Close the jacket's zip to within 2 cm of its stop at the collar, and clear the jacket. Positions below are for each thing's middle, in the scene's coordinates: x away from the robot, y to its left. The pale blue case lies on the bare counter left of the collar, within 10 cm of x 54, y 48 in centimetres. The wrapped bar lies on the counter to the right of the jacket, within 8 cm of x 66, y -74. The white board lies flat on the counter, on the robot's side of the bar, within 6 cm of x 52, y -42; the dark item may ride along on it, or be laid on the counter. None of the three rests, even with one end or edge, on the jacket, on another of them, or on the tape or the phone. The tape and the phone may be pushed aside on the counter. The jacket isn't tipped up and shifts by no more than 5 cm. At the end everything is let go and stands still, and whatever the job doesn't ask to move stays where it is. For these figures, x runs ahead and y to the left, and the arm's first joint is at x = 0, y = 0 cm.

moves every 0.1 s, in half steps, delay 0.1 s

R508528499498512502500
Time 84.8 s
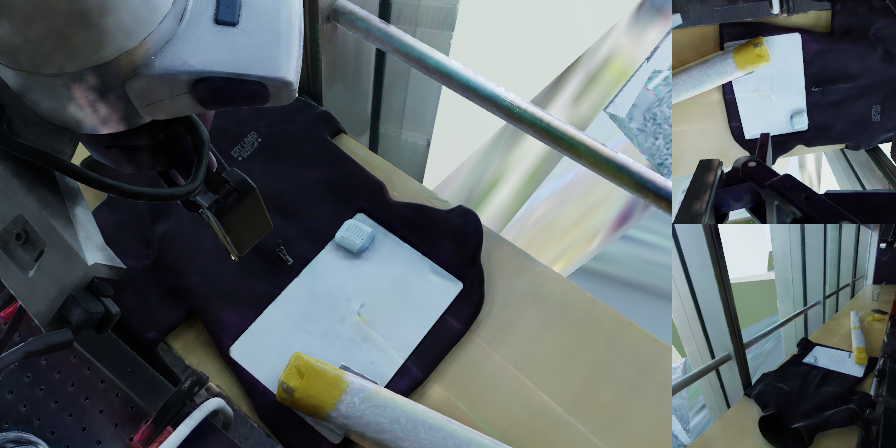C559 R472597315501598520429487569087e368515244

R518558496496524502500
R524572496496530502500
R530588495496534502500
R532592495494538503500
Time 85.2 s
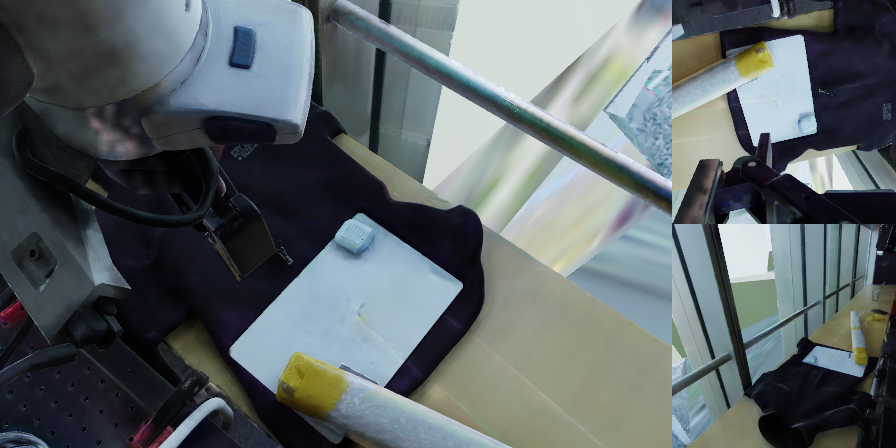C559 R474607315501598517439487578087e371514247

R530586495496536502500
R532586497496538502500
R532588497496540502500
R530582499496538500500
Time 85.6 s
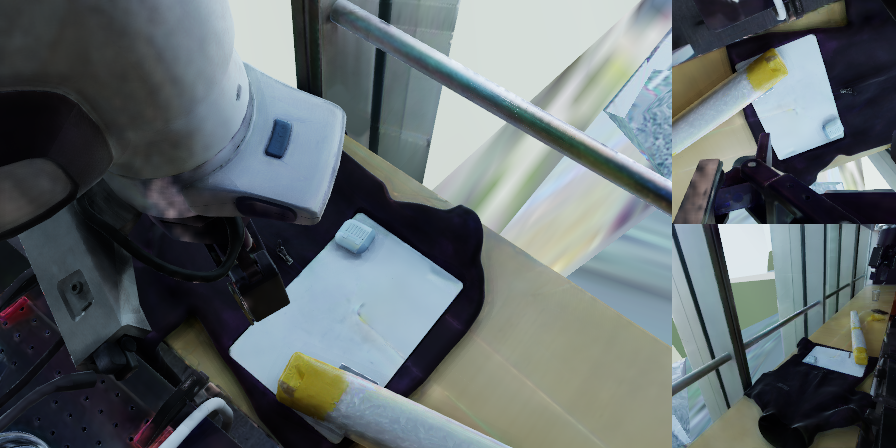C559 R478620313502599514454489588087e377514252

R530586501496538502500
R530588501496540502500
R528582501496538502500
R530586501496538502500
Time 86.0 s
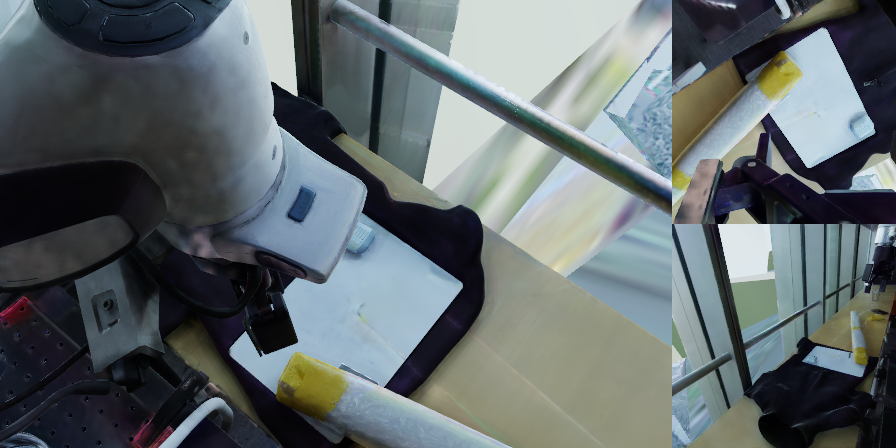C559 R481631312503599511468490594087e383514258

R532588501496540502500
R530582501498538502500
R532586501496538502500
R534590501496540502500
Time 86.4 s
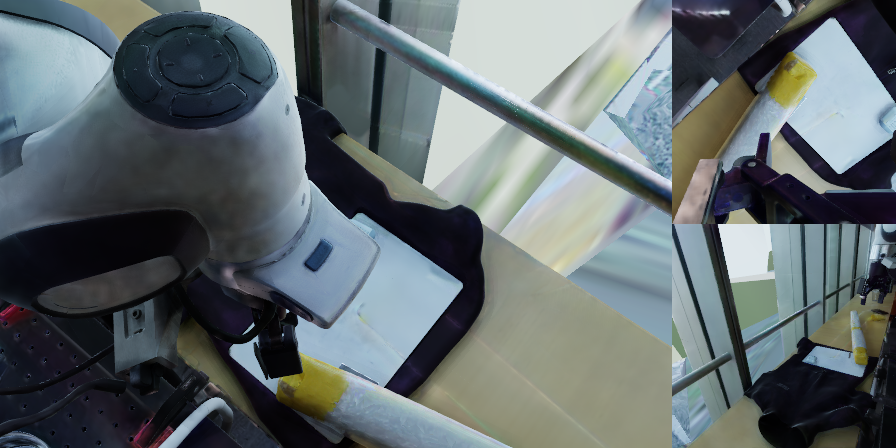C559 R484645311503600508487493599087e392515266

R534582503496538502500
R538586502496538502500
R543588504496540502500
R541582504496536502500
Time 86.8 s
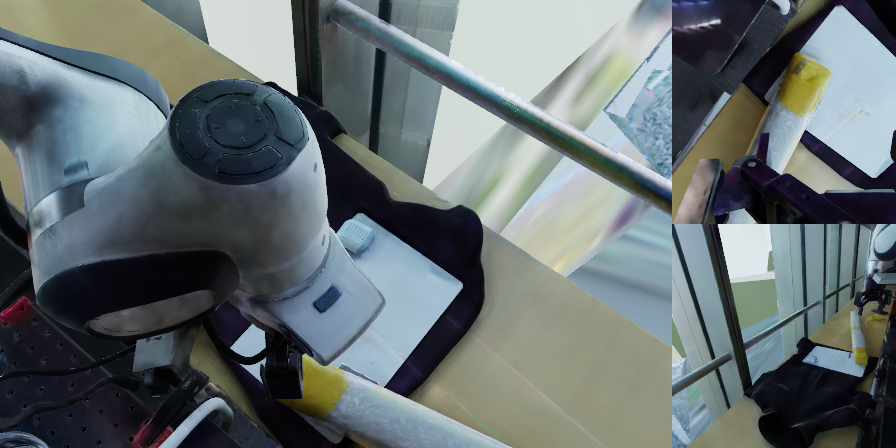C559 R486656310502600505503495600087e400518273

R543588504496538502500
R543586504496538502500
R541582506496536500500
R535560507498528500500
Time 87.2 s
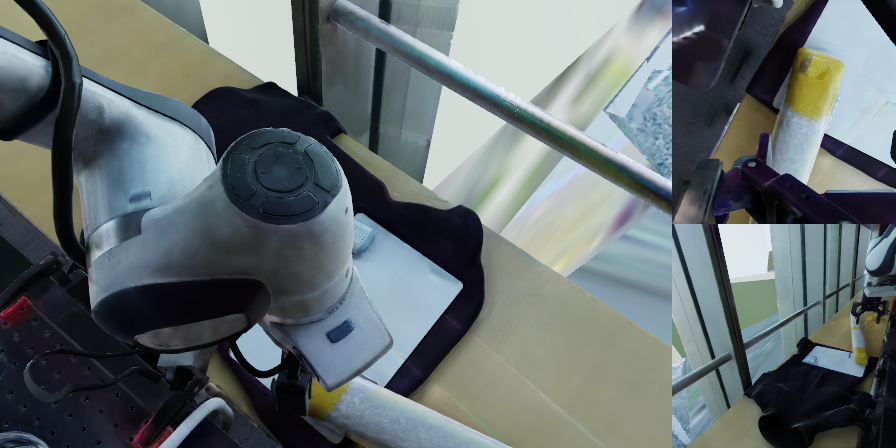C559 R490668309501600502520498598087e408523280

R531552509498524500500
R529542509500522500500
R527536507500520500500
R525534508500518500500
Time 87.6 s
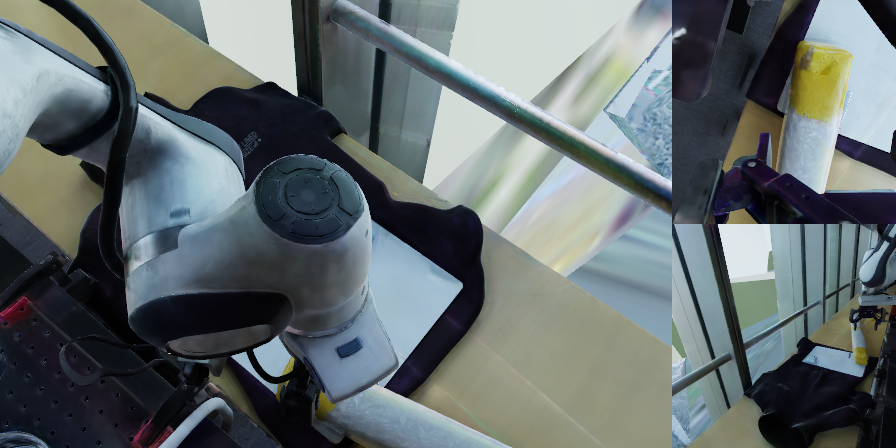C559 R492675309500600500529500596087e414527285

R523530508500516498500
R521526508500514498500
R519524508502514498500
R517522508502512500500
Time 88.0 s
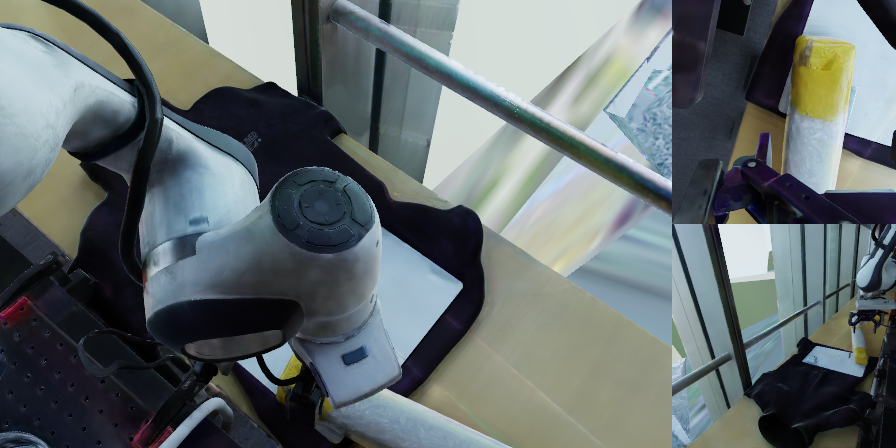C559 R494679309500600499535501594087e417530288

R517520508502512500500
R517516508502510500500
R515510509502508498500
R513506509502506498500
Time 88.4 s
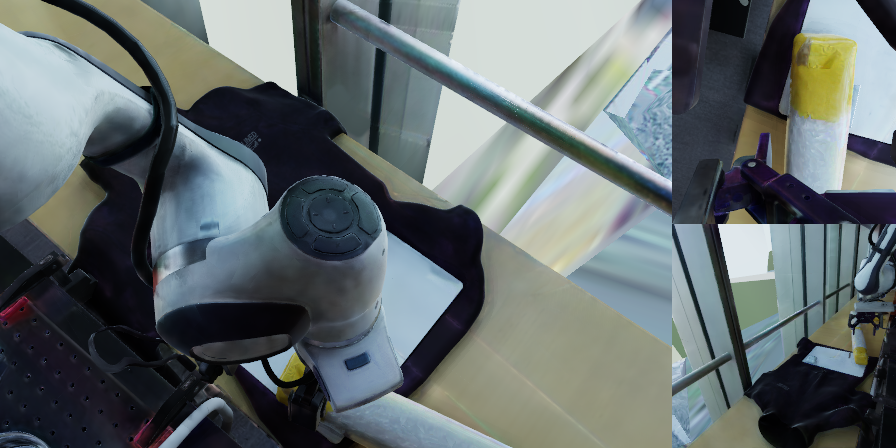C559 R495682309499600499537501593087e418532289

R511502509502506498500
R511500509502506498500
R511500509502506498500
R509500509
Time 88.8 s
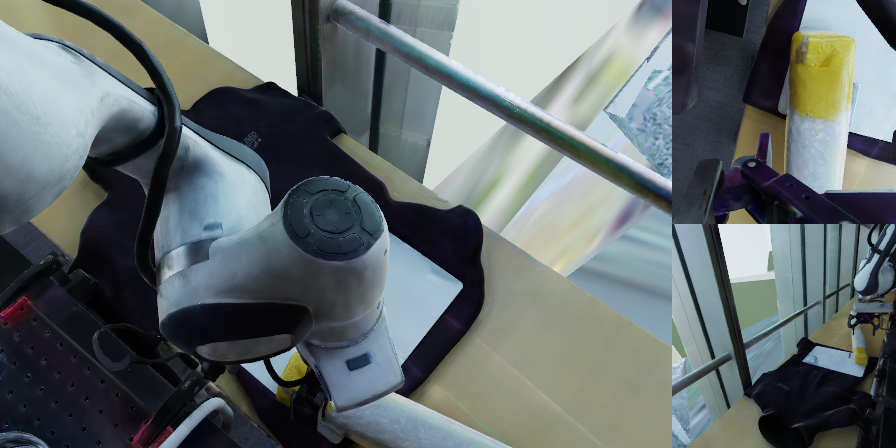C559 R496682310500600499539501592087e419532290

R505502506
R502502502
hold
hold
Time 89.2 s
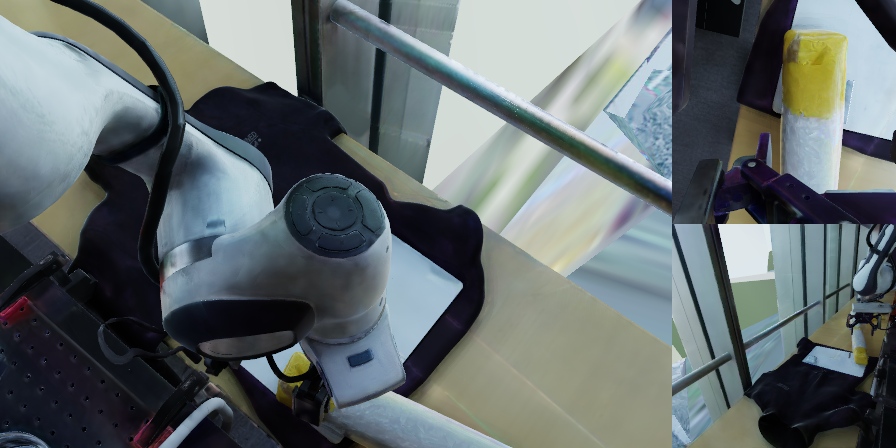C559 R496682310500600500540500592087e420533290

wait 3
R500530498
R500560496
R499568494
R501582494
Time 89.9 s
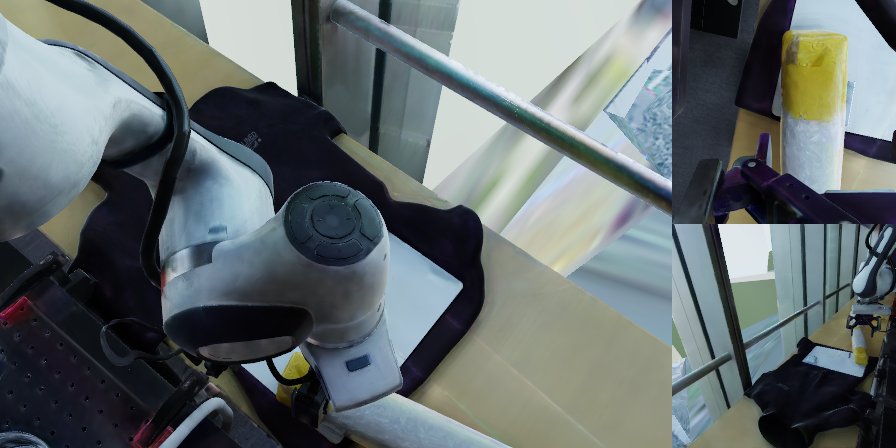C559 R496687310500600500542500591087e422535291

R506582495
R508578499500494500500
R508556499500494500500
R508546499500494500500
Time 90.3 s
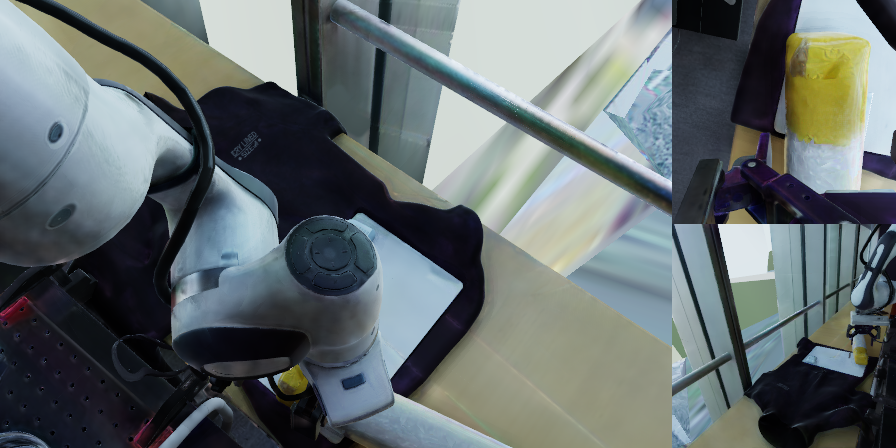C559 R495699309500600499543501590087e428542294

R508538499502494500500
R506532499502494500500
R506530499502494500500
R504526498500494500500
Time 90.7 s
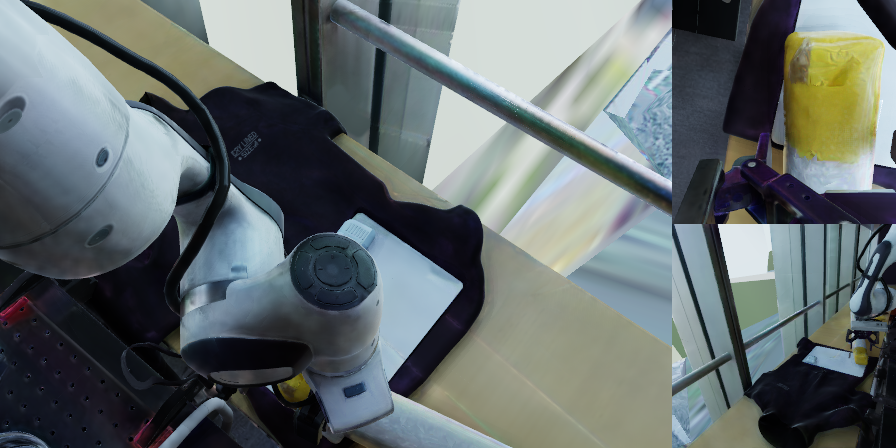C559 R496704310500600500543500590087e431546295

R504524500500494500500
R504522500500494500500
R504522500500494500500
R504520498500494500500
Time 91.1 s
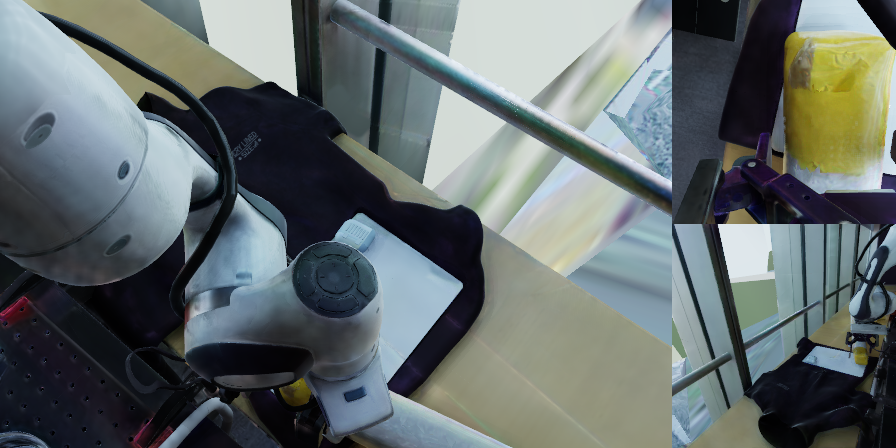C559 R496707310500600500543500590087e432548295

R504514498500492500500
R504508498500492500500
R504504498502494500500
R504500498502494498500
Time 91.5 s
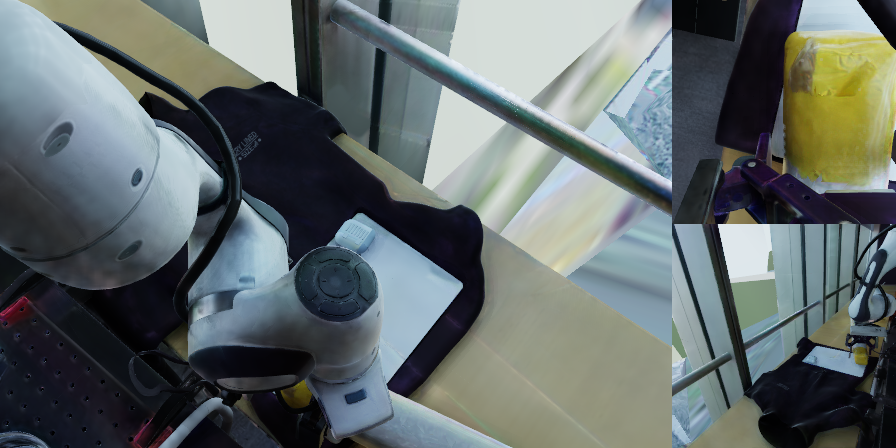C559 R496709310500600500542501591087e433550296

R502500498502494498500
R502500496500494500500
hold
hold
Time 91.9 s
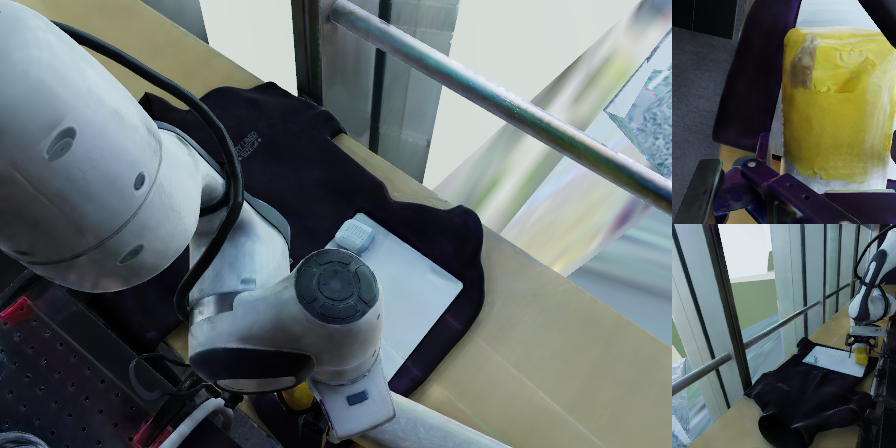C559 R496709310500600500541500591087e434550295

hold
hold
hold
R500498498500500500460
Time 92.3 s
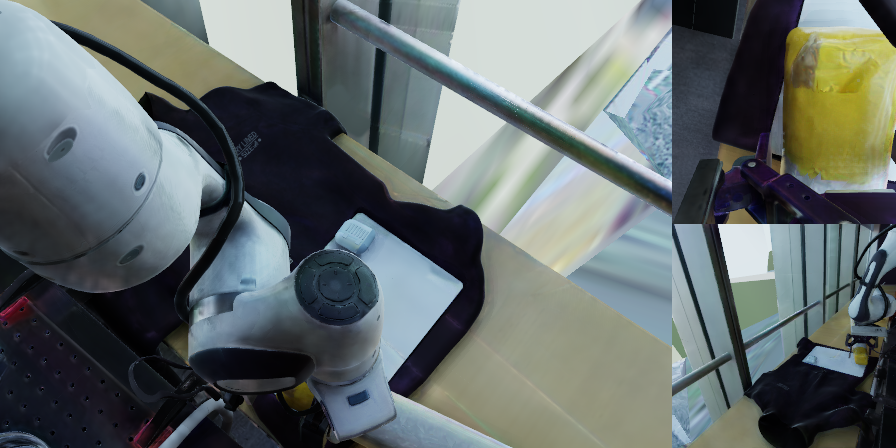C559 R496709310500600500540500592087e434550295

R498498498500500500460
R500498498500500500460
R498498498500500500460
R498498500500500500460
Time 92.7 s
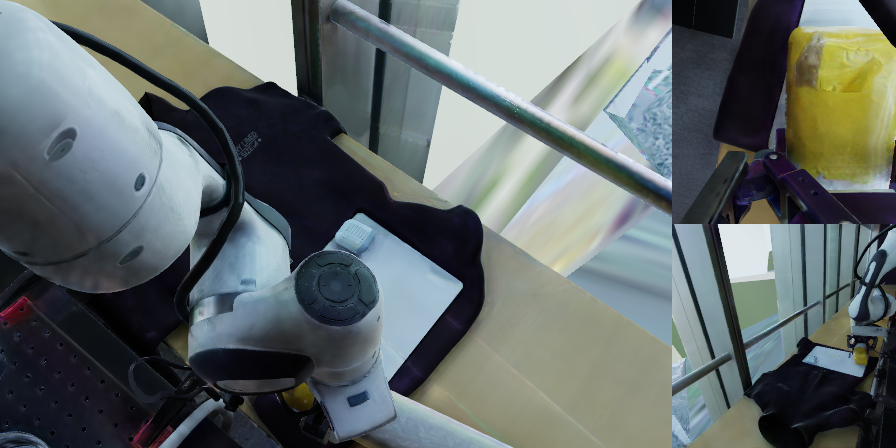C559 R496708309500600500540500592060e434550295

R498500500500500500460
R498502500500500500460
R498502500500500500460
R498502500500500500460
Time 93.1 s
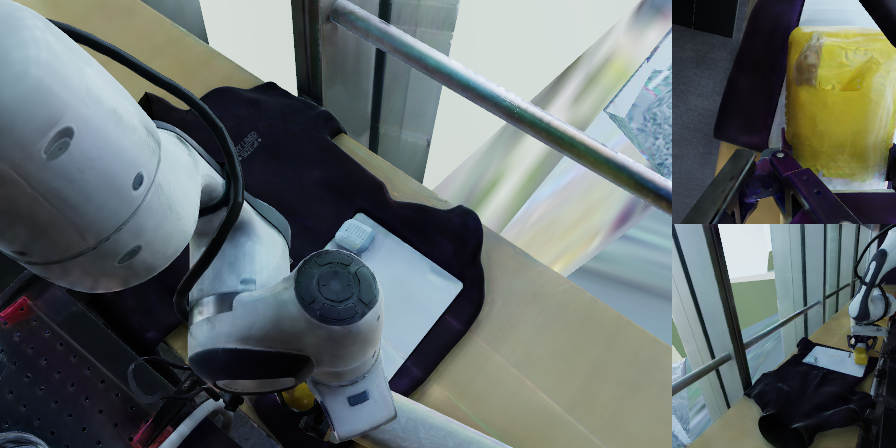C559 R496708310500600500540500592058e433549295

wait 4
R504464500
R510428499
R539424506500506496490
R566422516501512494490
R583430524503514490490
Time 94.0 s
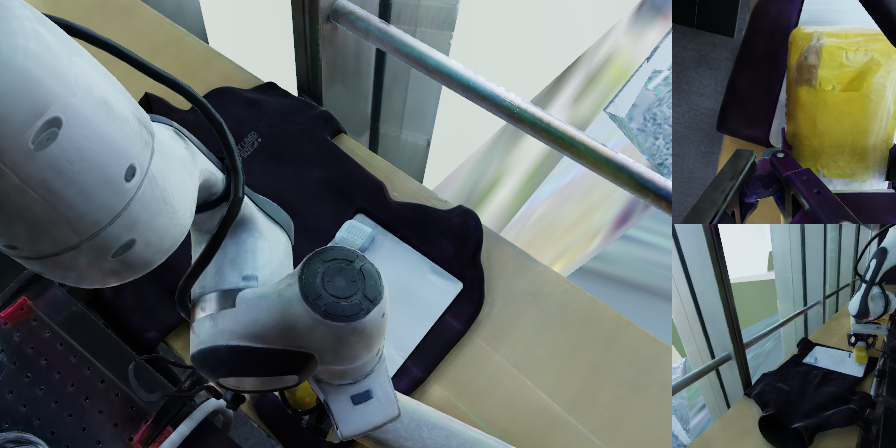C559 R500704310501600500541499591058e433548295

R598448530505518489490
R604462532505520487490
R610474533505522487490
R593484527503518490490
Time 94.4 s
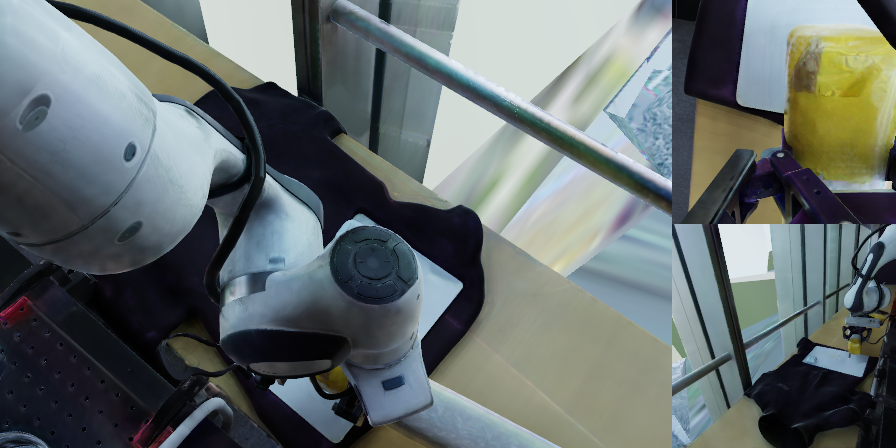C559 R512700314506600503547495588058e433550296

R597490528503518492490
R603492528503520490490
R614490533503522490490
R599486526503520490490
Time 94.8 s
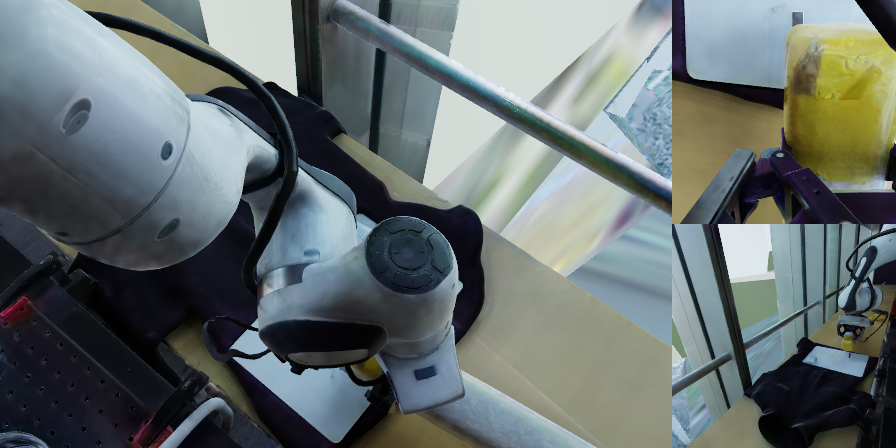C559 R521701317510599503552492585058e436555297

R603486528503520490490
R605486530503522490490
R616486533505522487490
R599484526503520490490
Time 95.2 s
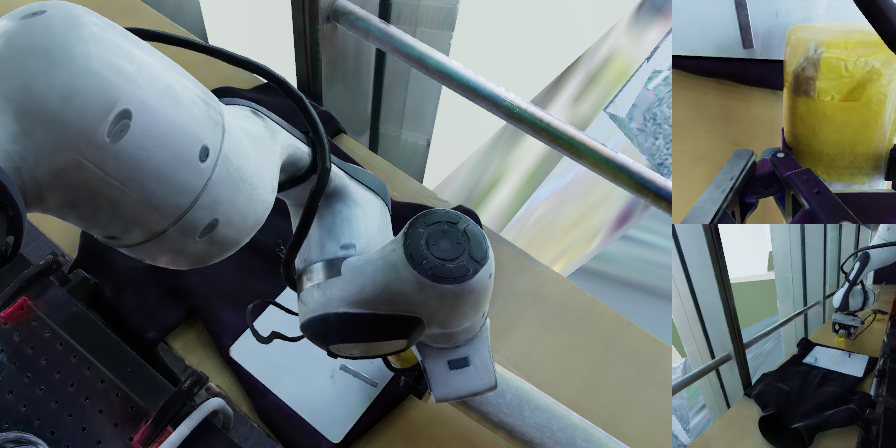C559 R533701320514599504557488581058e439561299

R603486528503520490490
R607486527503520490490
R618486532505522487490
R601484526505520489490
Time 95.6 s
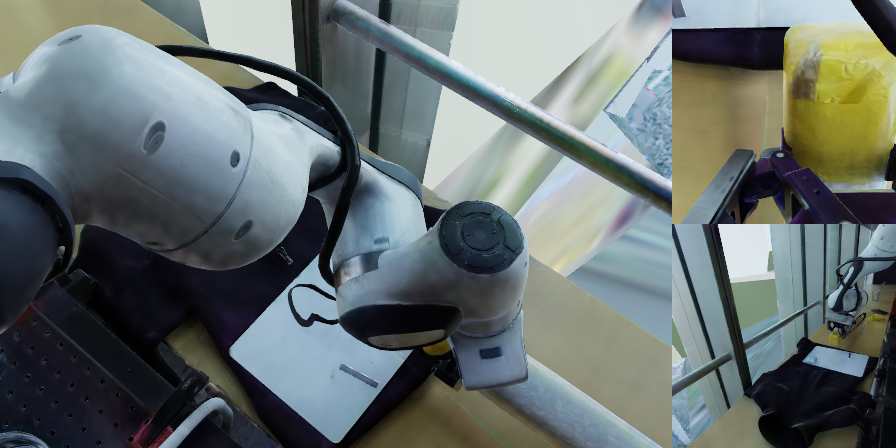C559 R545702323519598504562485577058e442569300

R605486528505520489490
R609486527505520489490
R620484530505522487490
R605484524503520488490
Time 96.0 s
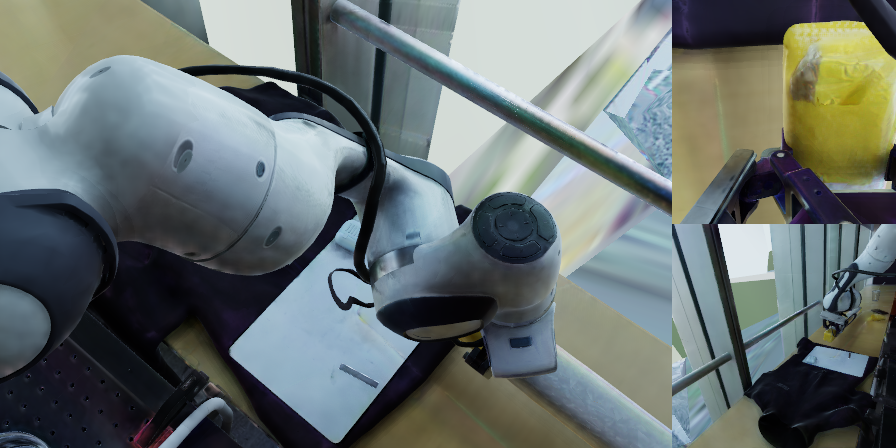C559 R556703327523597505567481572058e444579300

R599494522503518488490
R591504521503516490490
R587506522503516490490
R572500515501514492490
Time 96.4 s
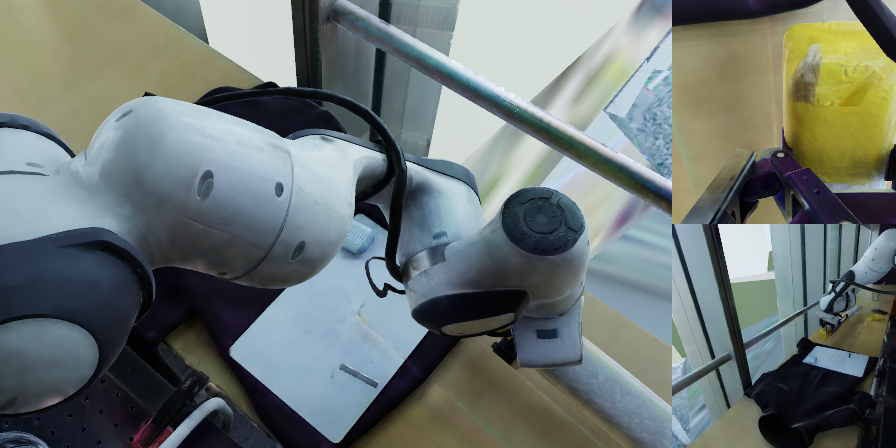C559 R566705330527596505570477567058e447590299

R555504511501510494490
R541506506499508494490
R532506503500508496490
R526502501500506496490
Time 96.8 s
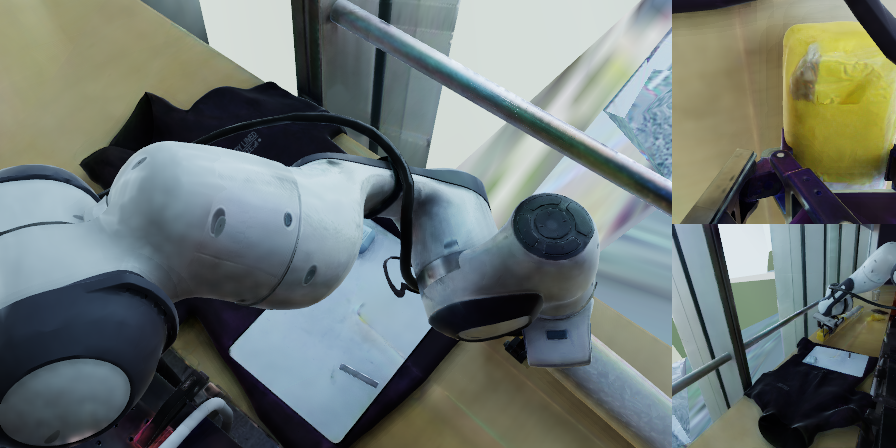C559 R569710331528596505571475566058e448600298

R524498500500506496490
R524494498498508496490
R524492498498508496490
R524492498498508498490
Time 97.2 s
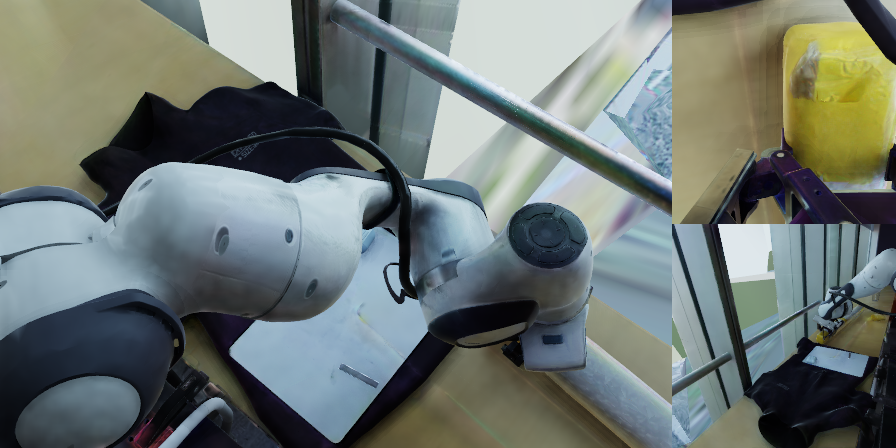C559 R570713331528596505571475566058e448604297

R522488496500508498490
R522488496500506498490
R520488494498506496490
R518488494498506498490
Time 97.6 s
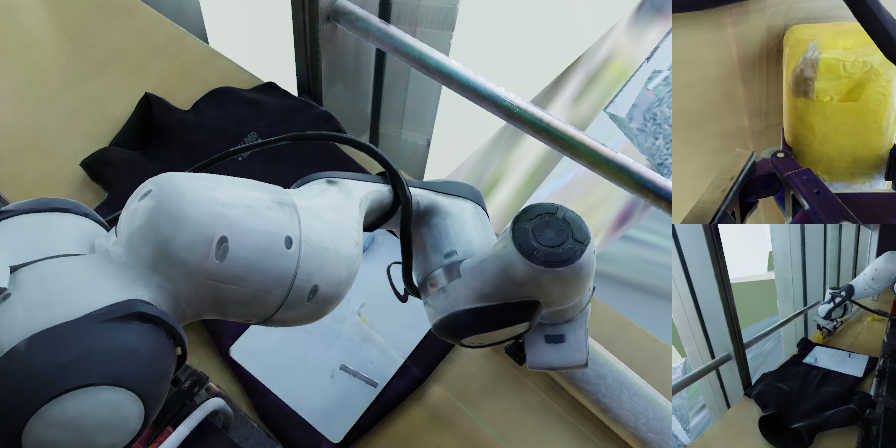C559 R570713332528596506571475566058e448606296

R516488494498506498490
R516488494498506496490
R513488493498506496490
R512488495498506498490
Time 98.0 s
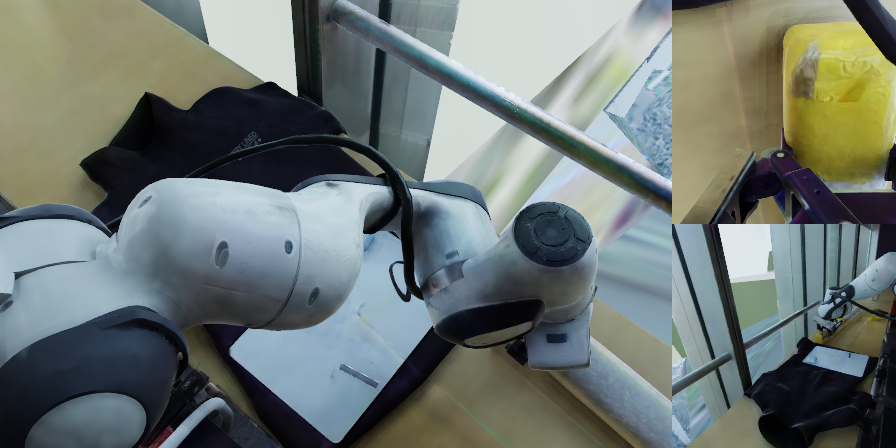C559 R571713331529596505572475565058e448608295

R510488495
R506490497
R502492498
R498496500
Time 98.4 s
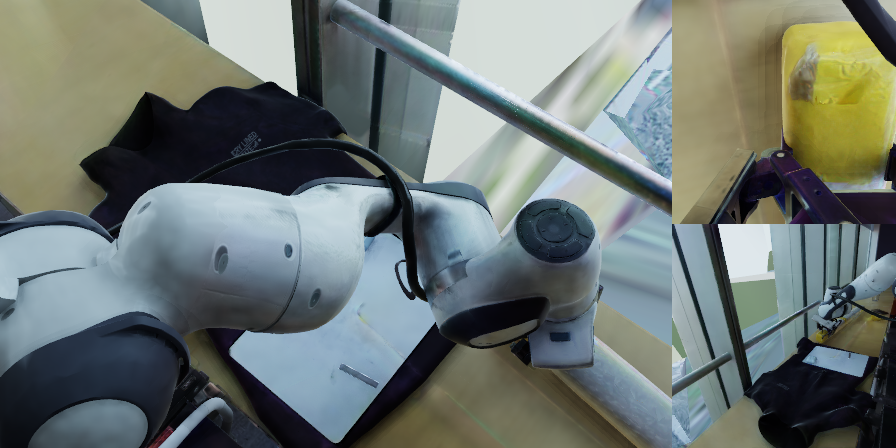C559 R573712331530595504573475564058e448608295

hold
R496500500
R496500500
R496500500
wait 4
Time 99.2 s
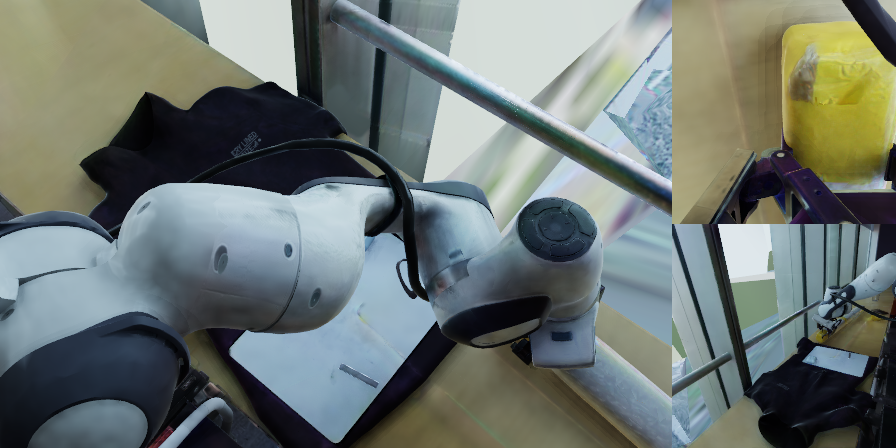C559 R573712331530595504573475564058e448608295

hold
R498500502500500500530
R498500502500500500530
R498500502500500500530
R498498502500498500523
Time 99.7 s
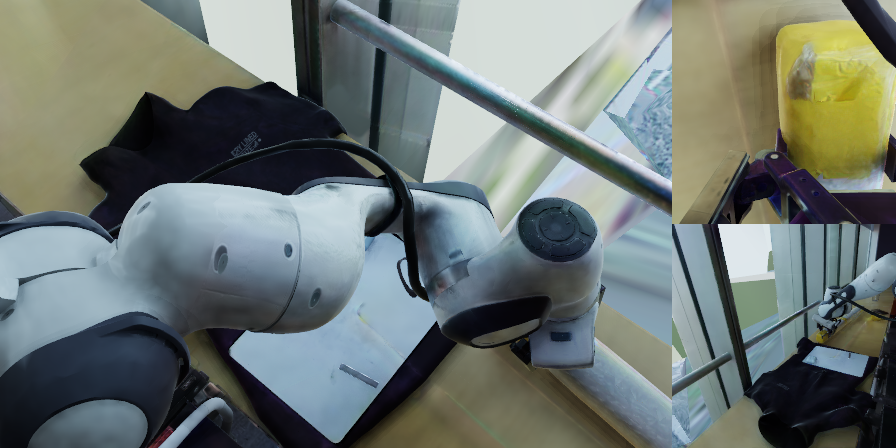C559 R573711331530595503574475562073e448608295

R496502502500496500514
R492510501500494500505
R488516499
R490516499
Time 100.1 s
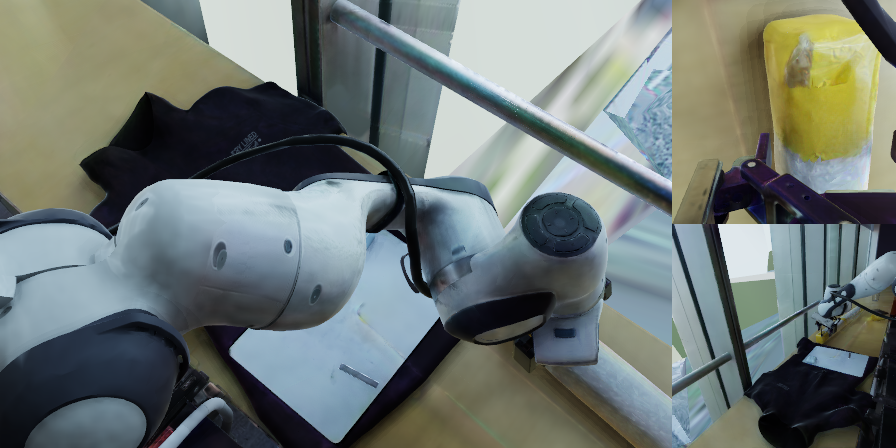C559 R573711331529595503574475563087e448607295

R494510503
R500502504
R502498504
R502496504
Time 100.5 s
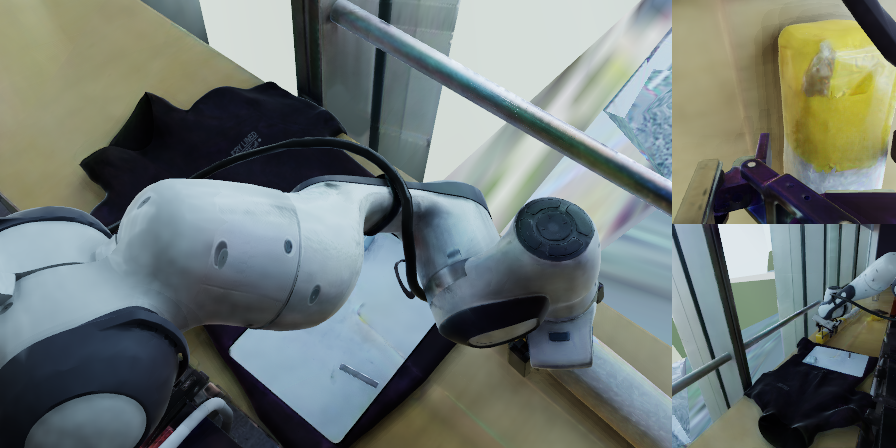C559 R572712331530595503572475564087e448607295

R502496502
R492454505
R484412506
R469380509
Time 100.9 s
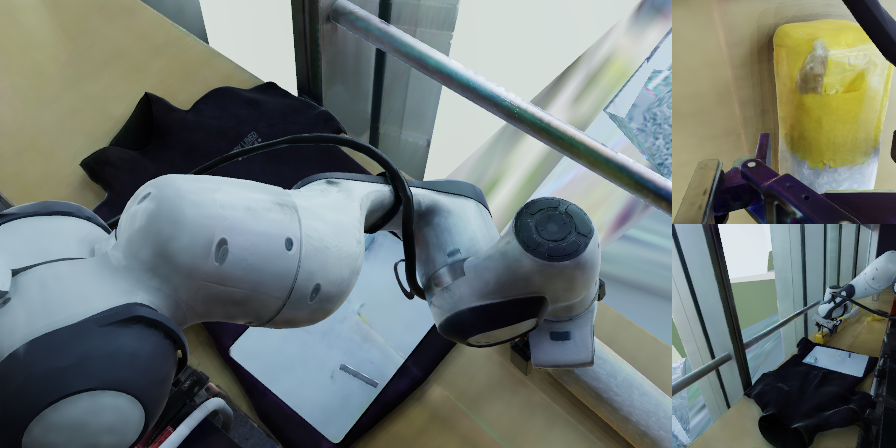C559 R573706332532595505571473565087e447599297

R451364515
R426390521497498510500
R408422525495496513500
R413458517495494513500
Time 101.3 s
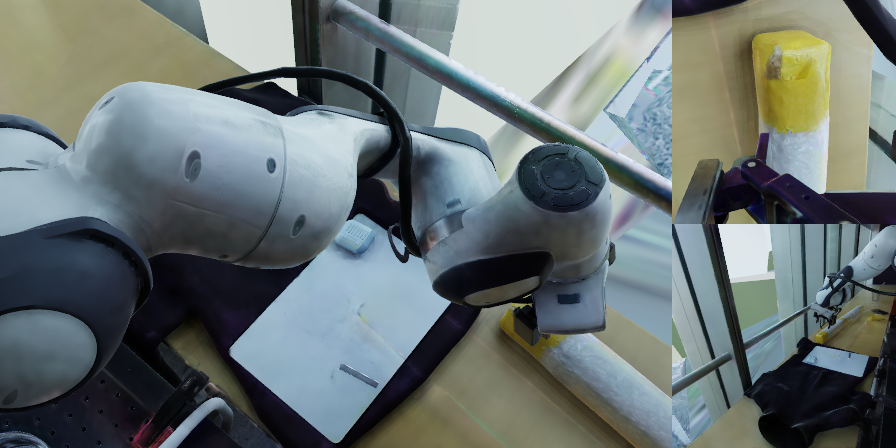C559 R568690337530595506571473566087e445584302

R411486517493494513500
R413498519493492513500
R416502524493492513500
R415502533493490511500
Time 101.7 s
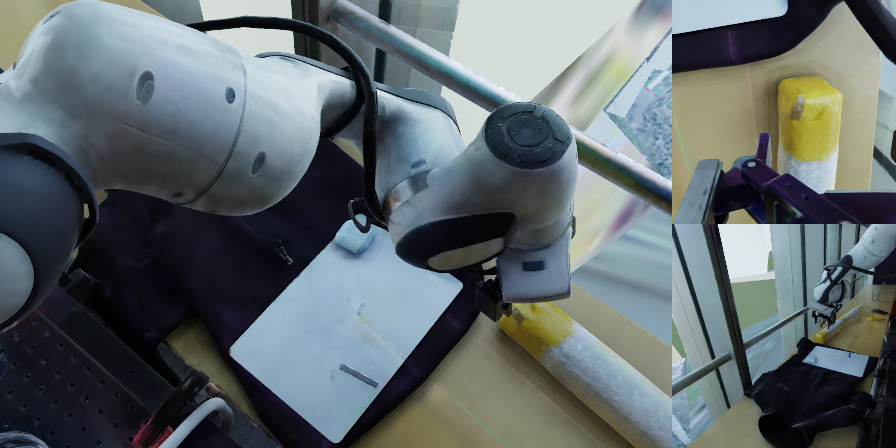C559 R553690343523597505569480570087e439573307

R415498537493490511500
R417496536493490511500
R419494536493490511500
R421494534493488511500
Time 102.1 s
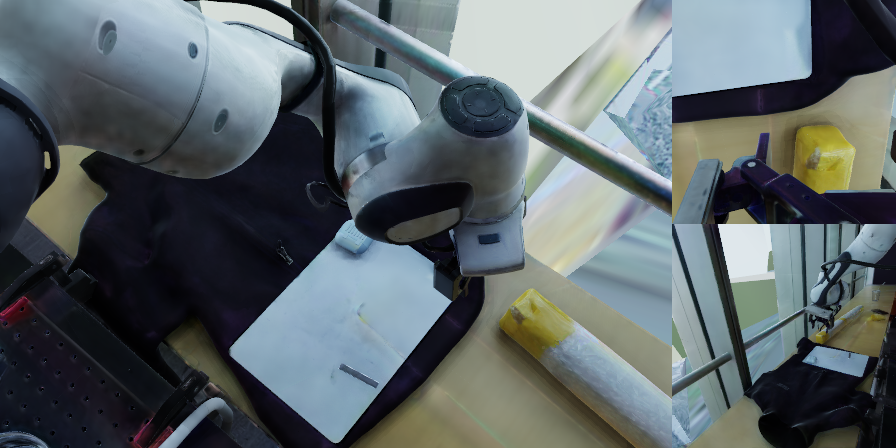C559 R541691351518598505566484574087e434568310

R423494532493488513500
R423494532493488513500
R423494530491490513500
R425492532491490513500
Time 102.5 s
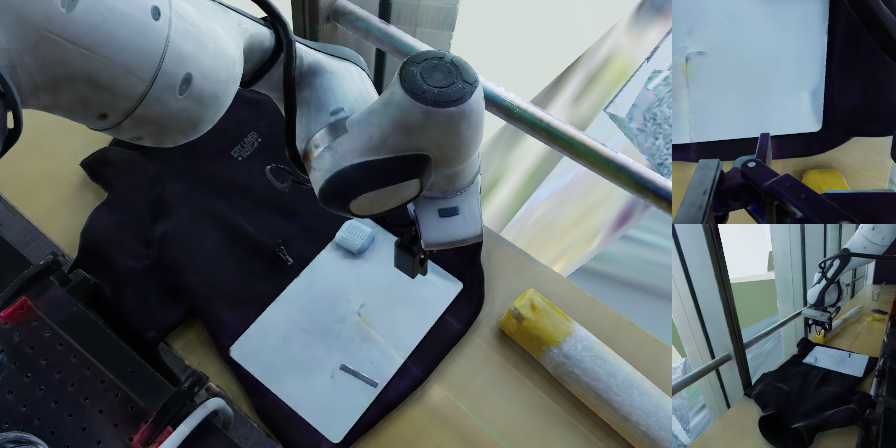C559 R528691358513599505561488578087e429564313

R425492532491490513500
R427492533491490511500
R433494529491492511500
R455494517493494509500
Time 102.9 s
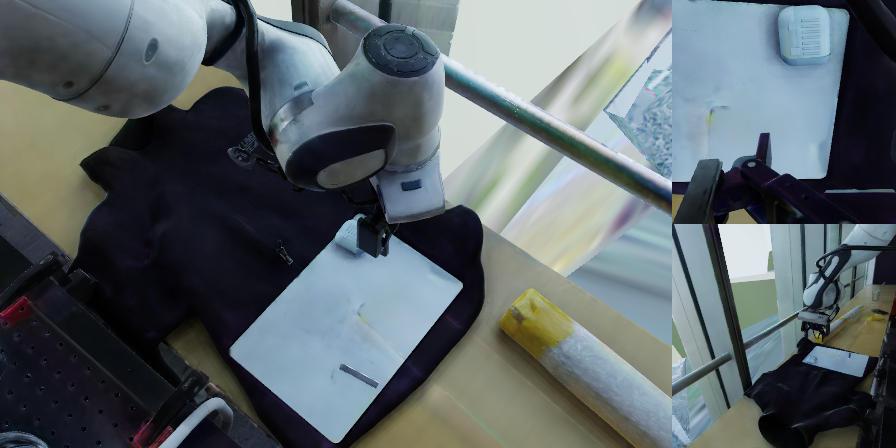C559 R514692366507600504556493583087e425561315

R465492512493496507500
R477492506492498505500
R480492504492498505500
R482492504492500505500
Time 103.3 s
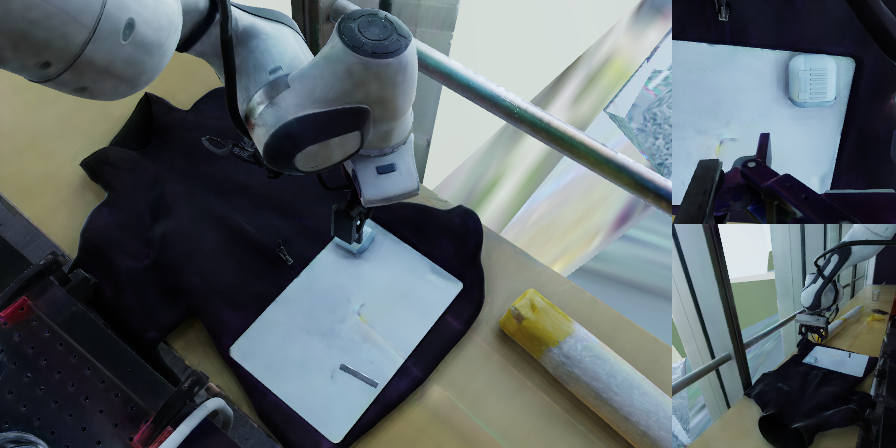C559 R506692370503600503552496585087e422559317

R488492503492500505500
R494492501492502503500
R498492498492502503500
R500492498494502503500
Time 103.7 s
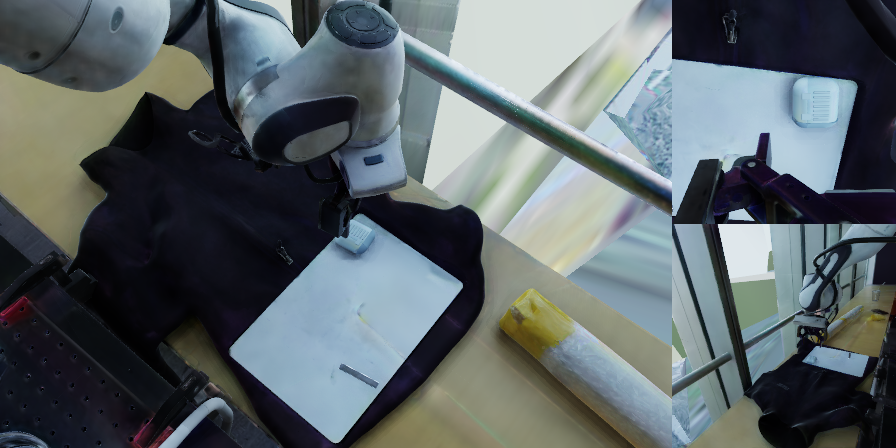C559 R503692372501600503551497586087e421559317

R500492498494502503500
R502492498494502503500
R507492493494504501500
R511492491494504501500
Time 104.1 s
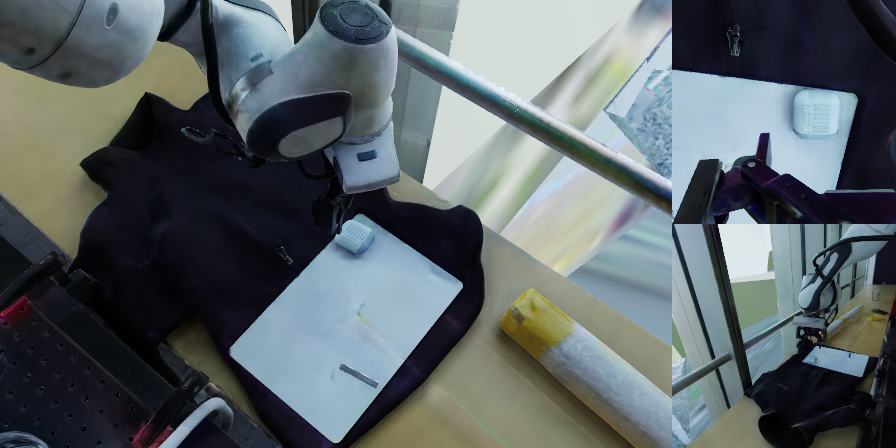C559 R500692373500600503550498587087e421558317

R515492488494504501500
R517492488494504499500
R519492490494504499500
R519492490494504499500
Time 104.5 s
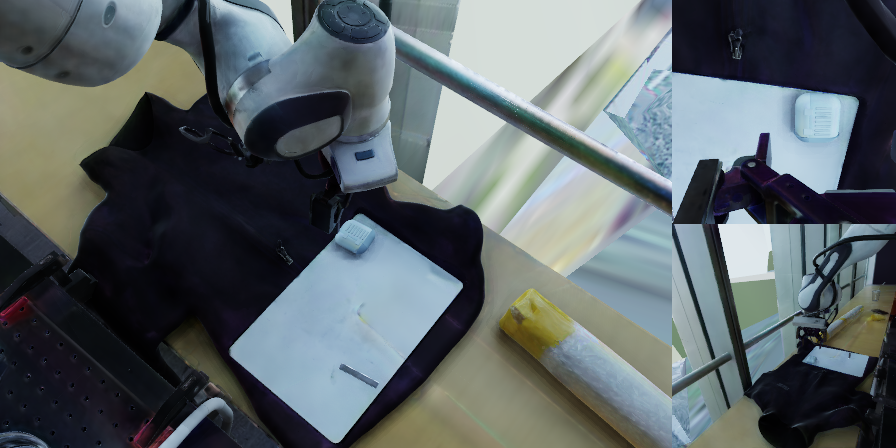C559 R500692373500600502549498587087e420558317

R517492490494506501500
R518494494496506500500
R516496498
R510500503
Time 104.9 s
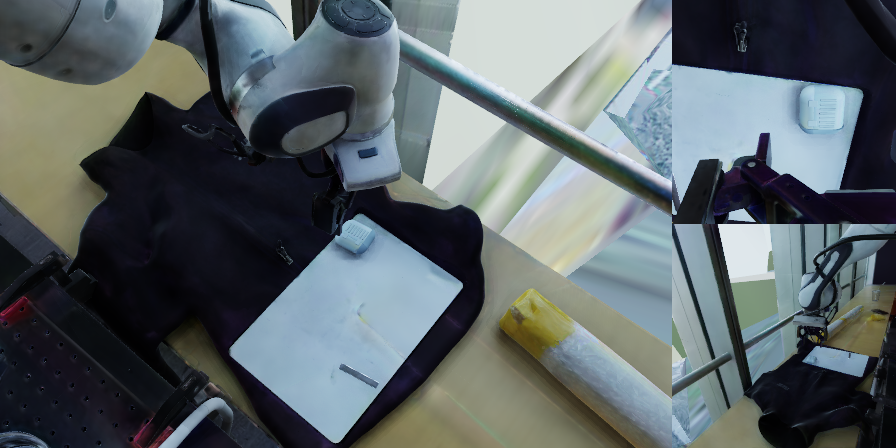C559 R501691371500600500551500586087e421558317

R506504503
R502508504
R502508504
R502508504
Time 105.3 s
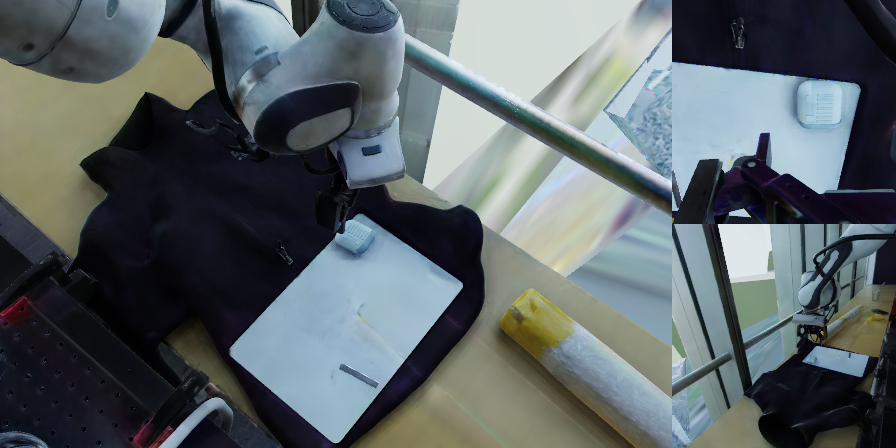C559 R502690371500600500552500586087e421558317

R502508504
R500506502
hold
hold
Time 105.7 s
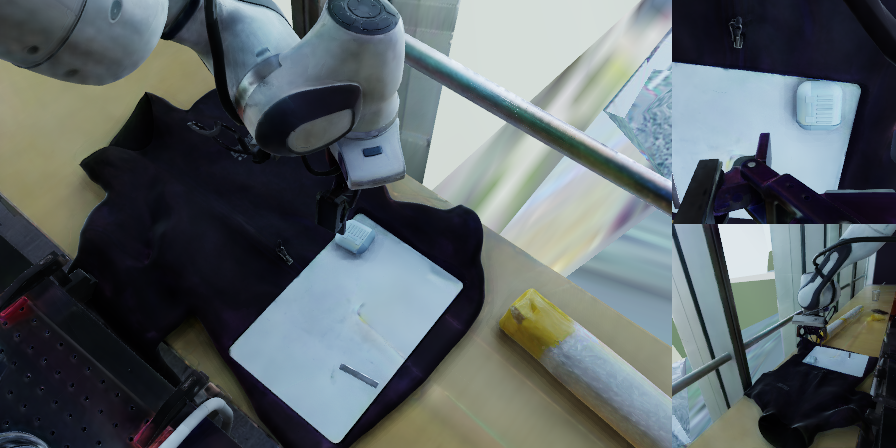C559 R502691372500600500552500586087e421559317

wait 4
R500528502
R500556502
R500576504
R505568508
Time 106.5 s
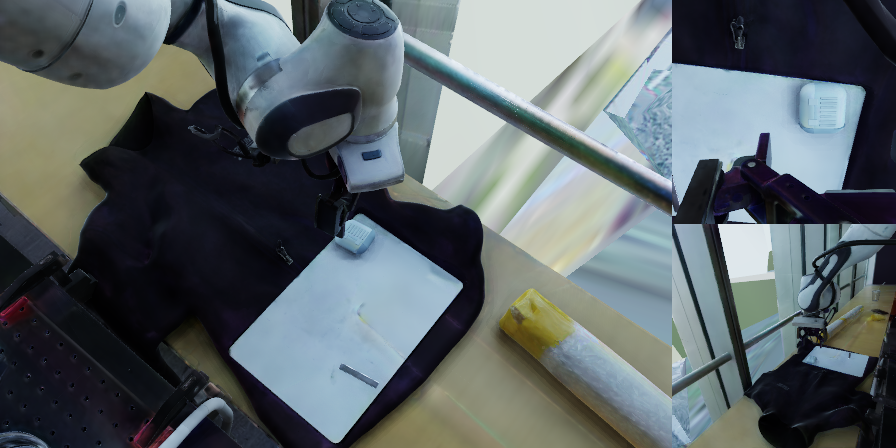C559 R501695371499600498551502586087e422561318

R509564511
R511554513
R511546513506502497500
R509540513506502497500
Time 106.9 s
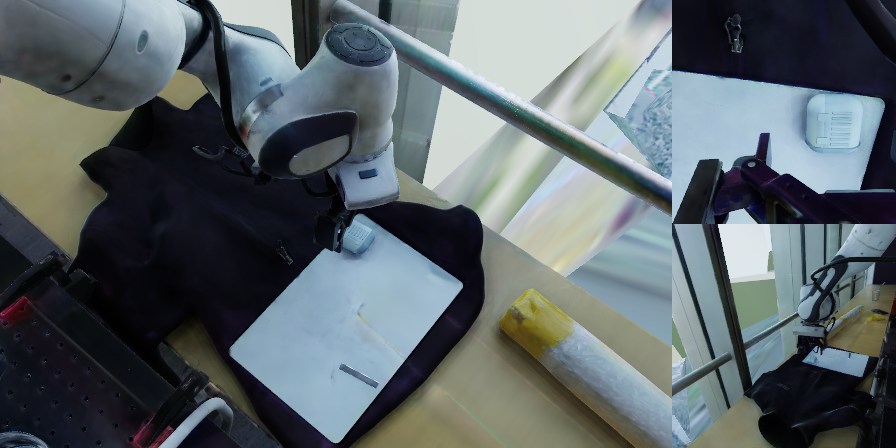C559 R501704371499600497551503586087e423567320

R509534511506502497500
R507530511506502499500
R507526511508502499500
R507526511508502499500
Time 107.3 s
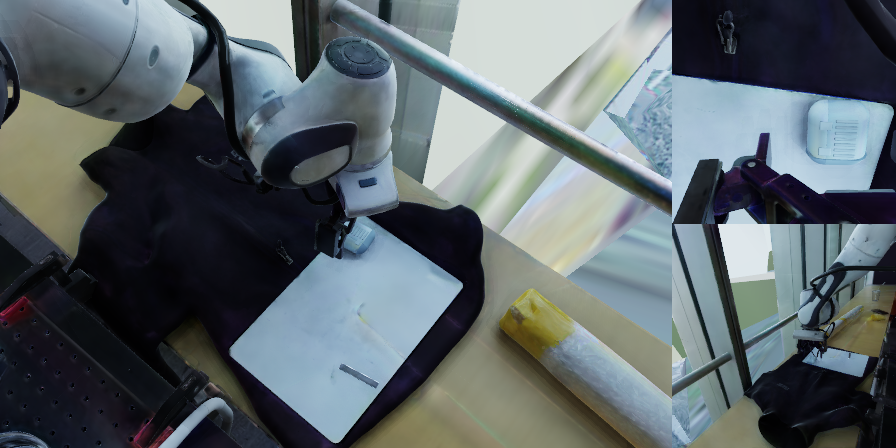C559 R501708371499600497551503586087e424570321

R507526511508502499500
R507522511506502497500
R507516511506502497500
R507512511506502497500
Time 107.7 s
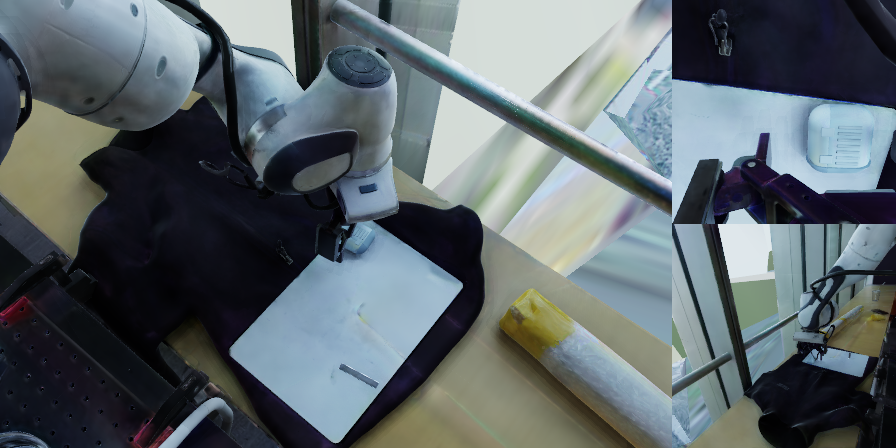C559 R501711371499600497551503586087e425572321

R505508512506502499500
R505506510506502499500
R505504508506500499500
R504504504
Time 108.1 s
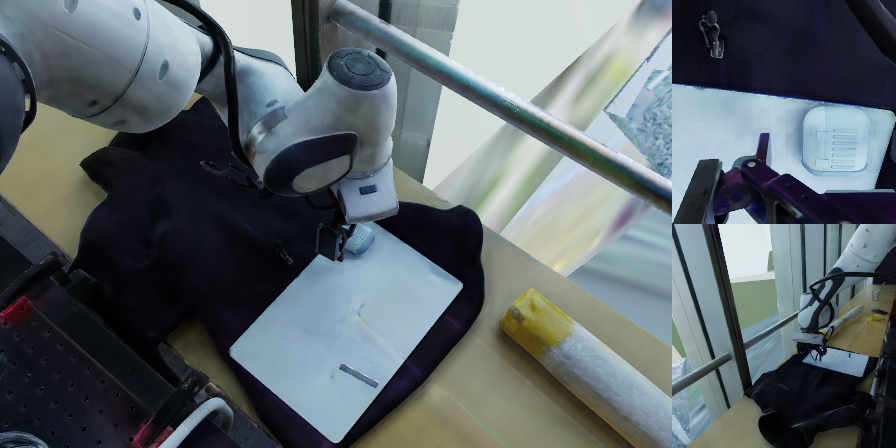C559 R502711372500600499552501585087e425573321

hold
hold
hold
hold
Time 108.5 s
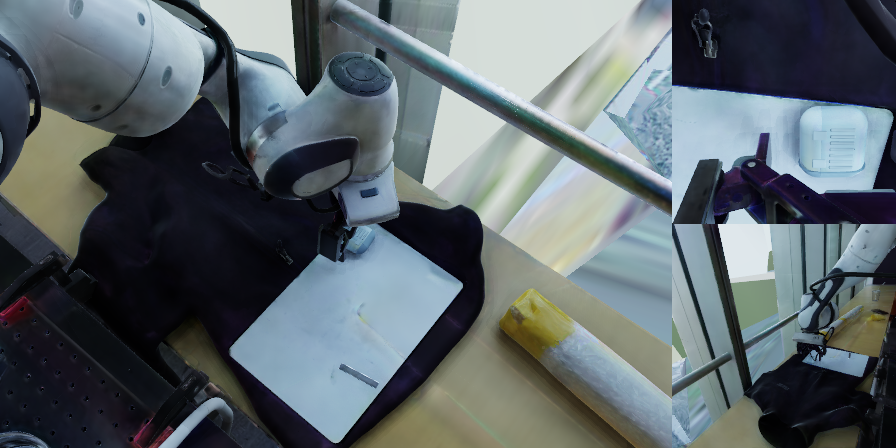C559 R502712372500600500552500585087e426573321

hold
hold
R498498500500500500460
R498498500500500500460
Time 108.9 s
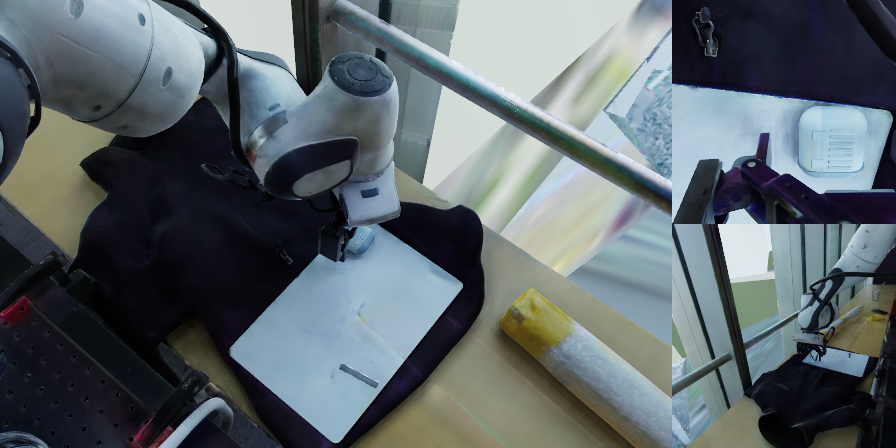C559 R502712372500600500551500586085e426573321

R498498500500502500460
R498498500500502500460
R500498498500500500460
R500498498500500500460
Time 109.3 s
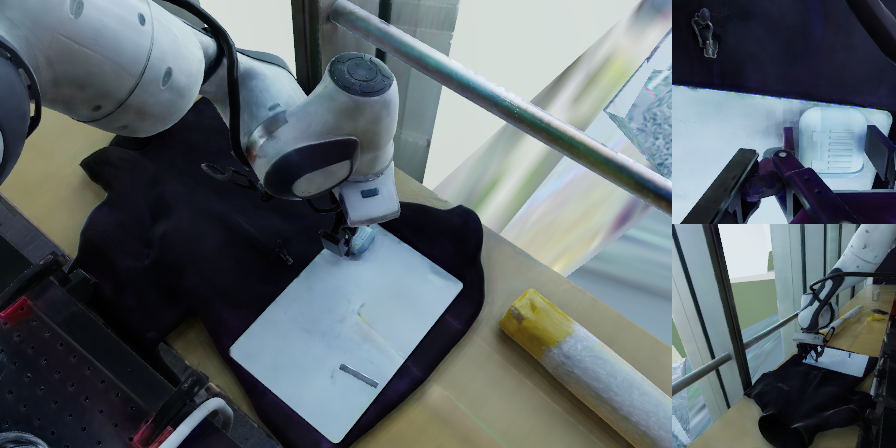C559 R502712372500600500551500586047e426573321

R500498498500500500460
R500498498500500500460
R500498498500500500460
hold
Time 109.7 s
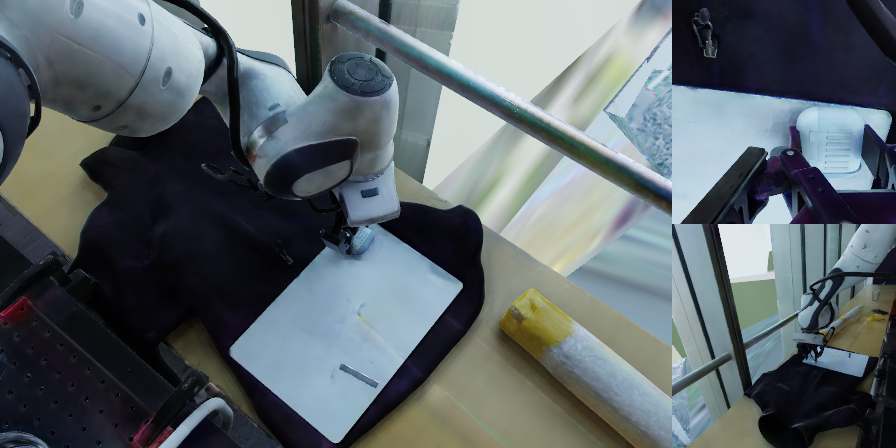C559 R503712372500600500551500586047e425572320

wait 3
R498450498
R496404500
R480374506
R458360506
R425388512494496503490
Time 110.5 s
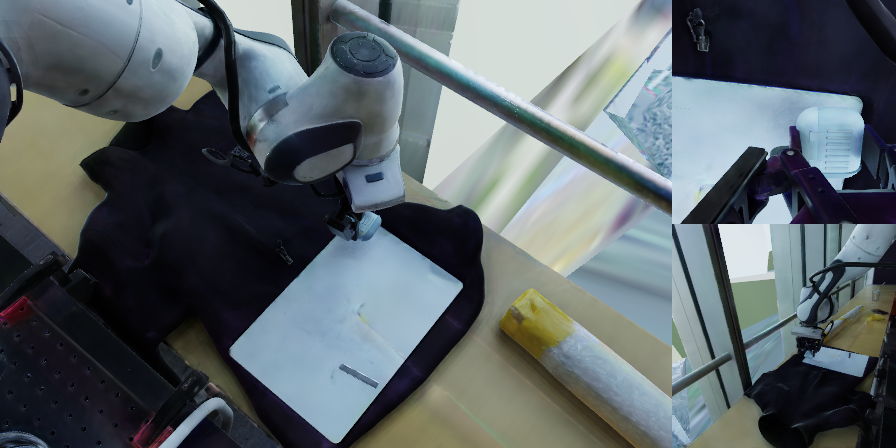C559 R504700376502600503551496586047e423566320

R403422514492492503490
R401454512490492503490
R399478510488494503490
R405488512490494501490
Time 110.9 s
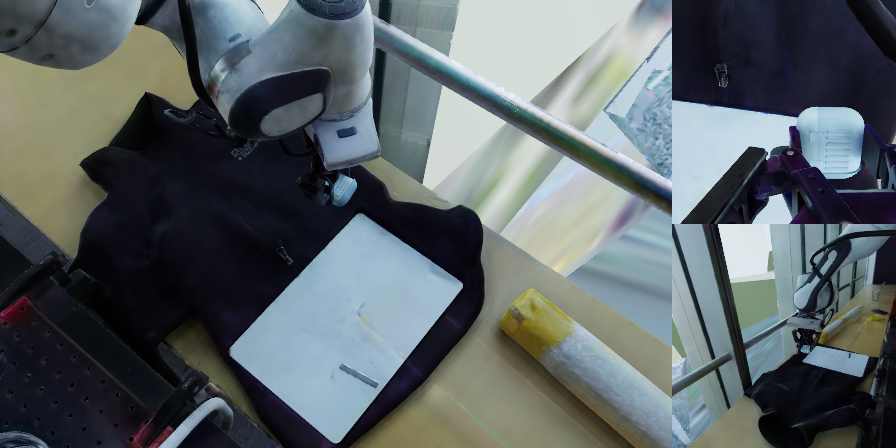C559 R492690382500600504547496588047e416557320

R407492515490496499490
R429490511492498499490
R429490515494498497490
R430488519494496497490
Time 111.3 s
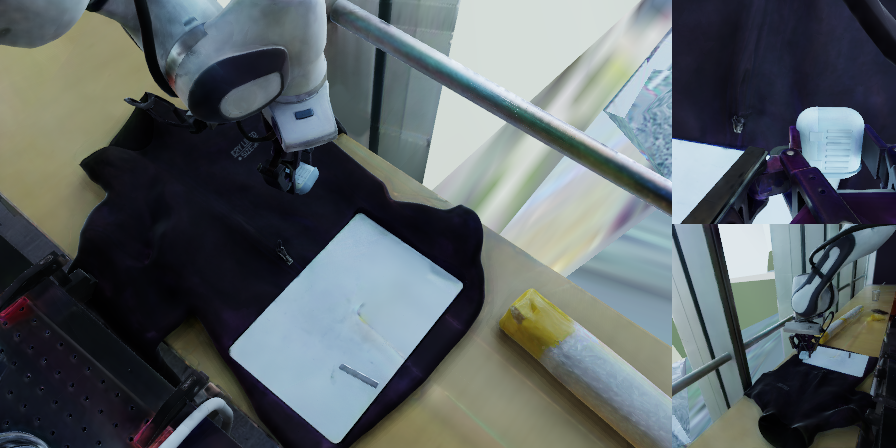C559 R478690387498600502543499590047e410554322

R422490522496496496490
R434490519496496496490
R428490521496496496490
R426490523496496496490
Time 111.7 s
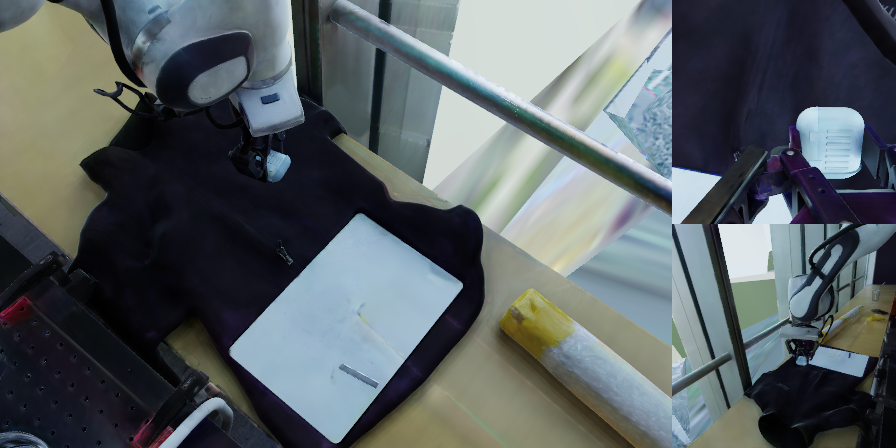C559 R467690392498600501539499592047e405552323

R418490528496496496490
R432490521496498496490
R430490523495498494490
R428490523497496494490
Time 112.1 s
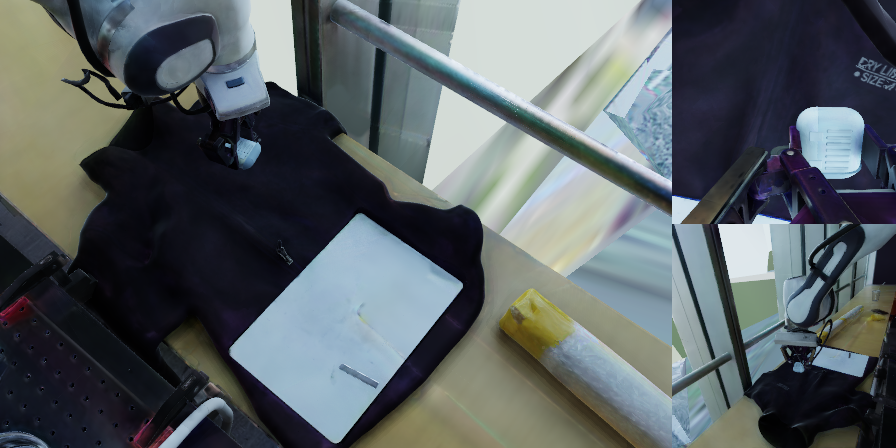C559 R458690397498600501536500593047e401552324

R420490528498496496490
R434492521
R432490523496498496490
R430490525496496496490
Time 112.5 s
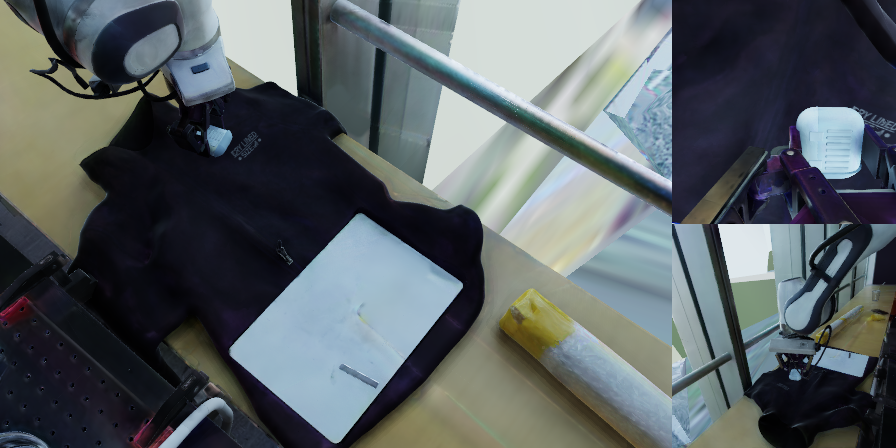C559 R447690403498600501533499594047e396551326

R423492530498496496490
R434492525498498496490
R434492527497496494490
R433492529497496494490
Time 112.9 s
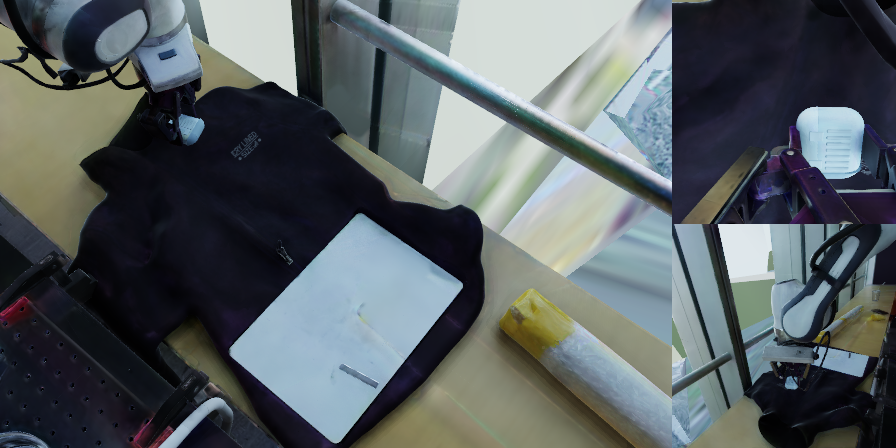C559 R434690408498600501529499596047e391551327

R425492534497496494490
R439492528
R437492532498498496490
R435492537498496496490
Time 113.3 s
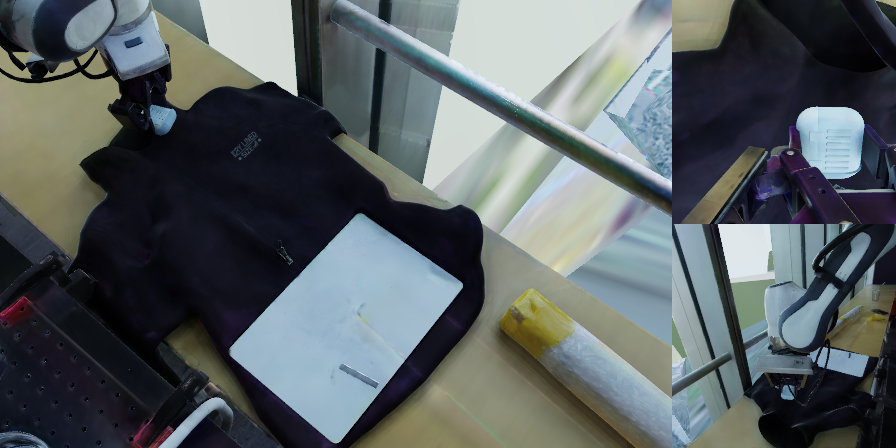C559 R423690413498600501526499597047e387551328

R430494541498496496490
R441496536495496494490
R437498536495496494490
R436502539493496495490
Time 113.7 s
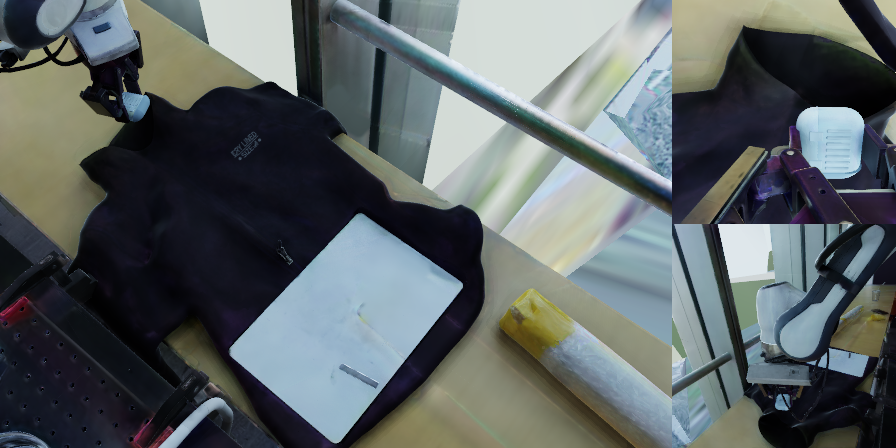C559 R414688418499600503522498598047e383551329

R428506541494496497490
R441508536494498497490
R439508536494498497490
R438508538491496495490
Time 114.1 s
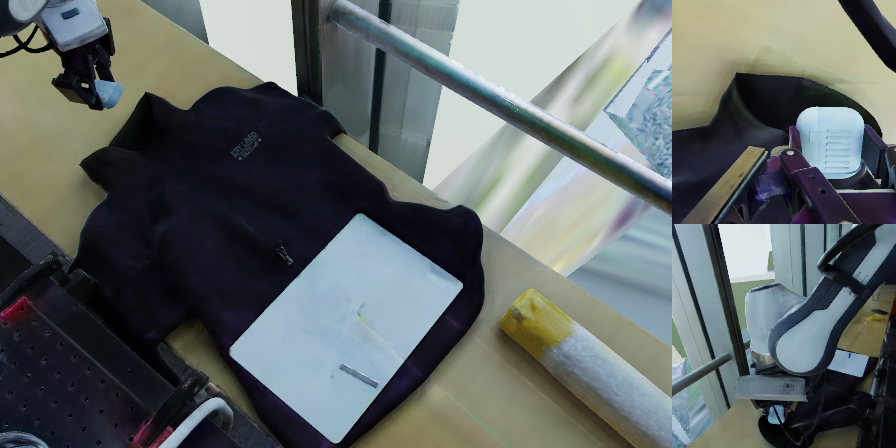C559 R402688424498600503518497598047e378553330

R430508543491496495490
R441508538493498495490
R438512538493496495490
R436516539493496495490
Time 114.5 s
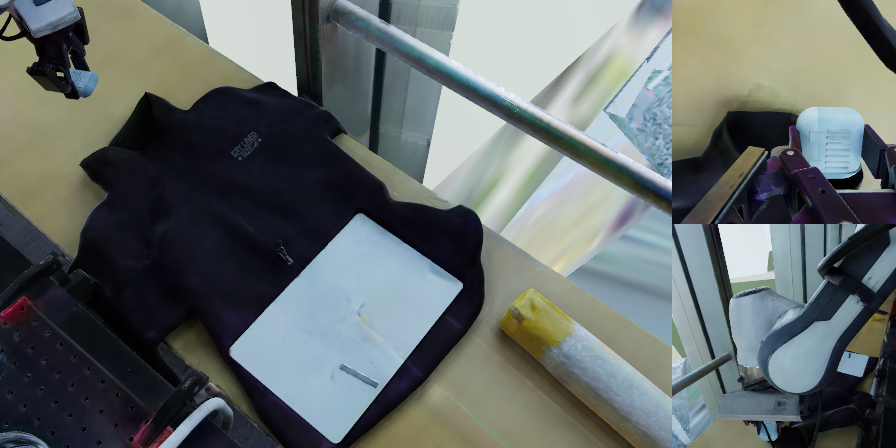C559 R392688429498600503515497599047e375556332

R432518543493494495490
R432536543493496495490
R434552543493496495490
R453554533493498495490
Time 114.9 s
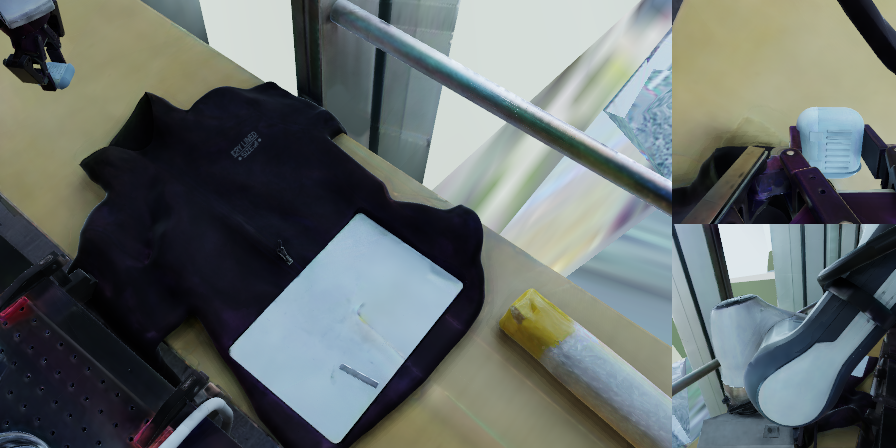C559 R381690435497600503511497599047e372561334

R469574527493500493490
R482586522493502493490
R488588517493502493490
R493586515495502494490
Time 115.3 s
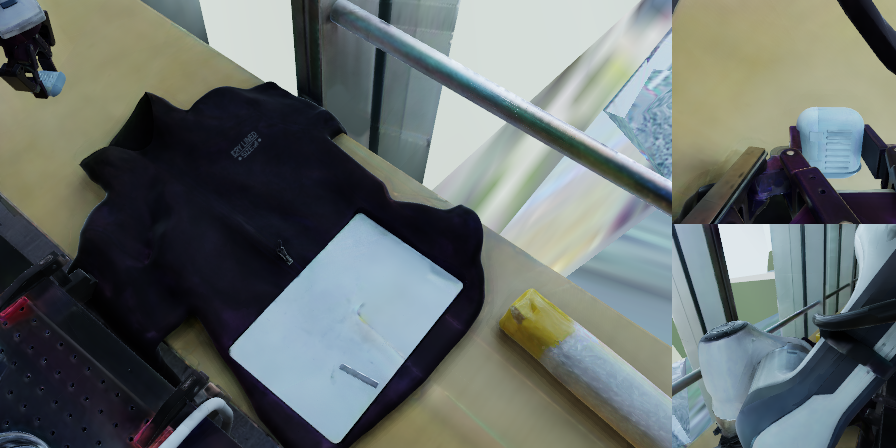C559 R376700437498600502509499600047e369569337

R497576514495502494490
R501564514497504494490
R502552516500504496490
R503544514500504496490
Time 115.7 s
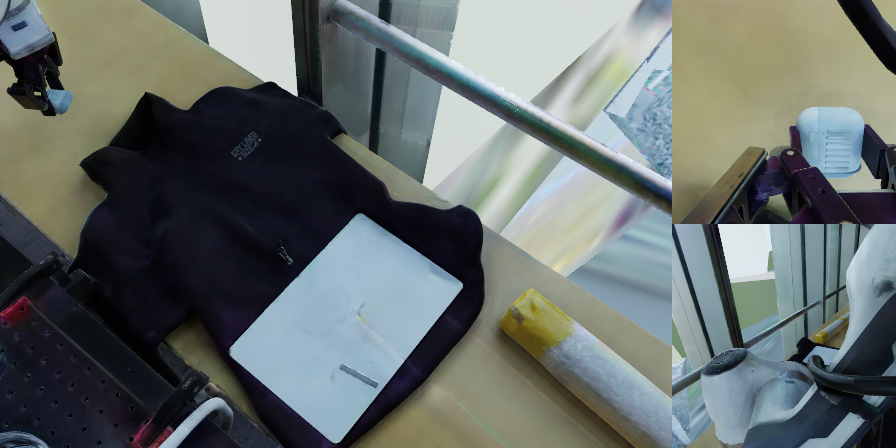C559 R375710437498600500509500600047e369577339

R503536514
R503532514
R501530512
R501530512
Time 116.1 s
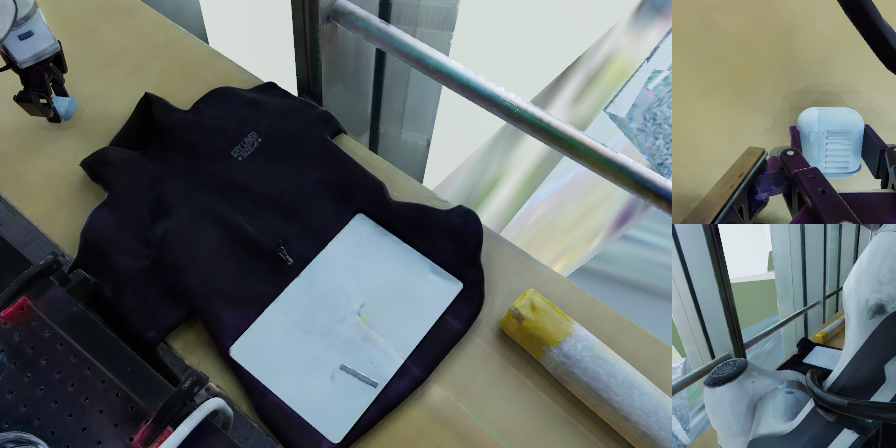C559 R376714437499600500509500600047e369581340

R501530510
R501526510
R501520510
R501514510
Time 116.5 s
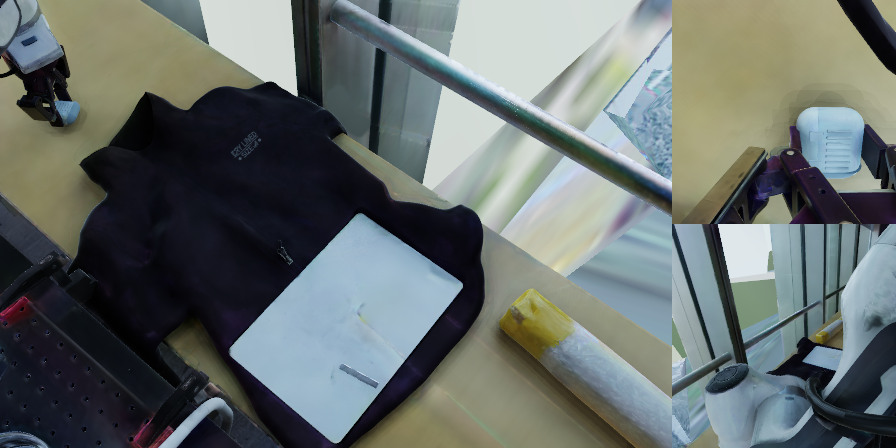C559 R376716437499600500509500600047e369583341

R499510510
R499508508
R501508506
R502508504
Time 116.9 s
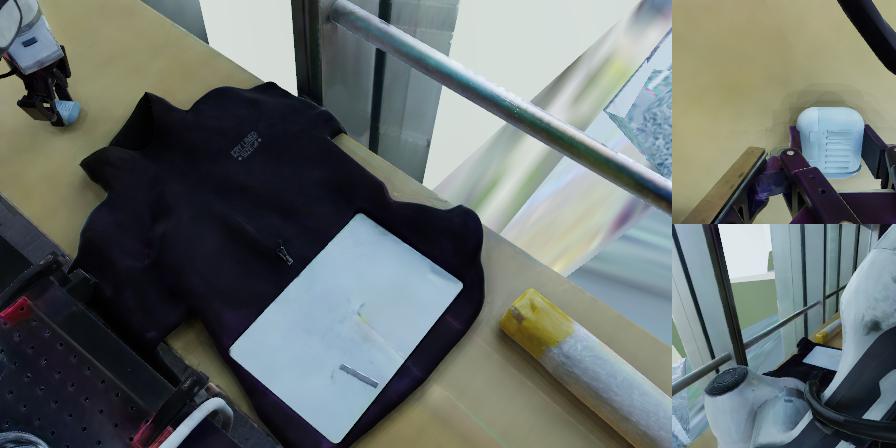C559 R375717438499600500510500599047e369584341

R502506502
hold
R502502496
R502502496
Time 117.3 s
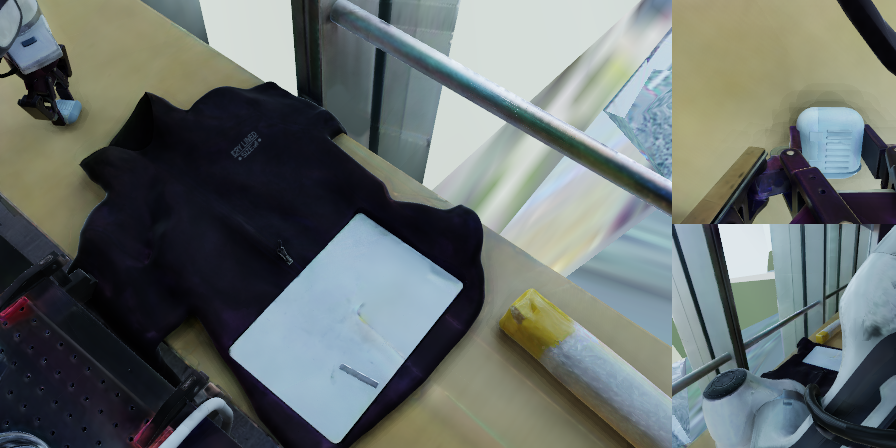C559 R376717439500600501511499599047e369585341

R501502494
R501502494
R501502494
R501502494
R501502494
R501502494
R501502494498500500540
R501502494498500500540
R501502494498500500540
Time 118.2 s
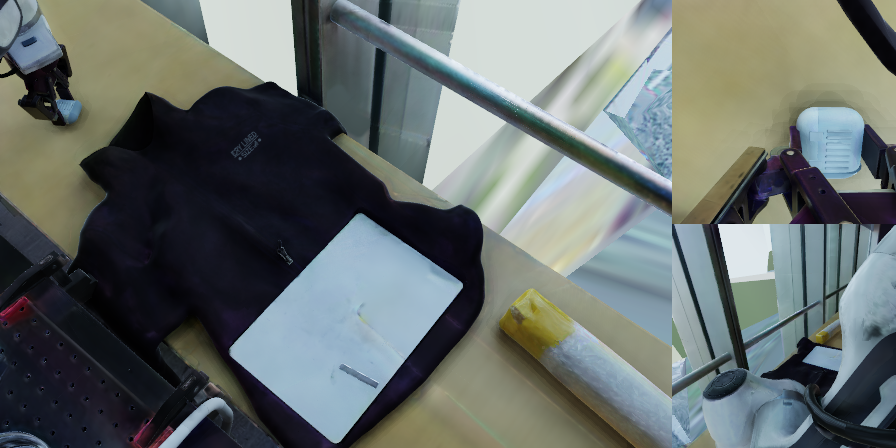C559 R376718438500600500511500599058e370585341

R500500500500500500534
R496492504502500500525
R495488509502500500515
R495488509502500500506
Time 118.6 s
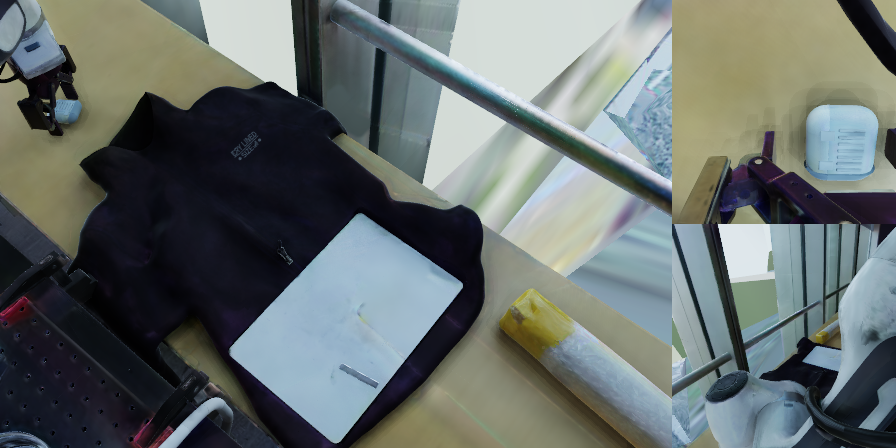C559 R376719438500600499511501599088e370586341

R495488507
R496492502
R496494498
R498496498
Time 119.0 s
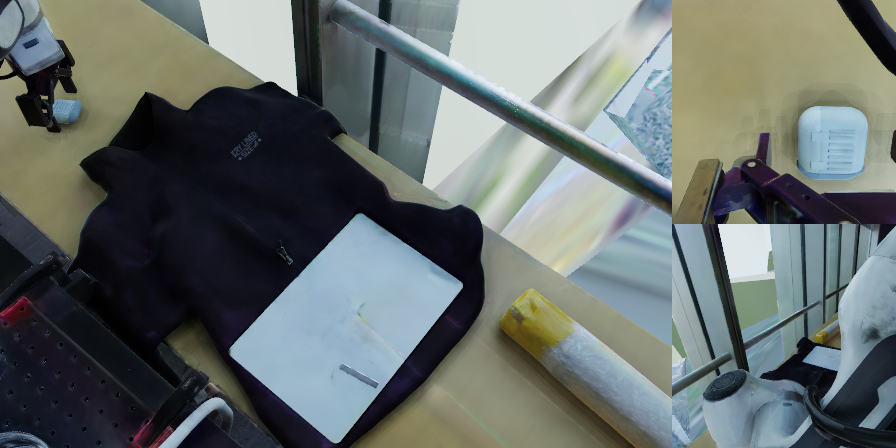C559 R376718439500600500511500599087e370586341

R500498496
R502498496
R502498496
R502450496
R502402496
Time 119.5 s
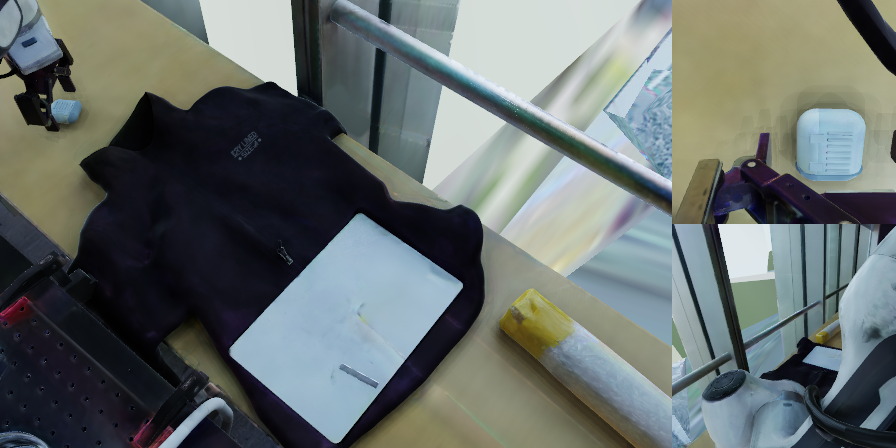C559 R375717439500600500511500599087e369583341

R509366489
R518346478
R540364458496504498500
R560390440496508498500
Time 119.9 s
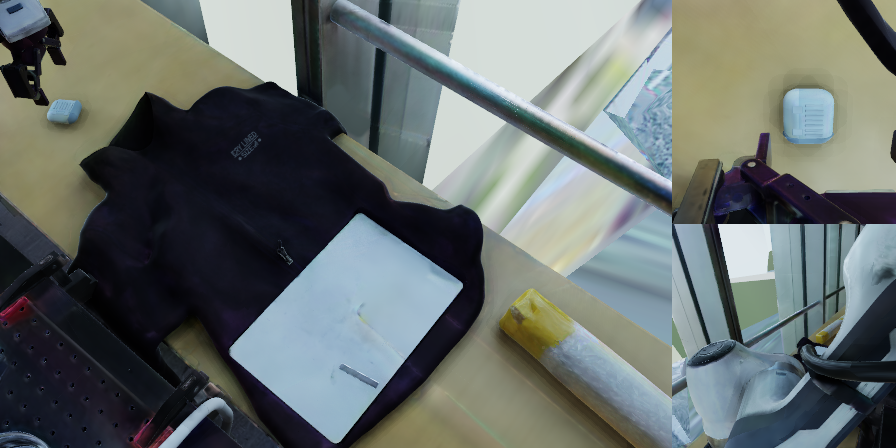C559 R377698441500600501512499599087e370572338

R575434428496512498500
R583466421498514500500
R585484423498514502500
R584494431502514502500
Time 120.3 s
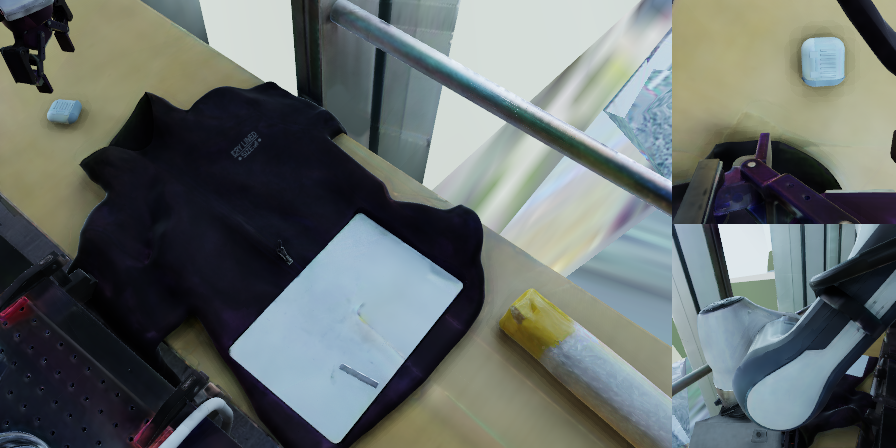C559 R390689430501600498520502598087e373559333

R582496440504514502500
R581496444506514501500
R560496460506510503500
R560494460506510503500
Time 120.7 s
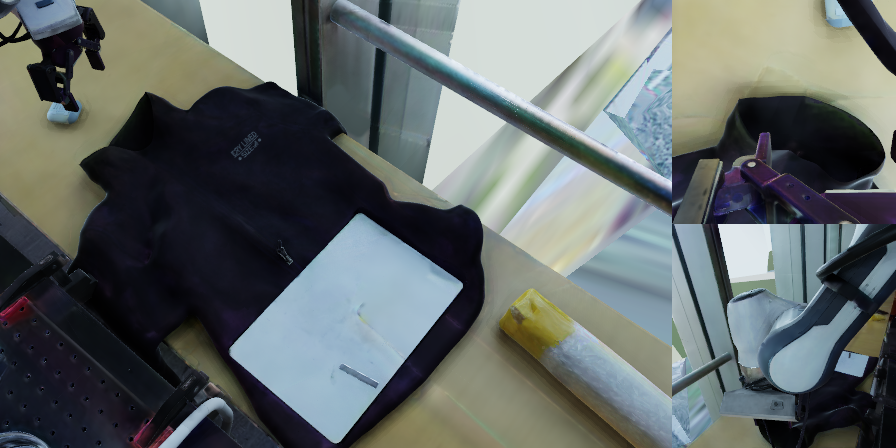C559 R402689422502600497528502596087e377554331

R564494461506510503500
R574494456506510503500
R563496466506508503500
R565496465508508503500
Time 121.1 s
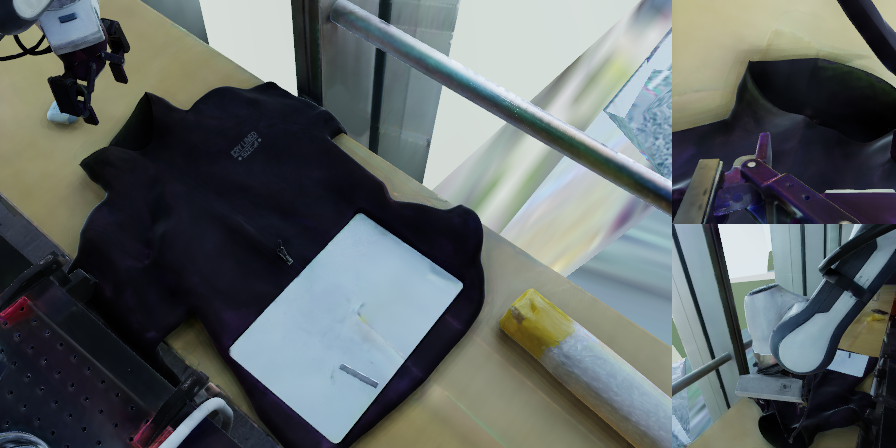C559 R412689415501600496535503594087e380551329

R569496463508508501500
R574498458508510501500
R563498466508508501500
R565498465508508501500
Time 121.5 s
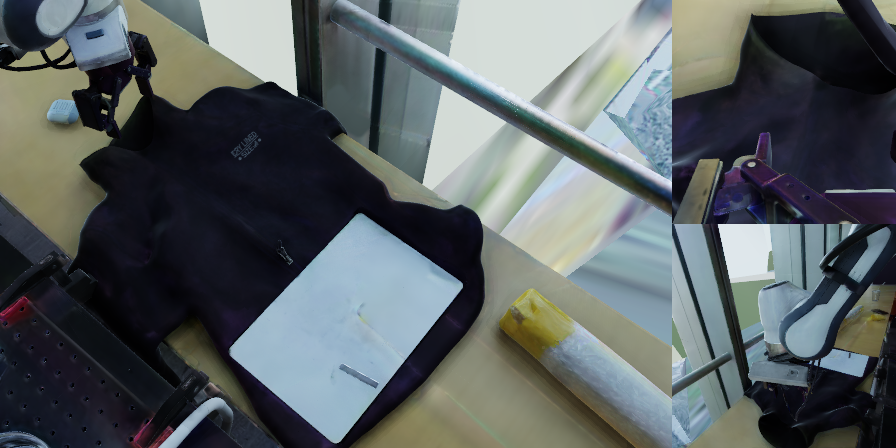C559 R422689408501600497541503591087e384549327

R569498465508508501500
R576500460508510501500
R565500469508508501500
R569500467508508501500
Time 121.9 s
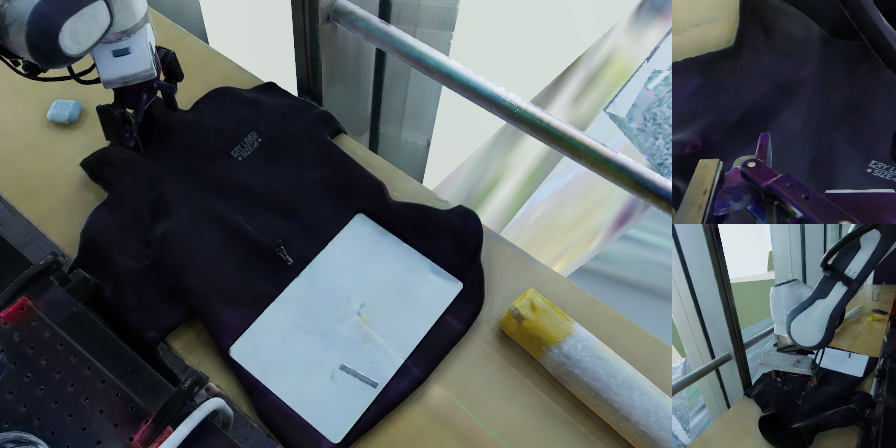C559 R431689403501600497546503589087e387548326

R571502467508508501500
R579502462508510501500
R565502469508508499500
R569504467508508499500
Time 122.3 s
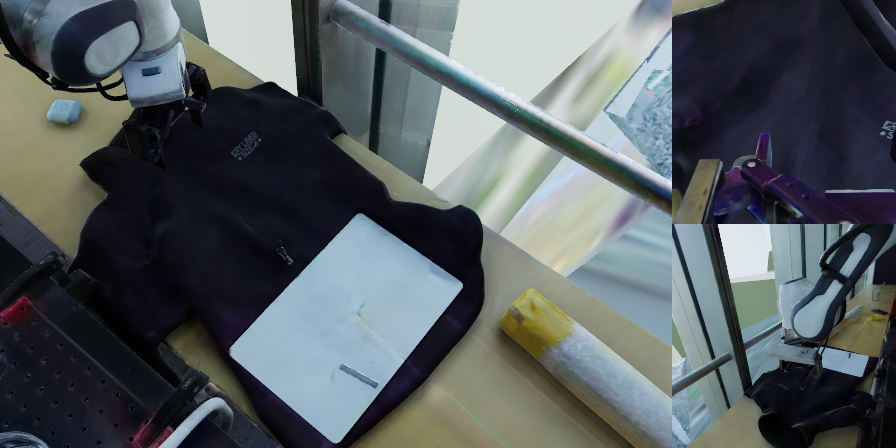C559 R441690396500600497552503585087e392547325

R571506467508508499500
R579508462508510499500
R569506471506508499500
R573508469506508499500
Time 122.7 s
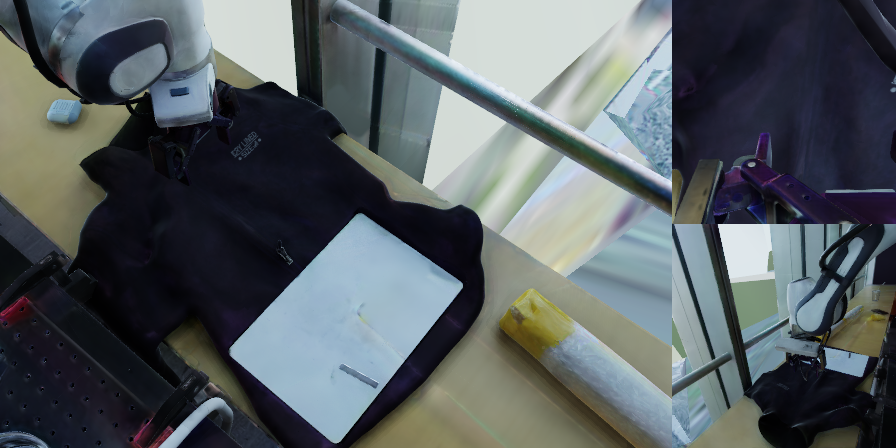C559 R451691389500600497557503582087e396547323

R575510468506508497500
R583514462506510497500
R571516471506508497500
R575518468508508497500
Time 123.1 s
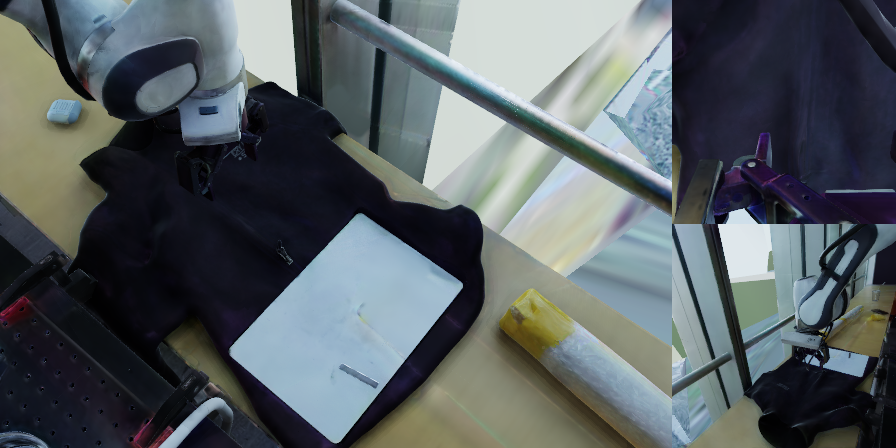C559 R461691382499600497563503578087e400548322

R579522468508508497500
R587524465506508497500
R578522472506508497500
R574522479506506495500
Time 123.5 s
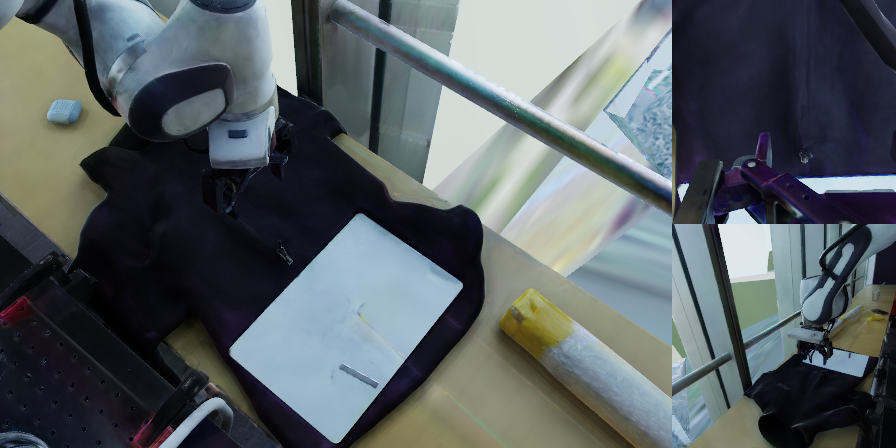C559 R470692375498600497567503574087e404548320

R567520489506504495500
R564520496506504495500
R558518498506502495500
R554518501506502495500
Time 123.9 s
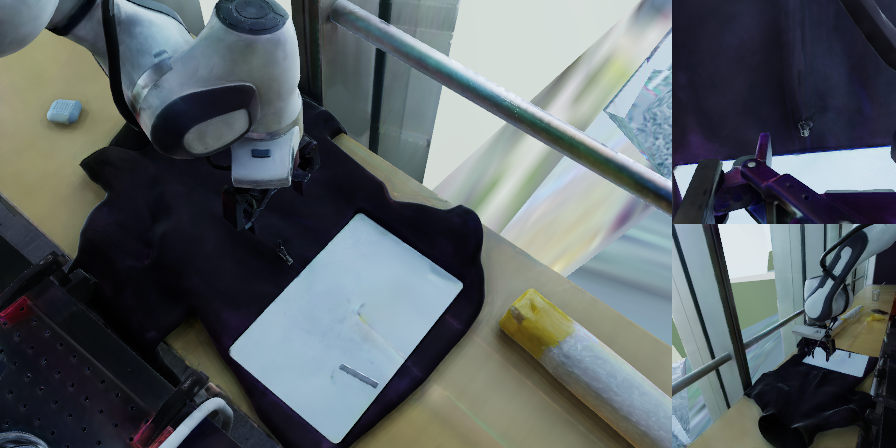C559 R476693371499600497571503571087e408549320

R549518503506500497500
R545516506506500497500
R543516506506498497500
R541516506506498497500
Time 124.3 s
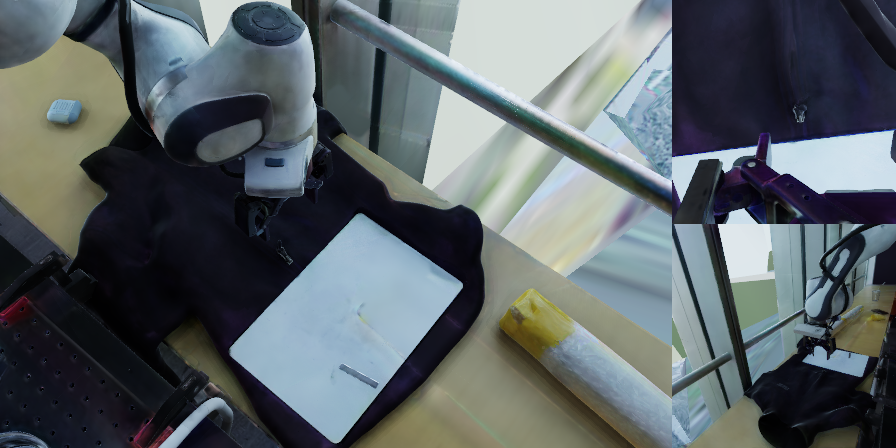C559 R480694369499600498572503569087e410550319

R539516506506498497500
R535514509506498497500
R529514511506498497500
R525514514504496498500
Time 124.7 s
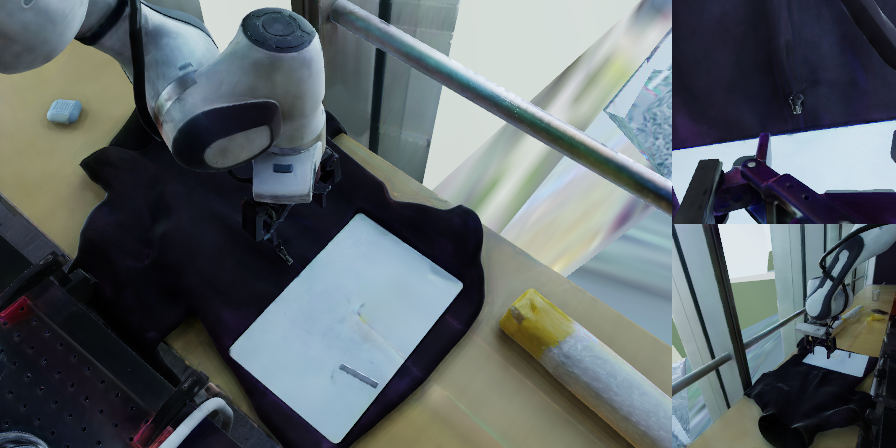C559 R482694368499600498573502568087e411551319

R524512516504496498500
R524512516504496498500
R521512514504496498500
R521512510
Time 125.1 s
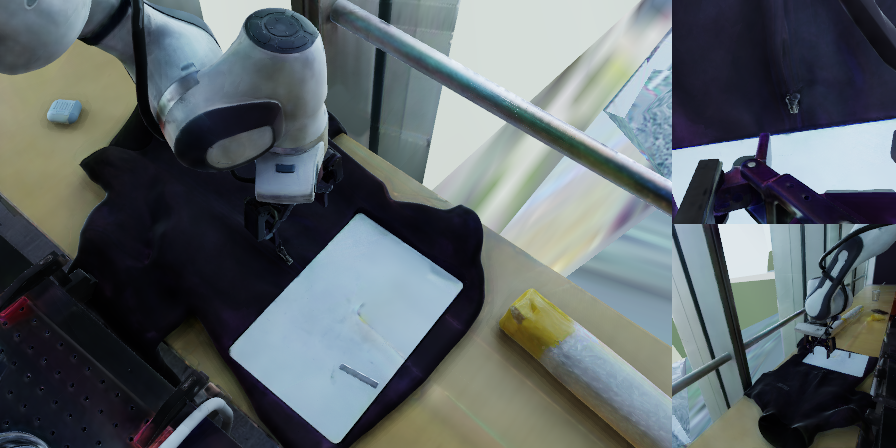C559 R483695369499600499573502569087e411552319

R517510506
R510506503
R506502503
hold
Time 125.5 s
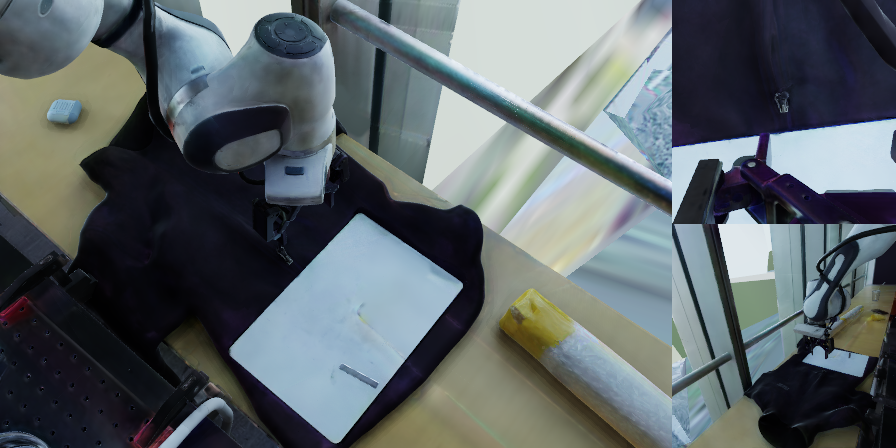C559 R485696369499600499572501570087e412554320

hold
R498496500
R496498498
R496498498
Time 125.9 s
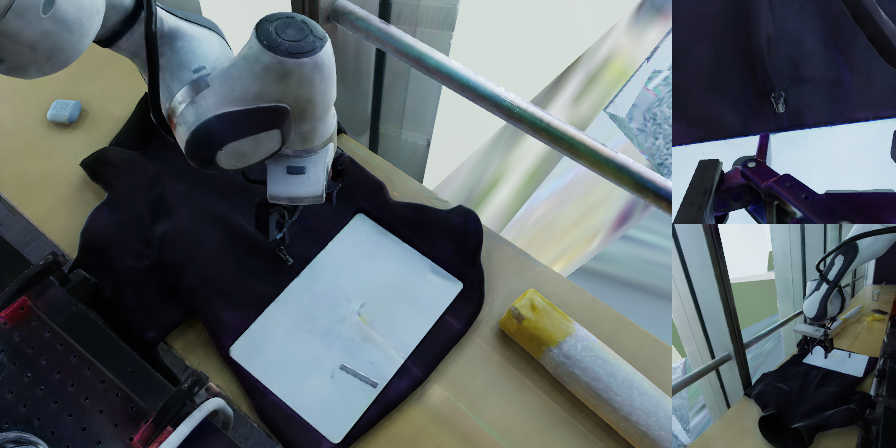C559 R485696370500600500572500570087e412554321

R496498498
R496498498
R496498498
R496498498
R496528500500500500460
R496554502500500500460
R496574504500500500460
R500568504500500500460
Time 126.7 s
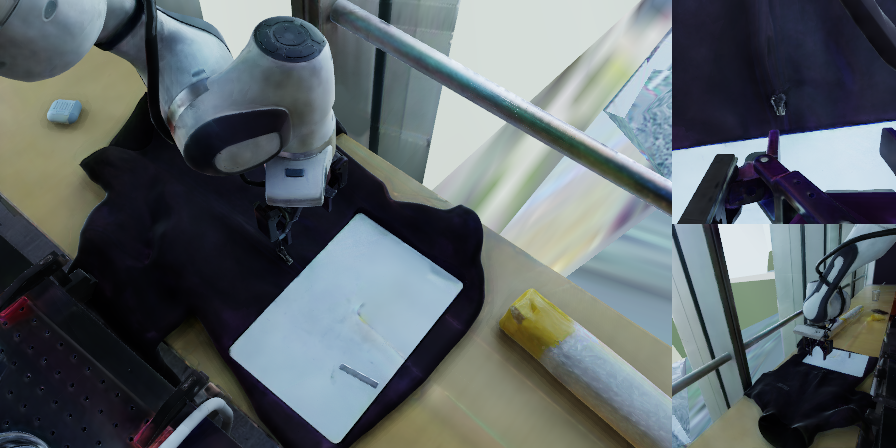C559 R484701369500600499572500569060e413557322

R505564506500500500466
R511554509502500500476
R511548511502498500486
R511542511
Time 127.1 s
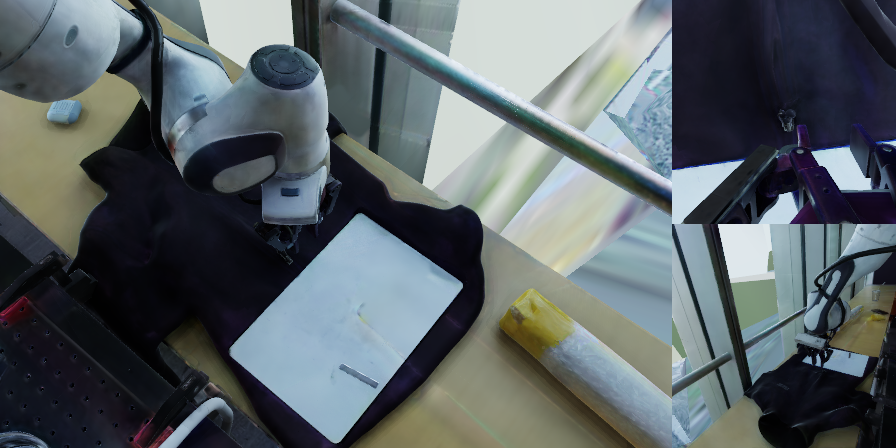C559 R483709369501600499572500569031e414561324

R511538511
R509534513
R509532513
R509530511
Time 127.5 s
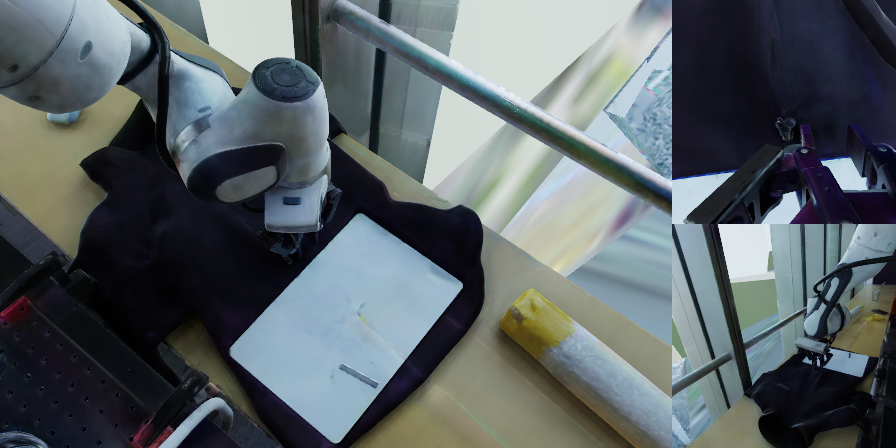C559 R484712369501600499572500569031e415564325

R507530511
R507526509
R505522510
R505518510
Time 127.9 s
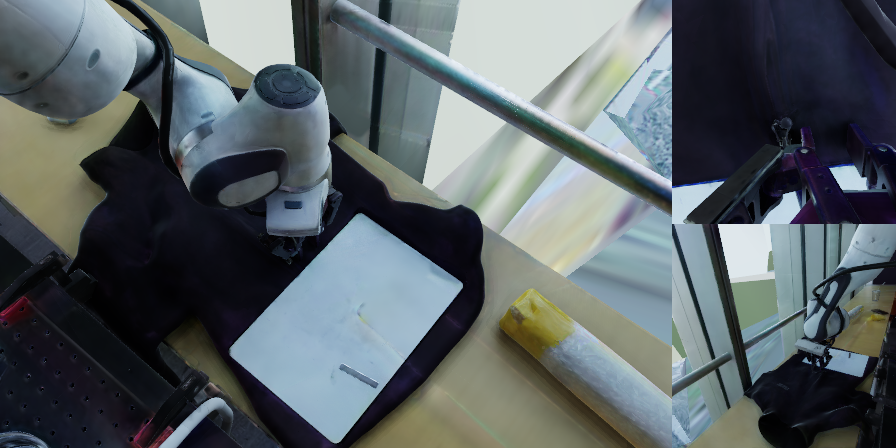C559 R484714369501600499572500569031e416566325

R505518508
R505518508
R505518508
R503518506
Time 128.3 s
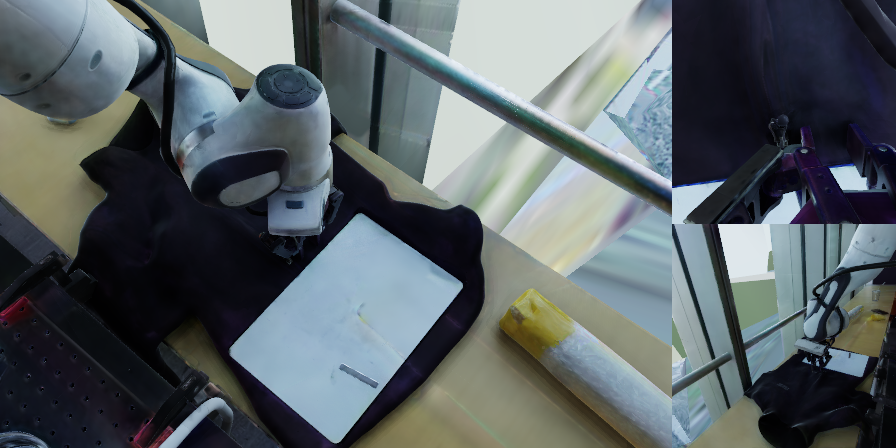C559 R484714370501600500572500570031e416566325

R502516504
R500516502
R500516502
R500516502
R500516502
R500516502
R500516502
R500516502
R500516502
R504506500
R508498497500502502500
R513496491
R517496484500504502500
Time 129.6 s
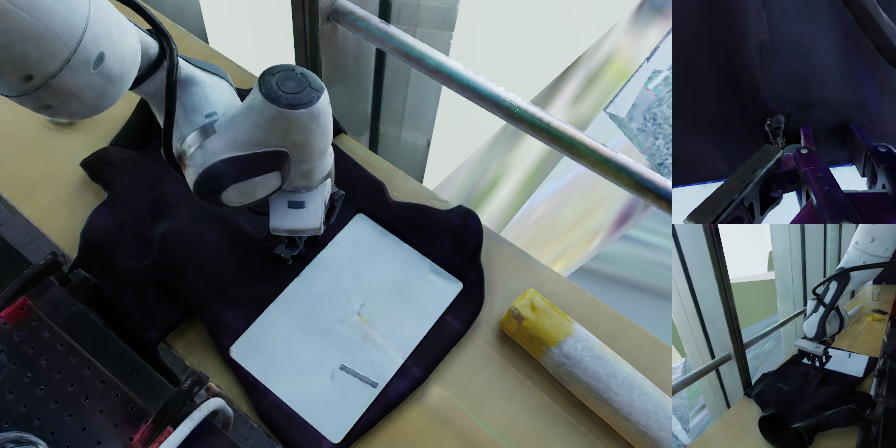C559 R485714369501600500572499569031e417566324

R516496482
R512496483
R508496483498502502500
R506496483498504502500
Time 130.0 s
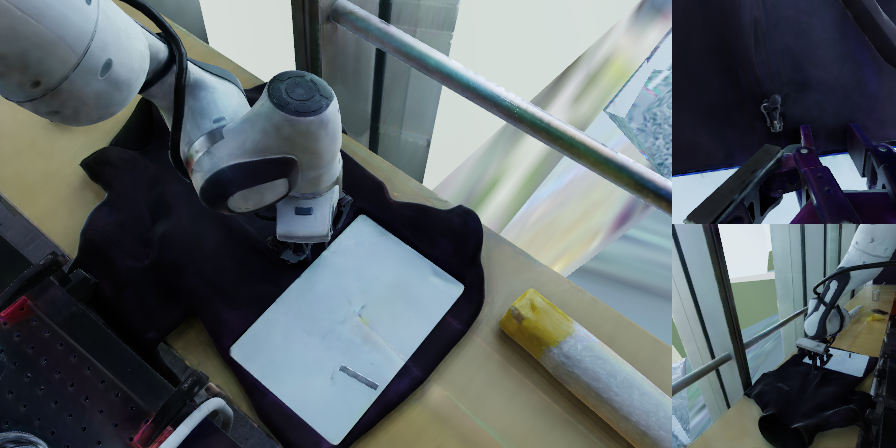C559 R487714367501600500573499568031e418566324

R506496479
R506496481
R504496483
R501494486
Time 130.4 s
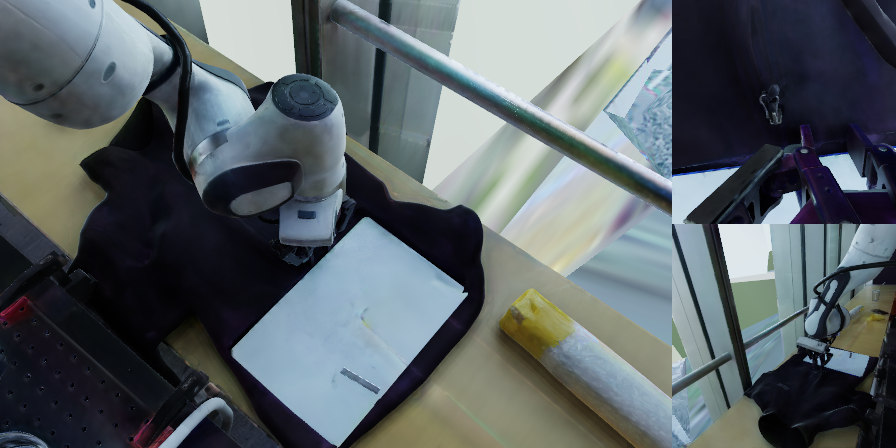C559 R489714366501600500574499567031e418566323

R499494488
R497494490
R497496490
R497496490
R495496490
R495496492
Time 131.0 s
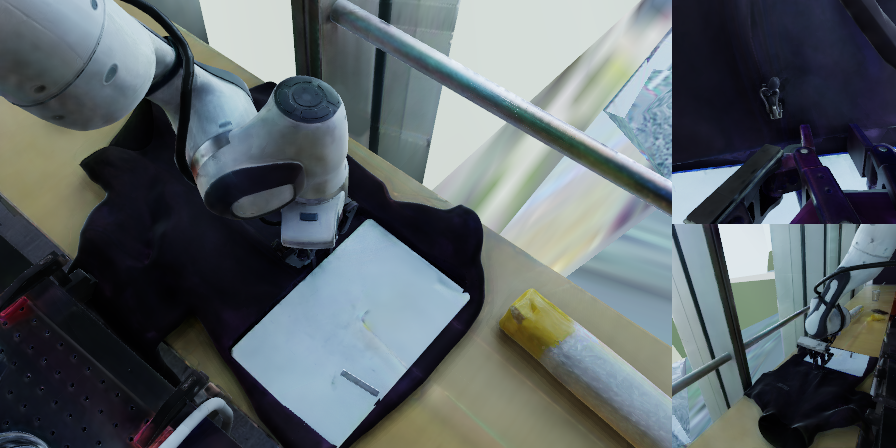C559 R489714365500600500574500567031e419566323

R496494496
R496494498
R496494498
R496494500
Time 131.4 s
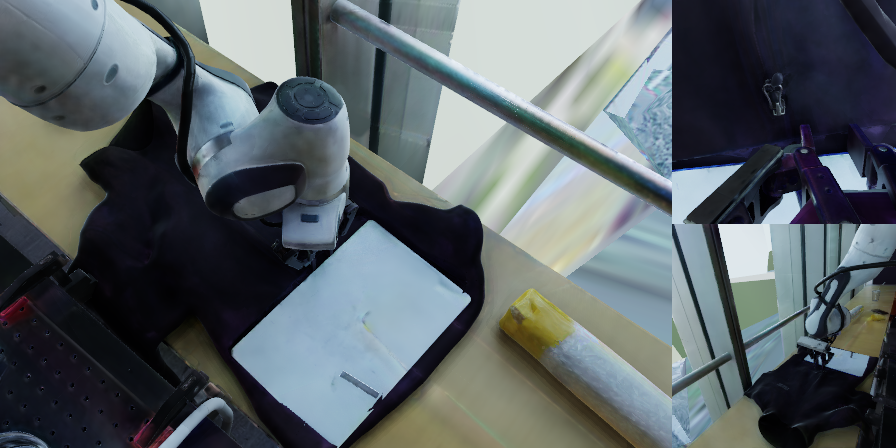C559 R489714365500600499574501567031e419566323

R496494500
R496494502
R498496502
R498496502
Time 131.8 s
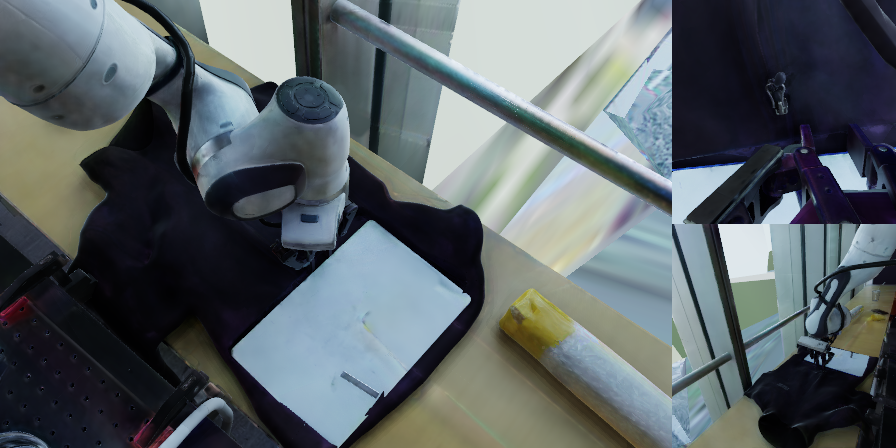C559 R488713365500600499574501567031e419565323

hold
hold
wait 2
R506500483500502498500
R511500469500504498500
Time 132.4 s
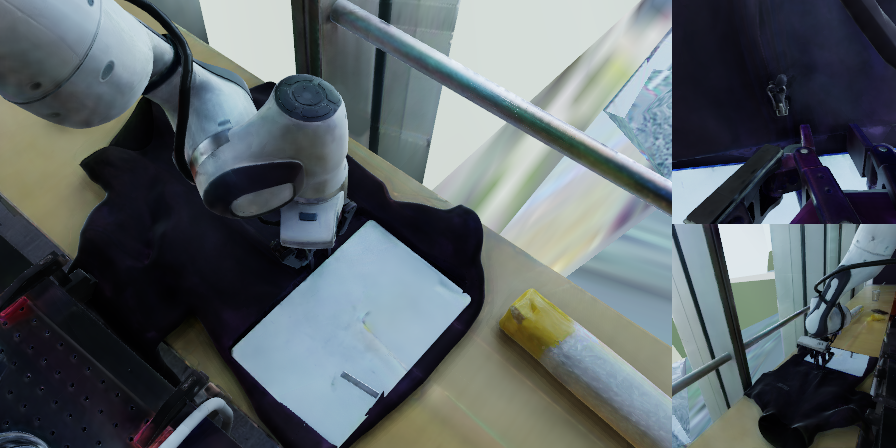C559 R488713365500600499574501567031e418565323

R511500453502506498500
R515500444502506498500
R518500438504506498500
R523500433504504498500
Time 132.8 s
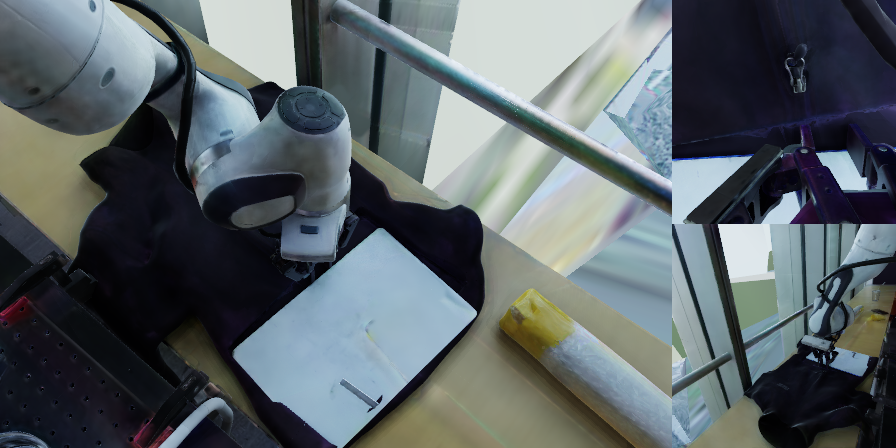C559 R489713357499600498576502565031e420563321

R527500429504504498500
R531502429506502497500
R539502432506502495500
R546502435506502495500
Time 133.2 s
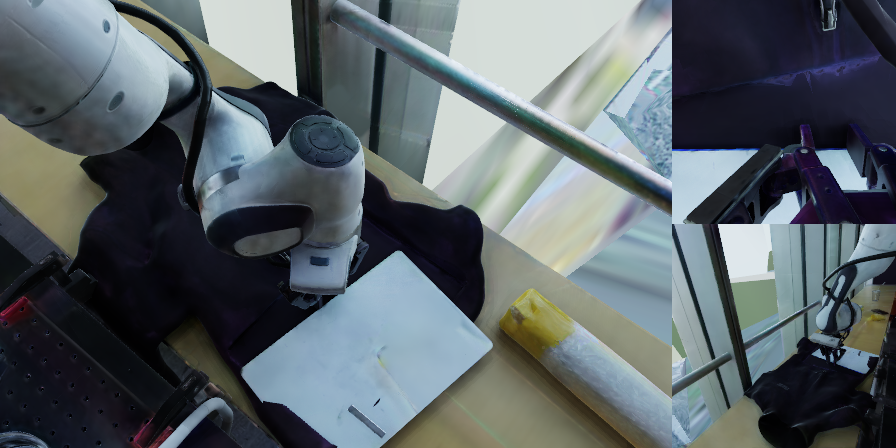C559 R493713346498600497576503565031e423562318

R550502441506502495500
R553502446506502495500
R541504466506502495500
R539504470506500495500
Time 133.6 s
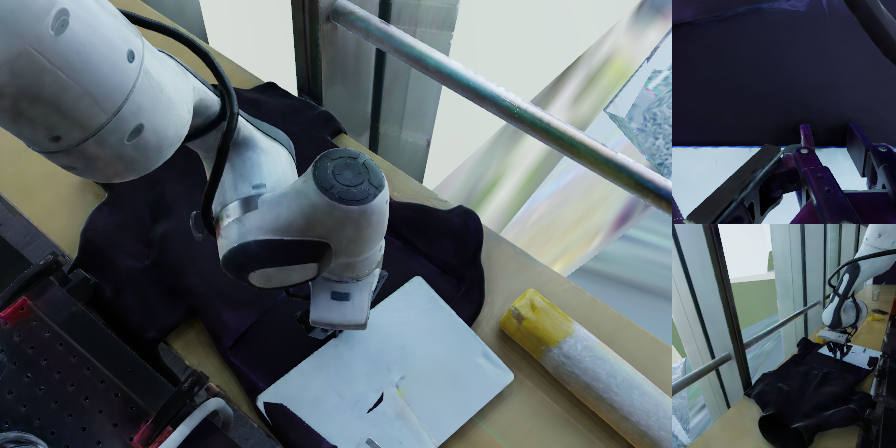C559 R499713336499600497577503564031e427561314

R536506476506500495500
R536506478506500495500
R533506485506502495500
R531508487506502495500
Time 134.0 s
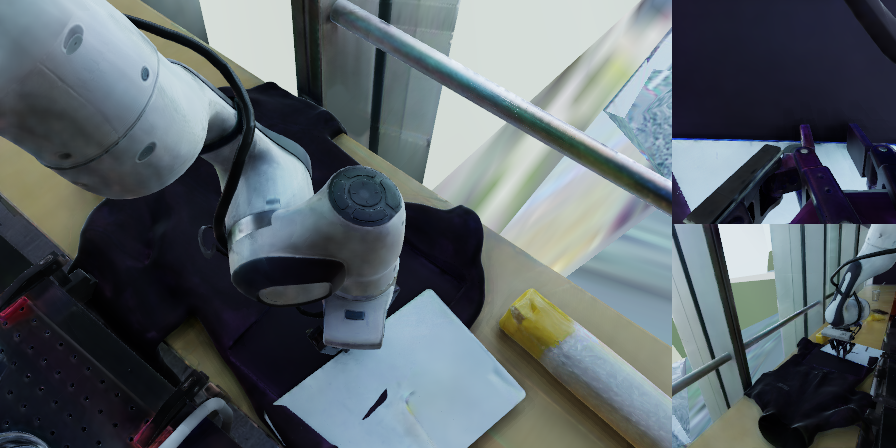C559 R502712331499600498576503565031e429561311

R531508491506502495500
R530508495
R530508495
R530508497
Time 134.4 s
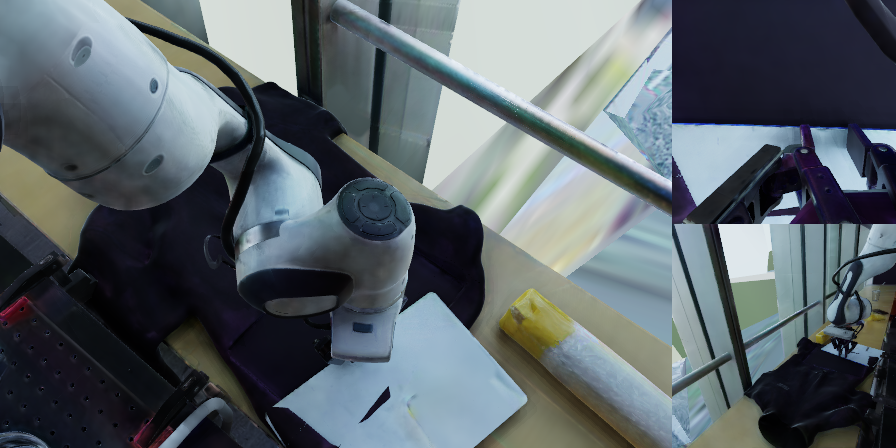C559 R504712328499600498576502564031e430561310

R532508497
R530508499
R526510503
R523510506
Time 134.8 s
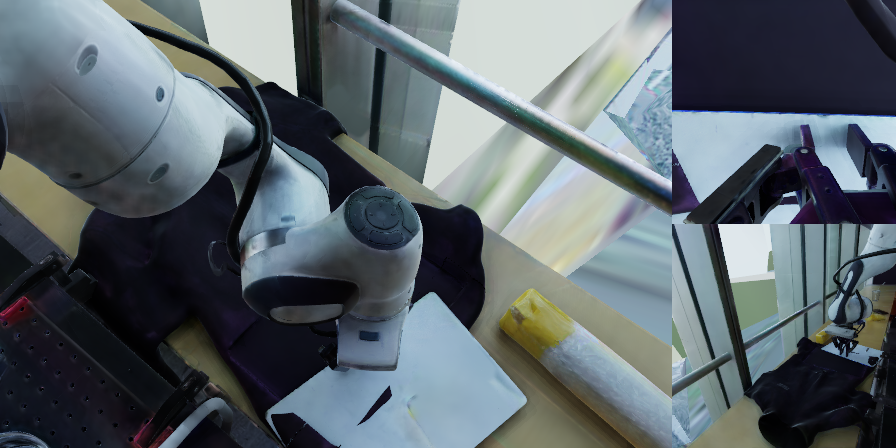C559 R506712326499600498577502564031e431561309

R519510510
R519510512
R519510512
R519510512
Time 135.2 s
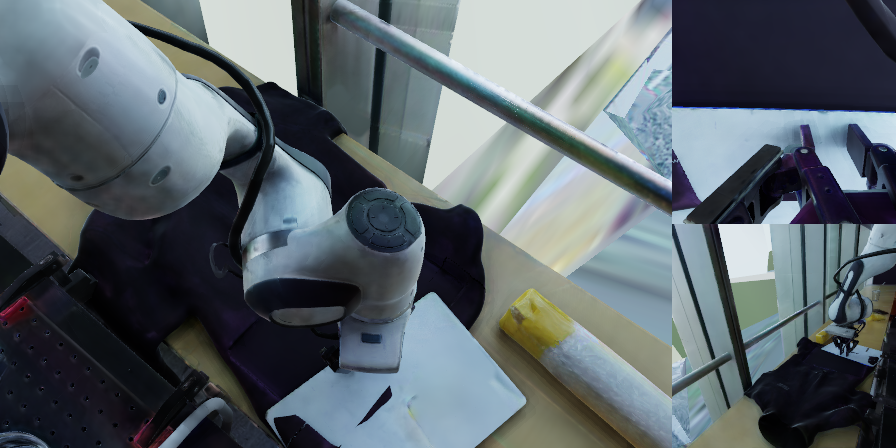C559 R506712326499600498577502564031e431561309

R517512510
R515512507
R510512503
R506512501
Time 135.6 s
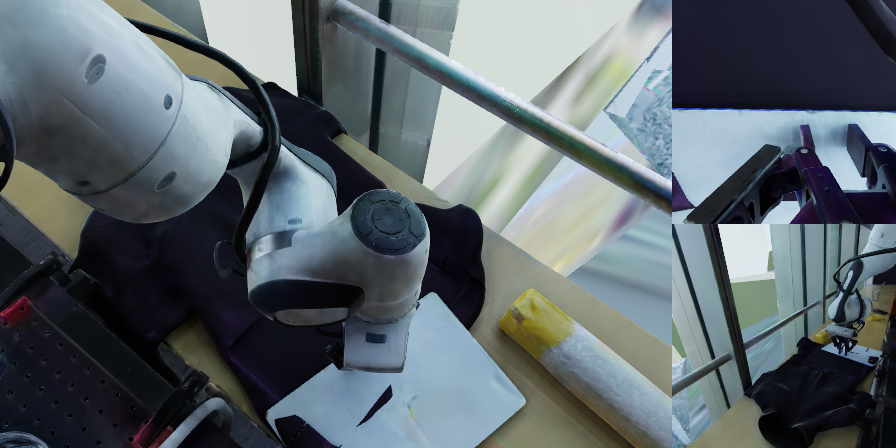C559 R508712327500600500577500564031e432561308

R502510502
R500506500
R500506500
R500506500
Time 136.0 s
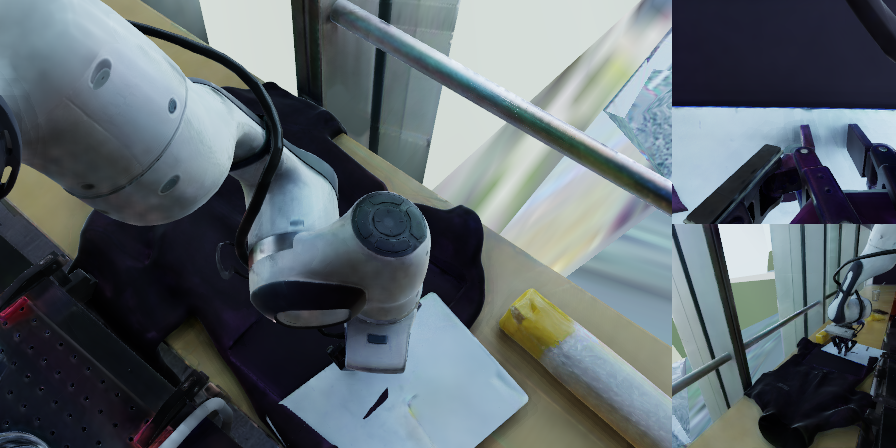C559 R508712328500600500577499564031e432562308

R500506500
R500506500
R500506500
R500506500
R500506500
R500506500
R500506500
R500488500
R498468500
R487466513
R476466524
R471466527
R466468525
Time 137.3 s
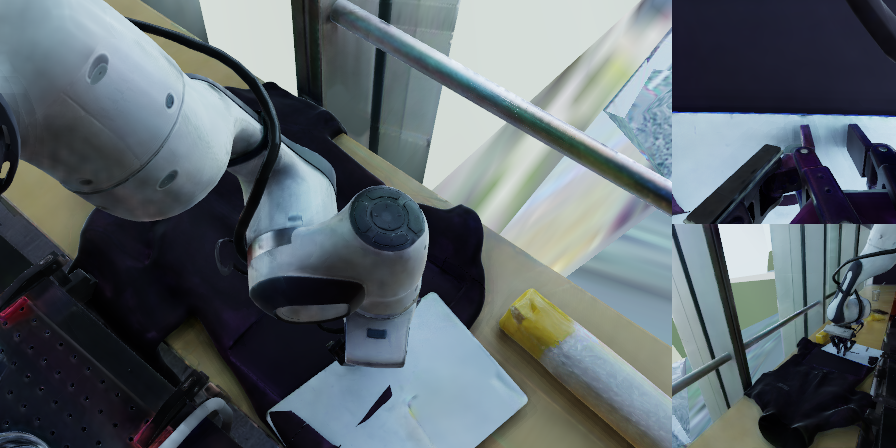C559 R508712331501600501576499565031e432562309

R466470519
R467470511496504502500
R469470507496506502500
R470472503496506502500
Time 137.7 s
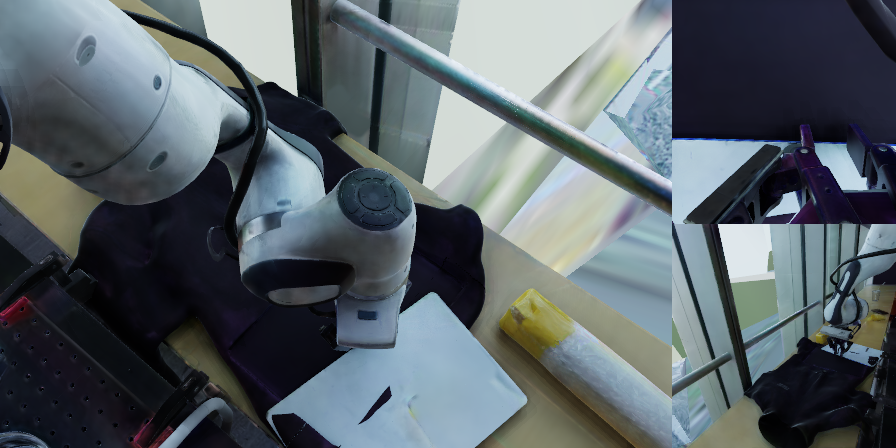C559 R505712335501600501575498566031e430562311

R470472501496506502500
R470472501496506502500
R474472497498506502500
R475470494498506502500
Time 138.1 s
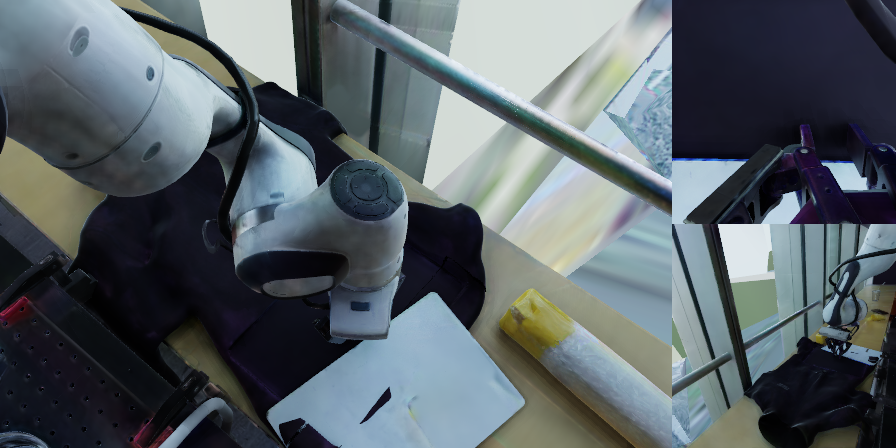C559 R503712337501600501575499566031e429562312

R479470490498506502500
R481470490498506502500
R483470490498506502500
R483470490498506502500
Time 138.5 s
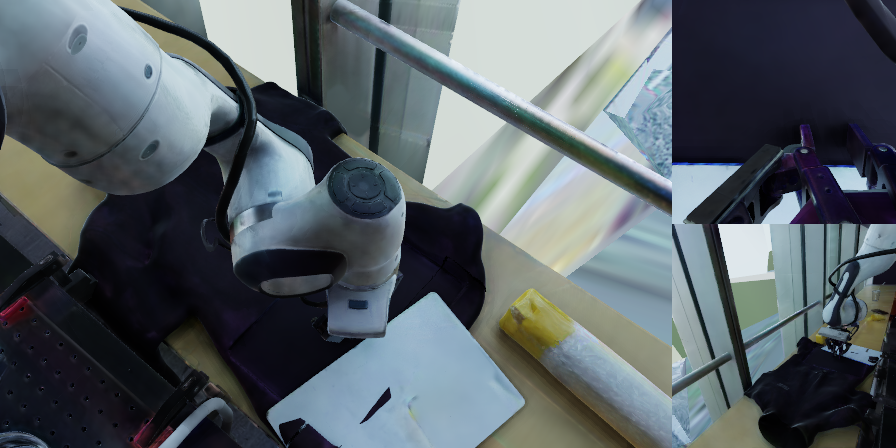C559 R503712337501600501576499566031e428560312

R483470490
R485476491
R487484495
R492494497
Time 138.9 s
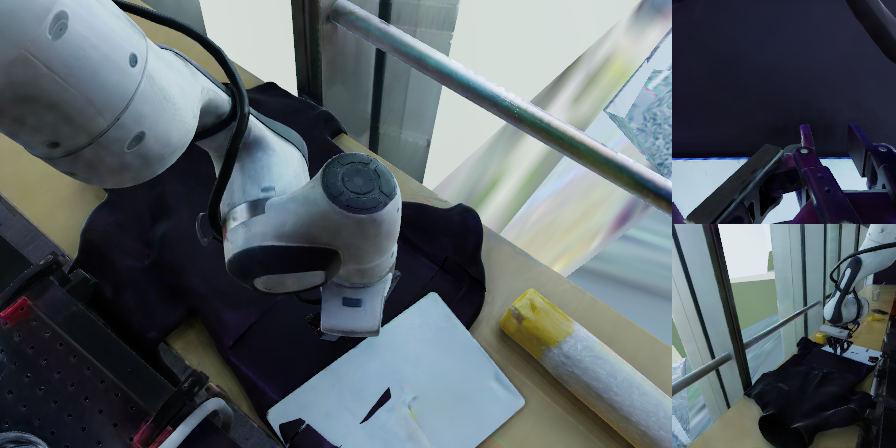C559 R501708336501600501577499564031e427558312

R496502496
R500506498
R504506498
R504506500
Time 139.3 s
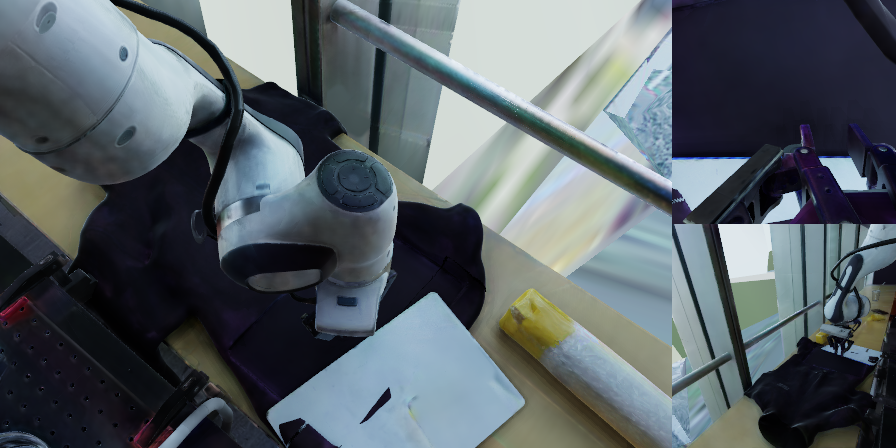C559 R500708336500600500577500564031e426557311

R506504501
R506504503
R506504503
R506504503
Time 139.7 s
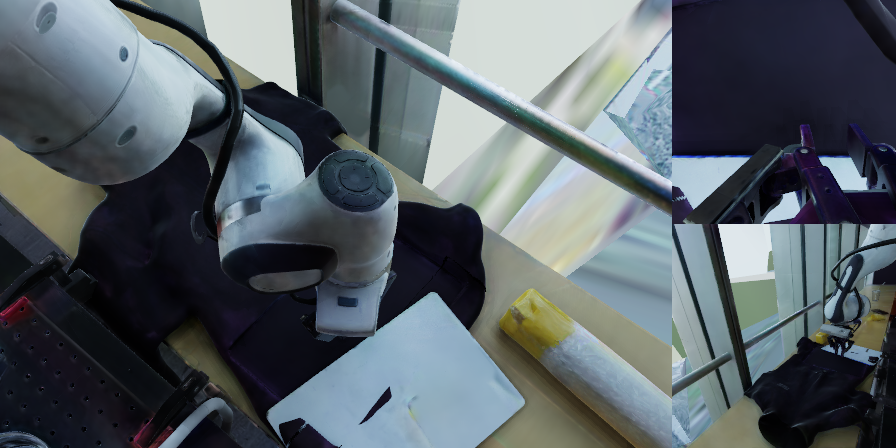C559 R500708336500600500577500564031e426557311

R506504503
R506506503
R506506501
R504506500
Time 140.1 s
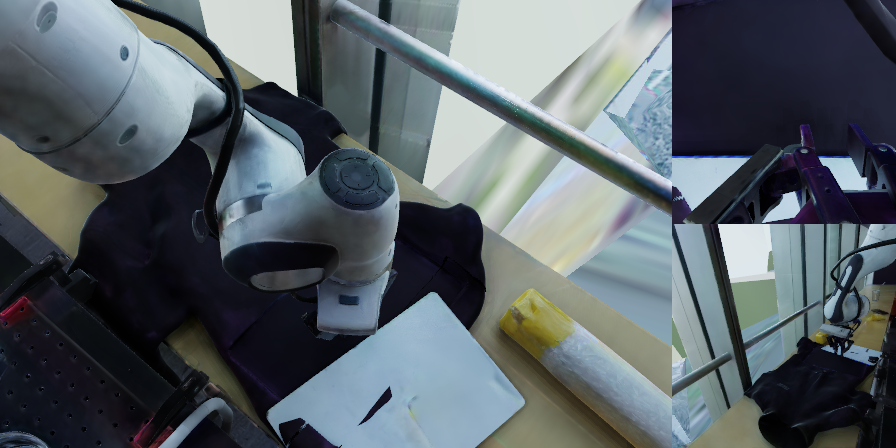C559 R501708336500600500577500564031e426557312

R502504498
hold
hold
hold
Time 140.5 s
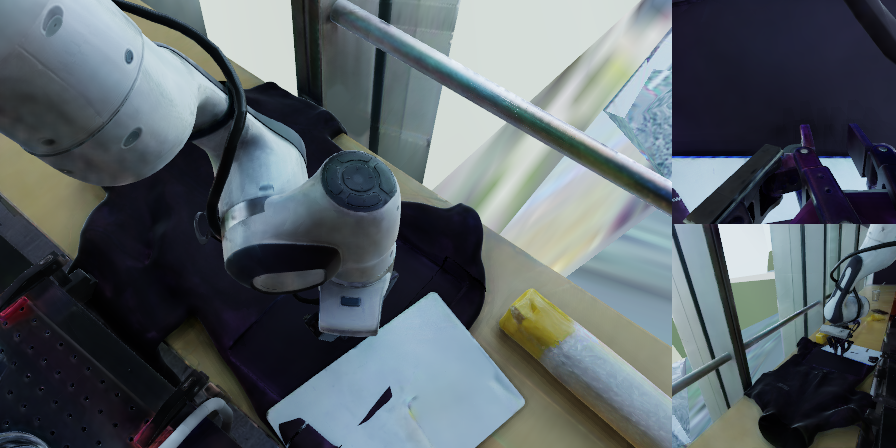C559 R501709336500600500577500564031e427559312

hold
R498506502
R498514502
R498520502
R500524502
R500526504
R503526506
R503524506
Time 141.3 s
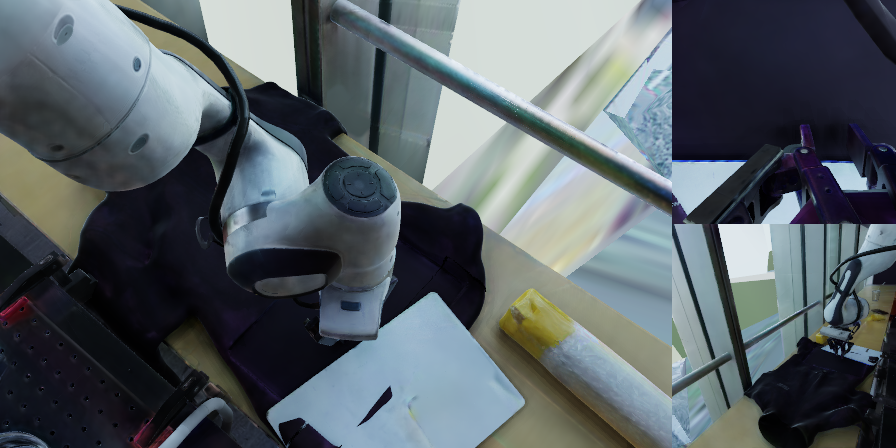C559 R501712335499600499577502564031e428560312

R503516508
R503510508
R503508508
R503508506
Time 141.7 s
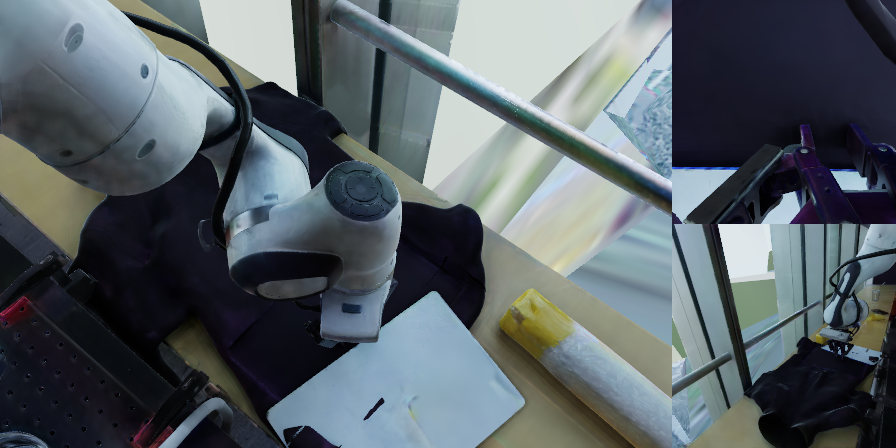C559 R501713335499600499577502564031e428561312

R503508506
R503508506
R500506504
R500506504
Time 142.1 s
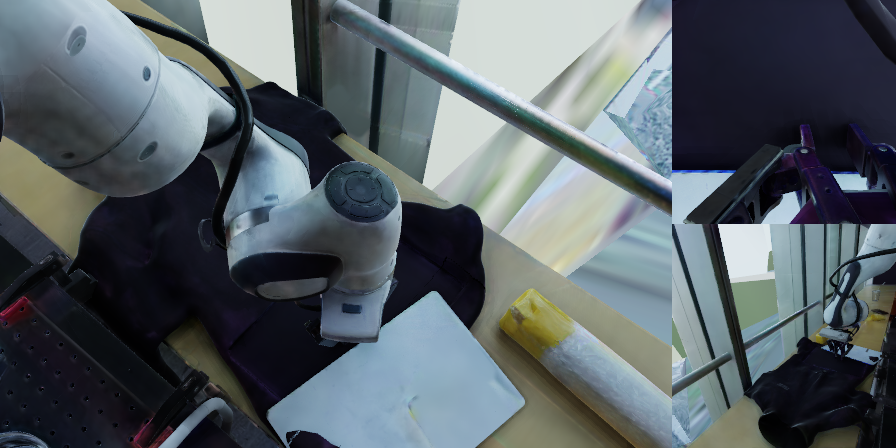C559 R501713336499600500577501564031e429561312

R500504502
hold
hold
hold
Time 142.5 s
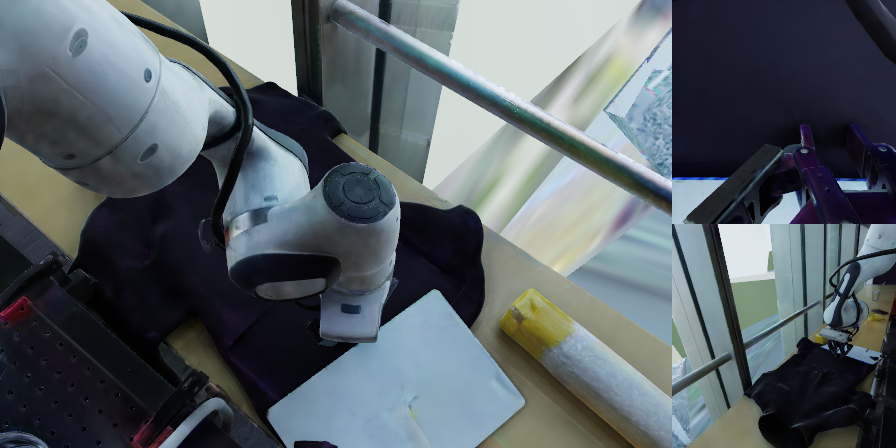C559 R501713336500600500577500564031e429562312

hold
hold
hold
hold
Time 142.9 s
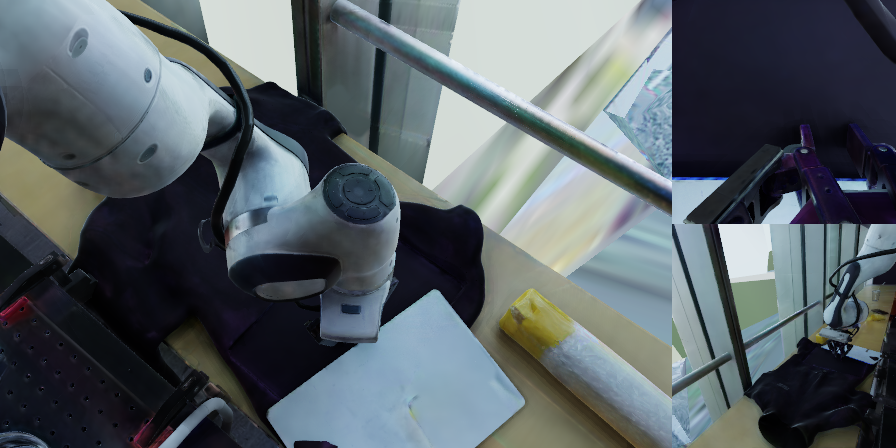C559 R501713336500600500577500564031e429562312

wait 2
R511502485
R520500474
R527500465
R525500467
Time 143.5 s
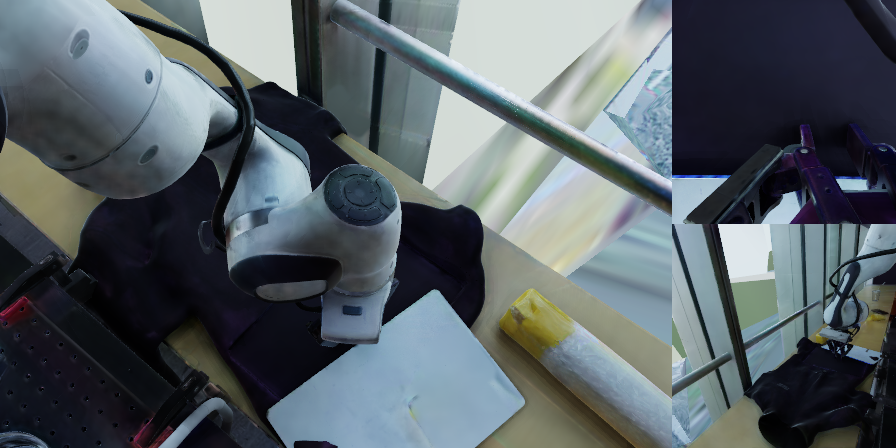C559 R502713335500600501577500564031e429562312

R525500467
R521500472
R518500476
R518500476
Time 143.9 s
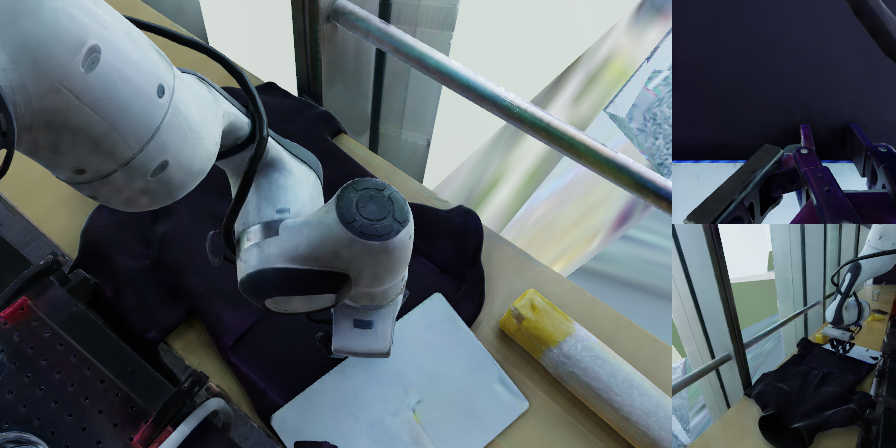C559 R505713332500600501577499564031e431562310

R518498474
R518498474
R518498474
R512498479
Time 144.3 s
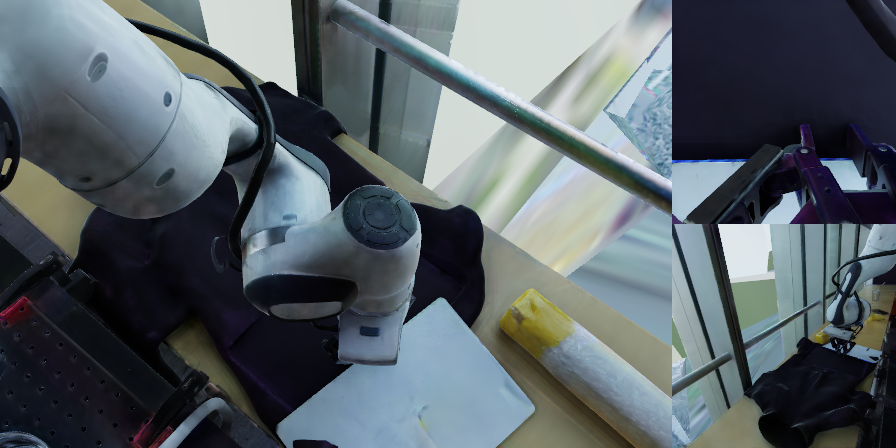C559 R507713330501600501577499564031e432562309

R508498483
R507496489
R505496489
R505496489
R505496489
R505496489
R505496489
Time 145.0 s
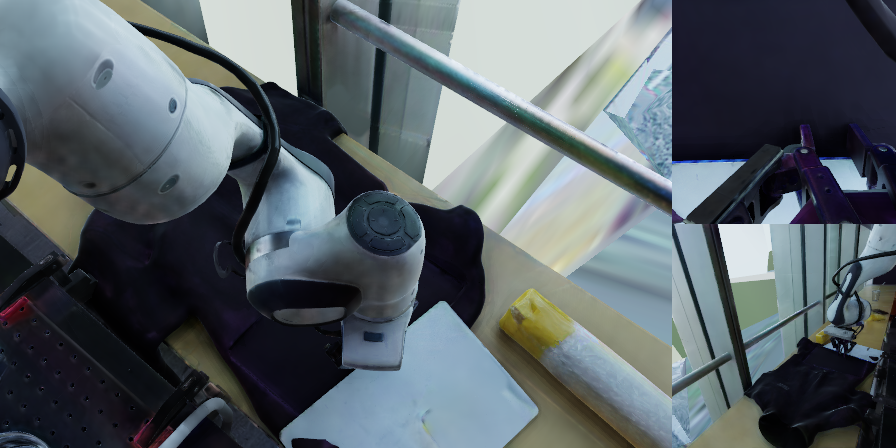C559 R508714329500600501577499564031e433563309

R505496489
R503496492
hold
R496498502
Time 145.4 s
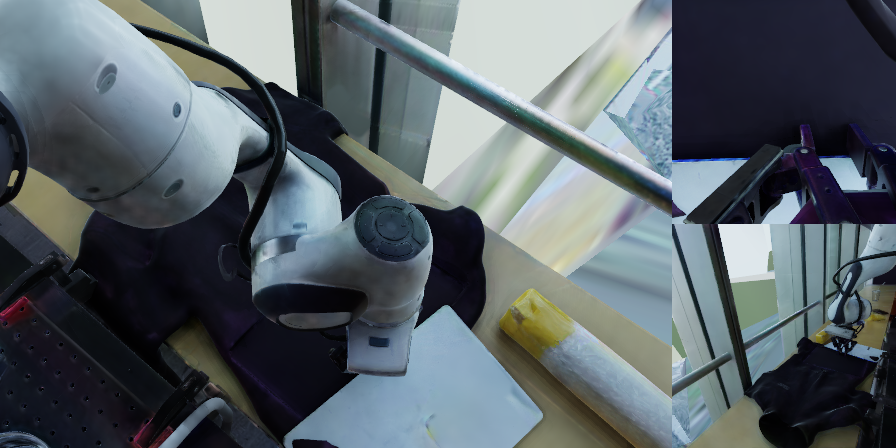C559 R509713327500600500577500564031e433563308

R494498505
R495498507
R495498507
R495498507
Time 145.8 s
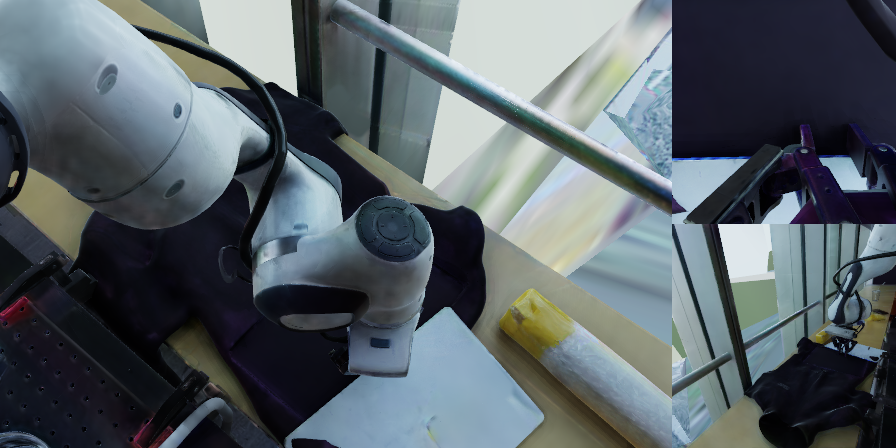C559 R509713327500600500577500564031e433563308

R495498507
R495498507
R496498504
R496498504
R498498502
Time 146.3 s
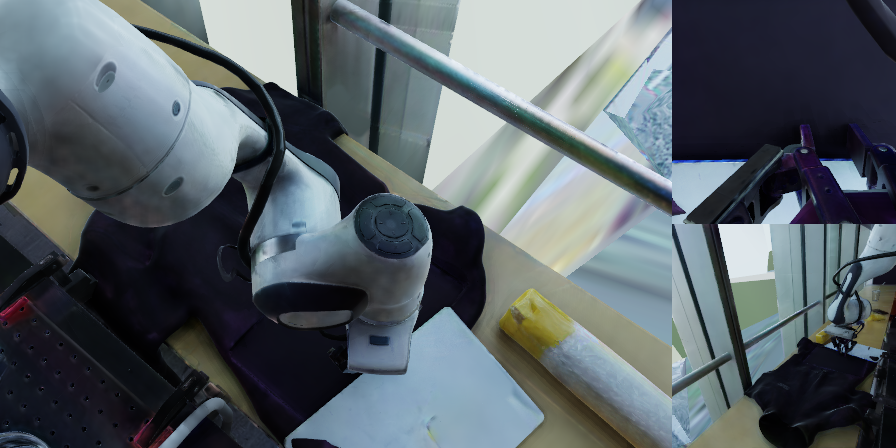C559 R508713327500600500576500565031e433563309

hold
hold
hold
hold
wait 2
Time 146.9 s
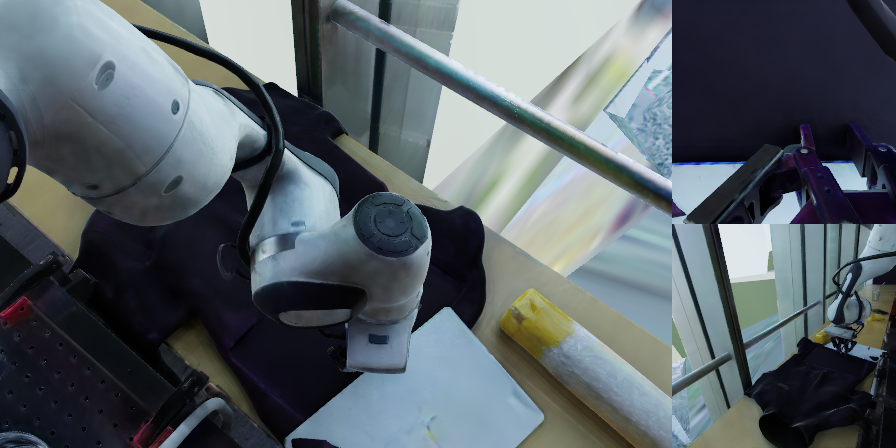C559 R508714328500600500576500564031e433563309

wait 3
R504498496504500504500
R507498491511500509500
R511498489515500513500
R515500486522498516500
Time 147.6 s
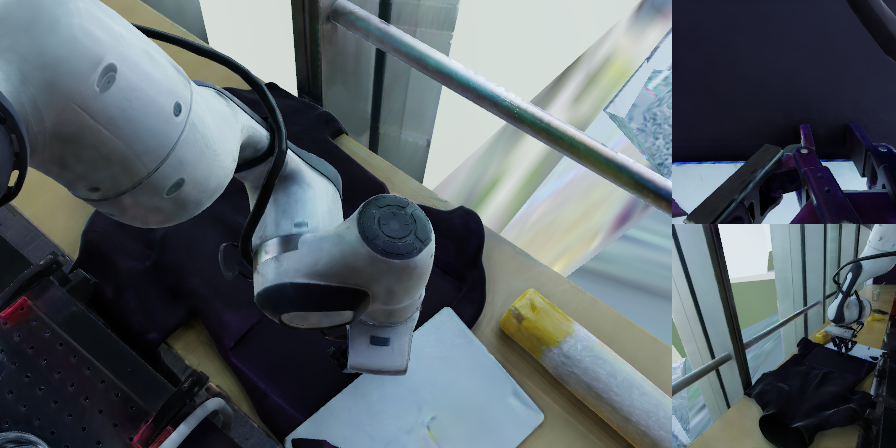C559 R508713327497600501577501563031e434563306

R517502486526498518500
R517506488530498519500
R517508490530498519500
R519510492530496519500
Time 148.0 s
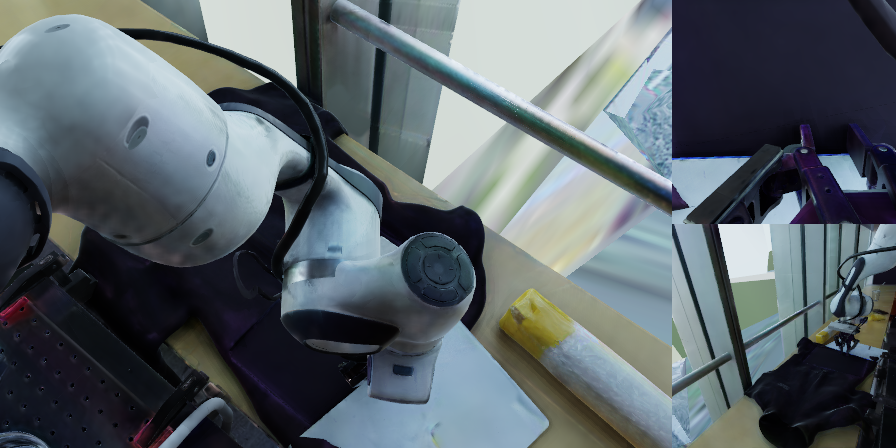C559 R510713323487598512578503563031e440563299

R523514492528496515500
R527518493525498512500
R531522491519498508500
R533524489515498505500
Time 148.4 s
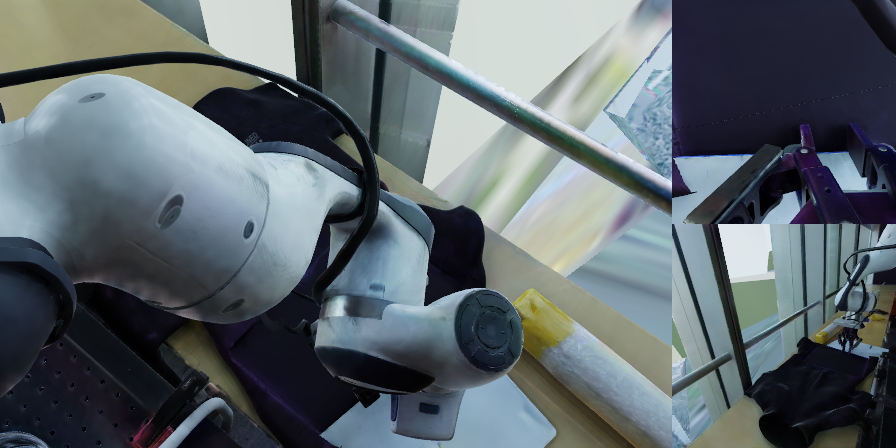C559 R512713320478595522577503563031e445565291

R537526486510498501500
R537528484508498497500
R536528480508498497500
R532530481506496497500
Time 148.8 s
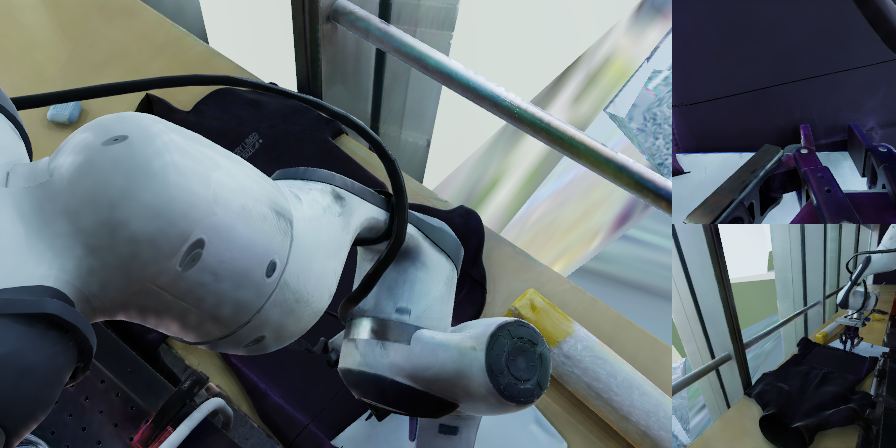C559 R515713317477594524578502563031e447568288

R530528481506496497500
R528526481
R526524483
R524522481
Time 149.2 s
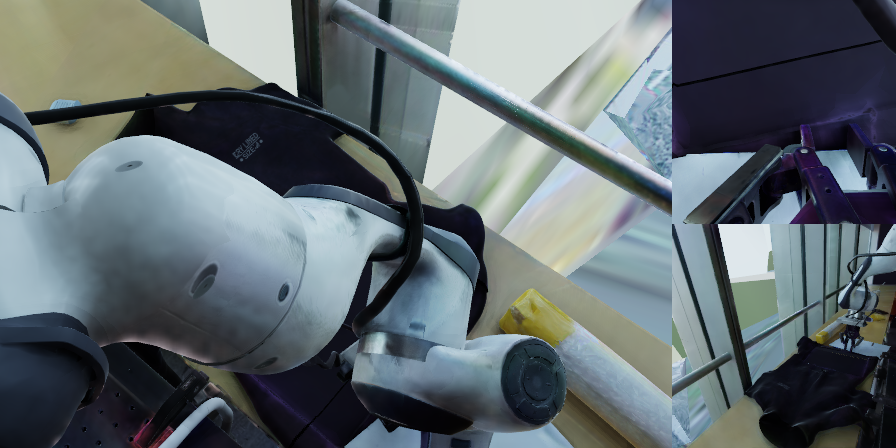C559 R518714315477594525578502563031e448570287

R524520481
R522520484
R517518488
R513516493
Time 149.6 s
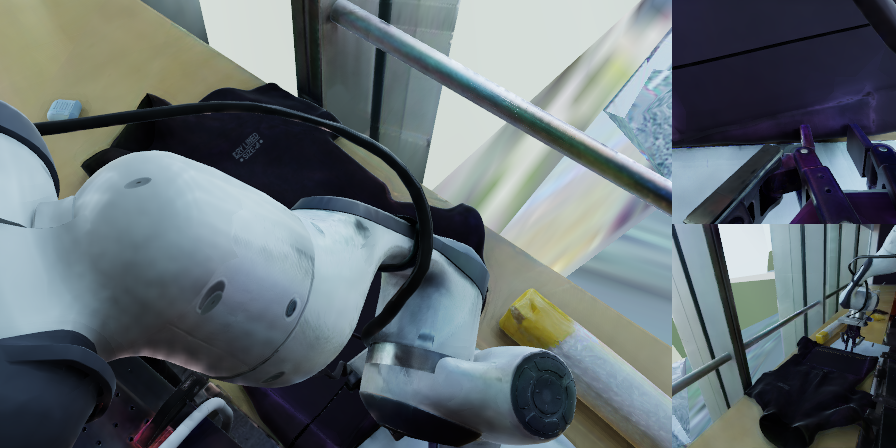C559 R520715313478594526578501563031e449571286

R510516497
R508516497
R508516497
R508514497
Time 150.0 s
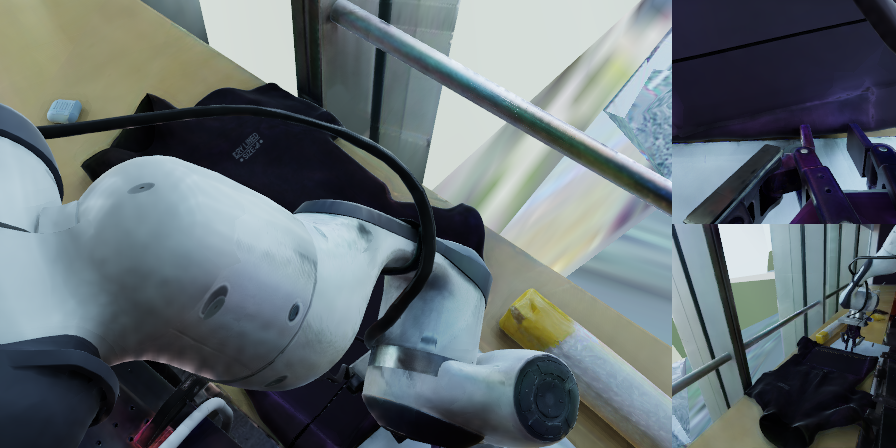C559 R520715313478594526577501564031e450572285

R506510497
R504506500
R500506500
R498504502
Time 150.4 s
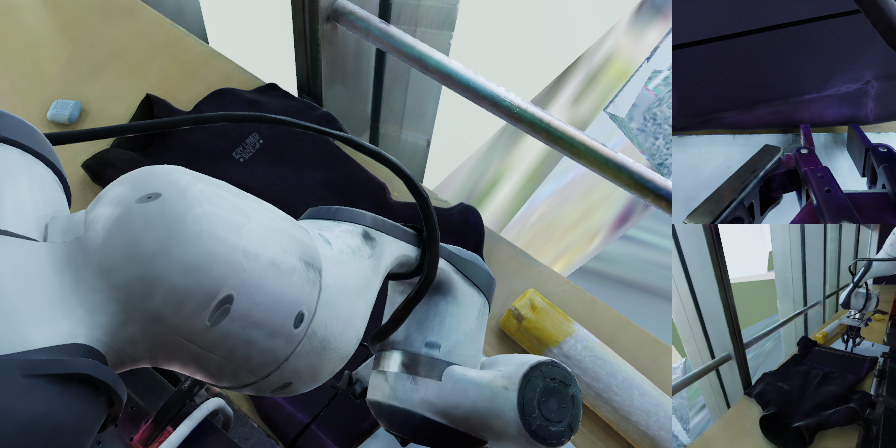C559 R521716312478594526576500565031e450573285

R498504502
R498504502
R498502502
R498502502
R498502502
R498502502
R498502502
hold
R496454504496498496513
R493406507491496491513
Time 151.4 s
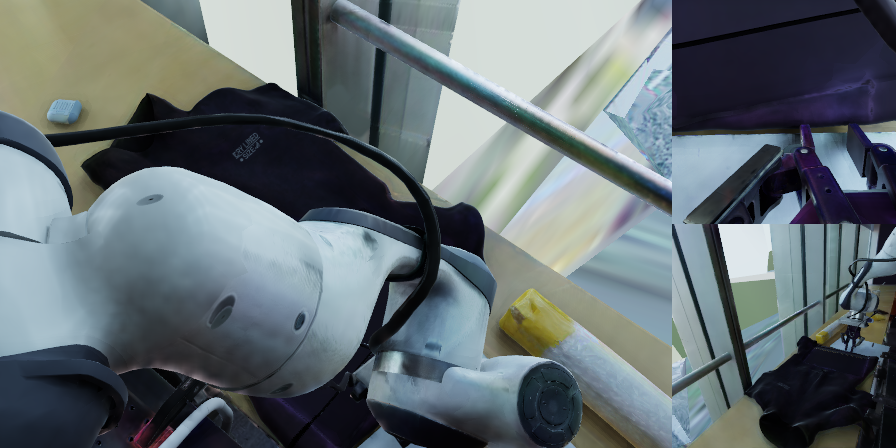C559 R521717312478594526576500565033e449572286

R478382524487492487511
R459366536482490484500
R439390550482492484500
R423422554482494486500
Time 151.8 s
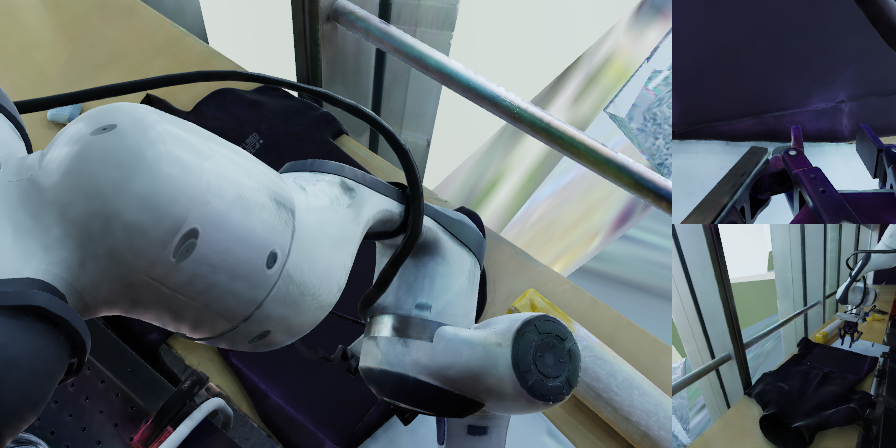C559 R520705320482596522573498569045e444565291

R415450551483496488500
R432468527485498491500
R438472526485500489500
R443472530485500489500
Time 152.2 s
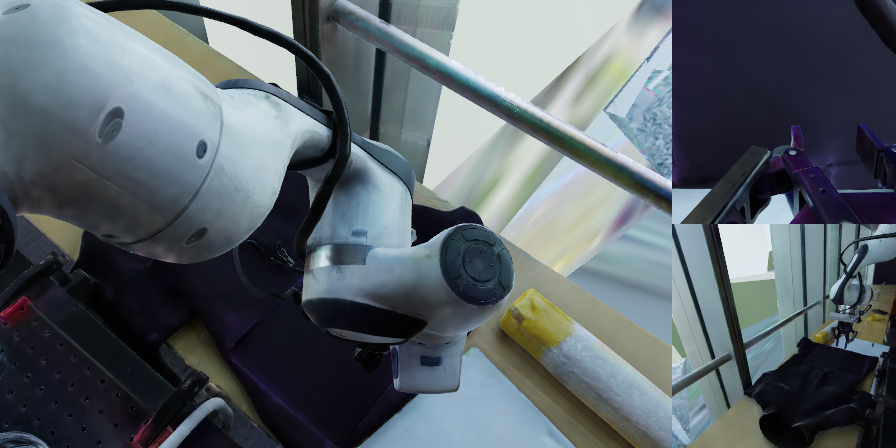C559 R509703330485597517570498571045e437557298

R440470540485498487500
R449466535487498489500
R446466542487498487500
R446466544489498487500
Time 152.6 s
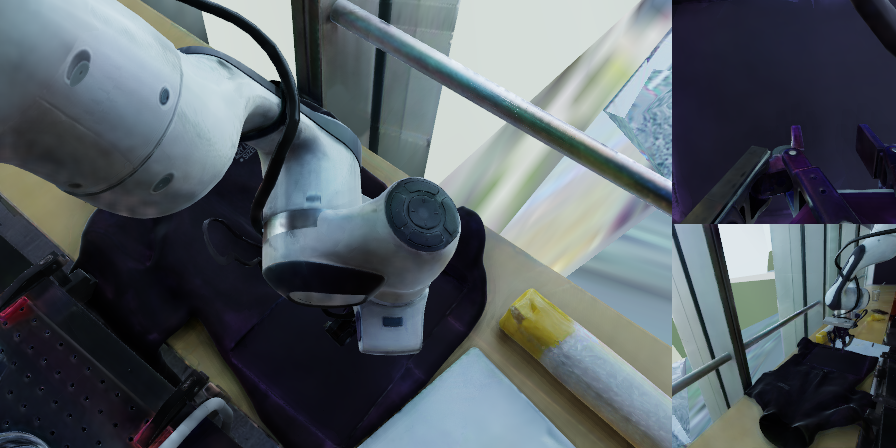C559 R502703338488599512568499573045e432555304

R440466548487498487500
R449466537489500489500
R450466539489500487500
R448468543489498487500
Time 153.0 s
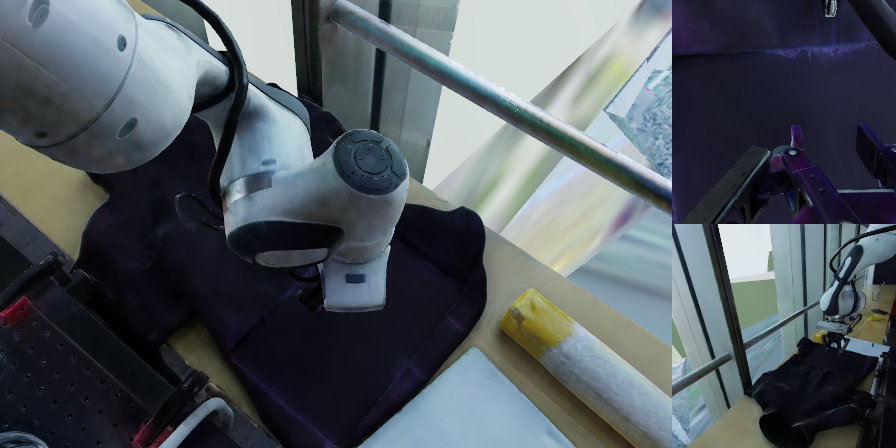C559 R494703348491599507566500575045e426554310

R444468548488498485500
R454468539491498487500
R452478541493500489500
R454488539493500489500
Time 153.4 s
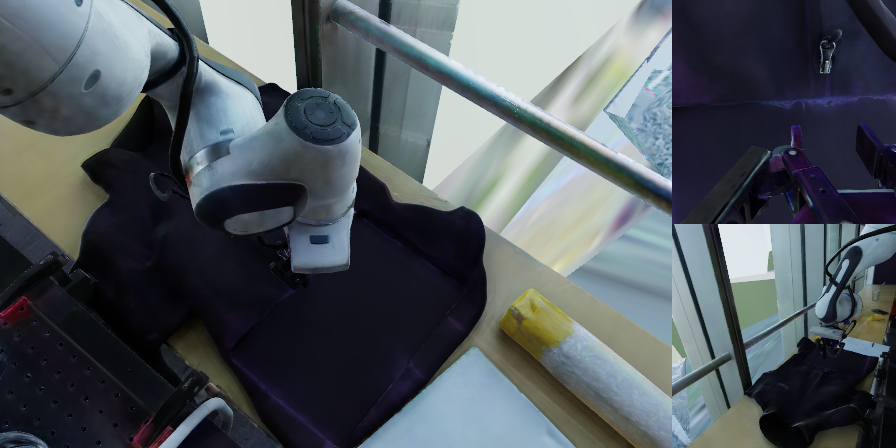C559 R484704358495600503564501577045e419554316

R457494536493500489500
R472494523493500489500
R481504514495500490500
R490512505497502492500
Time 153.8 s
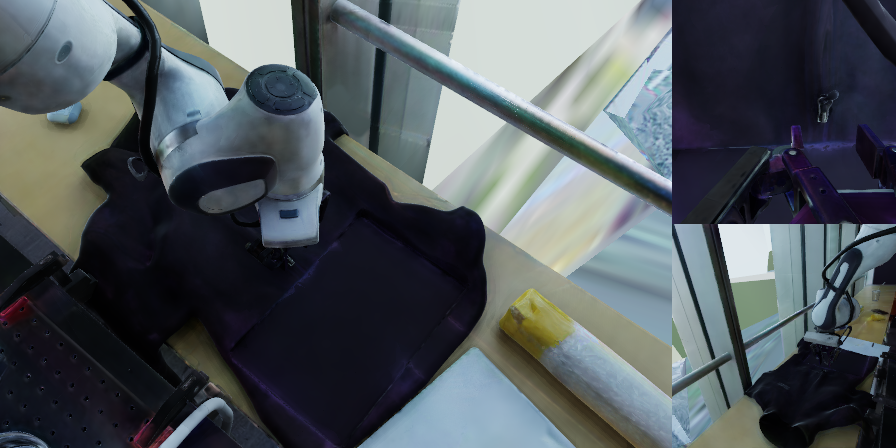C559 R478705363497600501563501577045e415555319

R496514500497502492500
R498514502497504494500
R499510508499504494500
R499506514501504494500
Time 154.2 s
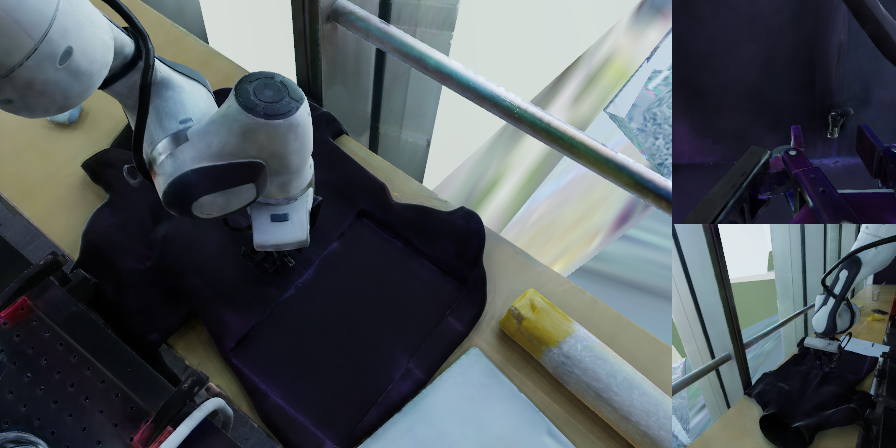C559 R477710362498600499563502577045e415557321

R500502518501502494500
R500502518502502496500
R502500518502504496500
R504498518502504496500
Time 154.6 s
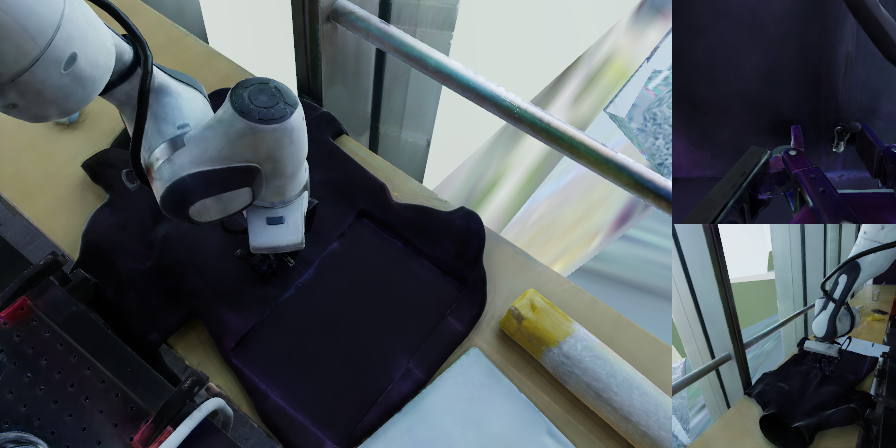C559 R475712363498600499563502578045e415559322

R506494516501504494500
R507490513501504494500
R507486511503504494500
R507484511504504496500
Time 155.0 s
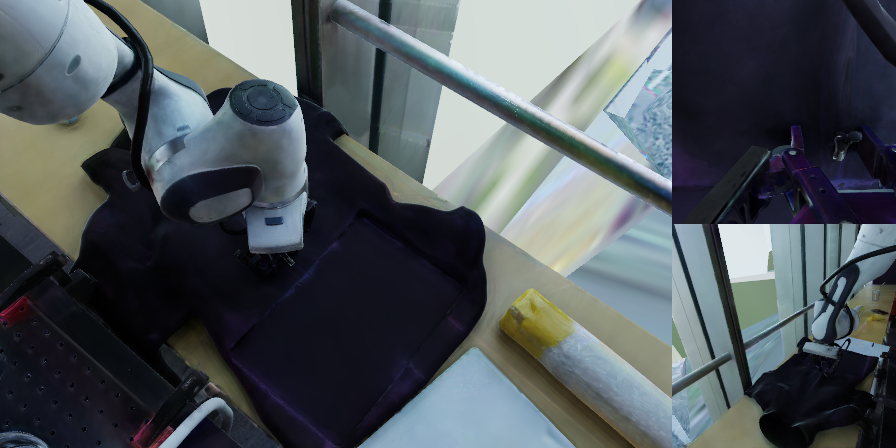C559 R475714363498600499563502578045e415560323

R507484511504504496500
R507484509
R505484508
R502486504
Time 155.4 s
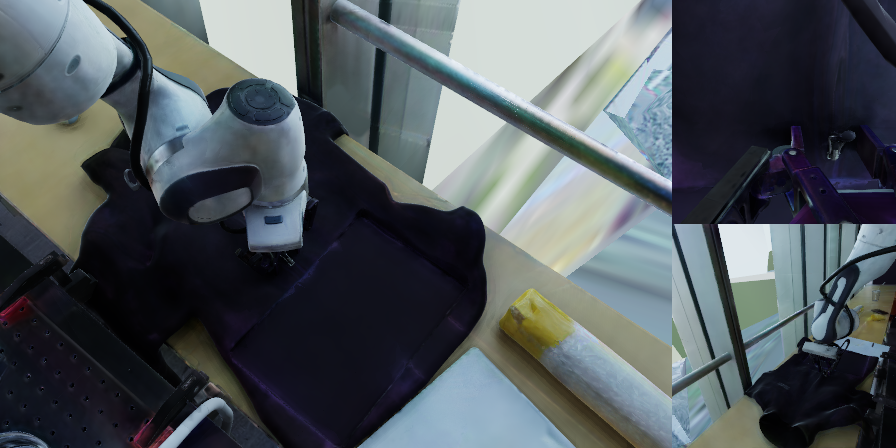C559 R476713365500600500564500576045e415560323

R500486502
R498488498
R498492496
R495496494
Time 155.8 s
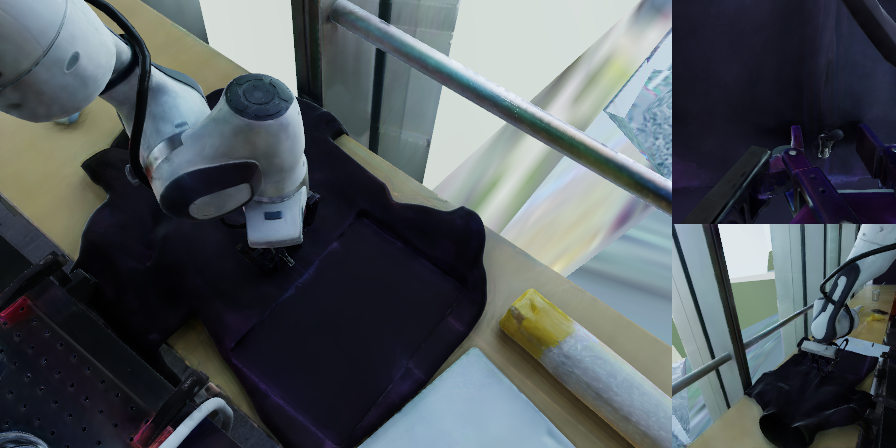C559 R477712366501600501565499576045e415559322

R493498493
R493500493
R493500495
R496500498
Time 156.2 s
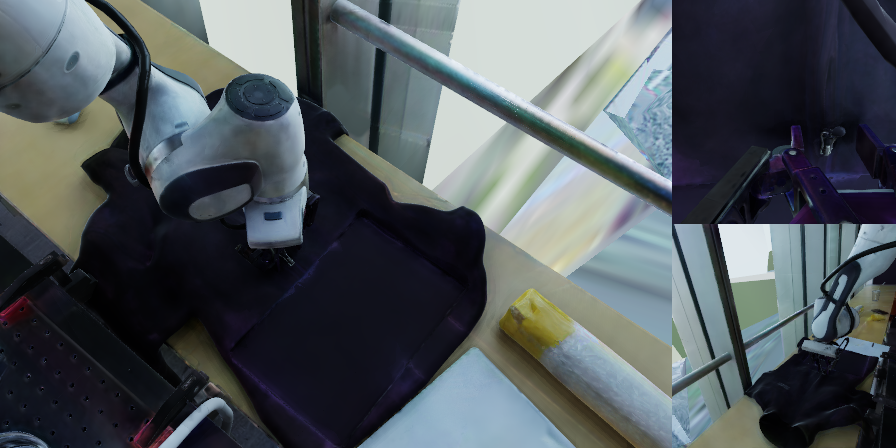C559 R476712365500600500565500576045e415559322

hold
hold
hold
hold
R500500500498500500460
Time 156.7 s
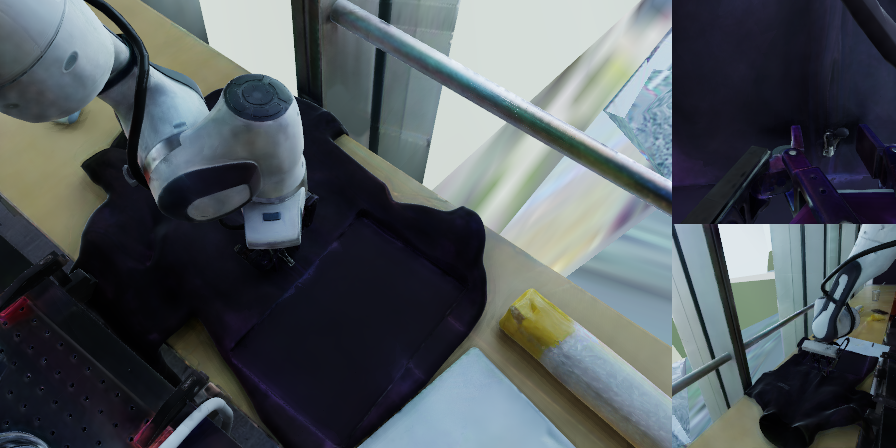C559 R476712365500600500565500576045e415559322

R502500500498500500460
R500500500498500500460
R500500500498500500468
R500500500498500500477
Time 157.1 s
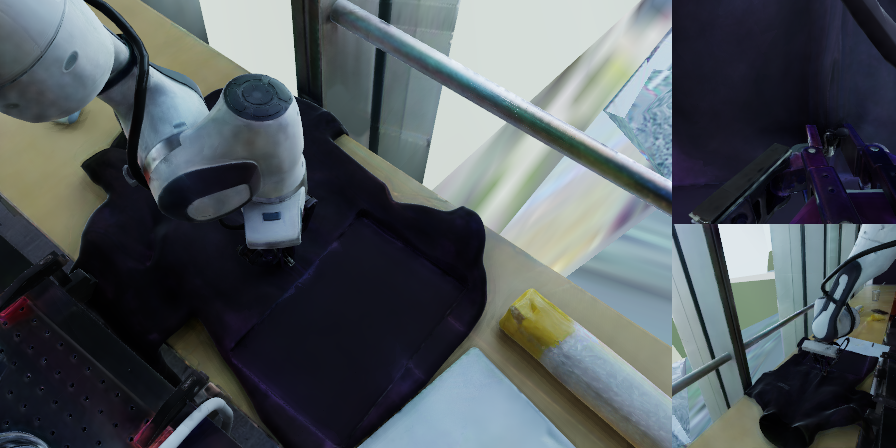C559 R476712365500600500565500576014e415559322

R502500500498500500486
R502500498500500500486
R502502500500500500486
hold
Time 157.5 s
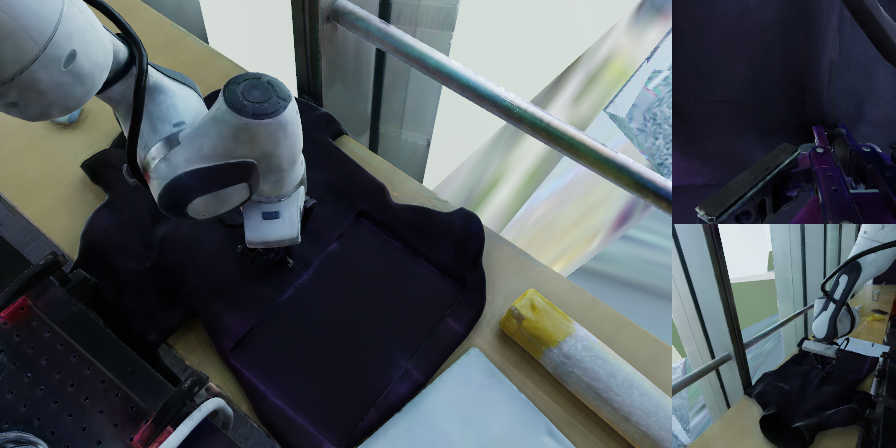C559 R475712365500600500565500576014e414559322

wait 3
R485502514
R469502527
R446502546
R428502559
R435502555
R433502555
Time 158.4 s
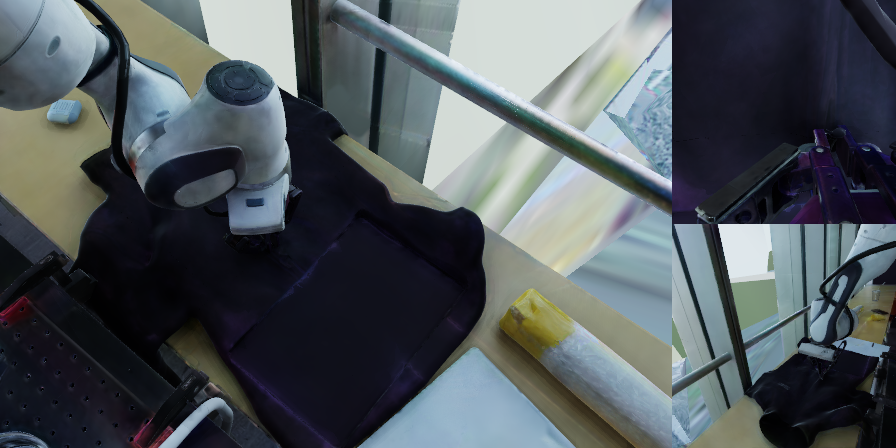C559 R466712373500600500564500577014e410559325

R433502555
R441502550
R437502555
R434502559
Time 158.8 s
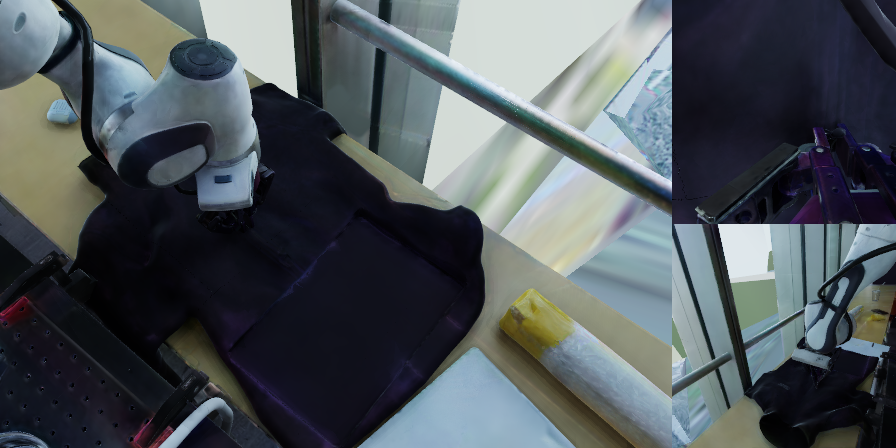C559 R458711379500600500564500577014e404559327

R439504554
R436504559
R432506561
R439506556
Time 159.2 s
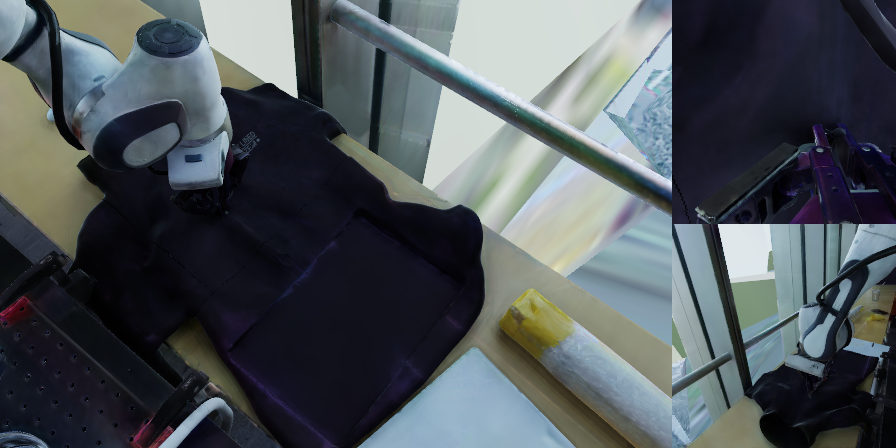C559 R449711387500600500564500577014e398559330

R436508561
R432508563
R438508559
R434508561
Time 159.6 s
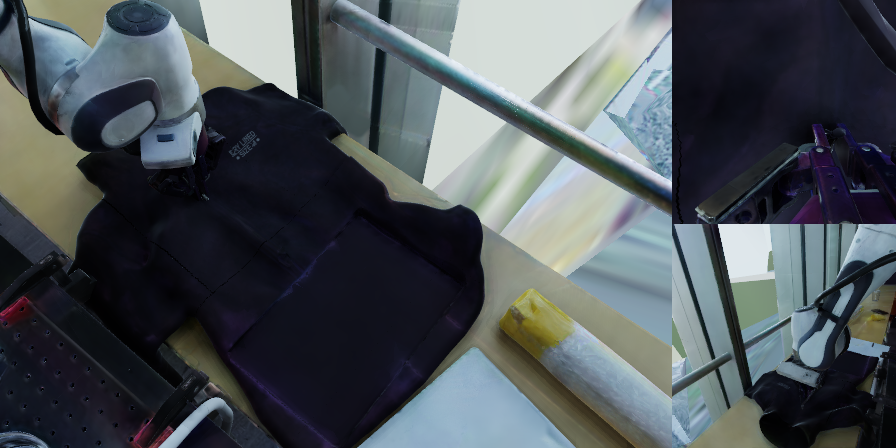C559 R439711395500600500564500577014e393560332

R432508563
R439508558
R436508563
R438508560
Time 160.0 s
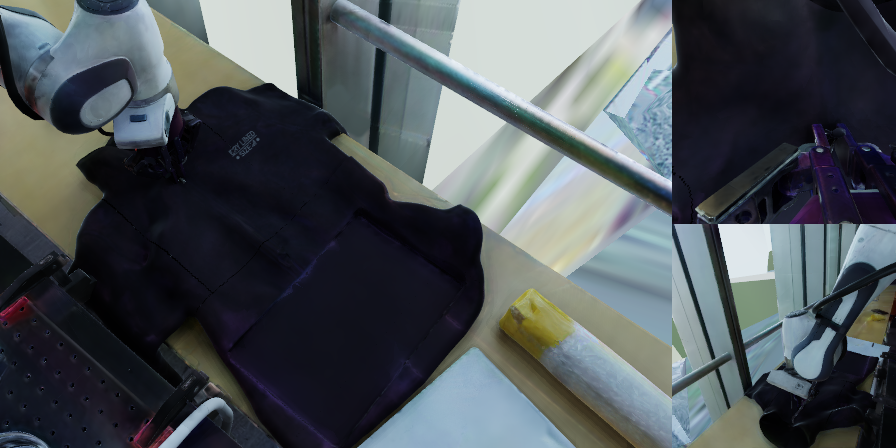C559 R429711402500600500564500577014e387562334

R439508558
R458510544
R466510540
R471510533
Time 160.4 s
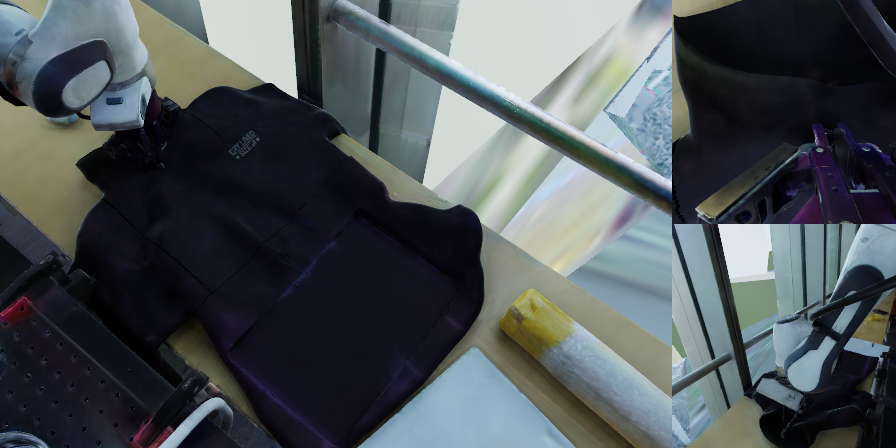C559 R421711409500600500564500577014e383564335

R473508533
R475508531
R479508528
R480508526
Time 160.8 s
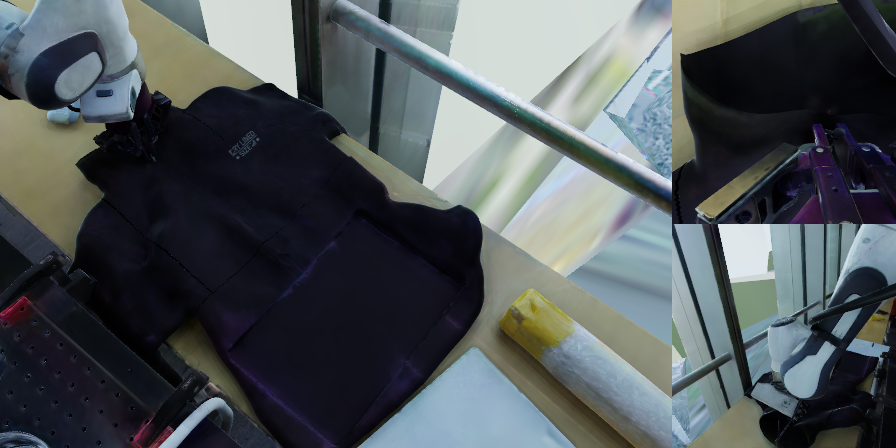C559 R417711412500600500564500576014e381565336

R484508526
R484508524
R484508524
R488508521
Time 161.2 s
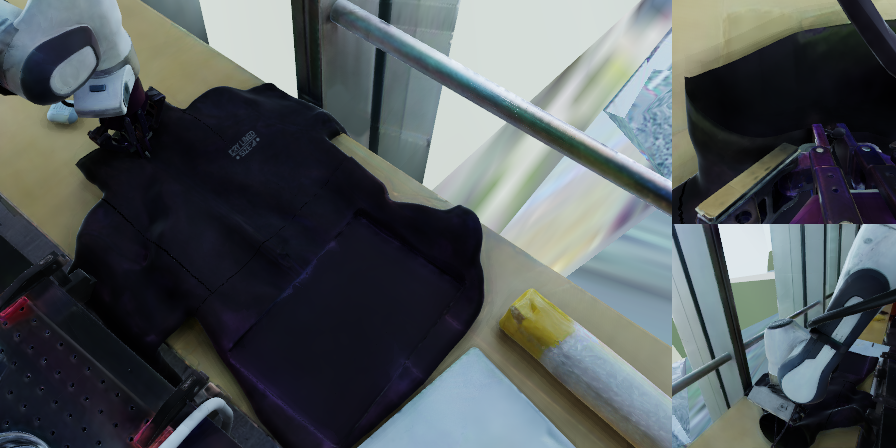C559 R415711414500600500564500576014e380566336

R492508517
R494508517
R495506515
R495506515
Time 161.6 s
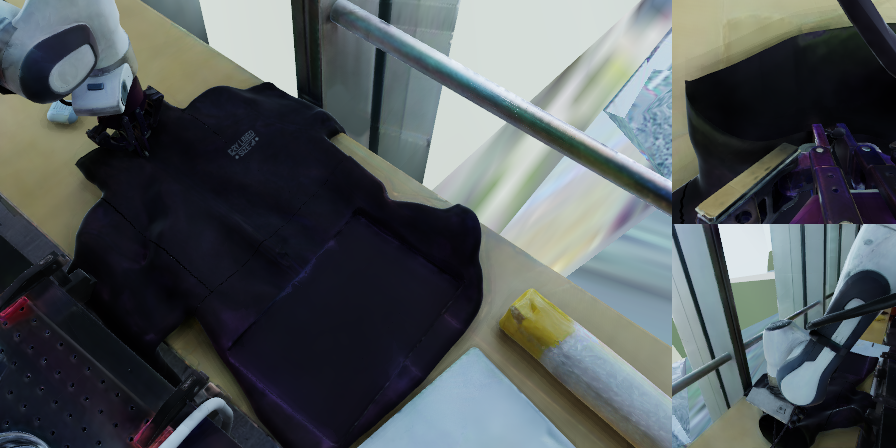C559 R415711414500600499565500576014e379566337

R495506515
R495506515
R497504512
R499502508
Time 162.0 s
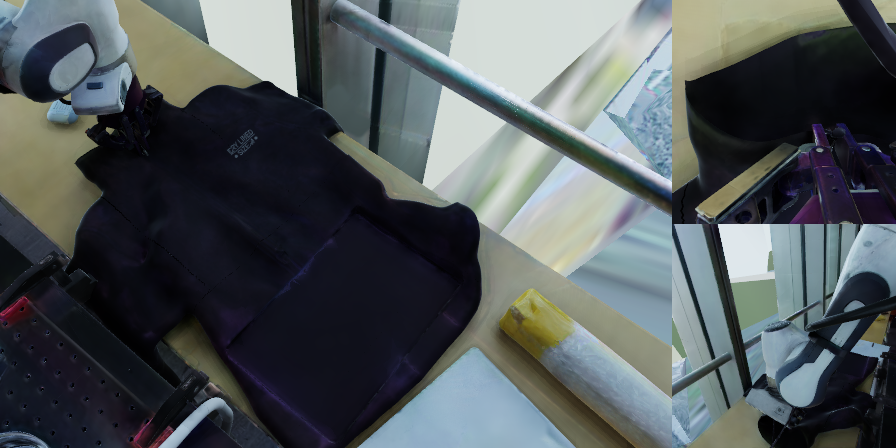C559 R414712415500600500565500576014e379567337

R501500506
hold
hold
hold
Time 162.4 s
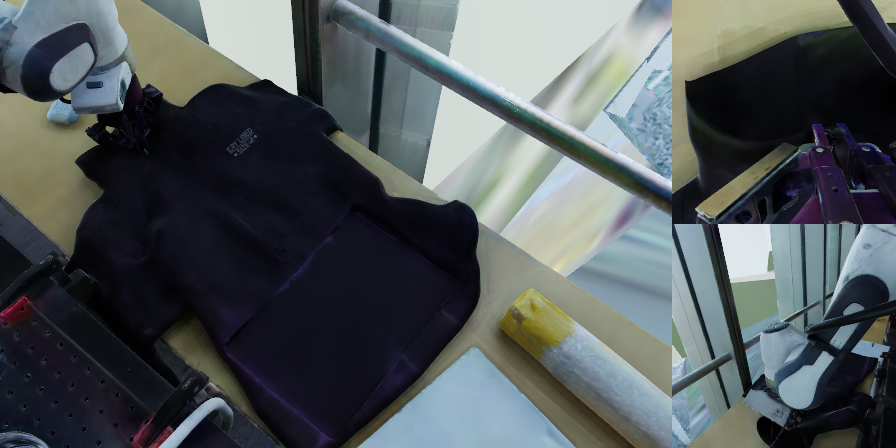C559 R414712416500600500565500576014e379568337

hold
hold
hold
hold
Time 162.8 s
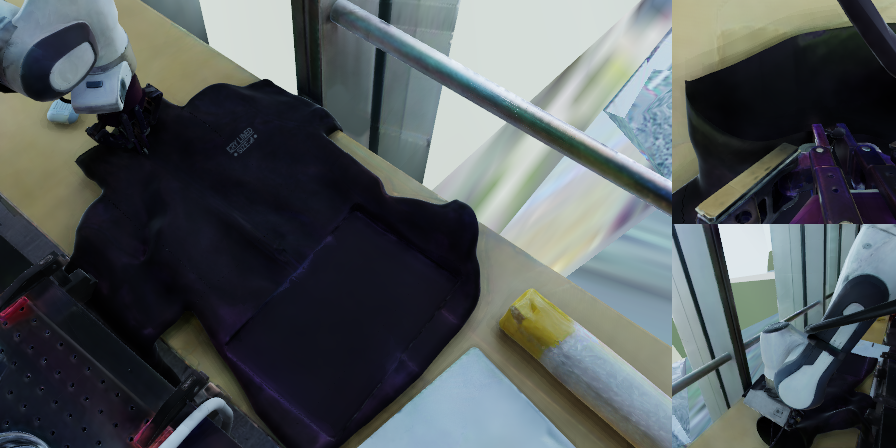C559 R414712416500600500565500576014e379568337

hold
hold
hold
hold
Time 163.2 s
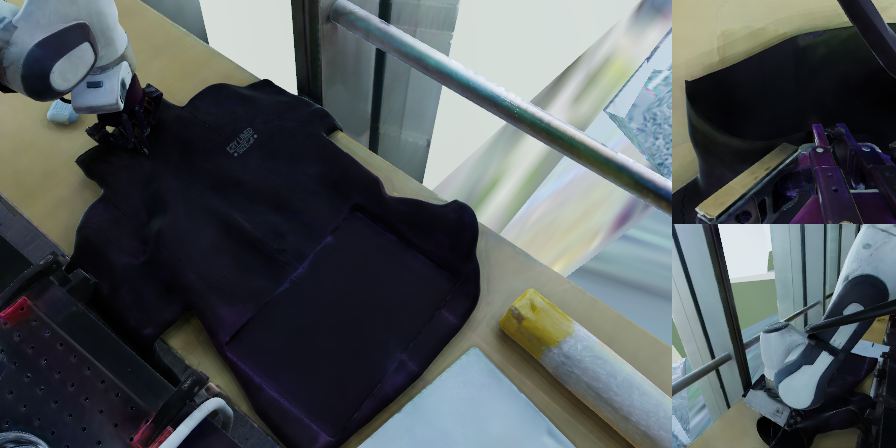C559 R414712416500600500565500576014e379568337

hold
hold
R500498500500498500518
R500498498500498500518
R500498498500498500518
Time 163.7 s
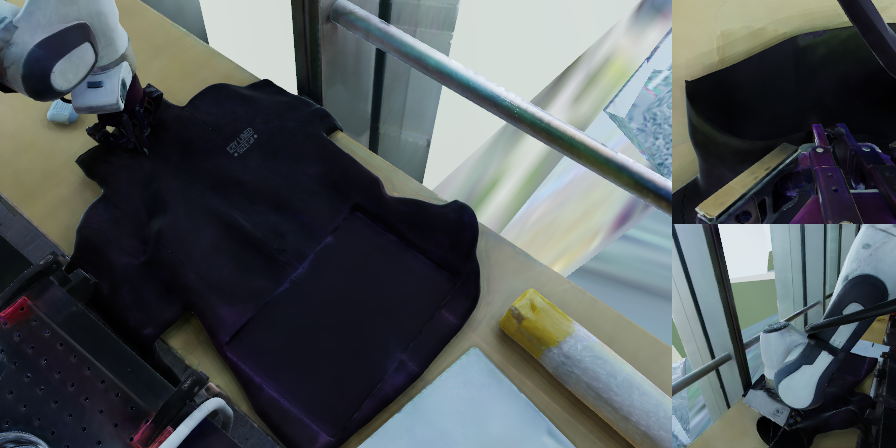C559 R414712416500600500564500576021e379568337

R500500496500500500511
R499502492
R497504492
R497504492
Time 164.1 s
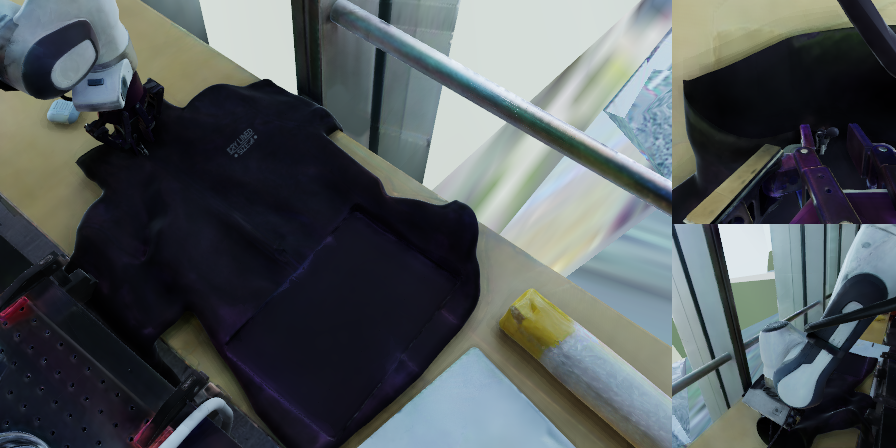C559 R415712417501600500564500576032e379568337

R497504492
R497504492
R497502494
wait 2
R498458500
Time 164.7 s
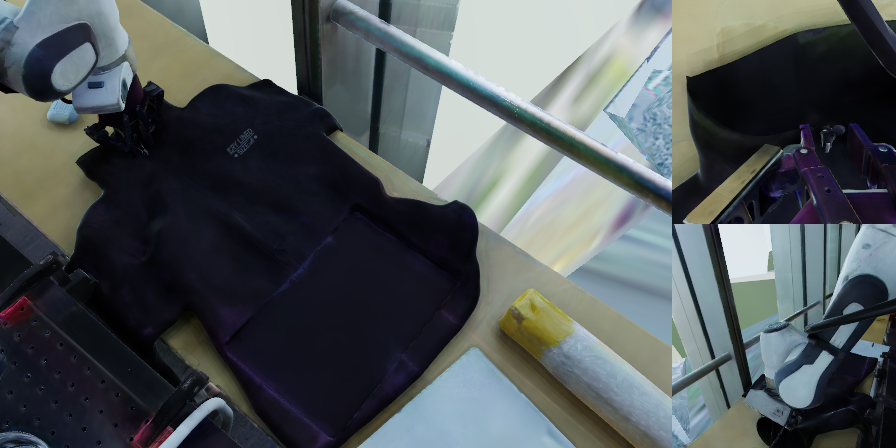C559 R415712416500600500564500577032e379567337

R498418502
R498380500
R499356494
R496348484
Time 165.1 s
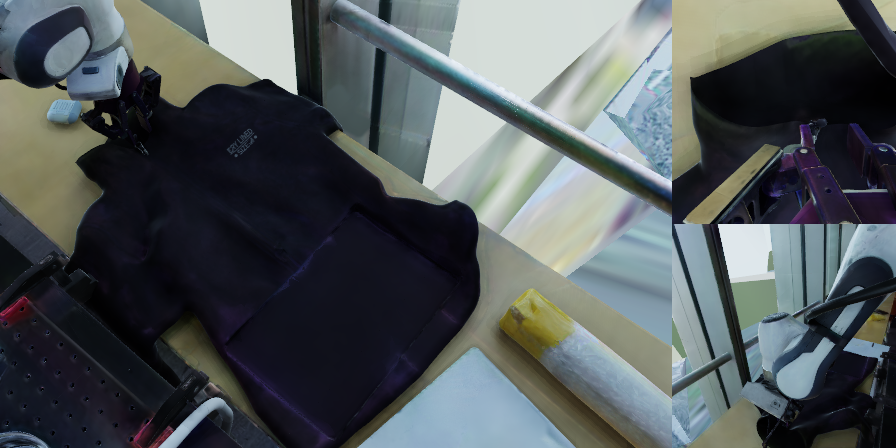C559 R415701419501600503564497577032e378561334

R496348478494500501500
R495392474492502501500
R495438474492504501500
R496476476492504501500
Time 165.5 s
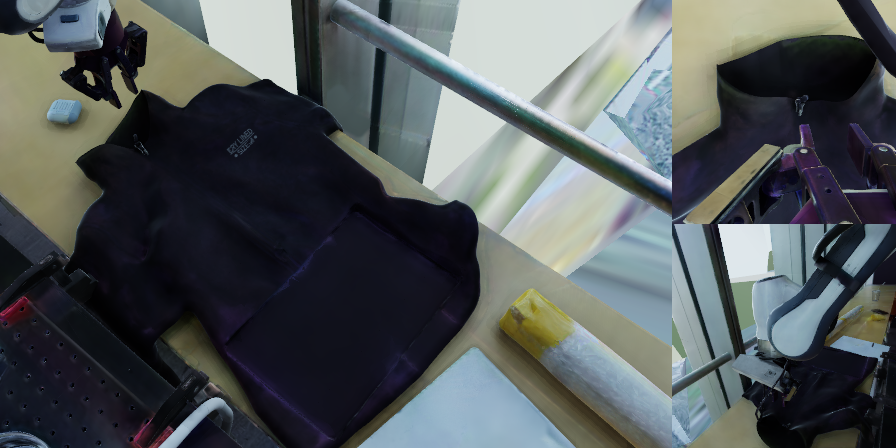C559 R414682418499600503563498578032e377550328

R500498480492504499500
R502504484492504499500
R501502490494504499500
R502498496496504498500
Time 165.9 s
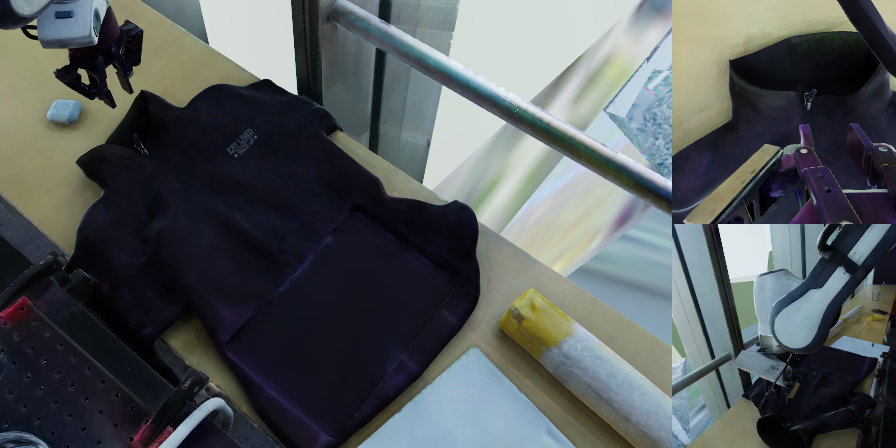C559 R414682416499600501563500578032e377548327

hold
hold
hold
R502498504
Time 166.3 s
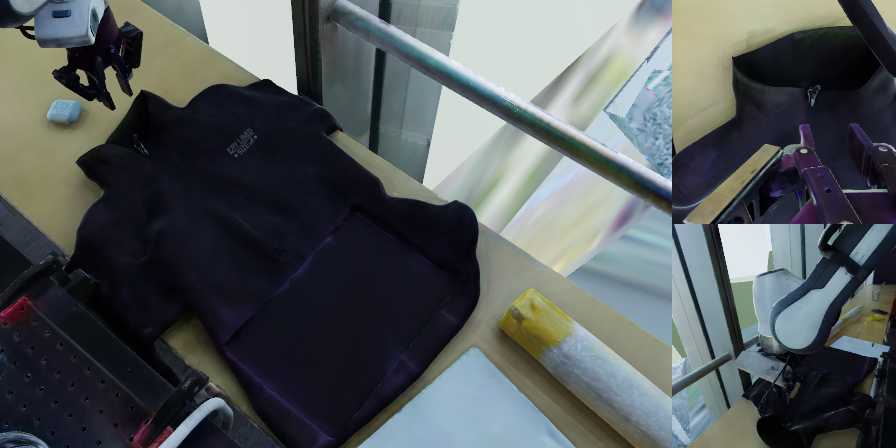C559 R414682416500600500564500577032e377548327

R502500504
R502500504
R500500504
hold
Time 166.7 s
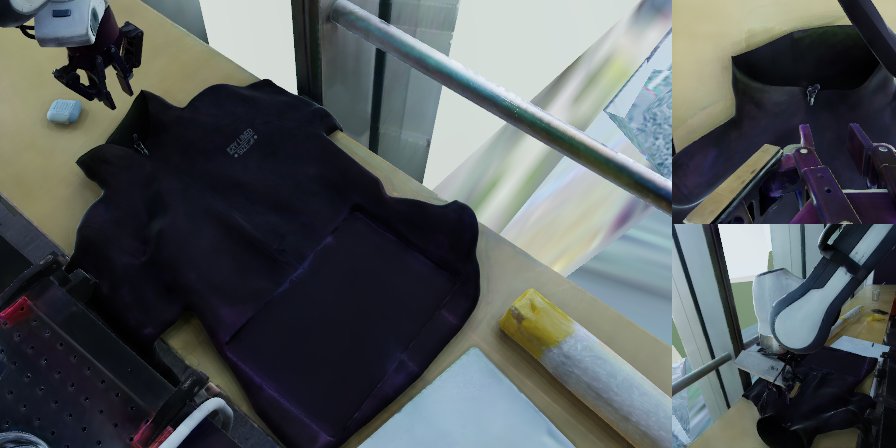C559 R414682416500600500564500577032e376548327

hold
hold
hold
hold
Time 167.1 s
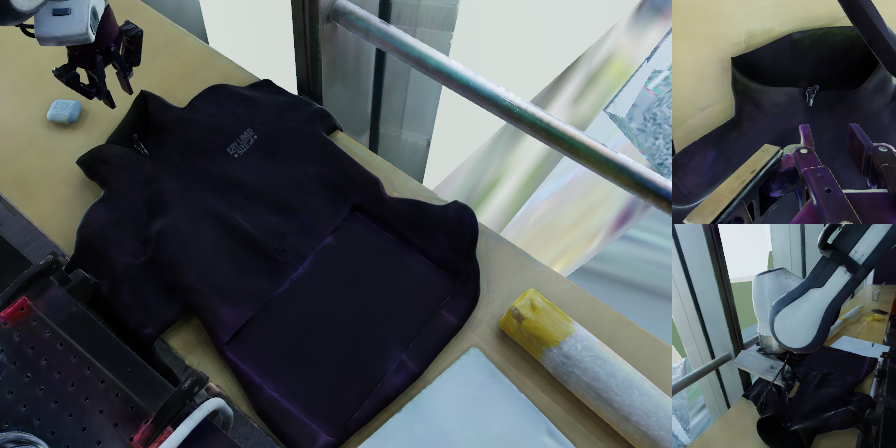C559 R414681416500600500564500577032e376548327

hold
hold
hold
hold
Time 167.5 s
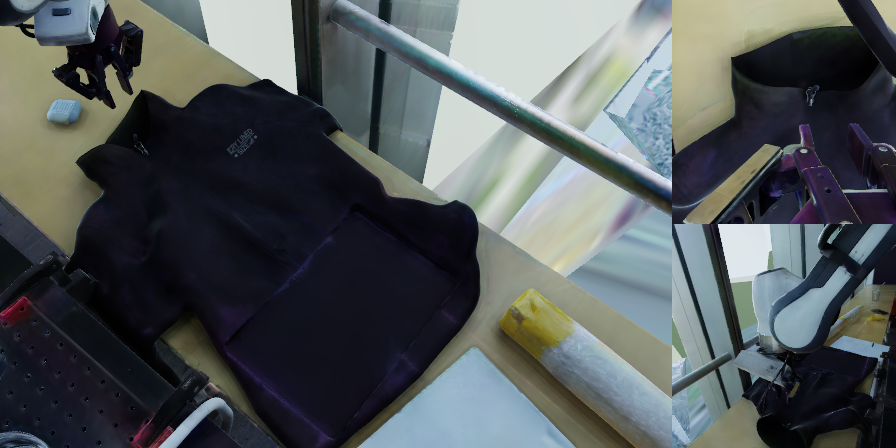C559 R414682416500600500564500577032e376548327

done
